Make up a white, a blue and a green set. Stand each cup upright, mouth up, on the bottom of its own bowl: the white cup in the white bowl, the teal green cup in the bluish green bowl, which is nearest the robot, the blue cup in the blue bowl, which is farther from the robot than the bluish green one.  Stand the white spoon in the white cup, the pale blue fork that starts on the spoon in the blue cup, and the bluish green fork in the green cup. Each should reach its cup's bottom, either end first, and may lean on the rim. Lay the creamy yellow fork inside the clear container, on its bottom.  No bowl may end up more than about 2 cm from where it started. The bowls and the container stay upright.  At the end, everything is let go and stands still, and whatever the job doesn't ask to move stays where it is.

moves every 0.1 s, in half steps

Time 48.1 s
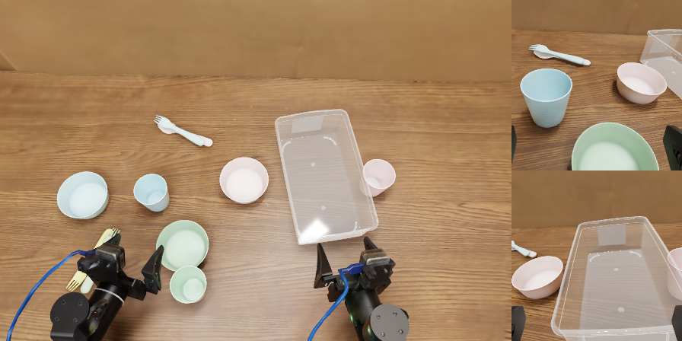C566 R543689300479519596597513519094 L443694302532523592594485471094

R488500497496498498500 L498502504498500502500
R474502493490496495500 L496502506496502502500
R455500490481494491500 L495502514492502506500
R447486489479498489500 L495498518492504508500
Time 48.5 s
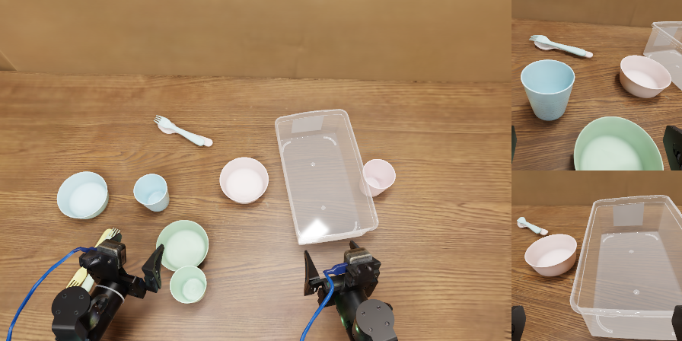C566 R535694298471531591596510527094 L442697303531530590595484472094

R447472489481502487500 L495490520491506511500
R451470491481506487500 L493476522495508512500
R454470494479510487500 L494464528499510512500
R448468497479508491500 L494464530499510514500
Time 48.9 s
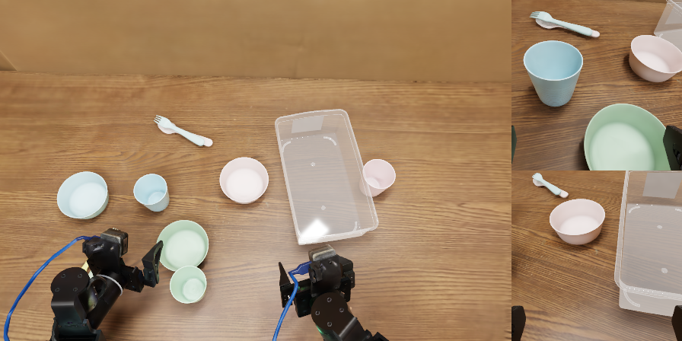C566 R522695294470550581594504533094 L441701306531541586595485473094

R440468497482506493500 L494466532497510514500
R434470496482504495500 L492466536497510516500
R428472494480502495500 L490466539497510516500
R423472492478500495500 L490468541497510516500
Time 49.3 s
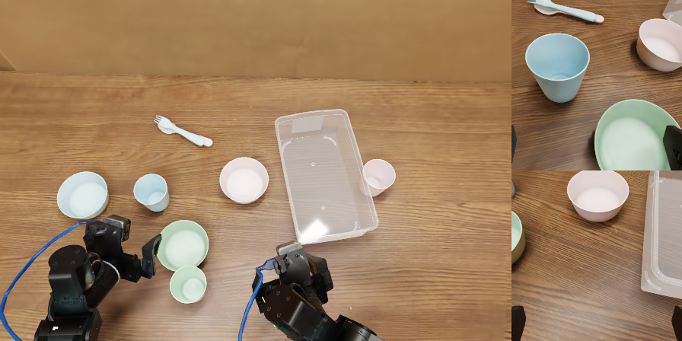C566 R512696291474566570593499536094 L440702310531552580595488471094

R417474490478498497500 L488470541497510516500
R413476489476496497500 L488474541495510516500
R409482485474494497500 L486476541493510516500
R405480483472492497500 L486476541493510516500
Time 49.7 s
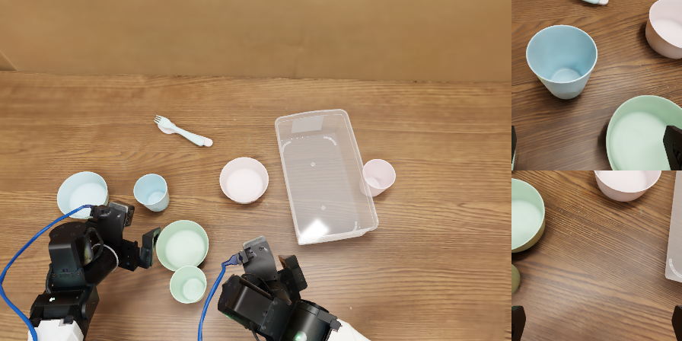C566 R500697289480579558592495539094 L438704315531563572594490468094

R403484481472490497500 L484474545495508516500
R403490481470488498500 L482476545495508516500
R403494479468486496500 L480480545493506518500
R403498477468486496500 L480482547493506518500
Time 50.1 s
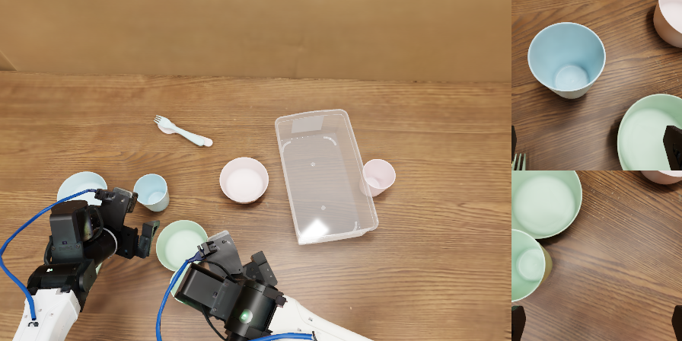C566 R487698286484590541589495545094 L437705319529571564593493465094

R401504475466486496500 L481486549495506518500
R403508475466486494500 L485490549493506518500
R427504482476488499500 L488486537499504514500
R437510483478488499500 L492488534505502512500
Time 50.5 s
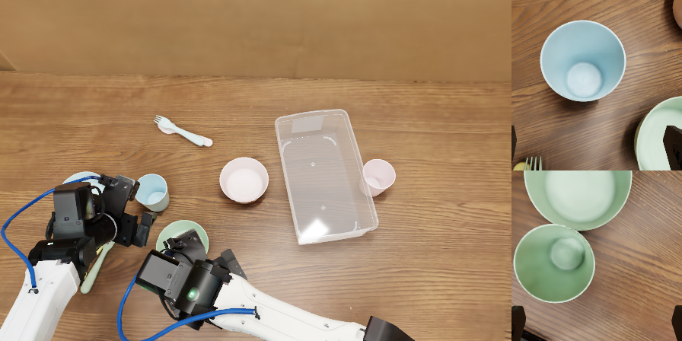C566 R476701284489596525587497549094 L435707323525578557593496464094

R445512485480488497500 L500490532506504508500
R441518489480488497500 L502492536506504508500
R457514490486490499500 L500486532508502506500
R470512496492492502500 L500482532510502505500
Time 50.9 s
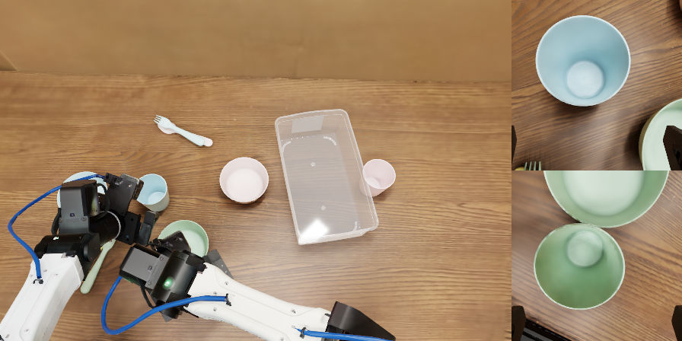C566 R470705282492599515585499552094 L435710325524579556593497464094

R476510499496494504500 L500482532510502503500
R478514503498494504500 L502484530508502504500
R480516505498494504500 L501484528508502504500
R486518503 L502482530510502503500
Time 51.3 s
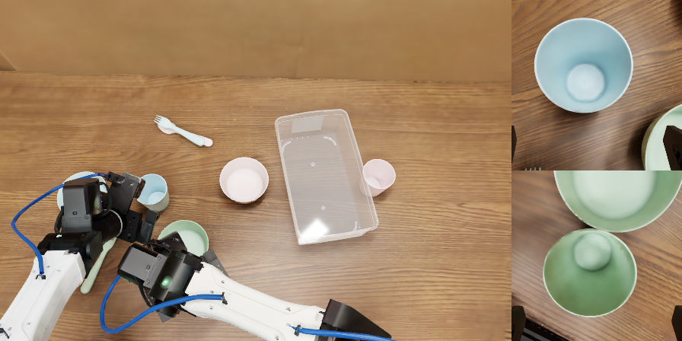C566 R468707282489598514584502554094 L436711326524579556593497463094

R490522503 L500482530510500501500
R494528500 L501484526508500502500
R496530500 L501486524508500502500
R498522500 L501484522508500502500
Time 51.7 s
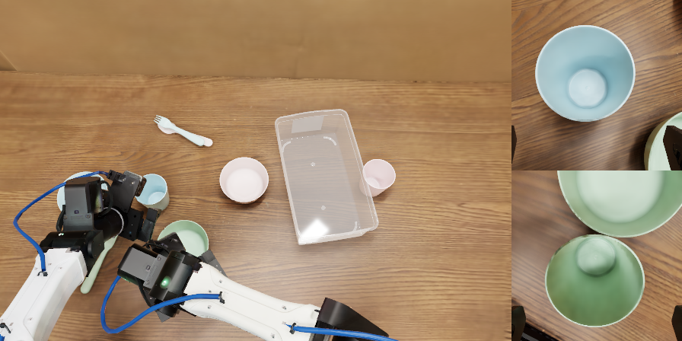C566 R467709283489598514584502554094 L436711328524578557593498463094

R498516500 L499484520506500502500
R498512500 L499484518
R498512498 L499484518
R498512498 L499482518506500502500
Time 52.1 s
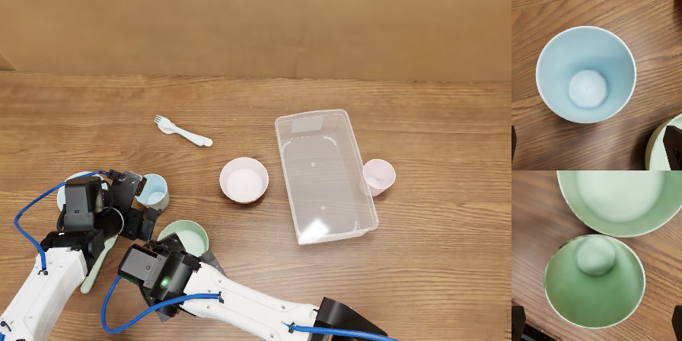C566 R467709283489598514584502554094 L436711328524578557593498463094

R498512500 L499482518506500502500
R498510500 L501486514
R500506498 L500492508
L500496504
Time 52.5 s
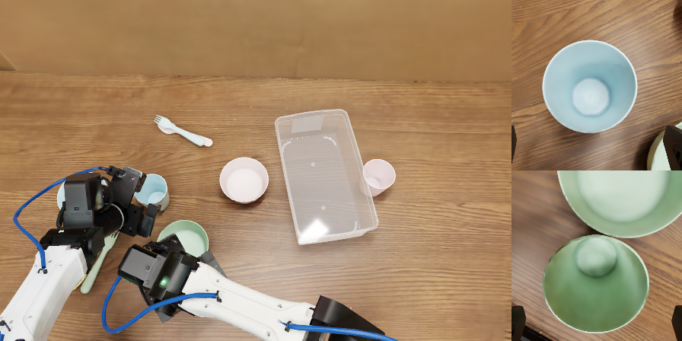C566 R467711282489599513583502555094 L436709330524577559593500463094

hold
hold
hold
hold
R494518504 L505516514
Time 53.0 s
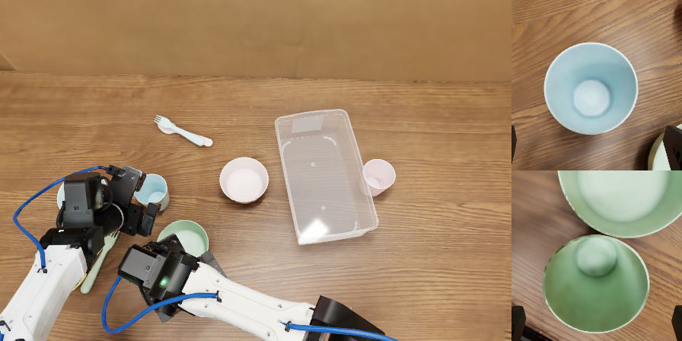C566 R466711283489599513583502555094 L436709331524577560593500463094

R490538509 L512532529
R492546508 L516548533498502500500
R500546506 L516552531
R500532506 L511542525
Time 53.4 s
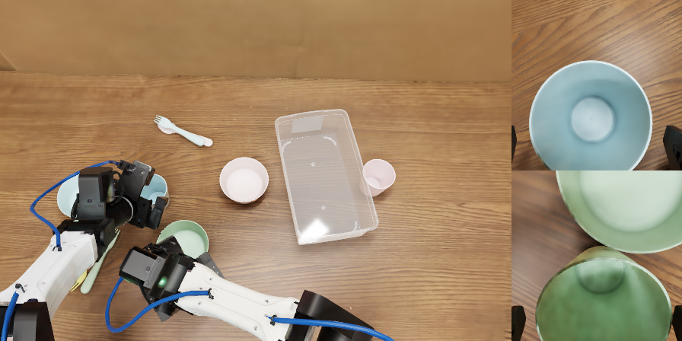C566 R465718284489599513583502556094 L439716337524576560592501461094

R500524506 L509534520
R500520504 L507524514
R500516504 L505518510
R502512504 L502512506
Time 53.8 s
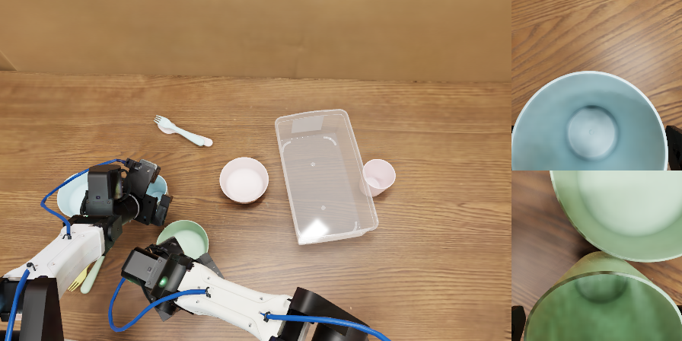C566 R464721284489599513583502556094 L440720339524577559592501461094

R502508504 L502510504
R502506504 L502506504
R502506504 L502506502
R502504502502502498495 L500504500500498498495
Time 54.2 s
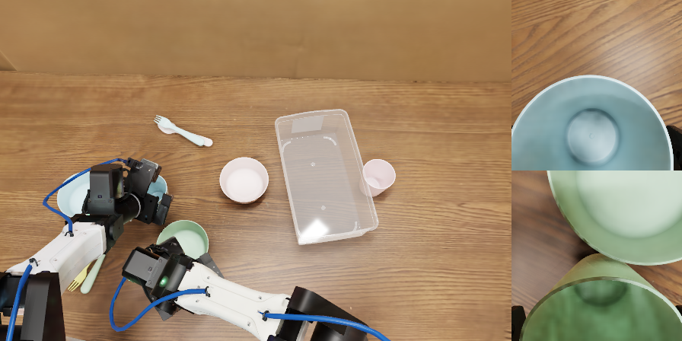C566 R464722284489599513583502556092 L440721340524577560592501462093

R502502502502502498495 L500502500500498498495
R502502502502502498494 L500504498498498498494
R502502504502502500494 L500504496498500498494
R502500504502502500494 L500504496498500500494
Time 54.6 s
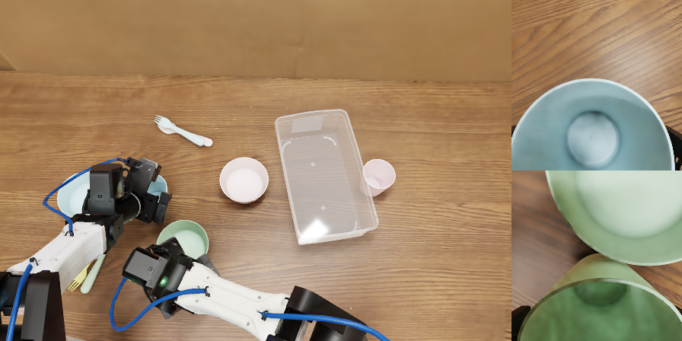C566 R465722284489599513583502556084 L440721340524576560592501462084

R502500504502502500494 L500504496498500500494
R500498502502502500494 L500504496498500500494
R500498502502500500494 L500504496498500500494
R500498502500500500494 L500504496498500500494
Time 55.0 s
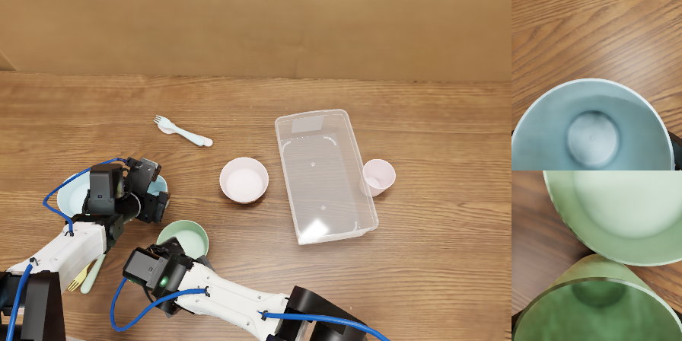C566 R465722284489599513583501556075 L440721340524576560593501462076

R500498502500500500494 L500504496498500500494
R500498500500500500494 L500504496498500500494
R500498500500500500495 L500502496500500500495
R500498500500500500495 L500502496500500500495
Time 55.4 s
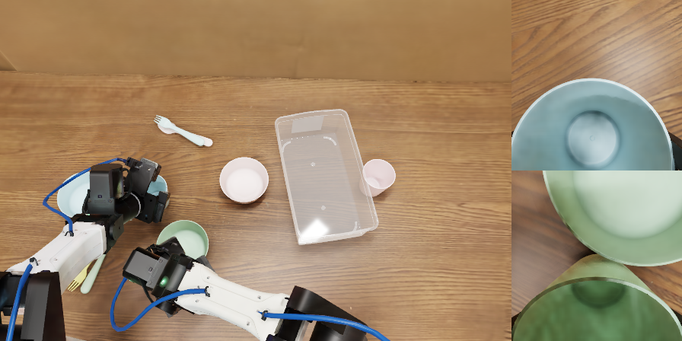C566 R465722284489599513583501555074 L440721340524576560593501462075

R500494500500500500507 L500498496500500500507
R500490500 L500494496
R500474500502500504500 L500480492504500500500
R498460500502500508500 L497466490508500500500
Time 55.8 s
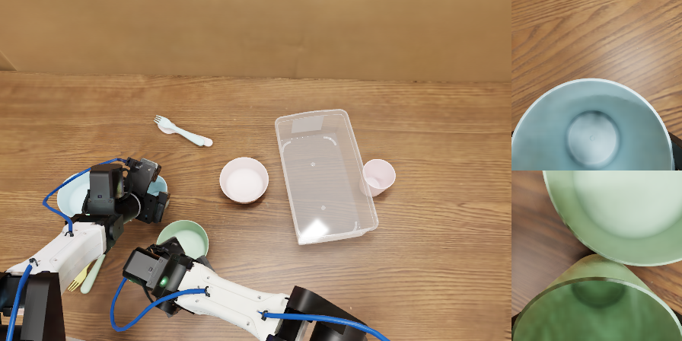C566 R465722284490599513583501555074 L440721340524577559593500462075

R498436498505500512500 L495440486514498499500
R496410498507500518500 L495418486520498499500
R490416503509500520500 L497436486516500499500
R488436505507500516500 L497466490510500499500
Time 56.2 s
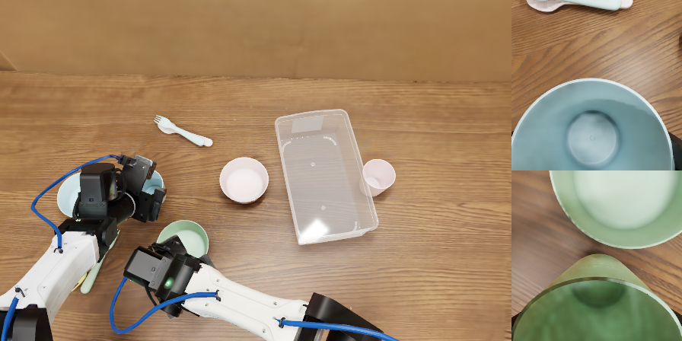C566 R466716284487598515583503555074 L440711339524572565593503462075

R488460505505500510500 L499494490
R490468503504500508500 L499498490
R488468505505500510500 L497498490
R488468507505500510500 L497498490
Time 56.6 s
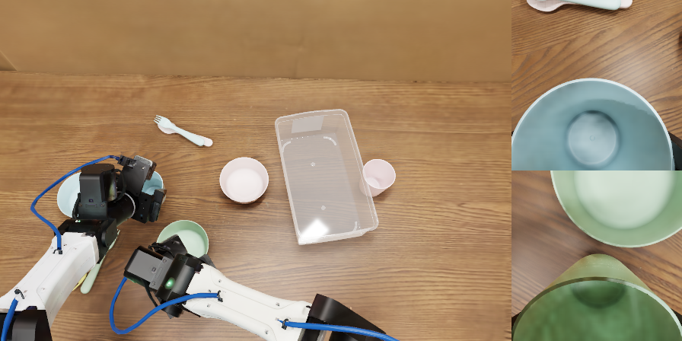C566 R467715284487598515583503555074 L440711339524572565593503462075

R488468505505500510500 L498496492
R488472505502500508500 L500492496
R492482502 L498494498
R498494500
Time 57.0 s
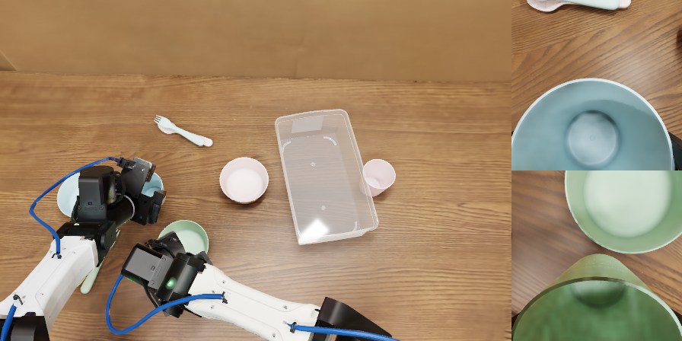C566 R465711284483597517583505556074 L440710338524572566593503462075

hold
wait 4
R500488502498498498500 L488494503500494500500
R500472504498496498500 L474486503498488498500
R491462521498492498500 L452476505498478498500
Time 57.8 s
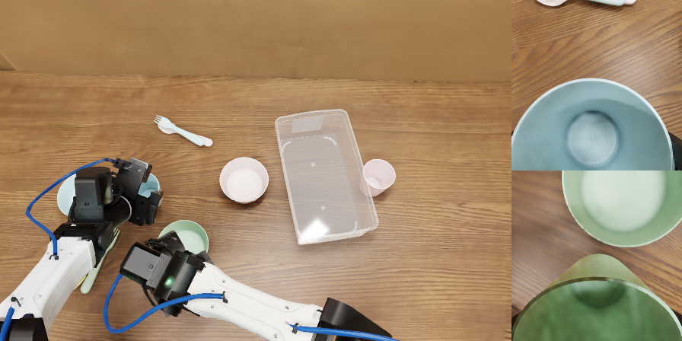C566 R466708284485598516583504556074 L437711337522573565594502465075

R486464535498488498500 L436464509498472498500
R482478547498486498500 L427452518502466500500
R480502547496484494500 L421442526504464502500
R482524545493482490507 L417442528504462502500
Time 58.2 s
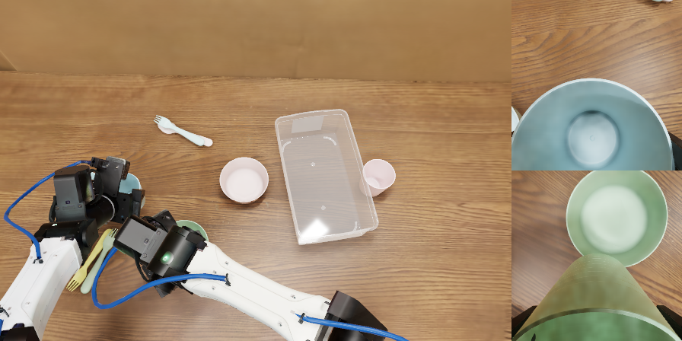C566 R463699293483597517581504558071 L426708336513575564598499480075

R482530547493482488500 L413448527504462502500
R480532547495482490500 L411458527504460504500
R480536547496482492507 L411464525502460504500
R482546543493482490500 L409476523500460502500
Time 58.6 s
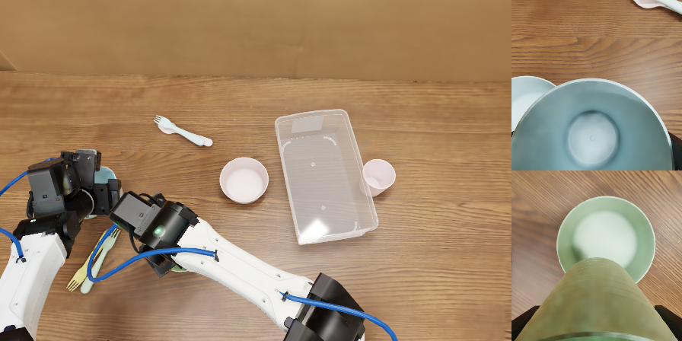C566 R461700301484597516578502562069 L414703337501575566600499499075

R484556541493484490500 L407488523498458502500
R484568533493484490500 L411512521496458500500
R487576523494484492500 L417528518494456500500
R487578513494486494500 L435540517496462502500
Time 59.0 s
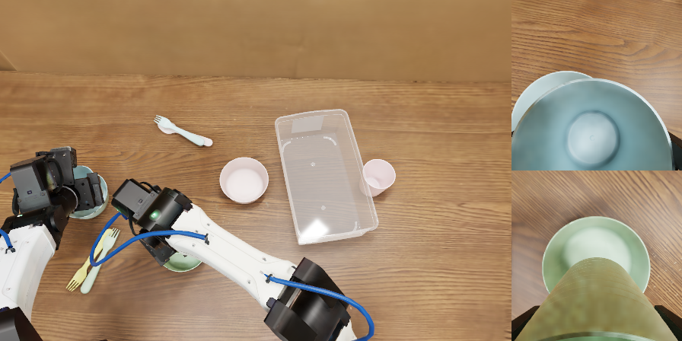C566 R459705307485598515575501566069 L401706338489576564598498518075

R494576504494490494500 L453542517498470502500
R504578494492492492500 L469544512498478502500
R509574489489494489500 L478542501494484500500
R511570489489496489500 L486548493490488501500
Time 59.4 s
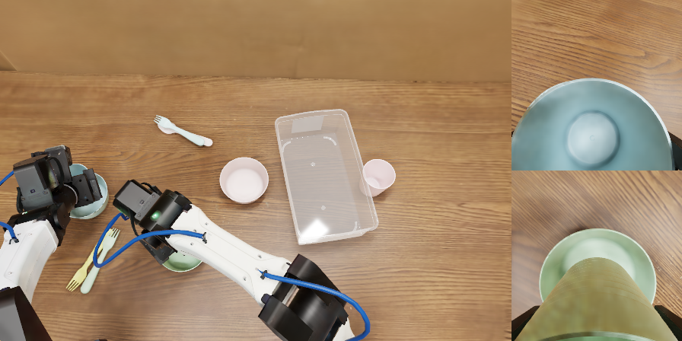C566 R457709308484597516574501568069 L398709340484575564596498526075

R509568489489496491500 L488544495492492502500
R509570489489496491500 L490546495492492502500
R511568489489496491500 L492546494492494500500
R509568489489496491500 L492542494492494500500
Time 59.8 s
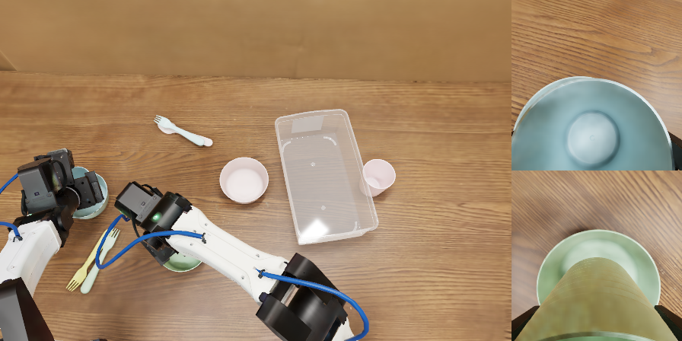C566 R457711308483597516573501568069 L397713340483575564596498527075

R511568489489496489500 L492540496494494500500
R511568489489496489500 L492540496494494500500
R511566489489496491500 L492540494492494500500
R511562489491496490500 L494534492492494500500
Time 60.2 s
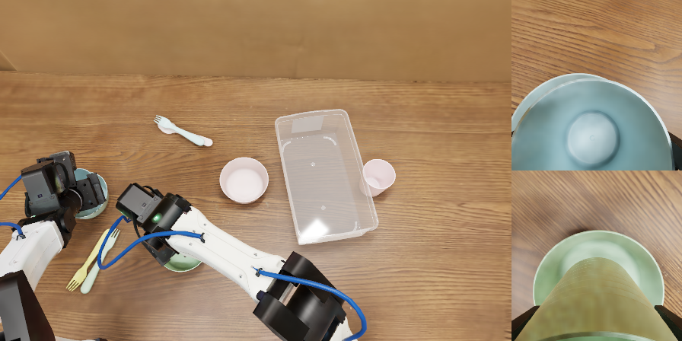C566 R457714308484597516573501568069 L397716340483575564596498528075

R511556489491496490500 L492526494492496502500
R511554489489496491500 L492522494494496502500
R511552489491496490500 L492522496494496502500
R511552489491496490500 L492522496494496502500
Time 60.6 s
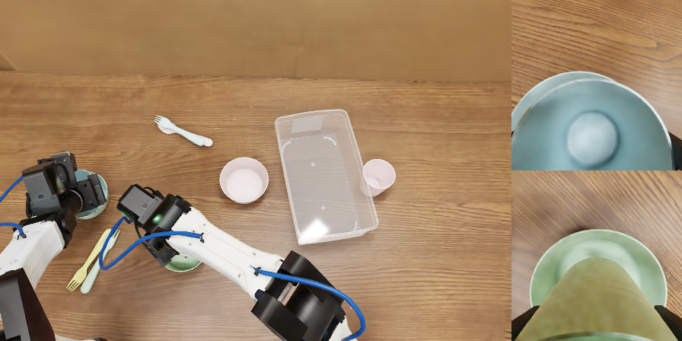C566 R458716308485598515573501568069 L397717340483576563596499528075

R511544489491498490500 L494518494494496502500
R506526494494498494500 L494510496
R502508498 L496504500
hold
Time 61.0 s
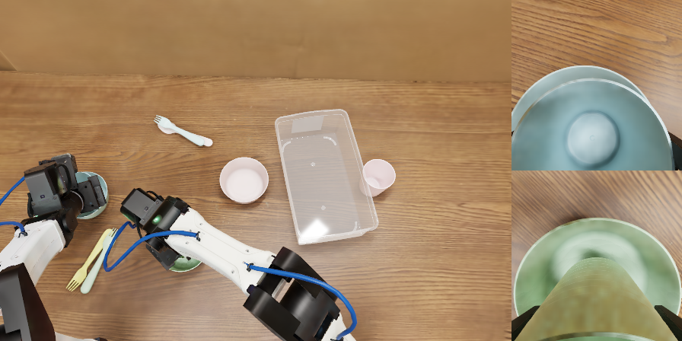C566 R458721307488599512572501569069 L396719340481577561596500529075

hold
hold
hold
R500506500498500496500 L502498502500500498518
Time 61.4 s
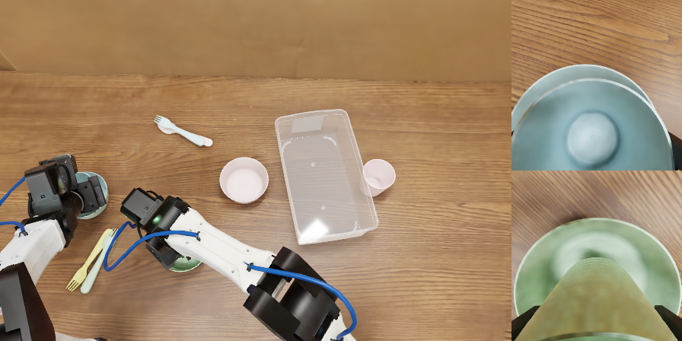C566 R459721307488599511572501569069 L396719340481577561596500529079

R500512500494500494500 L502498502500500498518
R494516504494500494500 L502498502500500500510
R487506511
R485498511498500502500
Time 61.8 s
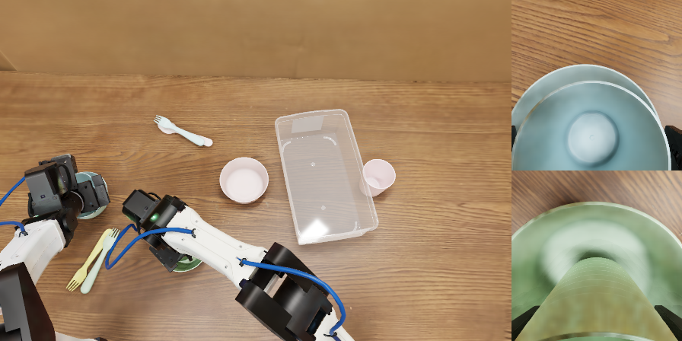C566 R460725306493600506572500569069 L396719340481577561595500530092

R485496511498500500500
R485496511
R487498511500500500500
R488494509
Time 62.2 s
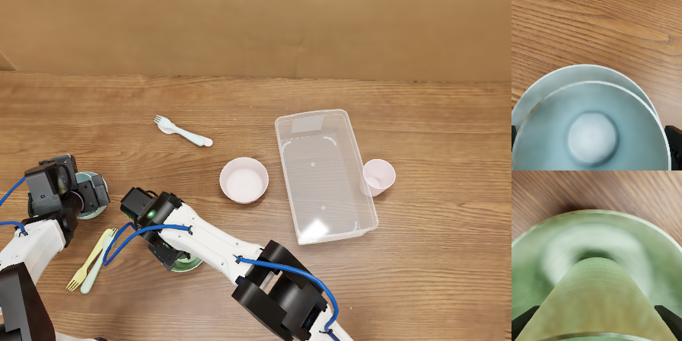C566 R460726307495600505572500569069 L396719340481577561595500530092

R488496509
R488496509
R488496507
R490496507
R490496507
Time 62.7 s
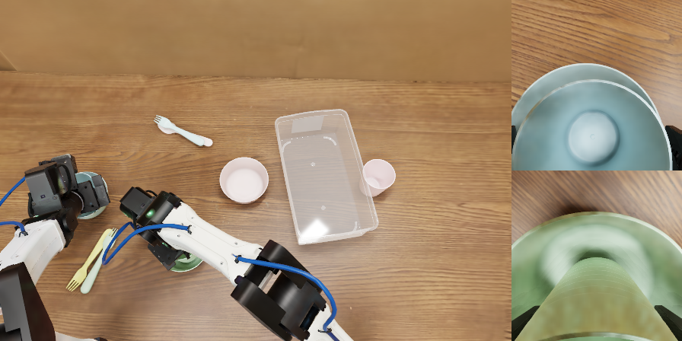C566 R459726307495600505572500569069 L396719339481577561595500530092

R492496506 L498496502
R494496504 L498496502
R496496502 L498496502
R496496502 L500496504
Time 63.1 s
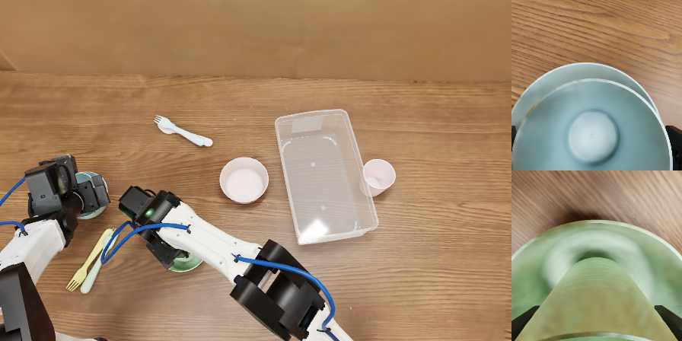C566 R459725307495600505572501569069 L396719339481577561595500530092

R498496502 L500496502
L500496502
L498496502
L500496502
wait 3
R500500500498500500521
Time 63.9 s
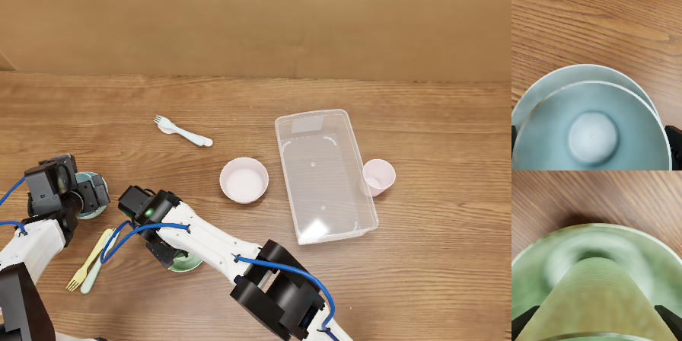C566 R458725307494600505572501569074 L396719339481577561595500530092

R500500500498500500521
R500500500500500500511
hold
R502504498
R502504496
R502480498 L500482498504500500500
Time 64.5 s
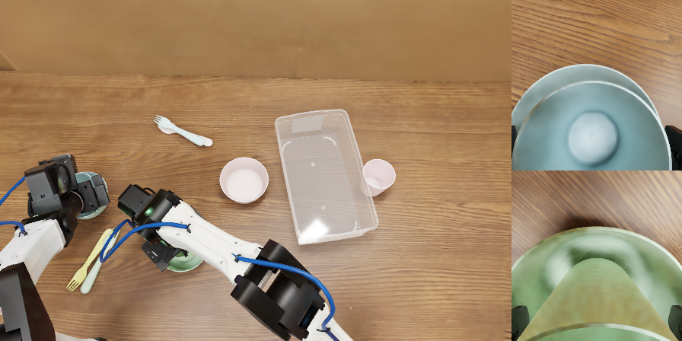C566 R458725308494600505573501569089 L396719339481577561595500530092

R502456498 L502466494506500502500
R496414500 L503436490514500503500
R492386504502500506500 L505414488520500505500
R509386512507496510500 L515418487518498505495
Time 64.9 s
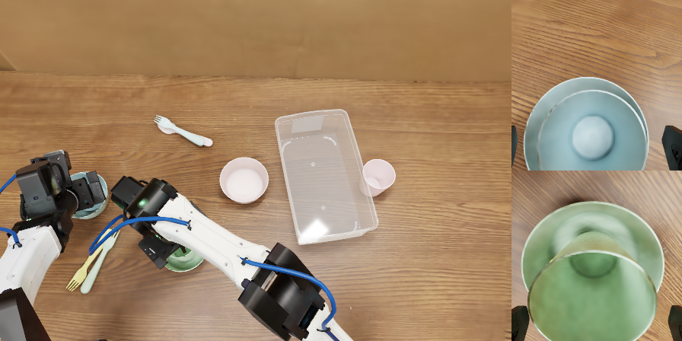C566 R460713307497600503572500569089 L396708339479572566595500530091

R527398519509492514500 L527438487512494501495
R557418519509490512500 L540468494506488500494
R569418520511488513500 L546482504504484500494
R577432518511484513500 L547490510504480500494
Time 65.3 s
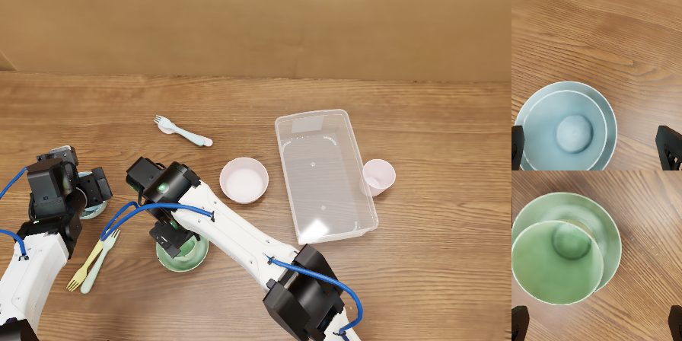C566 R468703311493600505570501571089 L404703339477570568595500532083

R577448516511482513500 L541490512506476500494
R581462514511482509500 L539490518508476500494
R583466512509482510500 L537496518506476500494
R581468514511482509500 L537508518504476500494
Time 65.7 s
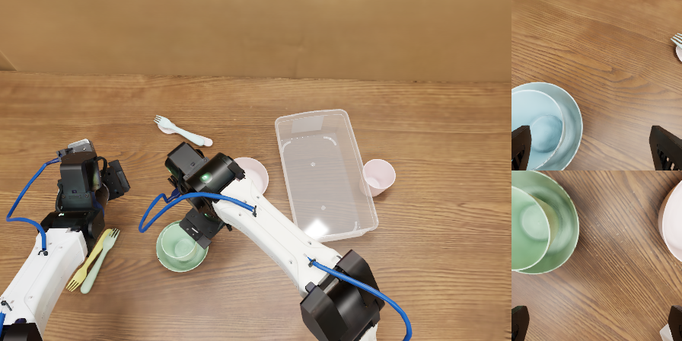C566 R482699315489599508566501575089 L413700342473567569593499538074

R581472514511482509500 L537514518502474502494
R581474512511480509500 L537516518504474502494
R581476510509480510500 L535514520504476502494
R579480510509480510500 L535514520504476502494
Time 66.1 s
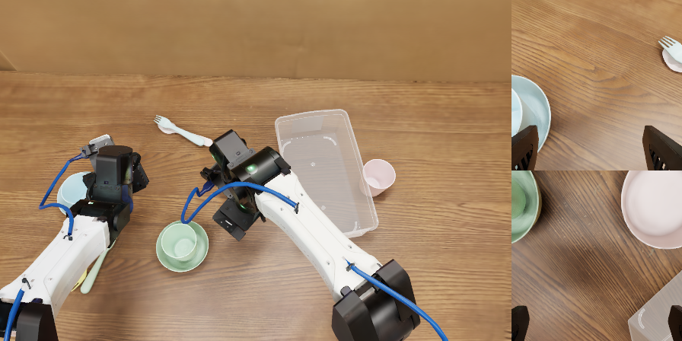C566 R496698319485598510562501579089 L422702345467566567589499545066

R577480512511480509500 L537514520504476502494
R577484510511480509500 L537516520506476502494
R577484510511480509500 L537518520506476502494
R577486510511478509500 L535518518504478502494
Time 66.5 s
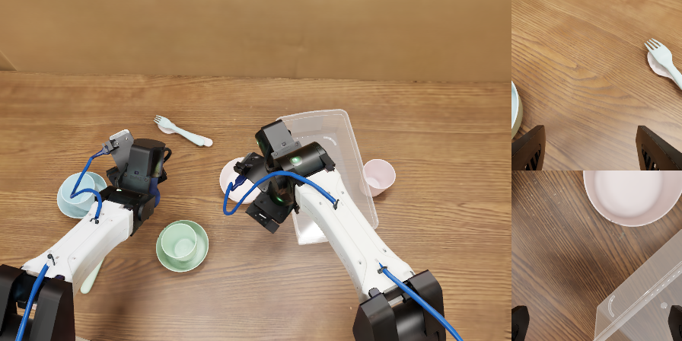C566 R511697323482598512558501582089 L431704349462565566586498551057

R573486510511478509500 L537518520504478502494
R573488508511478509500 L537518520506478502494
R571488508511478509500 L539518522508478502494
R571488510513478509500 L539520520506478502494
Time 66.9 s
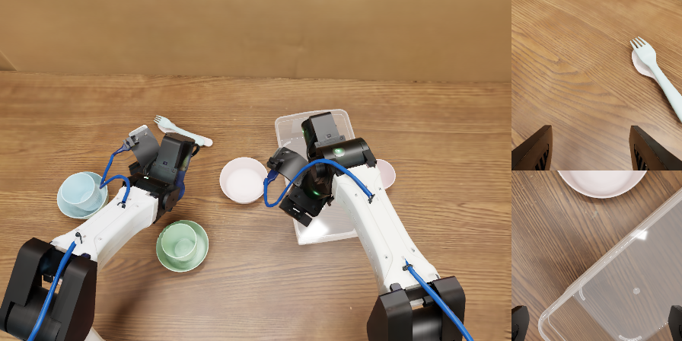C566 R525698327478597513553501585089 L439706353458564564582497557048

R569488510513478509500 L537520522506478502494
R569490510513478509500 L537520524508478504494
R567490510511476509500 L539522524508480504494
R567494512511476509500 L539524522508480504494
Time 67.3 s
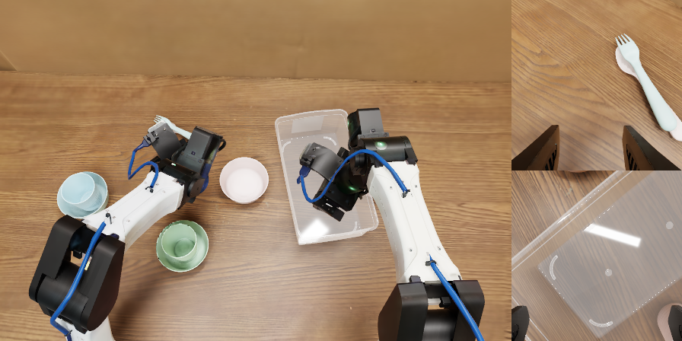C566 R539697330474595515548499588089 L448708357453563562578497563039

R565498517509476510500 L539524522508480504500
R565500523509476512500 L539526524508480504500
R564498527511478511500 L539526524508480504500
R564498529513478511500 L537528524508480502500
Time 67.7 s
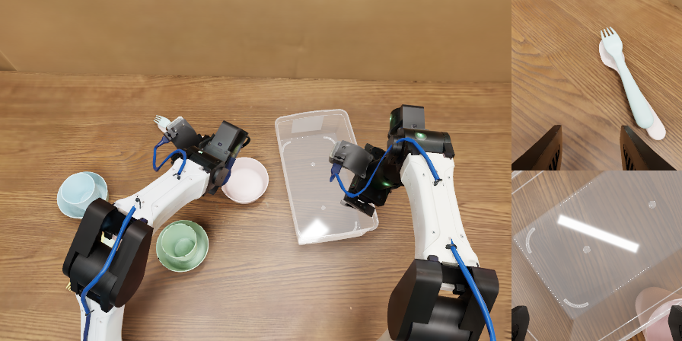C566 R553699333469594515541499591089 L456711361448562559573497568037

R564498529511476511500 L537528526510480501500
R564500529511476511500 L536530528510478503500
R564502531511476511500 L536534530510480503500
R564504533511476511500 L534538532512480503500
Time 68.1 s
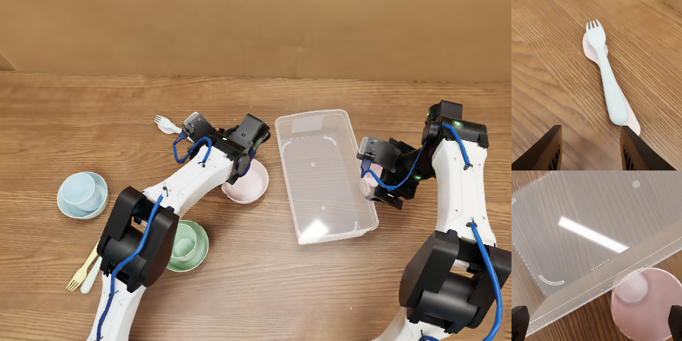C566 R566701337463592513534501594089 L463714366443561556567495574037

R562506535511476511500 L528540533510480503500
R537502526511480509500 L515532521508484504500
R529504524511482509500 L505534520508486504500
R525502523509482510500 L497532518506488504500
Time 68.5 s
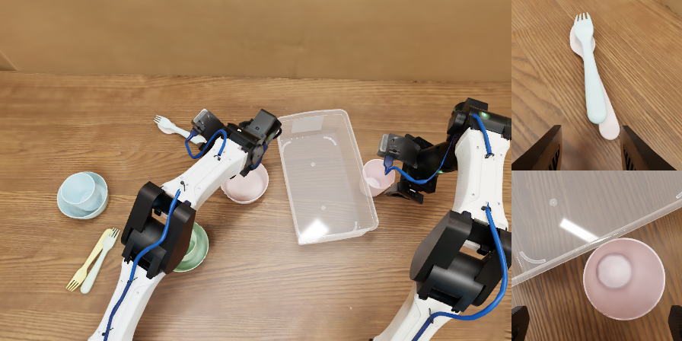C566 R575703340458590511526500596089 L467717370440559554562492578037

R525506527507484510500 L495534520506490506500
R523510521504488508500 L491536513502492506500
R511512517504490506500 L484536509500494508500
R501510514504492506500 L482532507500496508500
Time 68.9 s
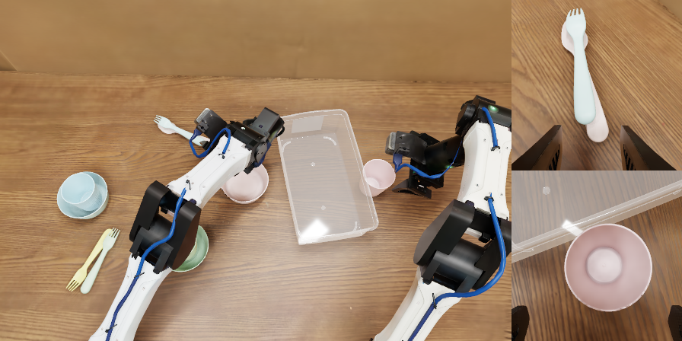C566 R579706343455589509521501598089 L468720373439559553560490579037

R495510512504492506500 L476530507498498508500
R493512510502494506500 L474532507498498508500
R493512510502496506500 L468536504495498510500
R493512510500496506500 L464540500493498512500
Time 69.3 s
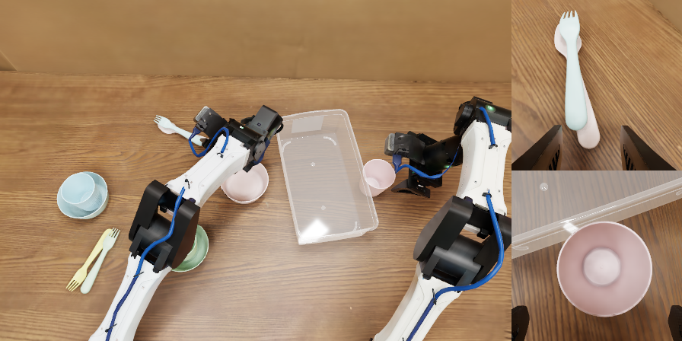C566 R579709344454588507518501598089 L468720375440558555559485579037

R493510510502496506500 L466544498491498513500
R492506508502496506500 L468542494489498513500
R492500506502498506500 L472540492491498513500
R492496506 L476540491491498513500
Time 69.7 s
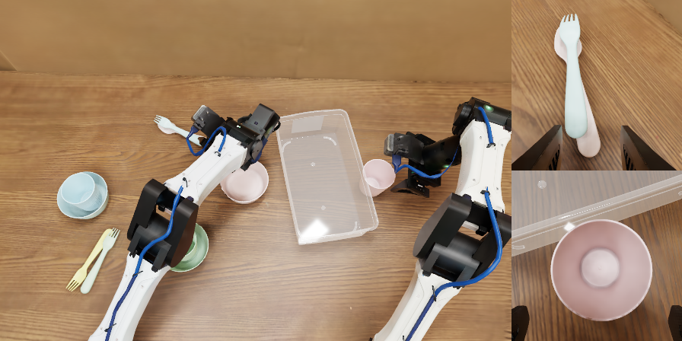C566 R579710345453588506516501599089 L467720376440558555559486580037

R492496504 L477540491491498513500
R492496504 L477540491491498513500
R492496504 L477540491491498513500
R494496502 L479534491491500511500
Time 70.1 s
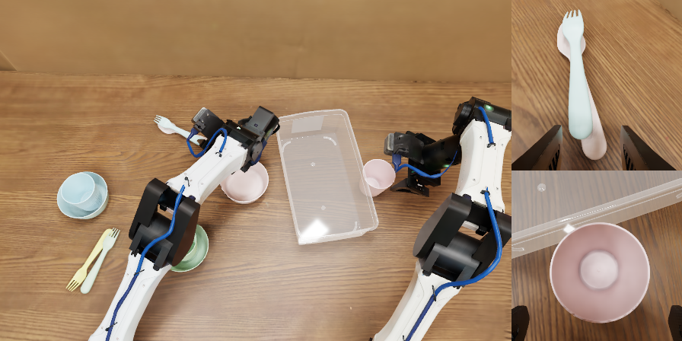C566 R579710345452587507516501599089 L466723375438557553559489580037

R496498502 L484520493494500508500
L492508496
hold
hold
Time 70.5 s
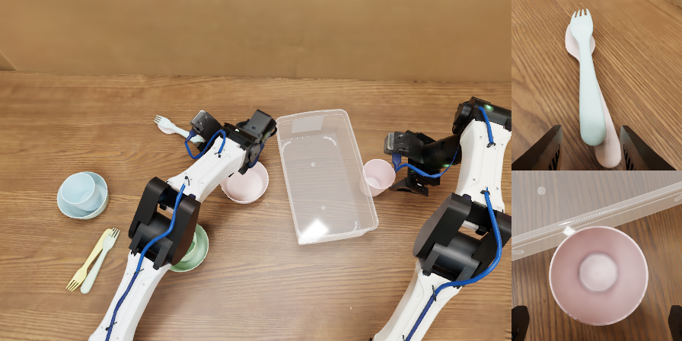C566 R578709346451587507516501599089 L464725375436556552559492580037

hold
hold
hold
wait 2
R486524503 L483508513498500500500
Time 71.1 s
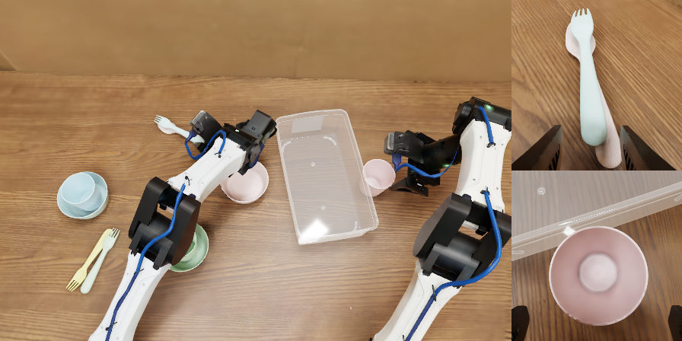C566 R579710346451587508516500599089 L464725375436556553559492580037

R470546506 L463516526
R464558500 L453524529494498502500
R458546494494502502500 L453532523490498503500
R466526496 L471532518492500500500
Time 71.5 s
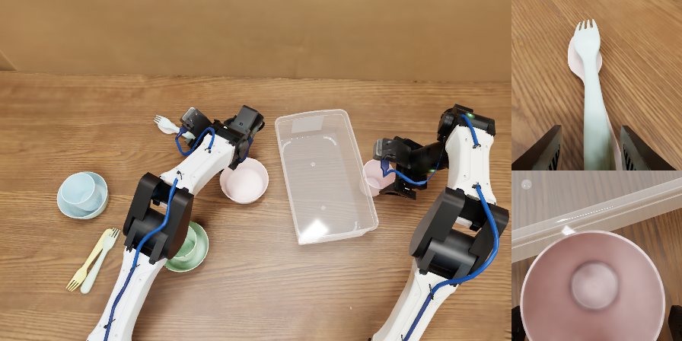C566 R575720347451587507516501599089 L456728379434556551558494582037

R474516493 L489520519
R480504495 L499508514
R482498497 L499506512
R484494497 L501506510
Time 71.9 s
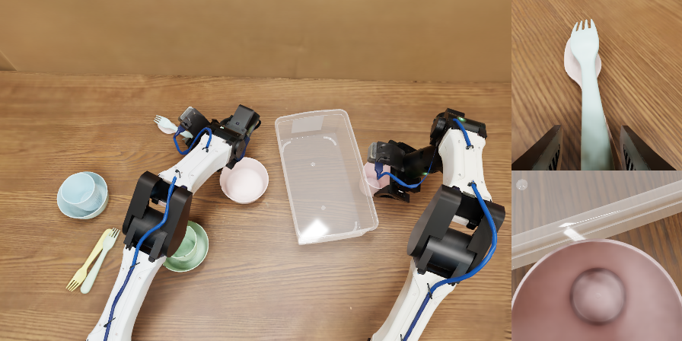C566 R573723347451587507516502599089 L455730380434556551558495581037

R486492497 L500508508
R488490497 L500508506
R490488497 L502506506
R490488497500500500495 L502504506498502496495
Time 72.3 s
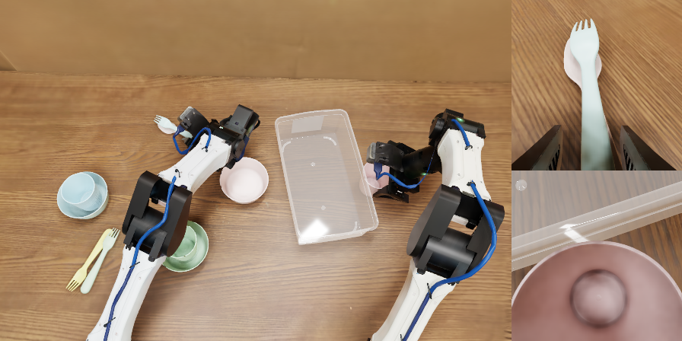C566 R573723347451587506517502599088 L455730380434556551559495581036

R488488497500500500495 L502504506498500496495
R492486498502500500494 L502502506500500496494
R494486500502500500494 L502500506502500496494
R498486500504500498494 L502494504502500496494
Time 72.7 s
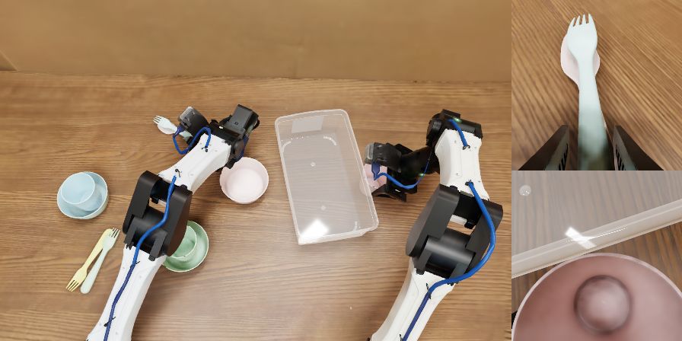C566 R571723346450587506517503599079 L455731381435557551559495581028

R500488502504500498494 L502496504500500498494
R500492500502500500494 L502496504500500498494
R500498500500500500494 L502496502502500498494
R502502502500500500494 L500498500502500500494
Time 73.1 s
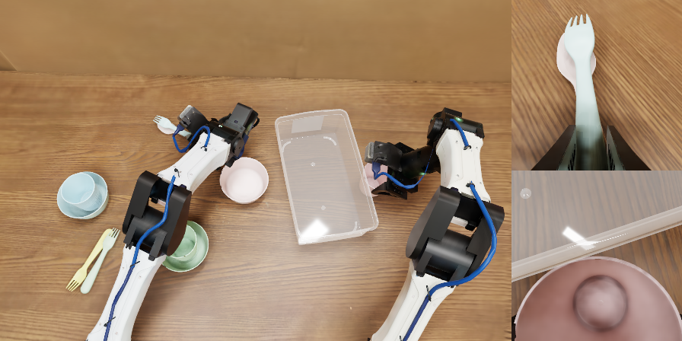C566 R571722346451587507517501599074 L455731381436558551559494581019

R502502502500500500495 L500498498500500502494
R502502502500500500495 L500500498500500502494
R502502502500500500507 L500498498500500502495
L498498498500500502495
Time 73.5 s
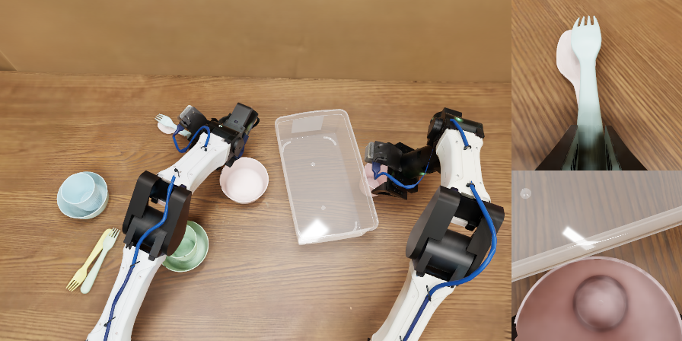C566 R571722346451587507517501599074 L455731381436558551559494581018

R504498502 L500494496500500502507
R506492502500500498500 L502490496
R512480503502500494500 L504476494
R518468505501500490500 L508464492502500500500
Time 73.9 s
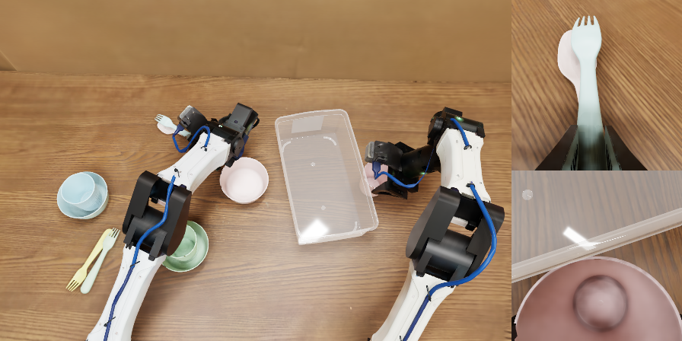C566 R572720346451587507517502599074 L455731381435558550559495581018

R530446506503500484500 L516438491506502498500
R540430508505500480500 L523414489508504496500
R536446508505500482500 L522416491510502495500
R528468506505500486500 L520422499512502493500
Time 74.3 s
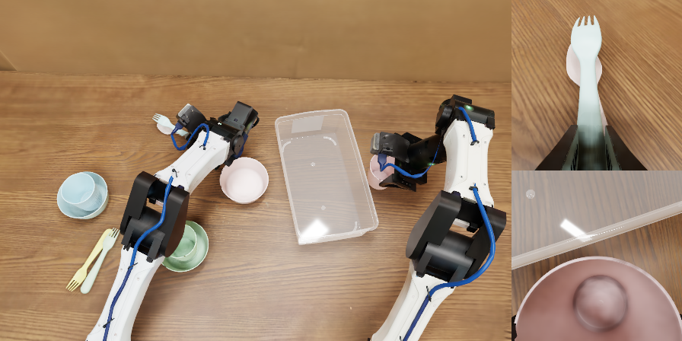C566 R574713348456589508516500599074 L455727379435558549559497581018

R520486499501500490500 L518442499512502495500
R516492497500502492500 L514454499510500495500
R516490497502502494500 L514456497508500496500
R516490497502502494500 L514454499508500496500
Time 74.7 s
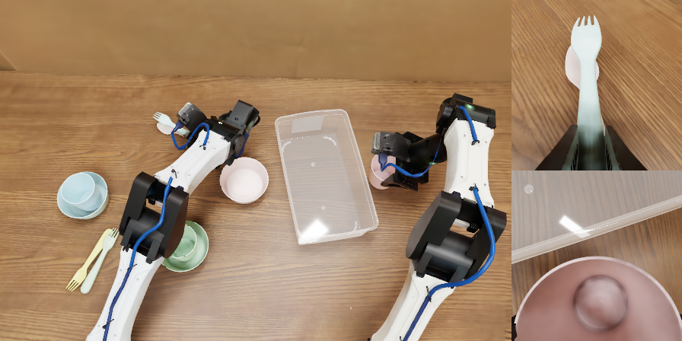C566 R575713348458590507516499599074 L455725379435558550559496581018

R510490497 L512458501510500495500
R508492500 L510466503508500496500
R506496500 L502484502
R504500500
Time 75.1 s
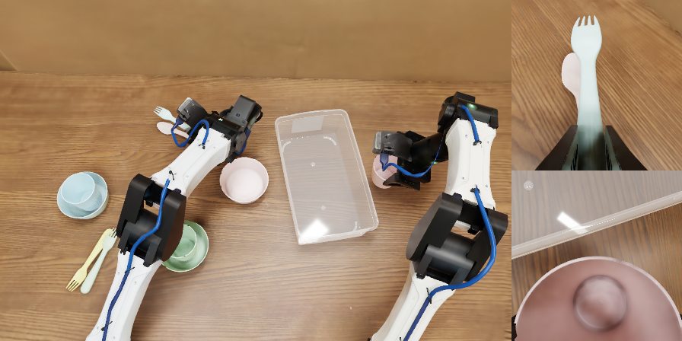C566 R576711348459591508516498599074 L457719379437557552559492580018

L498508498
L498508498
L498508500
L498508500
L498508498
L498508500
L498506500
L500506498
L500506500
L500506500
L500506500
L500506500
L500506500
L500506500
L500506500
R500480500502500500500 L492498492494506502500
R500460500506500498500 L481492483486512505500
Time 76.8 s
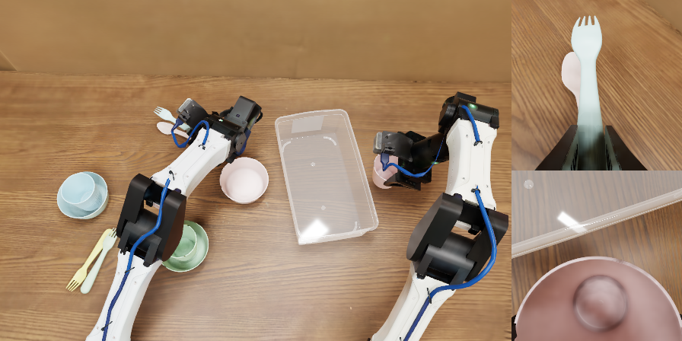C566 R576711347459591508516498599074 L457721378437557552560494580018

R496432502512502495500 L470478470476520507500
R494412504516502493500 L466446468474526505500
R492418504514502493500 L467428482482524503500
R480424503512502493500 L463426482482526503500
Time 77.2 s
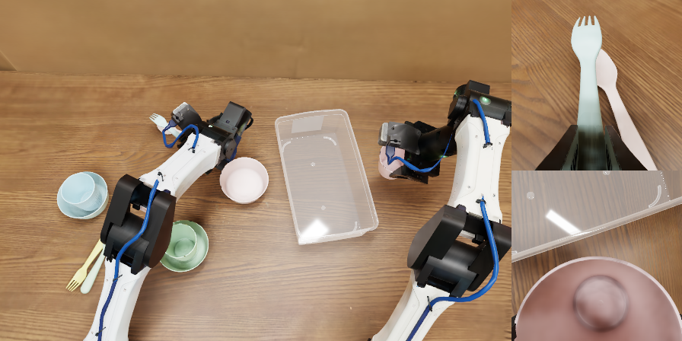C566 R576698348463591516518490598074 L452719373439561550568507573018

R466432500510500495500 L461440474476528505500
R464446500508500496500 L466458472474526505500
R452448501506498496500 L462454470472530503500
R444452499504498498500 L458448464470532504500
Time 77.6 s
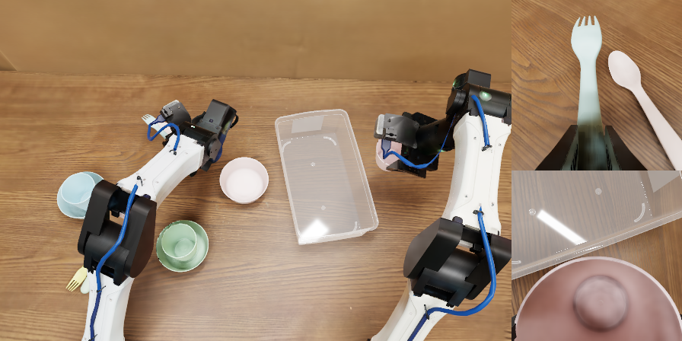C566 R571689348464591520518485597074 L446714369443567548576520562018

R434462500 L452440461466536506500
R428466500502498500500 L450436459466538506500
R426474498500498500500 L452440455464540508500
R426482494496498500500 L451446453462542508500
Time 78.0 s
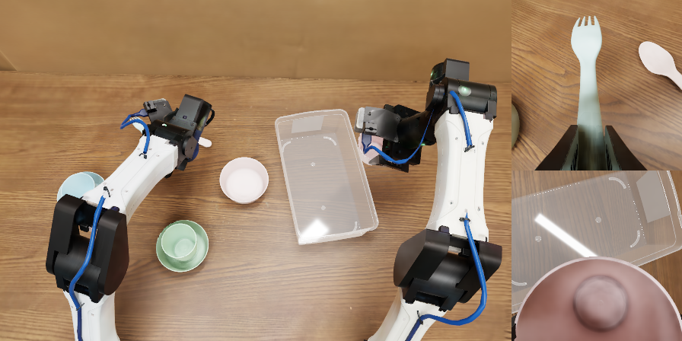C566 R559682348464591522516483597074 L438706363447573544583533544018

R426492494494498502500 L453450452460542508500
R426498494492498502500 L453452452460542506500
R426502494492498502500 L453452452462542506500
R426502494492496502500 L455452452464542506500
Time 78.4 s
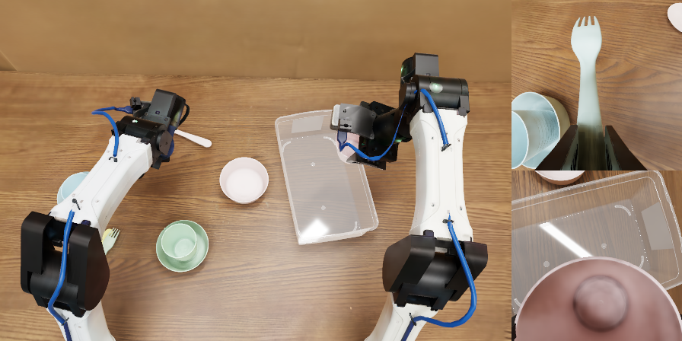C566 R547681348462590519514485598074 L430699356451579537587545520018

R423504492492496502500 L455452452464542506500
R426506494492498502500 L455452452464542506500
R424506496492498502500 L456452454464542506500
R424508498494498502500 L458448458468542504500
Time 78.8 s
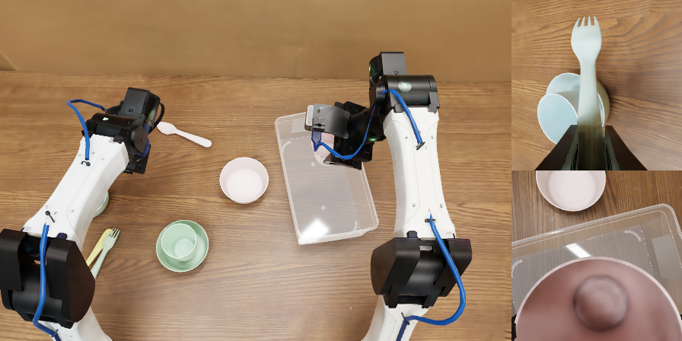C566 R535680347460590515511488599074 L421695347452584525586551493018

R424512500494496502500 L458442464470542504500
R426514500492496502500 L458436468472542503500
R426520500492496504500 L458434470474542503500
R424526504492496504500 L458436470474542503500
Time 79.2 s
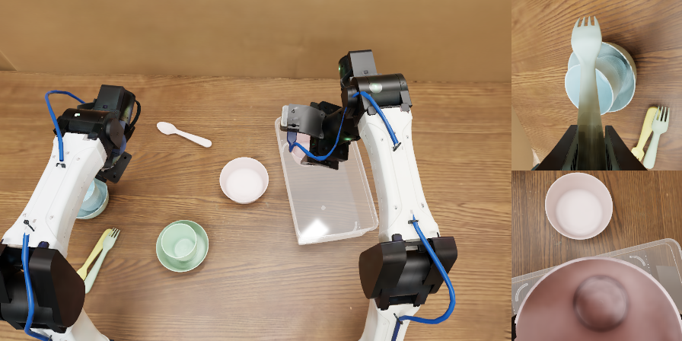C566 R524679346458590514508488599074 L414690340453587515580550466018

R422538504488496505500 L460440470474542503500
R422546502484496505500 L460442470474542503500
R422556506484496505500 L460448470474542503500
R422560508486496505500 L460452472476540503500
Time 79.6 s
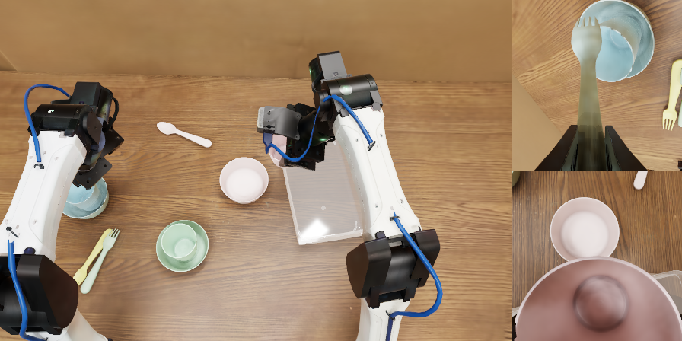C566 R513682346456589511506490599074 L407686335452587507570543443018

R424566506486496507500 L463458474476540503500
R428572502484494507500 L465462474476538503500
R434586496480494505500 L467472478476538505500
R439602491476494503500 L467478480476536507500
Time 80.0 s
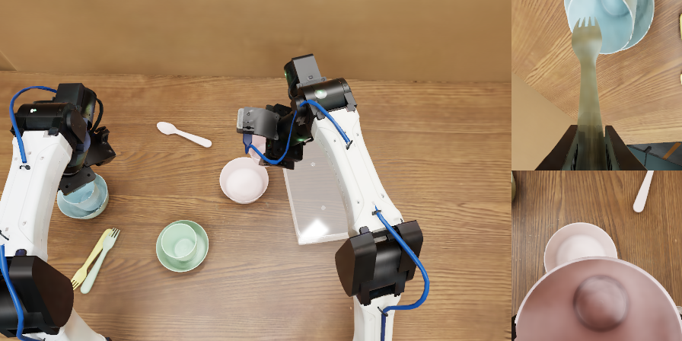C566 R503686348453587511504490599074 L402685331451587501557533425018

R443608491476494501500 L473500489482530507500
R447610491478494501500 L482522493488520505500
R453612488478494503500 L488546495494512502500
R459614486478494503500 L492556496496506500500
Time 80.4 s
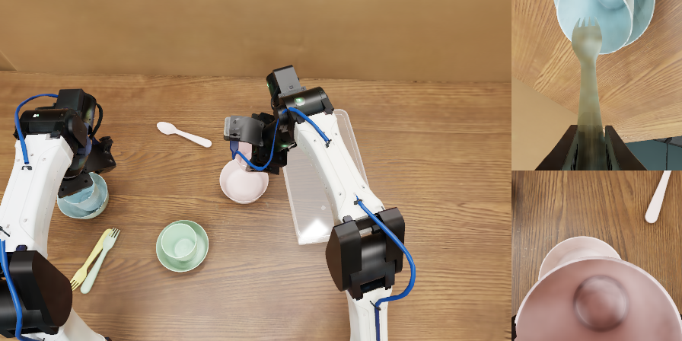C566 R496697349451587507502493600074 L400691331449586500548529417018

R471594484480494501500 L494536494
R477592483482496499500 L494534496
R481588485484496499500 L494540500
R481590483484496499500 L494546496
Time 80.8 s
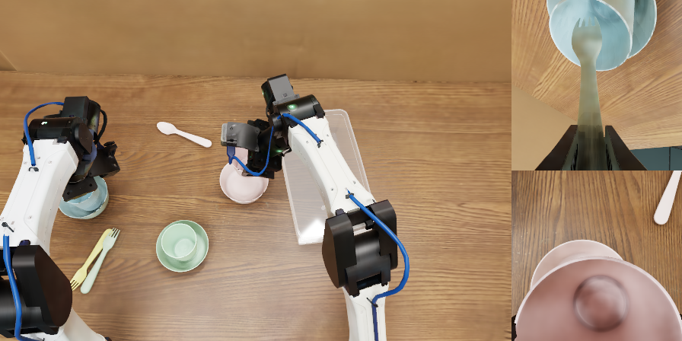C566 R494704350450587505501494600074 L400696332449586502548530417018

R485582479484496499500 L494536494
R487578479484496499500 L494534494
R487572479484496499500 L494534496
R487570481486496499500 L494536496
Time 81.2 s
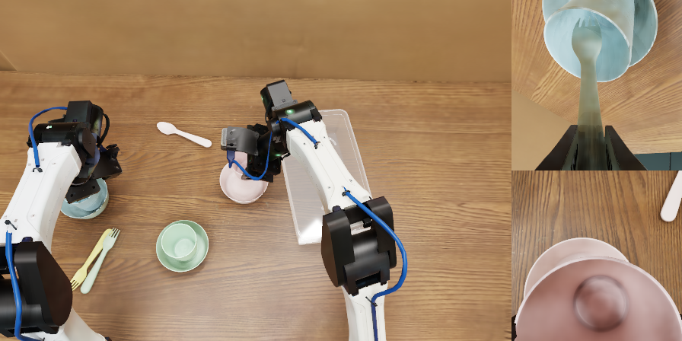C566 R494708350450586505501495600074 L400699332449586502547530417018

R489572479484496499500 L494536494
R489574479484496499500 L494534494
R489574479484496499500 L494532494
R489572479486496499500 L494532494
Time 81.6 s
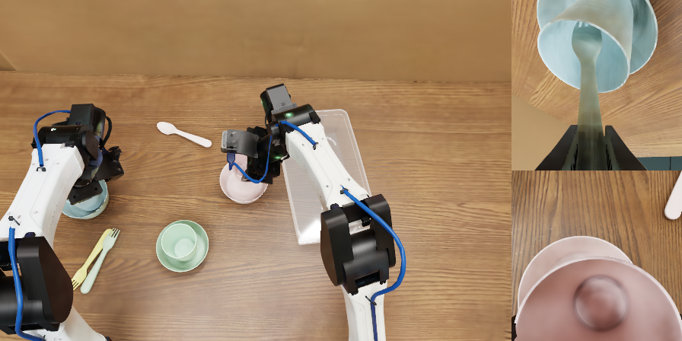C566 R493711350450586505501495600074 L400702333449586502547530417018

R489568479486496499500 L494528494
R491560476484496497500 L494522492
R491556478484496497500 L494518492
R489554479486496499500 L494516492
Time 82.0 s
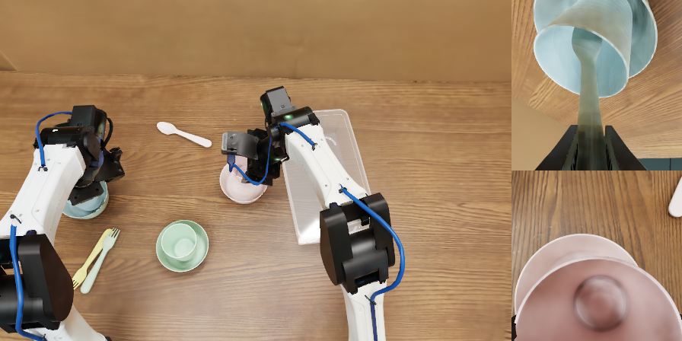C566 R494713350450586504501496600074 L400704333449586502547530417018

R489550481486496499500 L494516494
R489548479486496499500 L496512494
R491544480488496499500 L498508496
R495528486492498498500 L500504498
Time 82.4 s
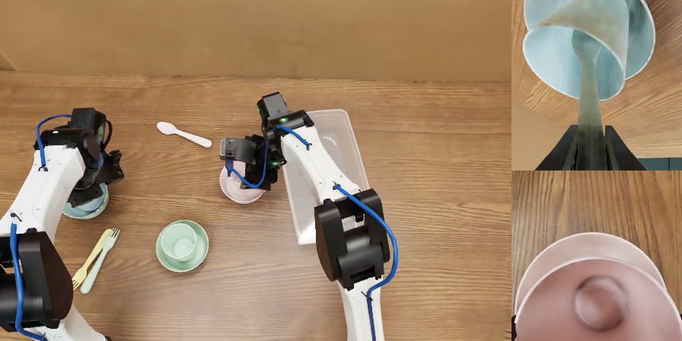C566 R492719348451587499500501600074 L400705332449586500548528417018

R498510494
hold
hold
hold
R500500500500500500519 L500502500500500500532
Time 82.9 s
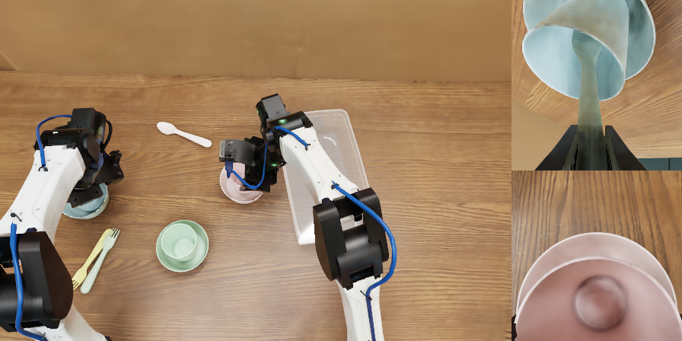C566 R492719347451587498500502600078 L400705332449586500548528417025

R500500500500500500519 L500502500500500500532
R502500500500500500510 L500500500500500500516
hold
hold
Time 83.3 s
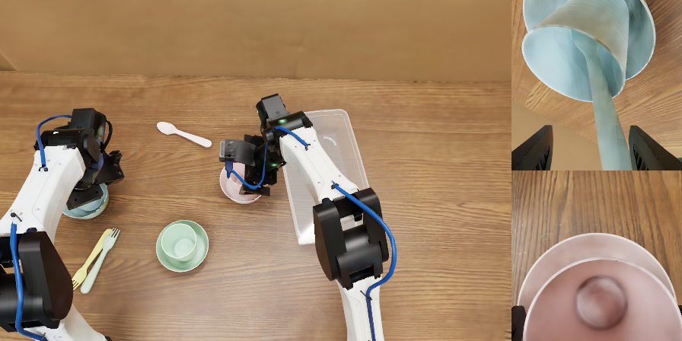C566 R492719347450587498500502600092 L400706332449586500548528417049

hold
R504480500502500500500 L510478499
R508458500506502502500 L520458501
R514422503512502503500 L532426498506498496500
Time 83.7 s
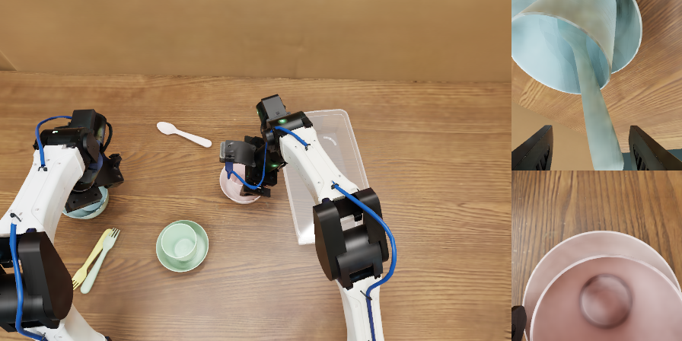C566 R492719346451587497500503600093 L400704329449586496548524415049

R518386507518504505500 L542400508518494493500
R497384528519512511495 L544414490529486482495
R473396554519522515495 L540428470541478472495
R455430566513528515494 L533448446542472464494
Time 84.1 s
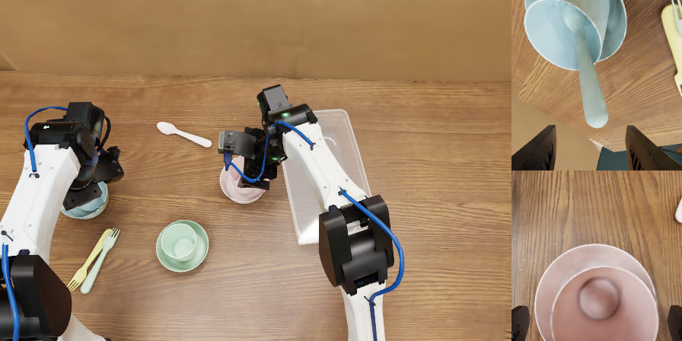C566 R491708349448585503505499600087 L405694326455589501554527420044

R451458567509530514494 L528474428538470460494
R443488561503528512494 L524502429534470458494
R441512555497528510494 L526518431532472456494
R445518557497528510494 L529530434532474456495
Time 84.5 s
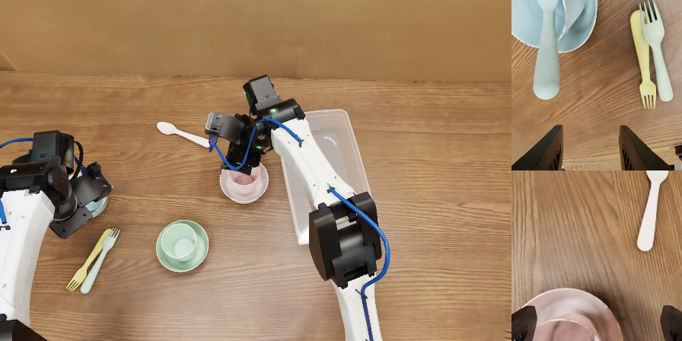C566 R482708358444582511517499598078 L405696313470595509570528434035

R449514561499530510494 L529536438532474456500
R451512563500530508494 L527542444530476456500
R453512563500530508494 L527546448530478458500
R455520560500530508494 L528550452528480458500
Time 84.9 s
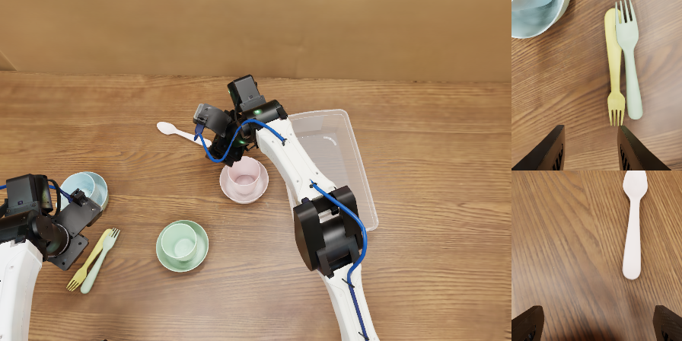C566 R473713366441579517529502596069 L405705302485597519583522449034

R459526560500528508494 L530550456528482460500
R476514545500522504494 L527528479522490469500
R484516541500520504494 L527524487521494473500
R488512543504518506494 L522524495523494475500
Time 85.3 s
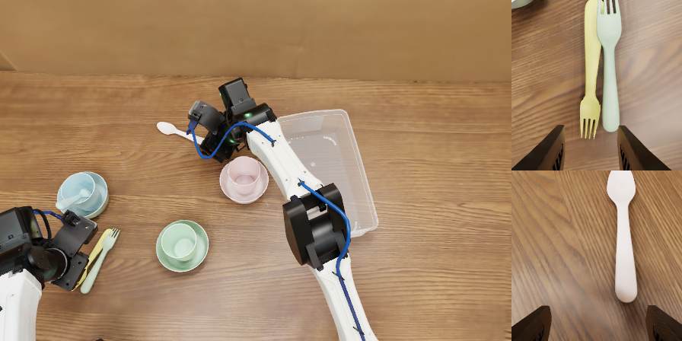C566 R469719371440578520538506592060 L405713296497596526591514460034

R486512545506516506494 L521528487521494477500
R492510532504512502494 L522514495517498483500
R497508528504510502494 L520508505515502487500
R499502526506508504494 L515508511514504491500
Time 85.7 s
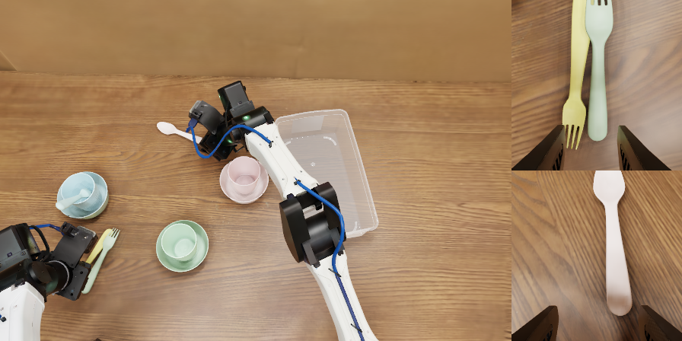C566 R467723374439577522542508590051 L406718293502595531593510464034

R501500526508508504494 L513512509510504493500
R503508520504508502494 L512512507508504494500
R509518514500506500495 L512512505506502494500
R511522513500506500500 L512512505506502494500
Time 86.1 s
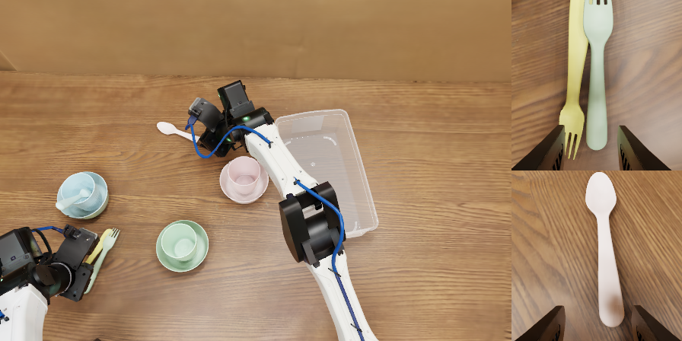C566 R467723376438575524544507590043 L407721294502595532593510464034

R511524513 L512510505506502494500
R513526511498506500500 L510510505506502494500
R513520511 L510504505506502494500
R511516509 L510500505506502494500
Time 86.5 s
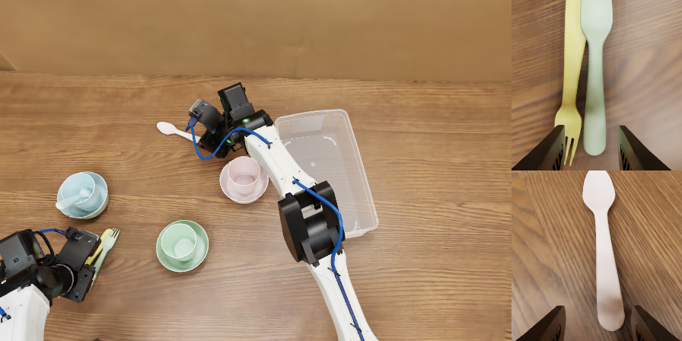C566 R466725376438575524544508589043 L407723293503595532593509465034

R511510509 L510496507506504496500
R511510509 L510494507506504496500
R511510509 L510494507506504496500
R511508509 L510494507506502496500
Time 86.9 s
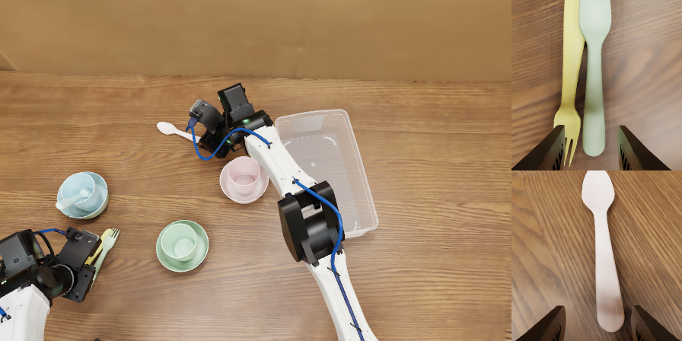C566 R466726376438574525545508589043 L407723293503595532593509464034

R508508506 L508494508506502496500
R506506506 L506496506506502498500
R506504506 L504496504
R504502506 L502496502
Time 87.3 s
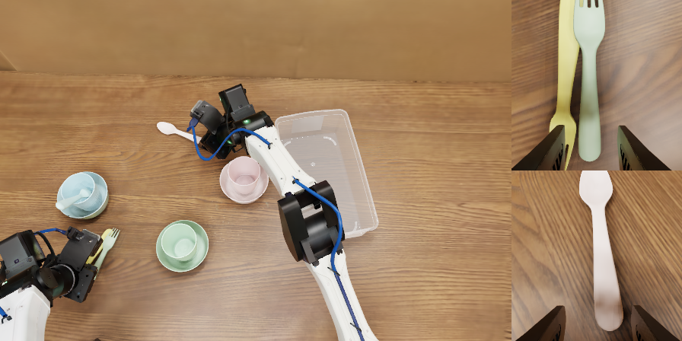C566 R467727376438575524545508589043 L408723294505594534593508464034

R502498504 L500496502
R500494504
R500494504
R500494504
R500494504
R500494504
R500494502
R500494502
R500494502
R500494502
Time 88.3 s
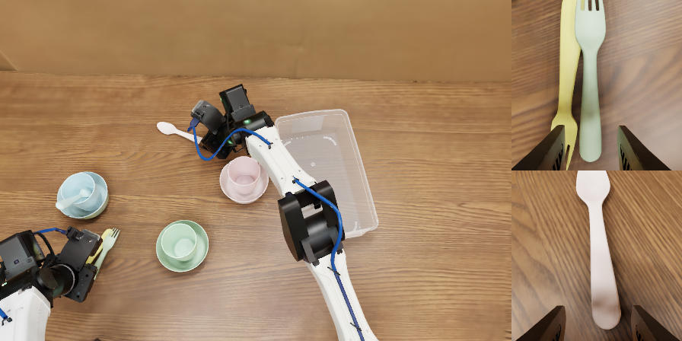C566 R467728376439575525546508589043 L408723294505594535593508464034

R498494502
R498494502
R498494502
R498494502
R498494502
R498494502 L500514506496500498500
R500498500 L503524510492500498500
L504532508490498497500
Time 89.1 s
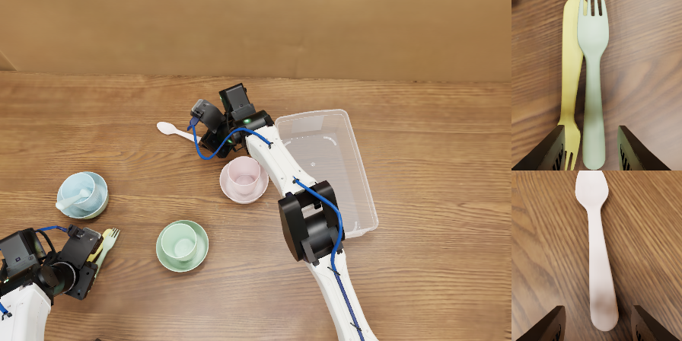C566 R467727377438574525546507589043 L408724296506594535592508463034

L504526502490496497500
L500524496490494497500
L500524494490496497500
L500526494490496497500
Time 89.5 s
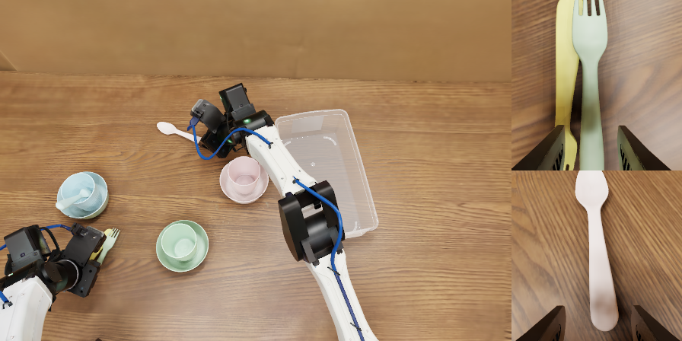C566 R467727377438574525546507589043 L408727297507594533592506462034

L502526494490496497500
L502526496488496497500
L502524496488496497500
L500518496492496498500
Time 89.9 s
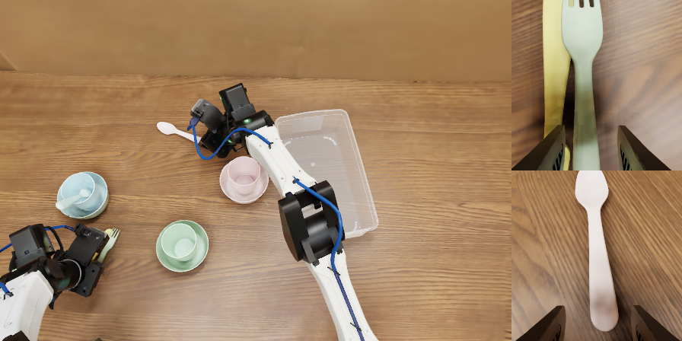C566 R467727377438574525546507589043 L409731297509595529592503462034

L496510498494496500500
L496506496496496500500
L498506496494496500500
L498506496494496500500
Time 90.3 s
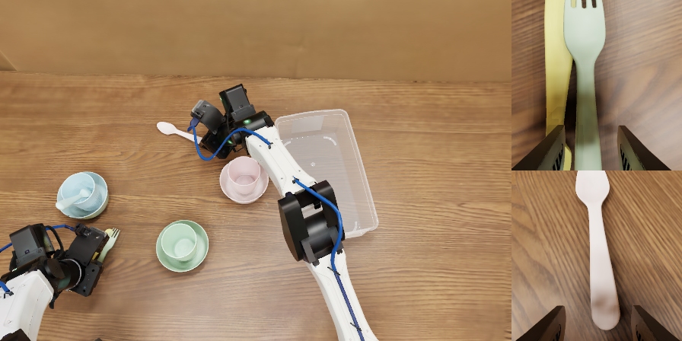C566 R467727377439575525546508589043 L409731297508595529592504462034

L498506496494496500500
R500496500 L498506496
R500496500
R500496500
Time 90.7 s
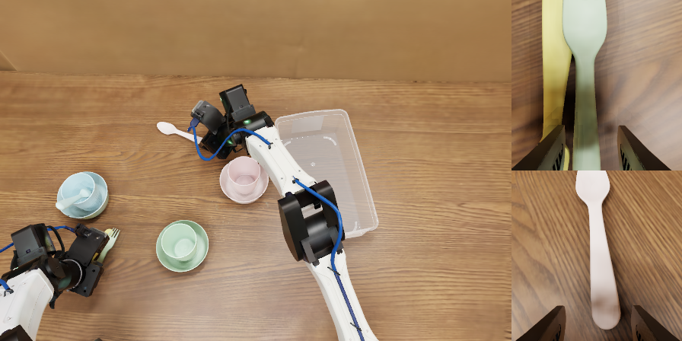C566 R467728376439575525546508589043 L408732296508596527593503463034

R498494502
R498494502
R498494502
R498494502
R498494502
R498494502
R498494502
R498494502
R498494502
R498494502
R500496502
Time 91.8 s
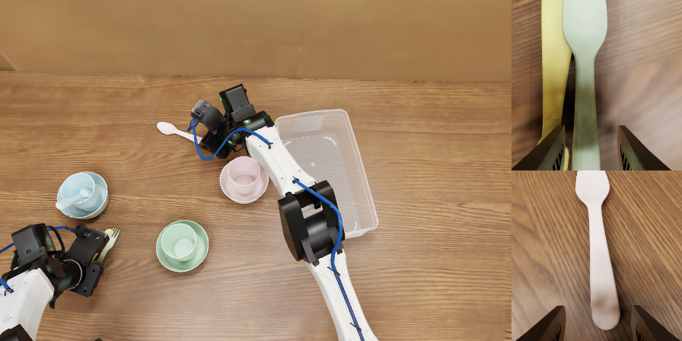C566 R467727377439575525546508589043 L408732296508596527593503464034

R500496500
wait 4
R482508509508502504500 L500504502500500498500
R465520518515502509500 L502510502498500498500
R467536514512504507500 L502512502
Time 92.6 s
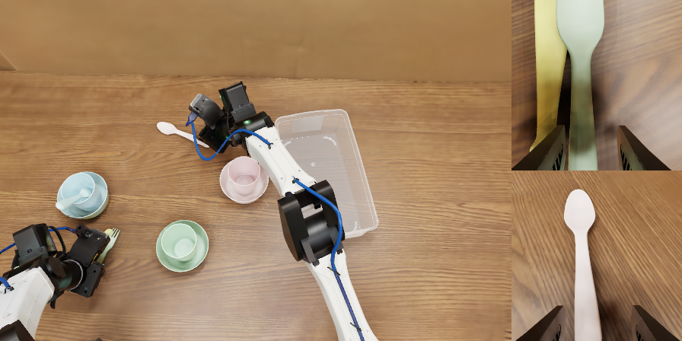C566 R465724382435568533547501589043 L409733295509596525593501464034

R472560497500502502500 L500510504498500498500
R475568487496500498500 L498508502
R479572487494500498500 L498506504
R485572487494500498500 L496502506
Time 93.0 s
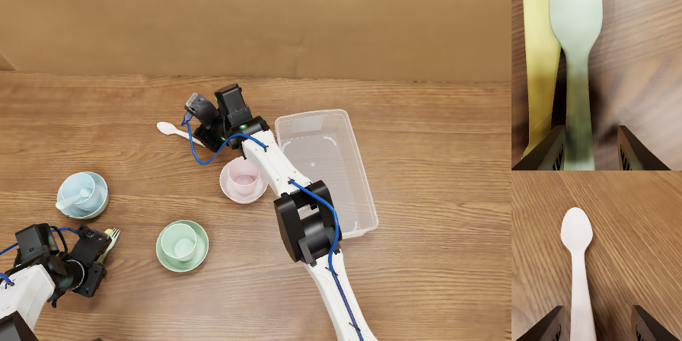C566 R461724384433564537547498588043 L409735295510597523593499463034

R489572487492500496500 L496502506
R493572482490500495500 L496502506
R493572480490500495500 L498502504
R493566482490498495500
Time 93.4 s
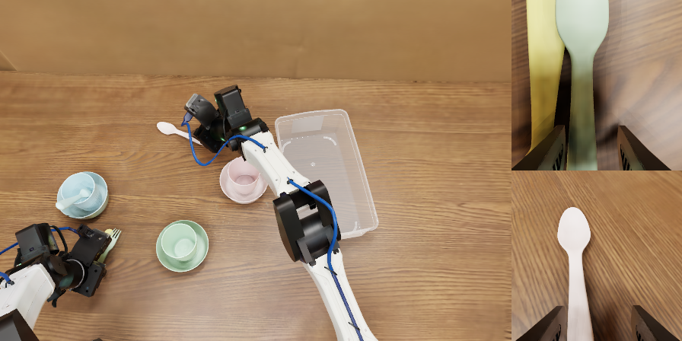C566 R461725384433564538547498588043 L409735295510597524593500463034

R493562480490498495500
R493562480490498495495 L498500502500500500495
R493558482492498494495 L500500500500500500495
R495548484492498496494 L500500502500500500494
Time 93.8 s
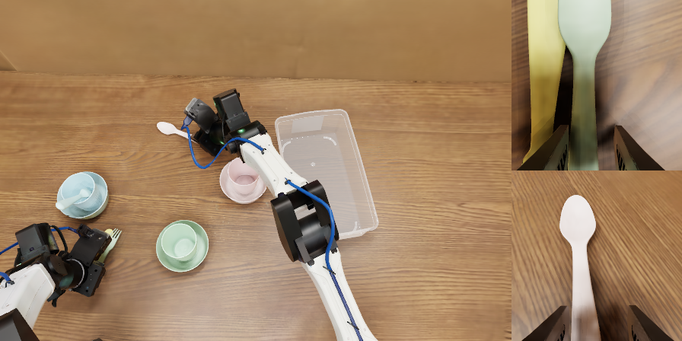C566 R460730383433566535547500588037 L409735296509597524593500463029

R497532488496500496494 L500500502500500500494
R502516494498500498494 L500500502500500500494
R502506498500500500494 L500500502500500500494
R502500500500500500494 L498498502500498500494
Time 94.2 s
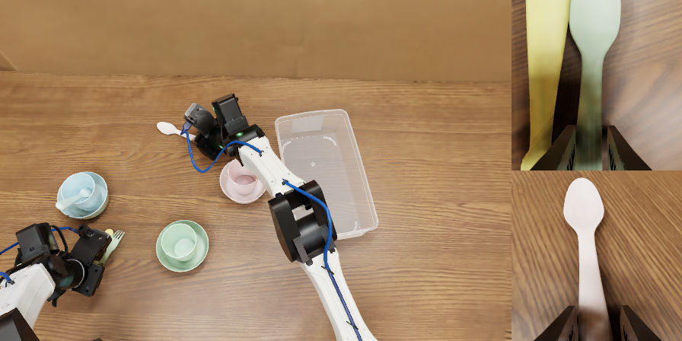C566 R460733382434567534547501588028 L409735296510597524593500463020

R502500500500500500494 L498498502500498500494
R502498500500500500494 L498498502500500500494
R502498500500500500494 L498498500500500500494
R500498502500500500494 L500500500500500500495
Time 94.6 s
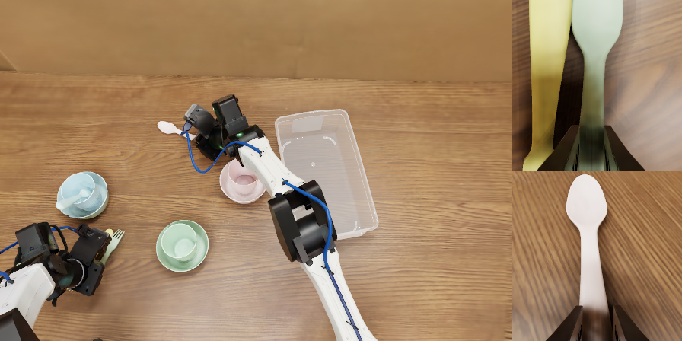C566 R460734381434567534547501588020 L409735296509597524593500464016

R500496502500500500494 L500500500500500500495
R500496502500500500494 L500500500500500500507
R500496502500500500495
R500496502500500500495
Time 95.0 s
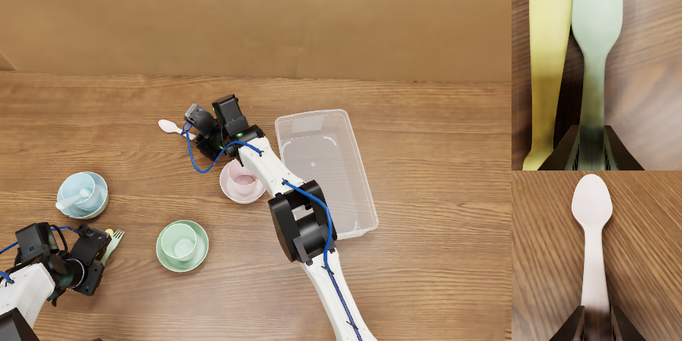C566 R460734381434567534547501588018 L409735296509597524593500464016

R502490502500500500507 L500496500
R502486502 L500490500502500502500
R504472500 L500476500508500504500
R508458500 L500464500512500507500
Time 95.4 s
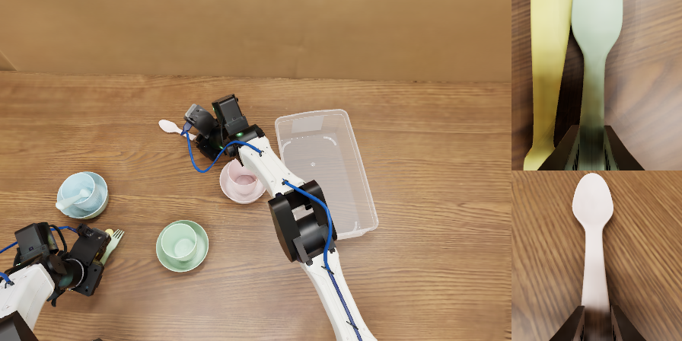C566 R460734381435568533547502588018 L409733296509596525593501464016

R514434495 L498442502519500511500
R520410493 L502432498521500511500
R514412499506500504500 L502452498517500509500
R506416506510500505500 L500476500510500505500
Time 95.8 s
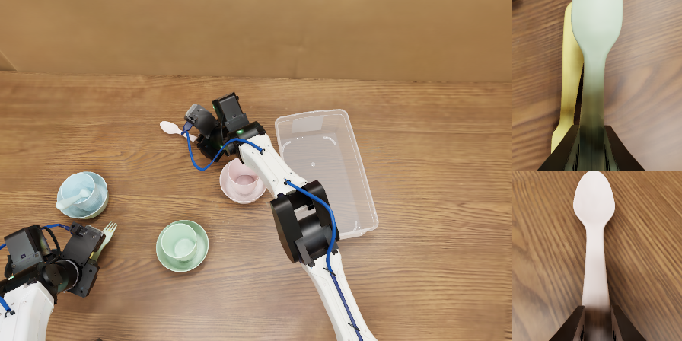C566 R462730379436570531547504588018 L408724297503594535593511464016

R502432508510500505500 L502496496
R504446506508500506500 L504500494
R504450506508500506500 L504500494
R504446506508500506500 L504500494
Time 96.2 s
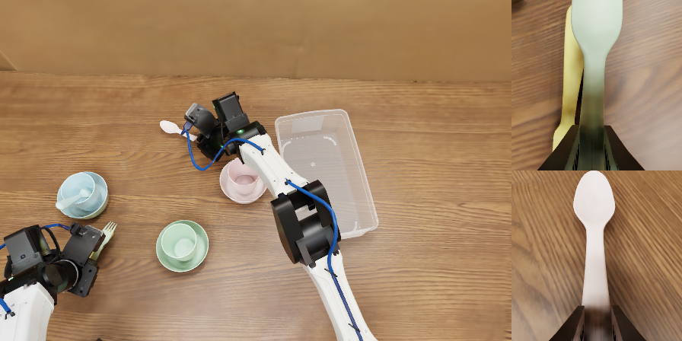C566 R462729378436570531547503588018 L408724297503593535593511464016

R503444510510500505500 L502500496
R501454510508500506500 L502502496
R500482504 L504502496
R500508498 L504504496
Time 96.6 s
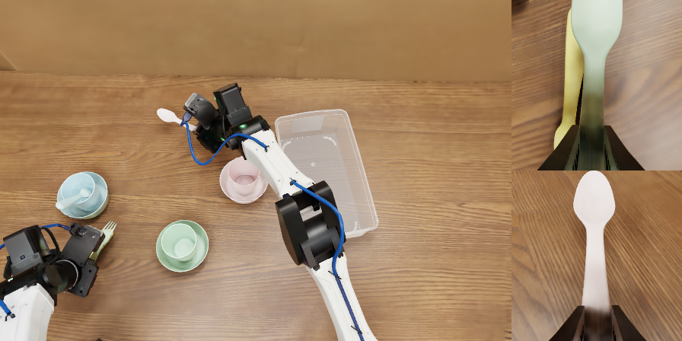C566 R462721380434566535547500588018 L408723297502593536593511464016

R500518494 L504504496
R500516496 L502504496
R500514496 L502504496
R498510498 L504504496
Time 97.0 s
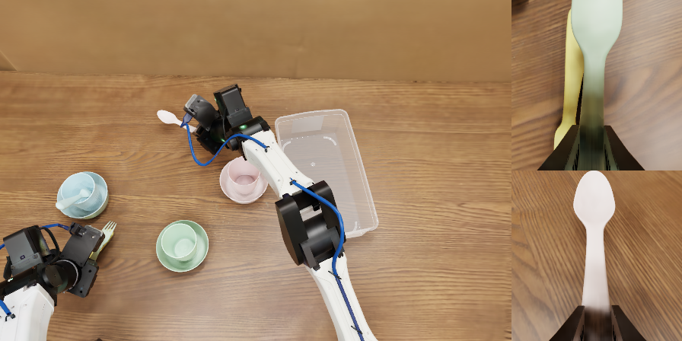C566 R462721380434566535547501588018 L408723297502593536593511464016

R500510498 L504504496
R500510500 L502504496
R500508500
R500508500
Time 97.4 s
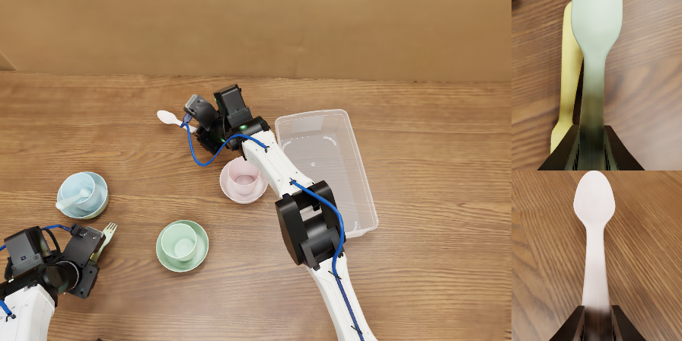C566 R462721380434566535547501588018 L409724296503593535593511464016

R500508500
R500508500
R500508500
R500508500
R500508500
R500508500
R500508500
R506500494502496492500 L512492503496494494500
R511492489503492486500 L520484503491488490500
R521472481509484476500 L531468510485476485500
R525446485518480469500 L531450524483464485500
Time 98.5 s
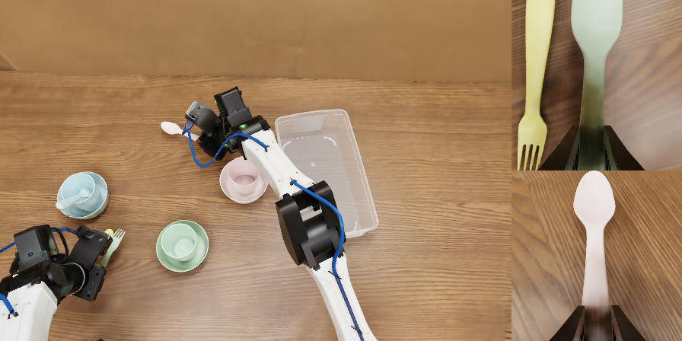C566 R465725374439574527542502591018 L415723293510596526594500466016

R527422489528476466500 L530442534483456483500
R528402495534474466500 L530446530479450483500
R530384494538474466500 L531450526477450483500
R528368497542472468500 L536450528477450483500
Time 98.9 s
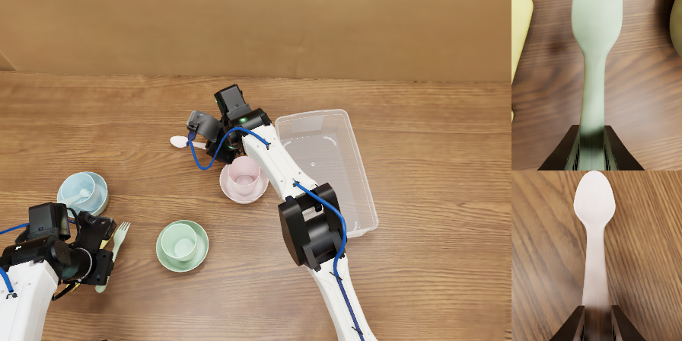C566 R472724369451584522529492595018 L422716294516598514598486485016

R526366493540470466500 L538450530479450481500
R521372489538470466500 L542450530479450479500
R521382487538470466500 L546448530479450477500
R523390483536470464500 L550450531477450477500
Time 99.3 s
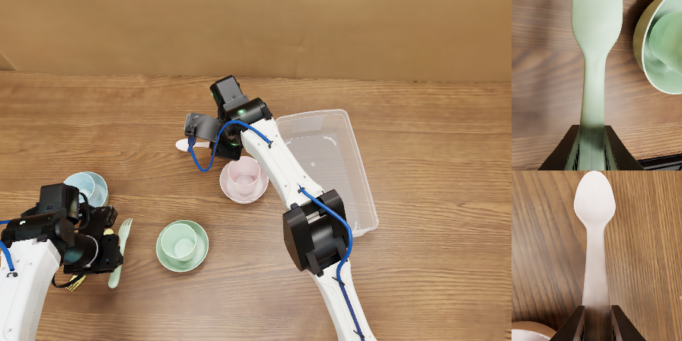C566 R477714365463590523512480597018 L429709295524597504597476509016

R527388483536470462500 L552450531477452475500
R529386482536470464500 L552452529477452475500
R529386482536470464500 L554452529477452475500
R531388482534470462500 L554450529475454475500
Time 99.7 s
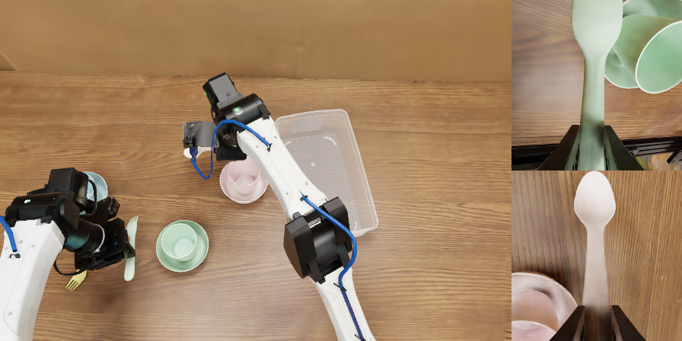C566 R481707361477594525492472596018 L437703296536593496589467533016

R533392480532470462500 L554452527475454475500
R531396482532470462500 L554452527475454473500
R533396480532472460500 L555454525473456473500
R533394482532472460500 L556454527471456474500
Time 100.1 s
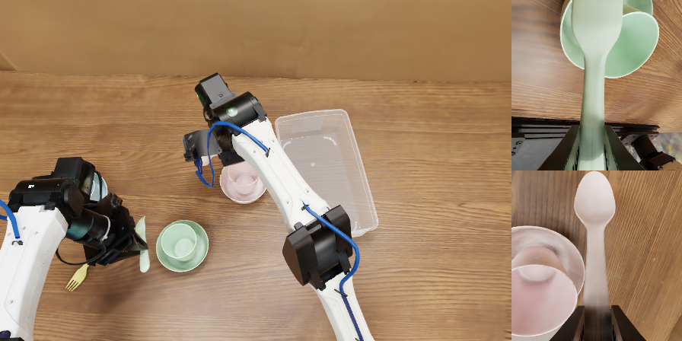C566 R486700356491595529471470591018 L445697297549587492575463555016

R533394482530472460500 L556456527471456474500
R535396482530472460500 L553454525469456474500
R535400484528472462500 L551456523469458474500
R535404482526474461500 L549458523467460474500
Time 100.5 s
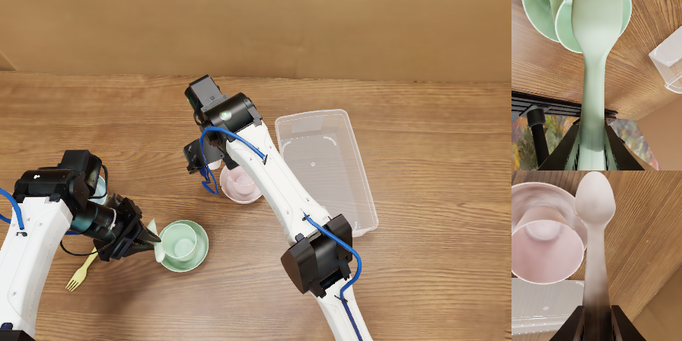C566 R490693352505594534453472584018 L453691298561579490558464573016

R535412482524474459500 L545462524467462474500
R531416486524476461500 L543464522467462474500
R529420488524476461500 L539468522465464474500
R529420488524476461500 L537470522465466474500
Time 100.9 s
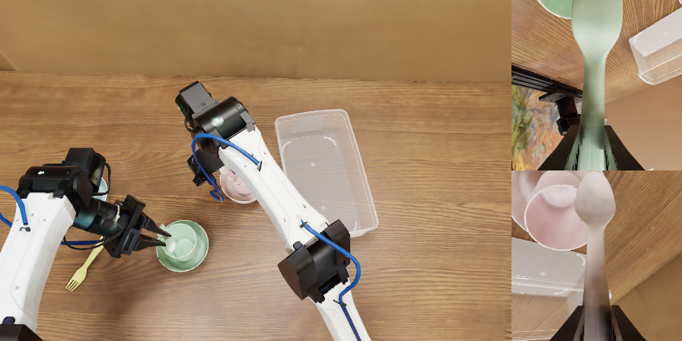C566 R493689350517590540438478575018 L459687298572569489540472587016

R529428486522476461500 L533476522465468474500
R531442482520478459500 L529480522465470474500
R529458486518478459500 L525490521465470474500
R525468489518480459500 L521502519463470474500
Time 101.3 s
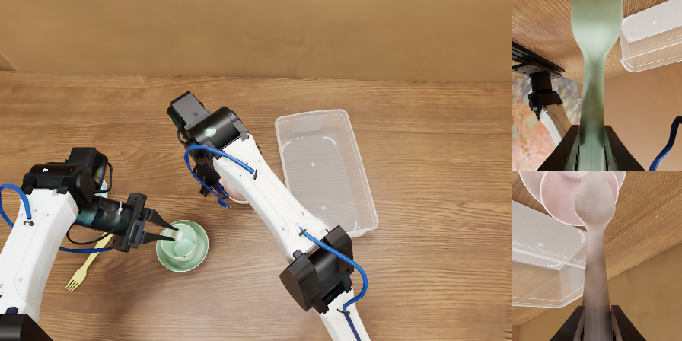C566 R496687349527584547426487566018 L464685300581558490524482595016

R522488491514486469500 L515524513467476478500
R516504493513492479500 L509542512471482484500
R514514495511496487500 L501558512479488489500
R512516493510498491500 L495568512486492493500
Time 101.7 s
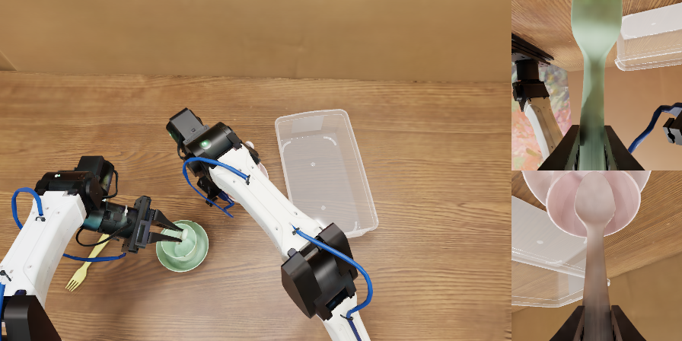C566 R496696349532581549422493563018 L465691300586551491517490598016

R510494491510498493500 L494548508490494497500
R508488492510498495500 L492546506492494498500
R504486496512498497500 L493544510496496498500
R506490494512498495500 L492548508494496498500
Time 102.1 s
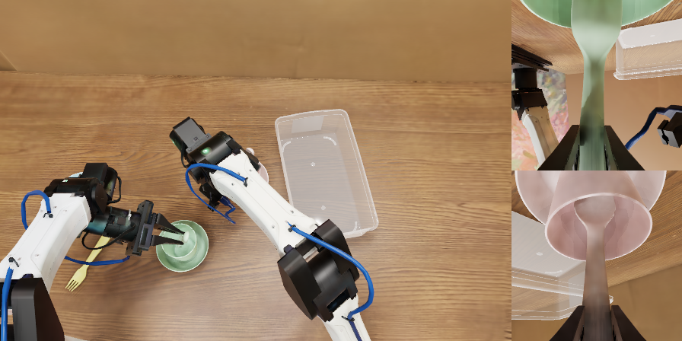C566 R497702349532581549422493563018 L465699301586550491515491598016

R506482494510498495500 L494536506492496498500
R506478494510498495500 L494530506494496498500
R504474496512498497500 L492530508
R506478494512498495500 L492532506494498498500
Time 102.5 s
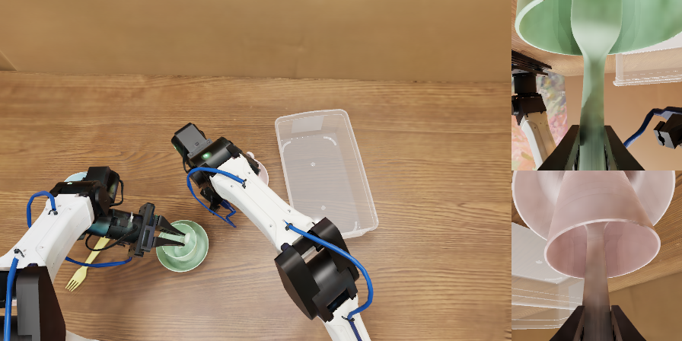C566 R497706348533581549422493563018 L465703301586550491515493599016

R506474494510498495500 L494530504
R504472496510498495500 L494528506
R504478496510498495500 L494528506
R504484496510498495500 L492528506
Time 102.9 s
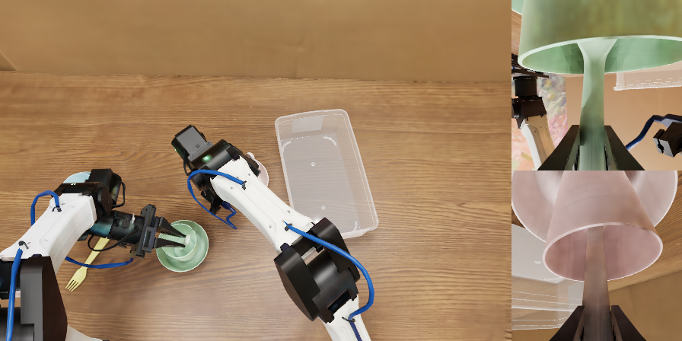C566 R497706349533580551422492562018 L464706301586550490515493599016

R504484494508498496500 L494524504
R504484492506498496500 L494518504
R504484492 L494512504
R504484492 L494512504
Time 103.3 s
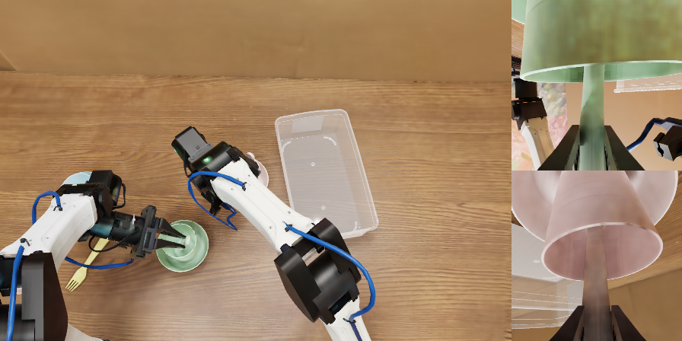C566 R497707349533579552422492562018 L464707301586550490515493599016

R504484492 L494512506
R504484492 L494512506
R502484494 L496508504
R502484496 L498504502
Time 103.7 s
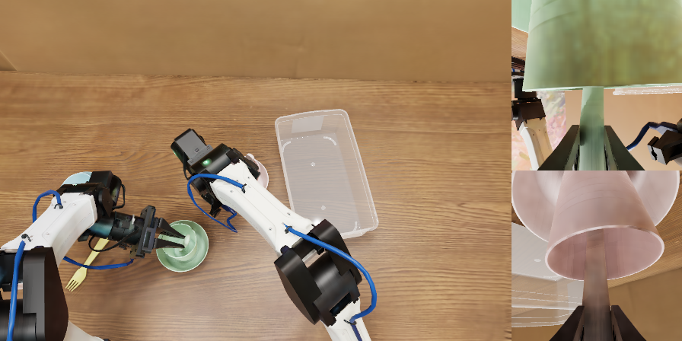C566 R497706348533578553422492561018 L464708302586549490514495599016

R502484498
R504486500
R502486502
R502490502
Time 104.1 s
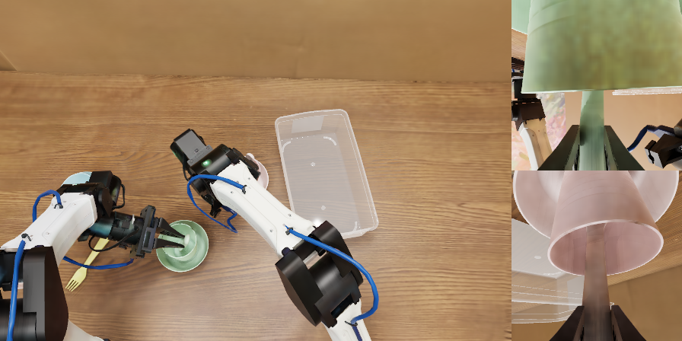C566 R497705348533578553421492561018 L464708302586549490514495599016

R502494502
R500496502
hold
R500498500500500502531 L500500500500500500531
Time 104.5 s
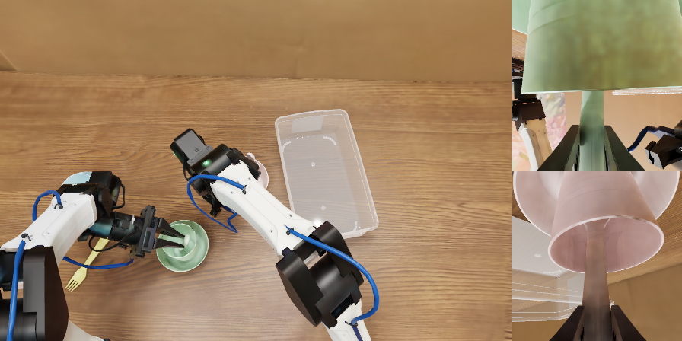C566 R497705348534577554421492561025 L464708302586549490514495599023

R498498500500500502531 L500500500500500500531
R500498500500500500516 L500500500500500500515
hold
hold
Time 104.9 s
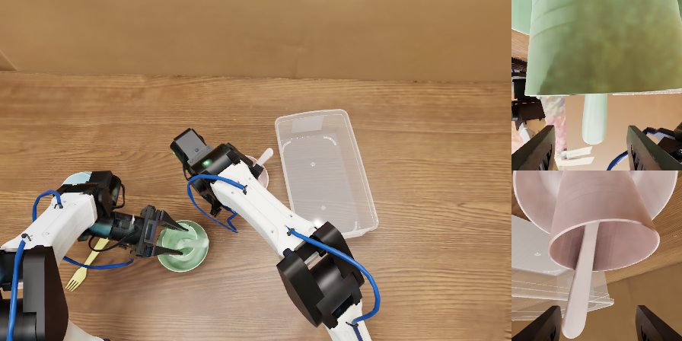C566 R497704348533577554421492561048 L464708302587549490514495599046

hold
R494486492502500502500 L488488503
R489472485502498504500 L474476503
R481444473506496508500 L454458508
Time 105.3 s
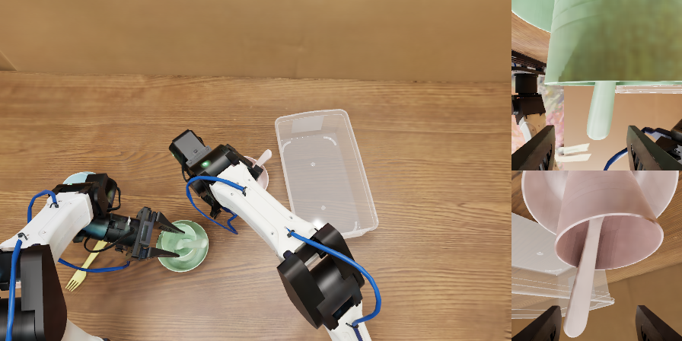C566 R496703346533578554420492560048 L461706300587548489512500599046

R474422465511496511500 L441444519514504503500
R484424461507506518540 L439454517531512512500
R496438462503518526540 L440472509543522522500
R504454470502528532523 L446484501550528527500
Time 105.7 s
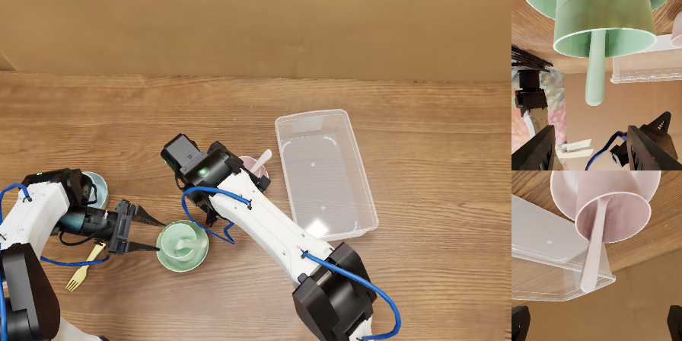C566 R496692339531578554422488561089 L452700302586550492514492599046

R504462470500532538505 L446482497552530531500
R504466468500534540500 L446478495554530533500
R508468468498536540500 L446476497554530535500
R512474467498536540500 L446480495552532535500
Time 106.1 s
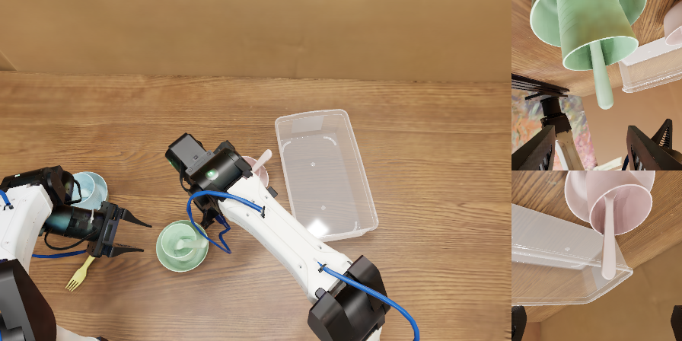C566 R498686332527583550434478572092 L445699302579562495528472592046

R514480465496536540500 L446482495550532535500
R520488463494536538500 L446486495548532535500
R526496461492536536500 L446488495548534535500
R528502460490536535500 L446492497548534535500
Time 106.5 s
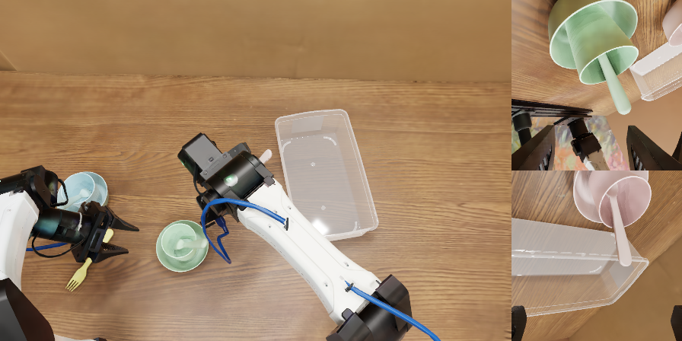C566 R502681327520587546450469581092 L438699301570571499543459580046

R526504459490536535500 L446496497550534535500
R526504459488536535500 L446500497548534535500
R526504459488534535500 L449504491546536536500
R526504459488534537500 L453512484542536536500
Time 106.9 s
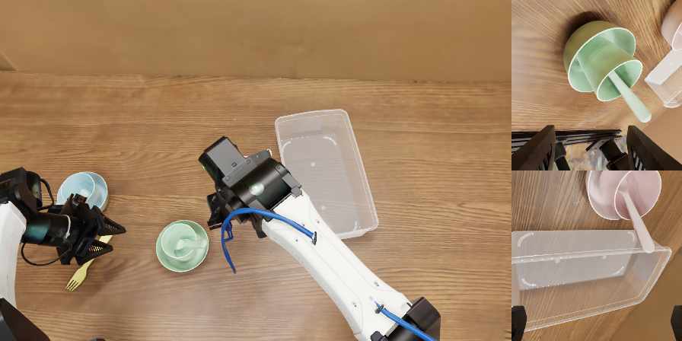C566 R507679320514590541469465588092 L430699302560579508559449562046

R524506457488534537500 L455514484540536536500
R522506459488534535500 L455516484538536534500
R520506459488534535500 L455516484538536534500
R522506461488534535500 L455518484538536534500
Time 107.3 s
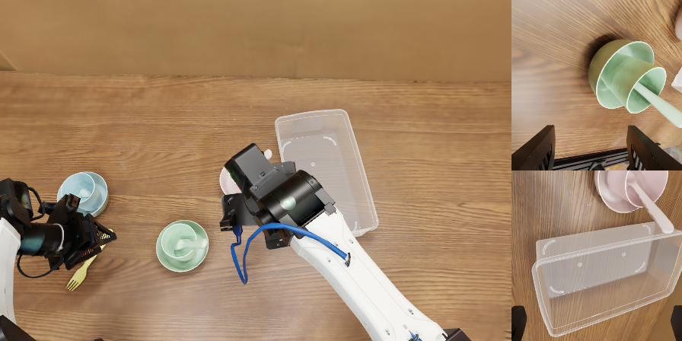C566 R513677314506592538488463592092 L424703301551584517574447541046

R522506459488534535500 L457516486538536536500
R522506459488534535500 L459516488538536536500
R520506459488534537500 L459518488536536534500
R520506461486534537500 L461520488536536534500
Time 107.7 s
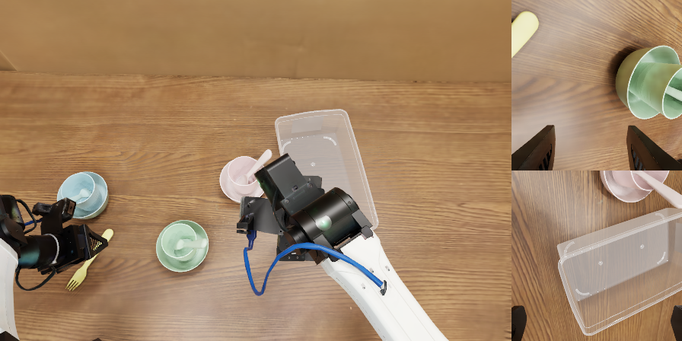C566 R519675307498593536509465593092 L418706301543586527585452519046

R518506461486534537500 L461520488536536534500
R516506461486532535500 L463518488536538534500
R516506459486532535500 L463518490536538534500
R518506459486532535500 L468518492536538534500
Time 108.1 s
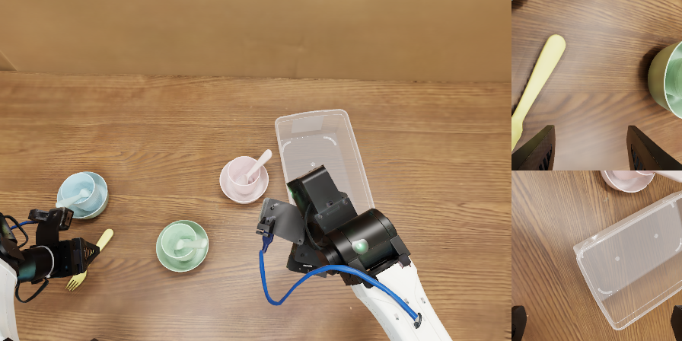C566 R524673301489593535528469591092 L412711300535586537593463498046

R518506459486532537500 L470518494538538534500
R518506459486530537500 L474516497538538532500
R516506461484530537500 L476516499540538530500
R514506461484528537500 L480516501540538530500
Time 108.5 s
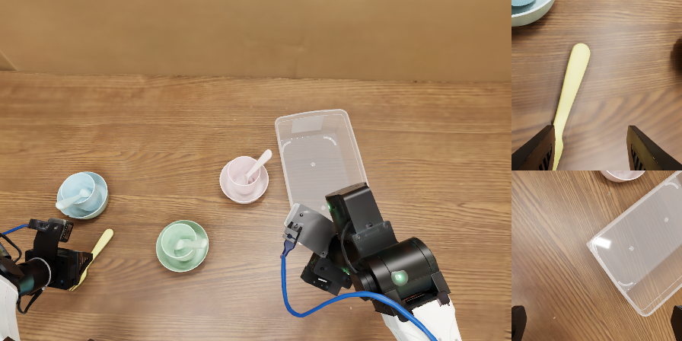C566 R530672295481591536547476585092 L406716300529583548595479478046

R512504461486528537500 L484516503540538530500
R510504461486528537500 L488518509540538528500
R508502466486526535500 L493520510537536526500
R501504478488518529500 L500514508525530519500
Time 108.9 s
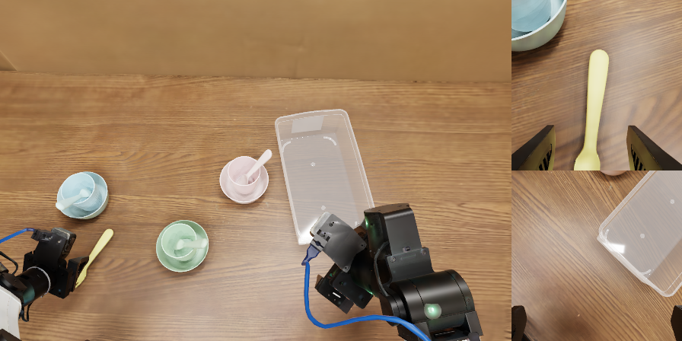C566 R536670289474589537562486577092 L403720301526576559592498461046

R493506486489512525500 L511512509515520511500
R491508488489510523500 L511510515510512507500
R493508488489508521500 L513514513506508502500
R494506492489508519500 L515514511502506498500
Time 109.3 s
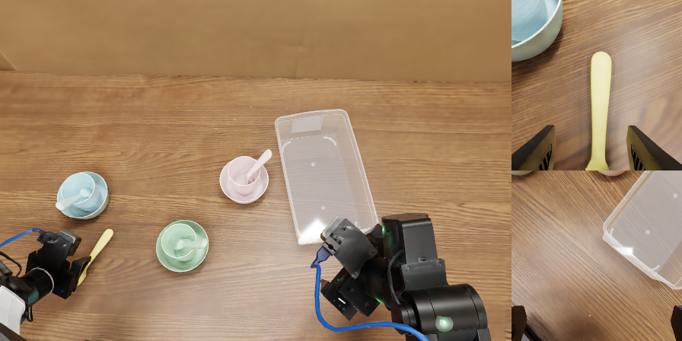C566 R537670286470588538568491573092 L403722303526574562590504457046

R494506494491506517500 L515512511
R494508494491506517500 L515510513
R494506494491506517500 L515512511
R492506496493504514500 L513510509
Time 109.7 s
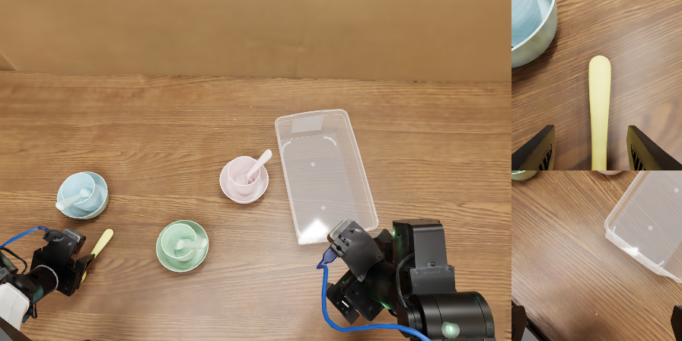C566 R538670285469587538571495570092 L404724304527573562589505455046

R490506501493502512500 L510506505
R490508501493500510500 L508502504
R490508503493500510500 L506500504
R490508503493498510500 L506500504
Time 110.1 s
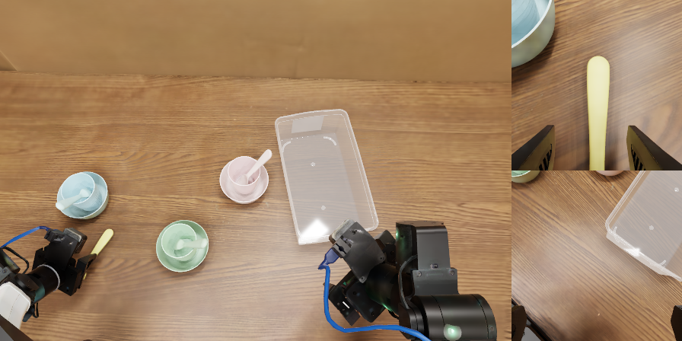C566 R538670284468587538572496570092 L405725305528573562589505455046

R488508503492498508500 L506500504
R488508505492498508500 L504500502
R490506503496500506500
R494504502496500506500
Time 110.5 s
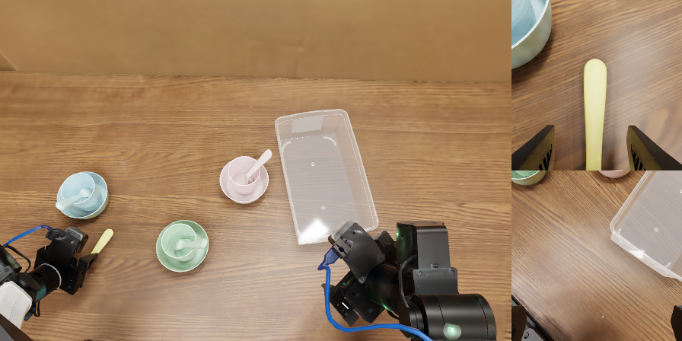C566 R537670284465586537571498570092 L405725305528573562589504455046

R496504504
R498500504
hold
hold
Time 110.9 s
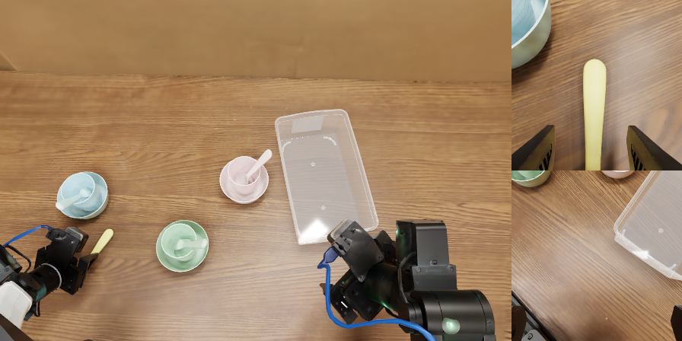C566 R537670284464586536571501570092 L406725305529573562589503455046

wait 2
L507516514498502502500
L513534525494504500500
L517544523488502497500
L517544515486496493500
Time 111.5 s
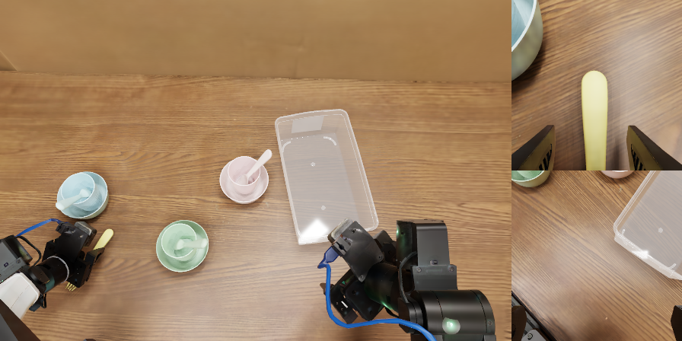C566 R537670284464586536571501570092 L408729310529574560587505452046

L509532512490494495500
L506526508490494495500
L506522504490496495500
L502516504494496496500
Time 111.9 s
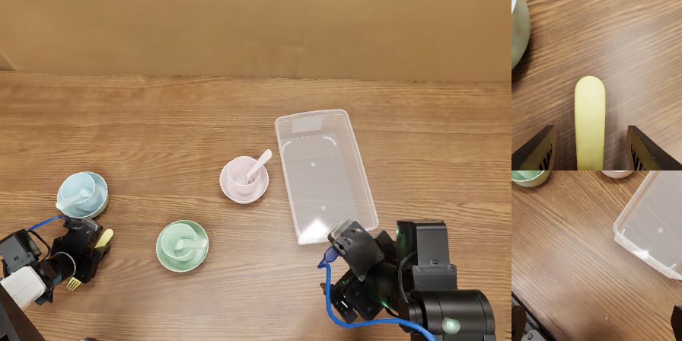C566 R537670284464586536571501570092 L409733311530576558588501453046

L498510504
L498506504
L500506500
L500506498
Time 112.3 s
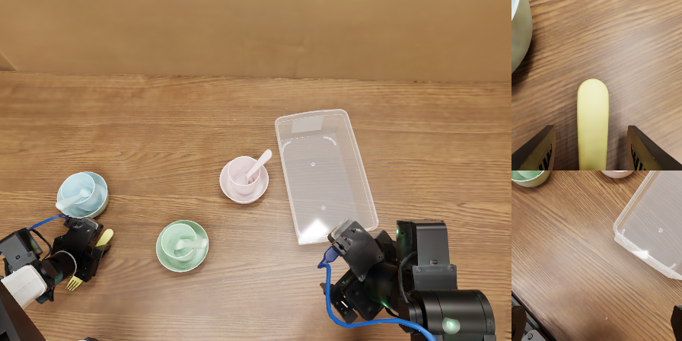C566 R537670284464586536571501570092 L409733312529576558588501453046

L500506498496500498495
L500506498496500498495
L498504500498500500494
L498500502498500500494
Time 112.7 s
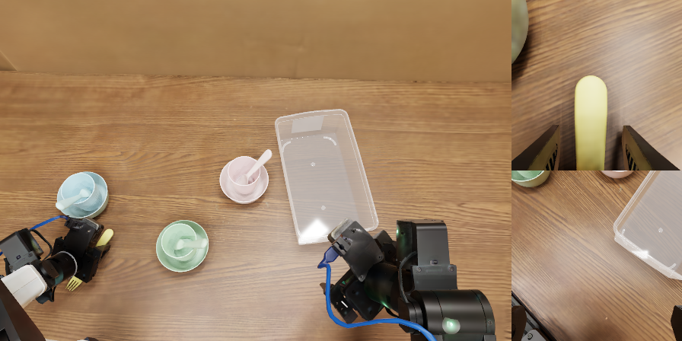C566 R537670284464586536571501570092 L409734311530576557589500454039

L498498502500500500494
L498498502500500500494
L496498504500500500494
L496498504500500500494
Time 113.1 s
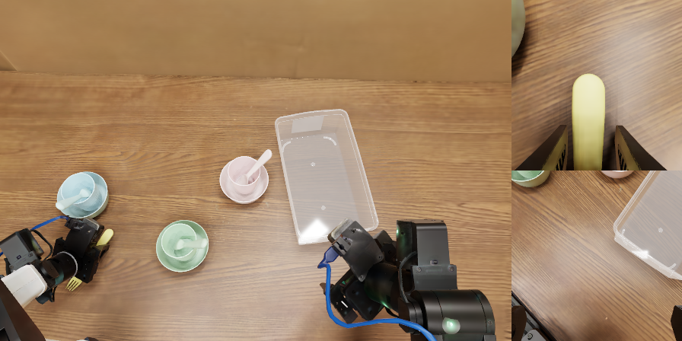C566 R537670284464586536571501570092 L409734311530577556589499454030

L496496504502500502494
L494494506502500502494
L496496504502500502494
L496496504502500502494
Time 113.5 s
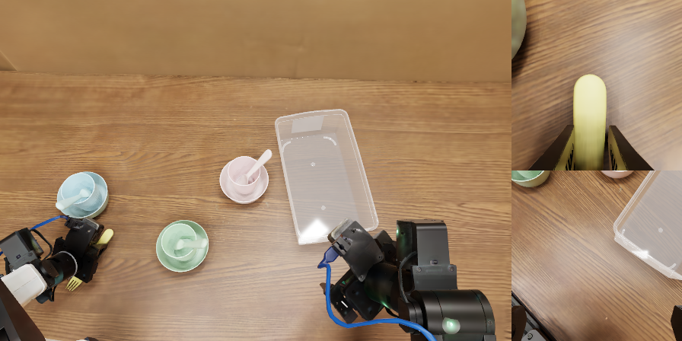C566 R537670284464586536571501570092 L409734311530577556589499454021

L498496502502500502494
L498496502502500502494
L498498502502500500494
L498498502502500500495
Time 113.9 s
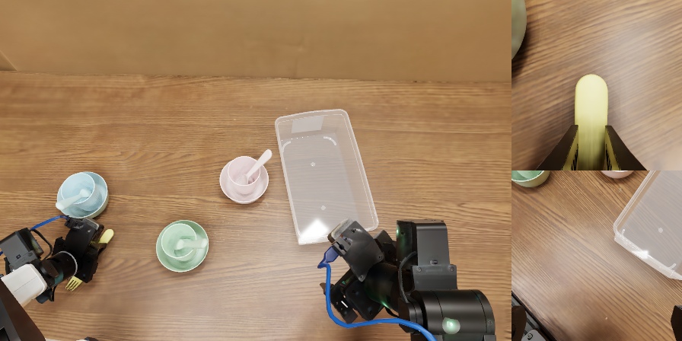C566 R537670284464586536571501570092 L409734311530577556589499454017

L498498502502500500495
L498492502502500502507
L498488500
L496474498506500504500
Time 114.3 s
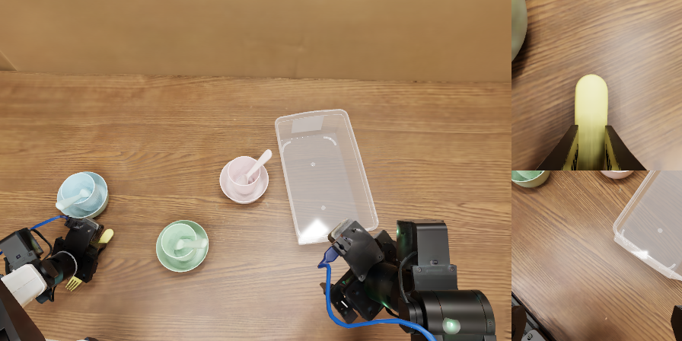C566 R537670284464586536571500570092 L409734311530577557589500454017

L496462496508500508500
L494442492513498511500
L493434484515498511500
L493454486511498509500
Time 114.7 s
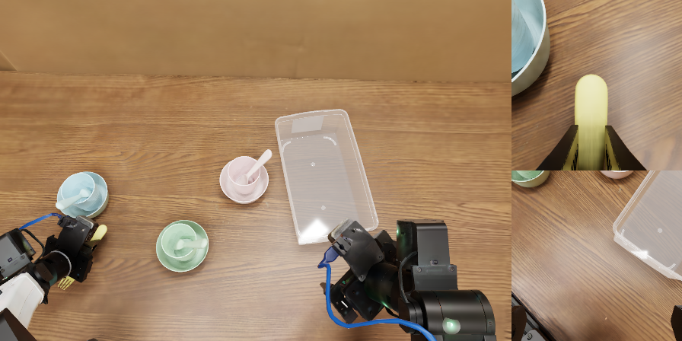C566 R537670284464586536571500570092 L408723311525574562589508455017

L497482488506500504500
L503504488
L505506488
L507506488
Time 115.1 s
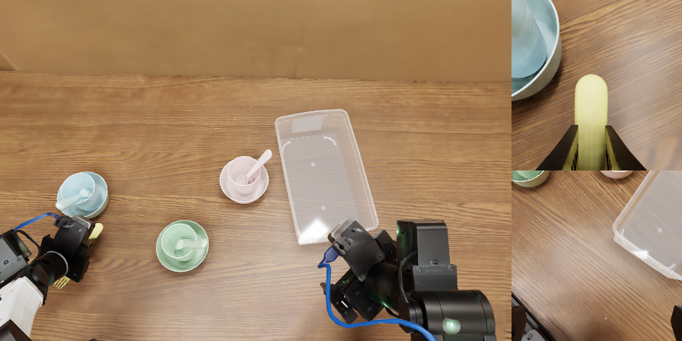C566 R537670284464586536571500570092 L407722311523573564589511455017

L507506488
L507506490
L508506492
L508504494
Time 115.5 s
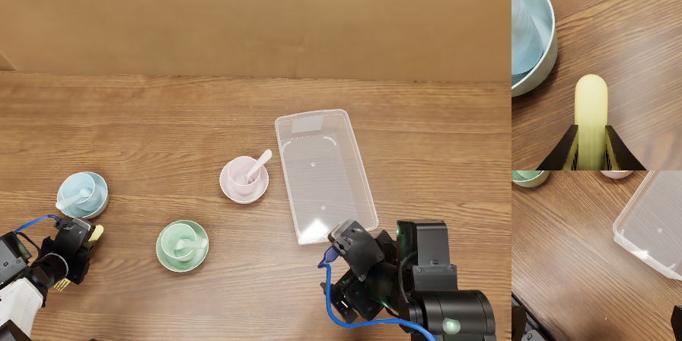C566 R537670284464586536571500570092 L408722310524573563589510455017

L506502496
hold
hold
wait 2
L510484507
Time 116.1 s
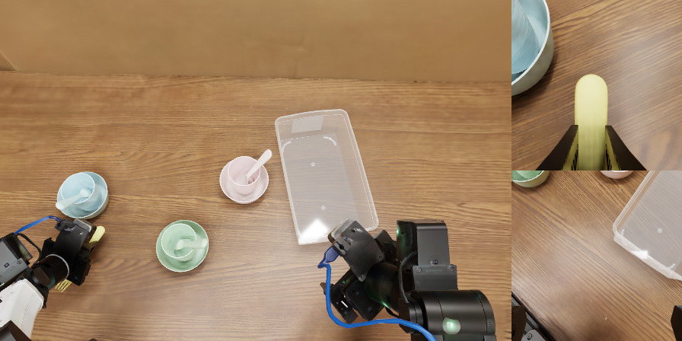C566 R537670284464586536571500570092 L408722309525573563589509455017

L523468517498498502500
L538442532
L542424546500494504500
L539410556502490506500
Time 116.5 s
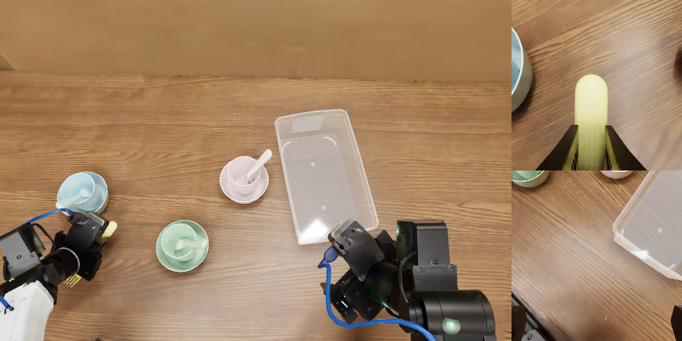C566 R537670284464586536571500570092 L418715312528574561586509450017

L535402562502486506500
L537408558500484506500
L537410558500482506500
L537416554502482504500
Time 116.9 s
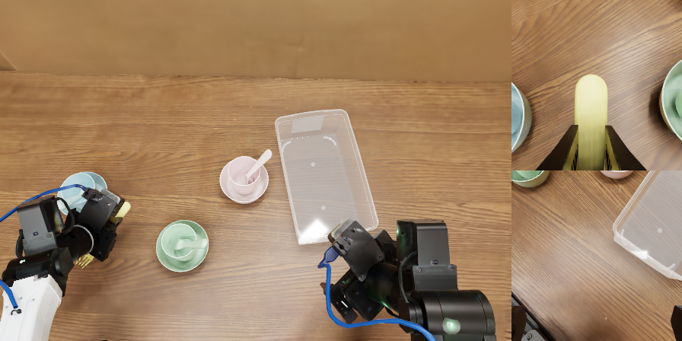C566 R537670284464586536571500570092 L428703319527575560586509450017

L537420552504482504500
L539426548504482504500
L543428548504484504500
L545434548504482504500
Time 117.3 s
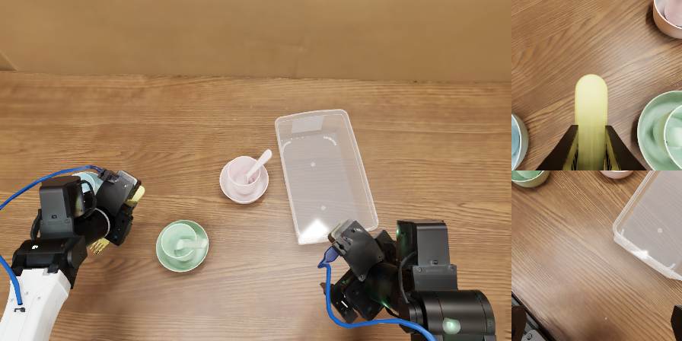C566 R537670284464586536571500570092 L438693324526574561586510450017

L549442547502482504500
L550450545500482504500
L554452545502482504500
L558456545504482502500
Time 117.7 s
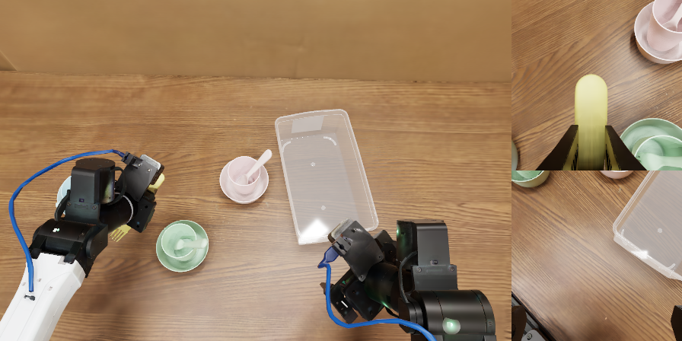C566 R537670284464586536571500570092 L449687328526575561586510451017

L560460543504482502500
L562466541504482502500
L564468541504482502500
L566470541506482502500
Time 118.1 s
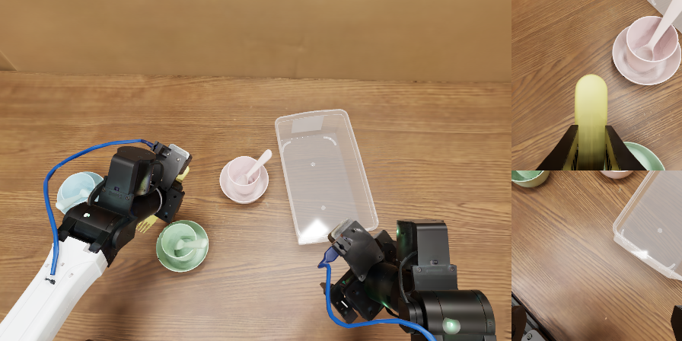C566 R537670284464586536571500570092 L462684331525576560587510451017

L568470542506482502500
L570474540506482500500
L572476540506482500500
L574480538506482500500
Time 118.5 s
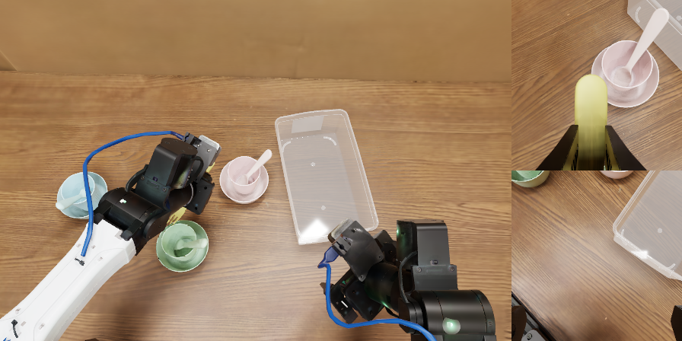C566 R537670284464586536571500570092 L475682334524576560588510453017

L574482540506482500500
L576484540506482500500
L576486538506482498500
L578490538508484498500
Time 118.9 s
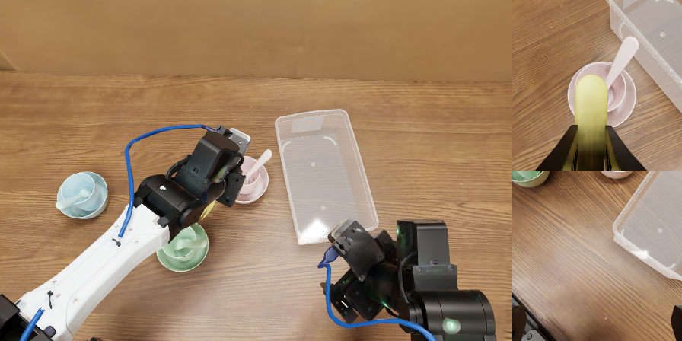C566 R537670284464586536571500570092 L489682338523576560589509455017

L580492536506484498500
L580496536506486498500
L582498536506486498500
L582504536506486498500
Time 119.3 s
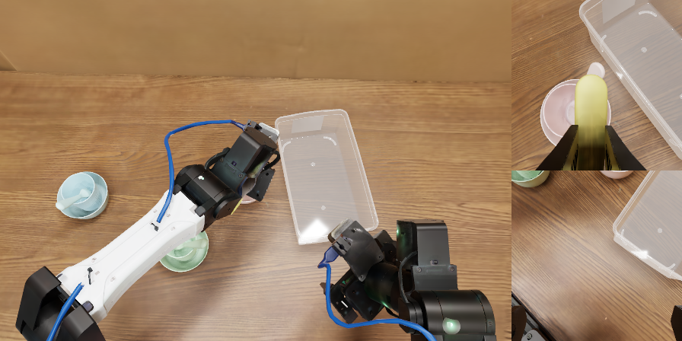C566 R537670284464586536571500570092 L502684341523577560590507456017

L584506534506486498500
L582512534506486498500
L582514534506486498500
L580522534506486498500
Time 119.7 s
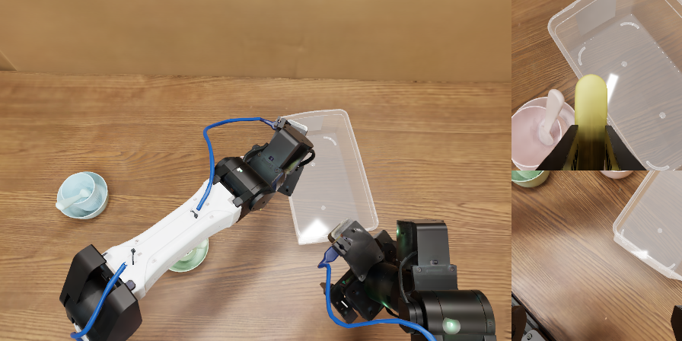C566 R537670284464586536571500570092 L515687344523577559590505458017

L578528532506488498500
L576536530504488498500
L574540530504488498500
L572544528504488498500
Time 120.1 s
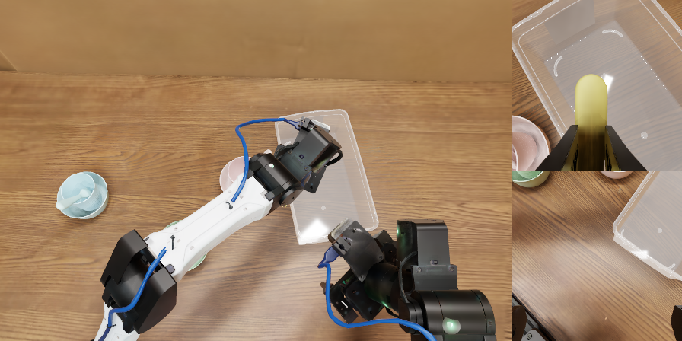C566 R537670284464586536571500570092 L527694347524578559591503459017

L569550526504488498500
L565556525504490498500
L561562525504490498500
L555568523504490498500
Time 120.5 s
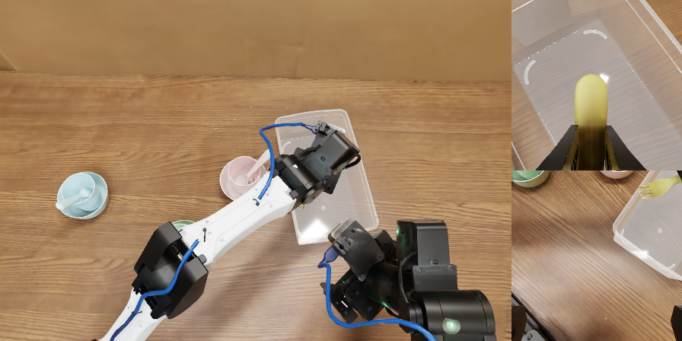C566 R537670284464586536571500570092 L536703350524579557592501460017

L553572521504490498500
L545576518506492498500
L537578516506494498500
L525578511506494500500
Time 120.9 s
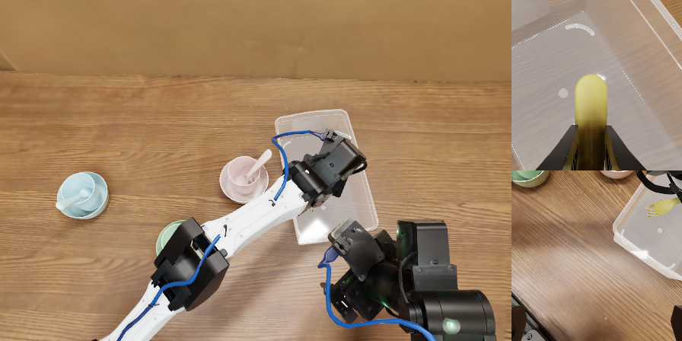C566 R537670284464586536571500570092 L542714352525578557592499461017

L512578505504494502500
L504580500502494504500
L500570496500494506500
L500568496500494508500
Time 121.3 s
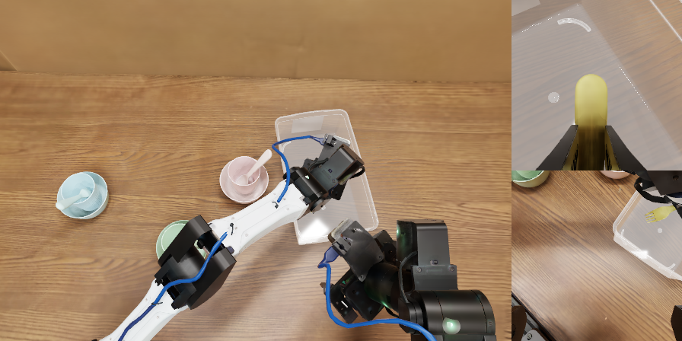C566 R537670284464586536571500570093 L543720353526577558592498461017

L500564496500494506500
L500562496502494506500
L498562494500494508500
L498560496500494508500
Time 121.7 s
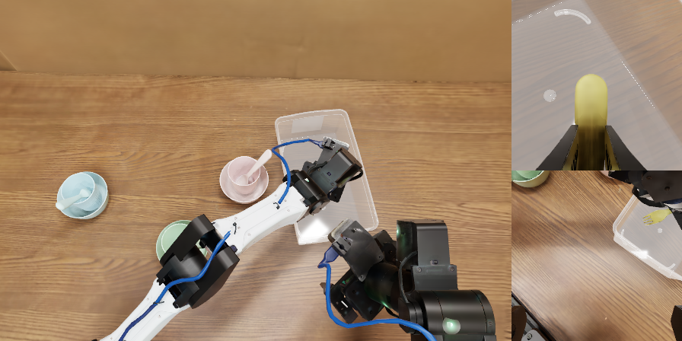C566 R537670284464586536571500570093 L543724353526577558592498461017

L500556496502494506500
L500556496502494506500
L498556496502494506500
L498550496500494506500
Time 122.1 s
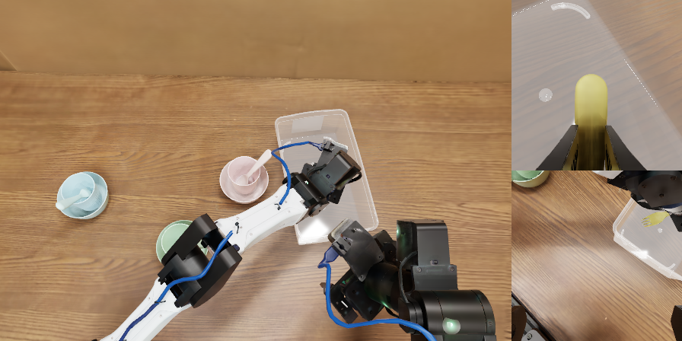C566 R537670284464586536571500570093 L544727353527577558592498461017

L498546494500494508500
L498540494500494508500
L498538496502494506500
L500536496502494506500
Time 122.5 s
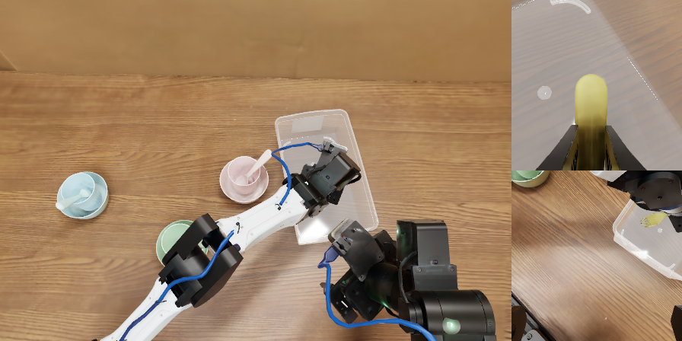C566 R537670284464586536571500570093 L543728353526577558592498461017

L500536496502494506500
L498530496502494506500
L500514500
L500498504
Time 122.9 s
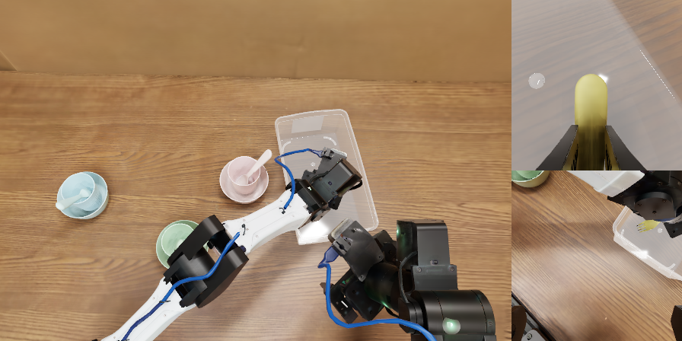C566 R537670284464586536571500570093 L543733352523578559593501463017

L500496506
L500496504
hold
L502496502
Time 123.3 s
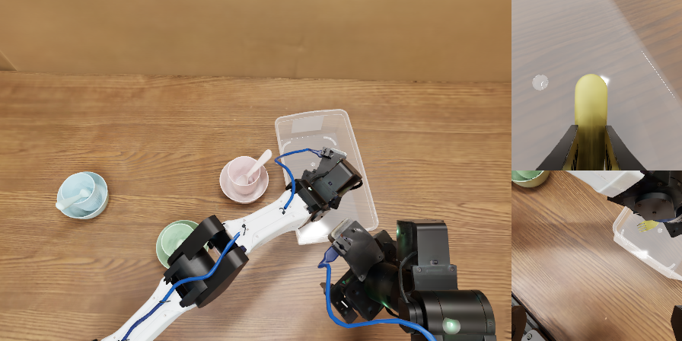C566 R537670284464586536571500570093 L543733352522577560593501464017

hold
L502498502
hold
hold
hold
L502496502
L502496502
L502496502
L502496500
L504496500
L502496500
L502496502
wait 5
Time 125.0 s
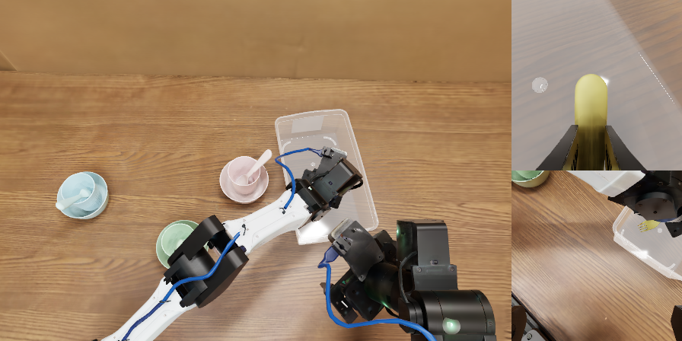C566 R537670284464586536571500570093 L543732353522577560593501464017

L500500498498502500529
L500502498498502500529
L502502498498502500515
hold
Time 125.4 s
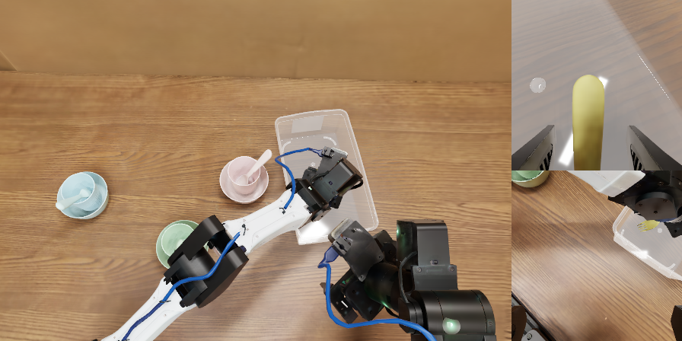C566 R537670284464586536571500570093 L544732353523577560593500463045

hold
L498504498
L498480498502500500500
L498456498504500498500
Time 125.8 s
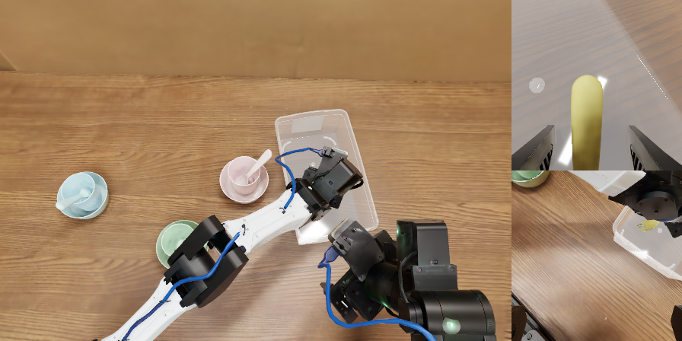C566 R537670284464586536571500570093 L544732352523577559593500463045

L498412500506500494500
L498368502509500489500
L492326492509504483500
L500332498511504481500
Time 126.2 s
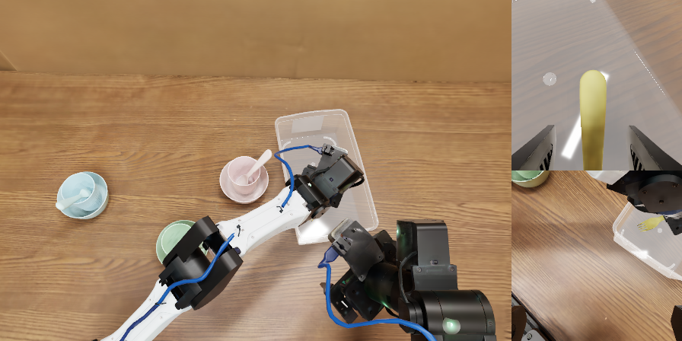C566 R537670284464586536571500570093 L543723351524578558593500462045

L489330485507508482500
L468362464501512486540
L451378447495514488540
L445386443495514490527
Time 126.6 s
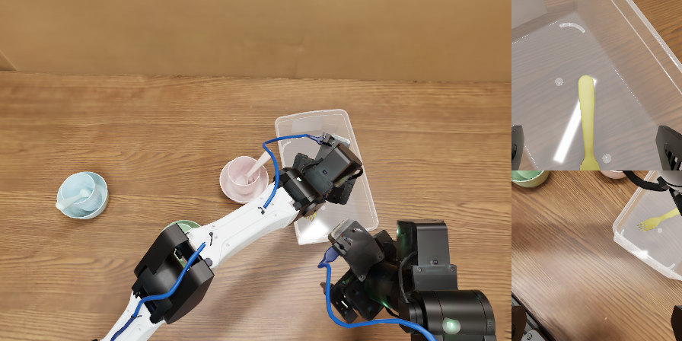C566 R537670284464586536571500570093 L540705345532577556590494457086

L445392445497512490509
L441412441500508492500
L437430437500506494500
L434442435
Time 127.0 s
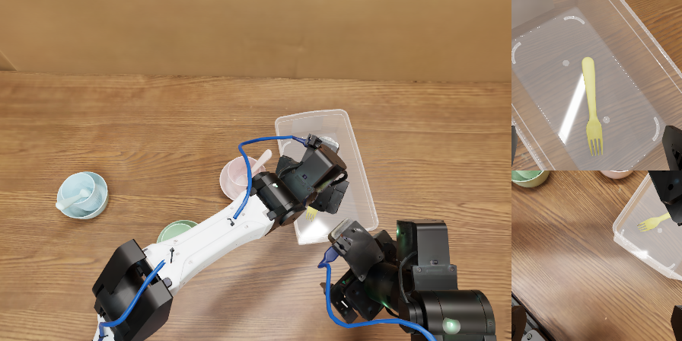C566 R537670284464586536571500570093 L531694336536577553588491454093

L436446433502504498500
L434448433
L432454432
L432462428504502500500
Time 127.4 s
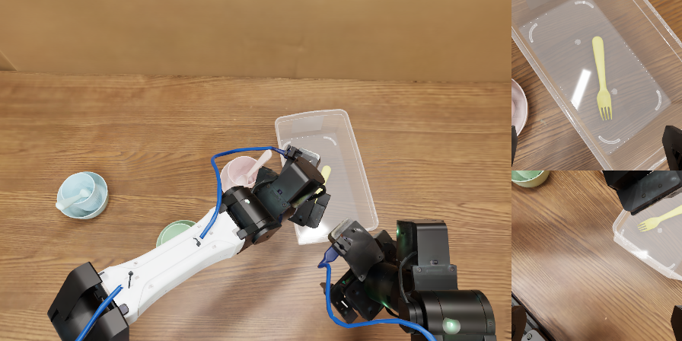C566 R537670284464586536571500570093 L521689327536577552588491453093

L434468425504500502500
L432474428504498504500
L426478430506496506500
L424480434508494504500
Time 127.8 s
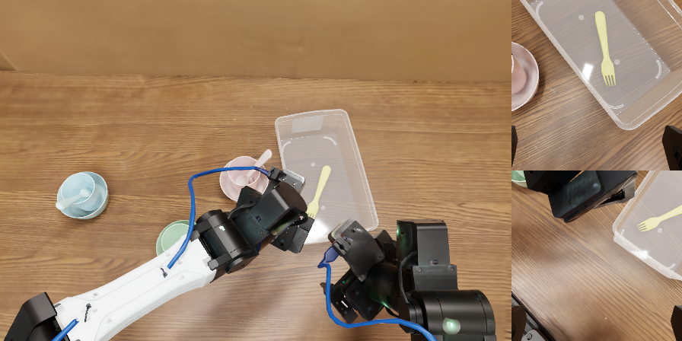C566 R537670284464586536571500570093 L513686315535578552587493451093

L422482434508492504500
L427484438508490504500
L433488447506490504500
L442490459506488504500
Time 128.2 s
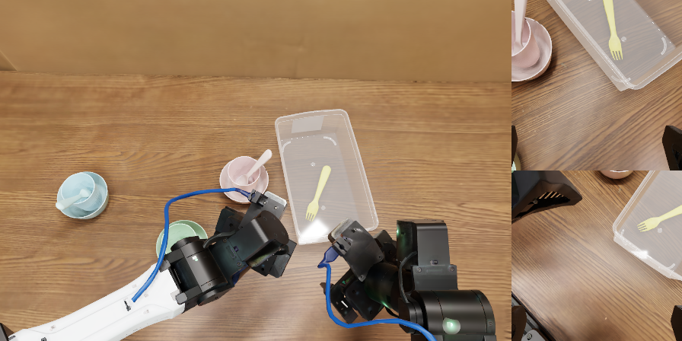C566 R537670284464586536571500570093 L504684305533578553587497451093

L455494474506490502500
L461496478506490502500
L461498478506490502500
L461498478504492502500
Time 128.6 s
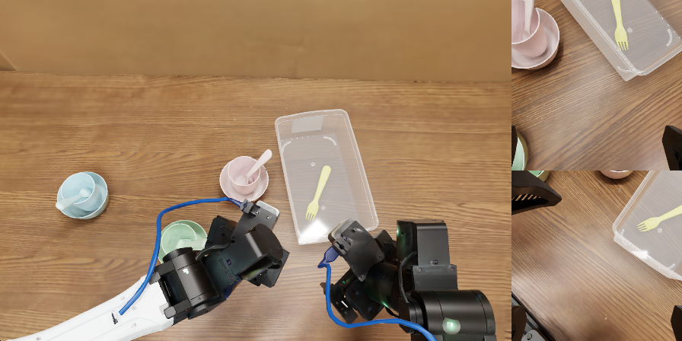C566 R537670284464586536571500570093 L501684302531578554588499452093

L463496482504492500500
L463496484506492500500
L465498482506494500500
L465498482504494502500
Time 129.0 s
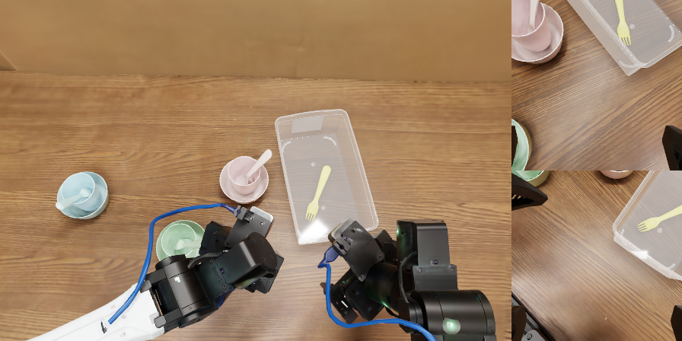C566 R537670284464586536571500570093 L498683299530578555588499453093

L465498484504492502500
L471498488504492500500
L476500493504492500500
L476502495504494500500
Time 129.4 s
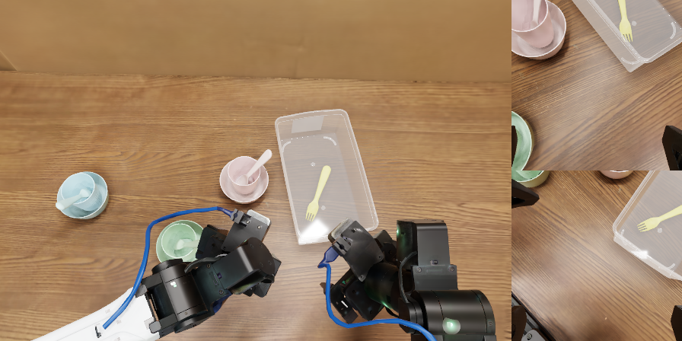C566 R537670284464586536571500570093 L497683298529578555588500453093

L478502495504494500500
L478502495504494500500
L478500495504494500500
L484498499
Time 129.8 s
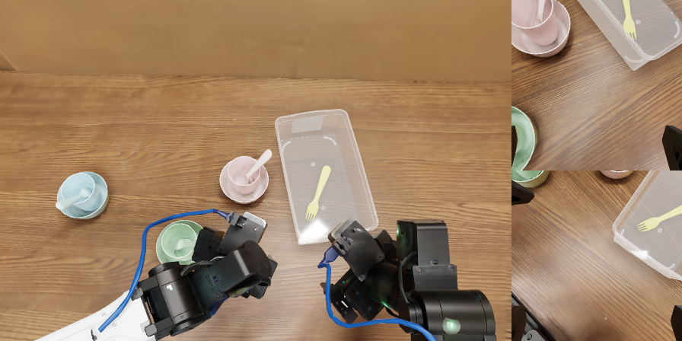C566 R537670284464586536571500570093 L495683297529577557589500455093

L490498501
L494502500
hold
hold
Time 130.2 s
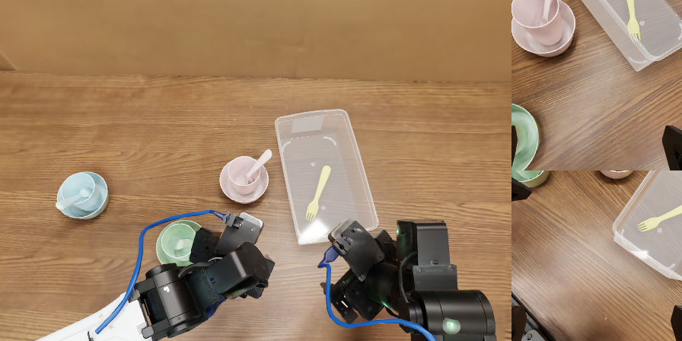C566 R537670284464586536571500570093 L494683298528577558590501456093

hold
hold
hold
hold
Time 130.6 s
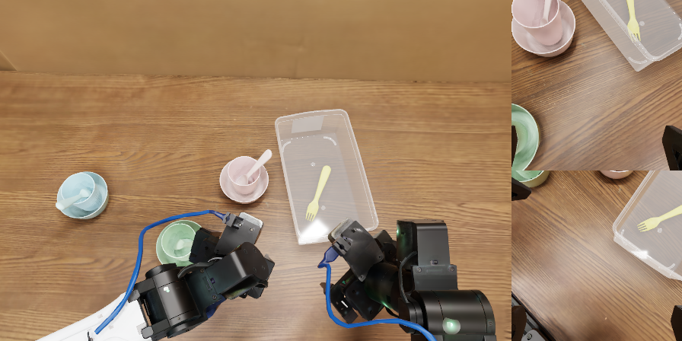C566 R537670284464586536571500570093 L494683298528577558590501456093

hold
hold
hold
hold
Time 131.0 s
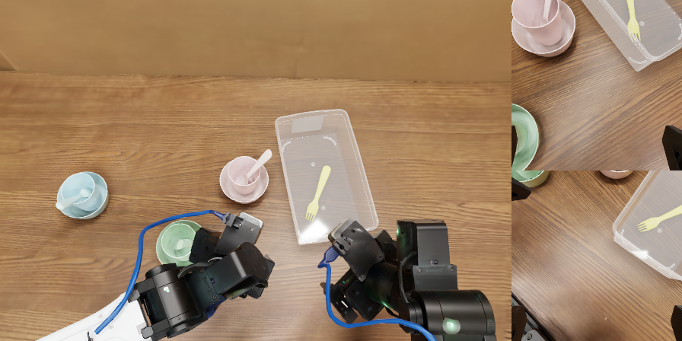C566 R537670284464586536571500570093 L494683298528577558590501456093

hold
hold
hold
hold
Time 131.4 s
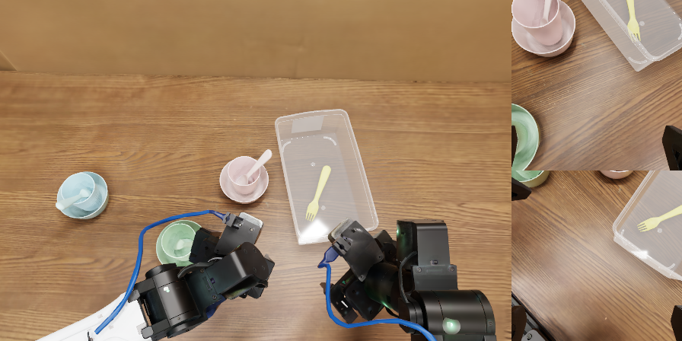C566 R537670284464586536571500570093 L494683298528577558590501456093

done
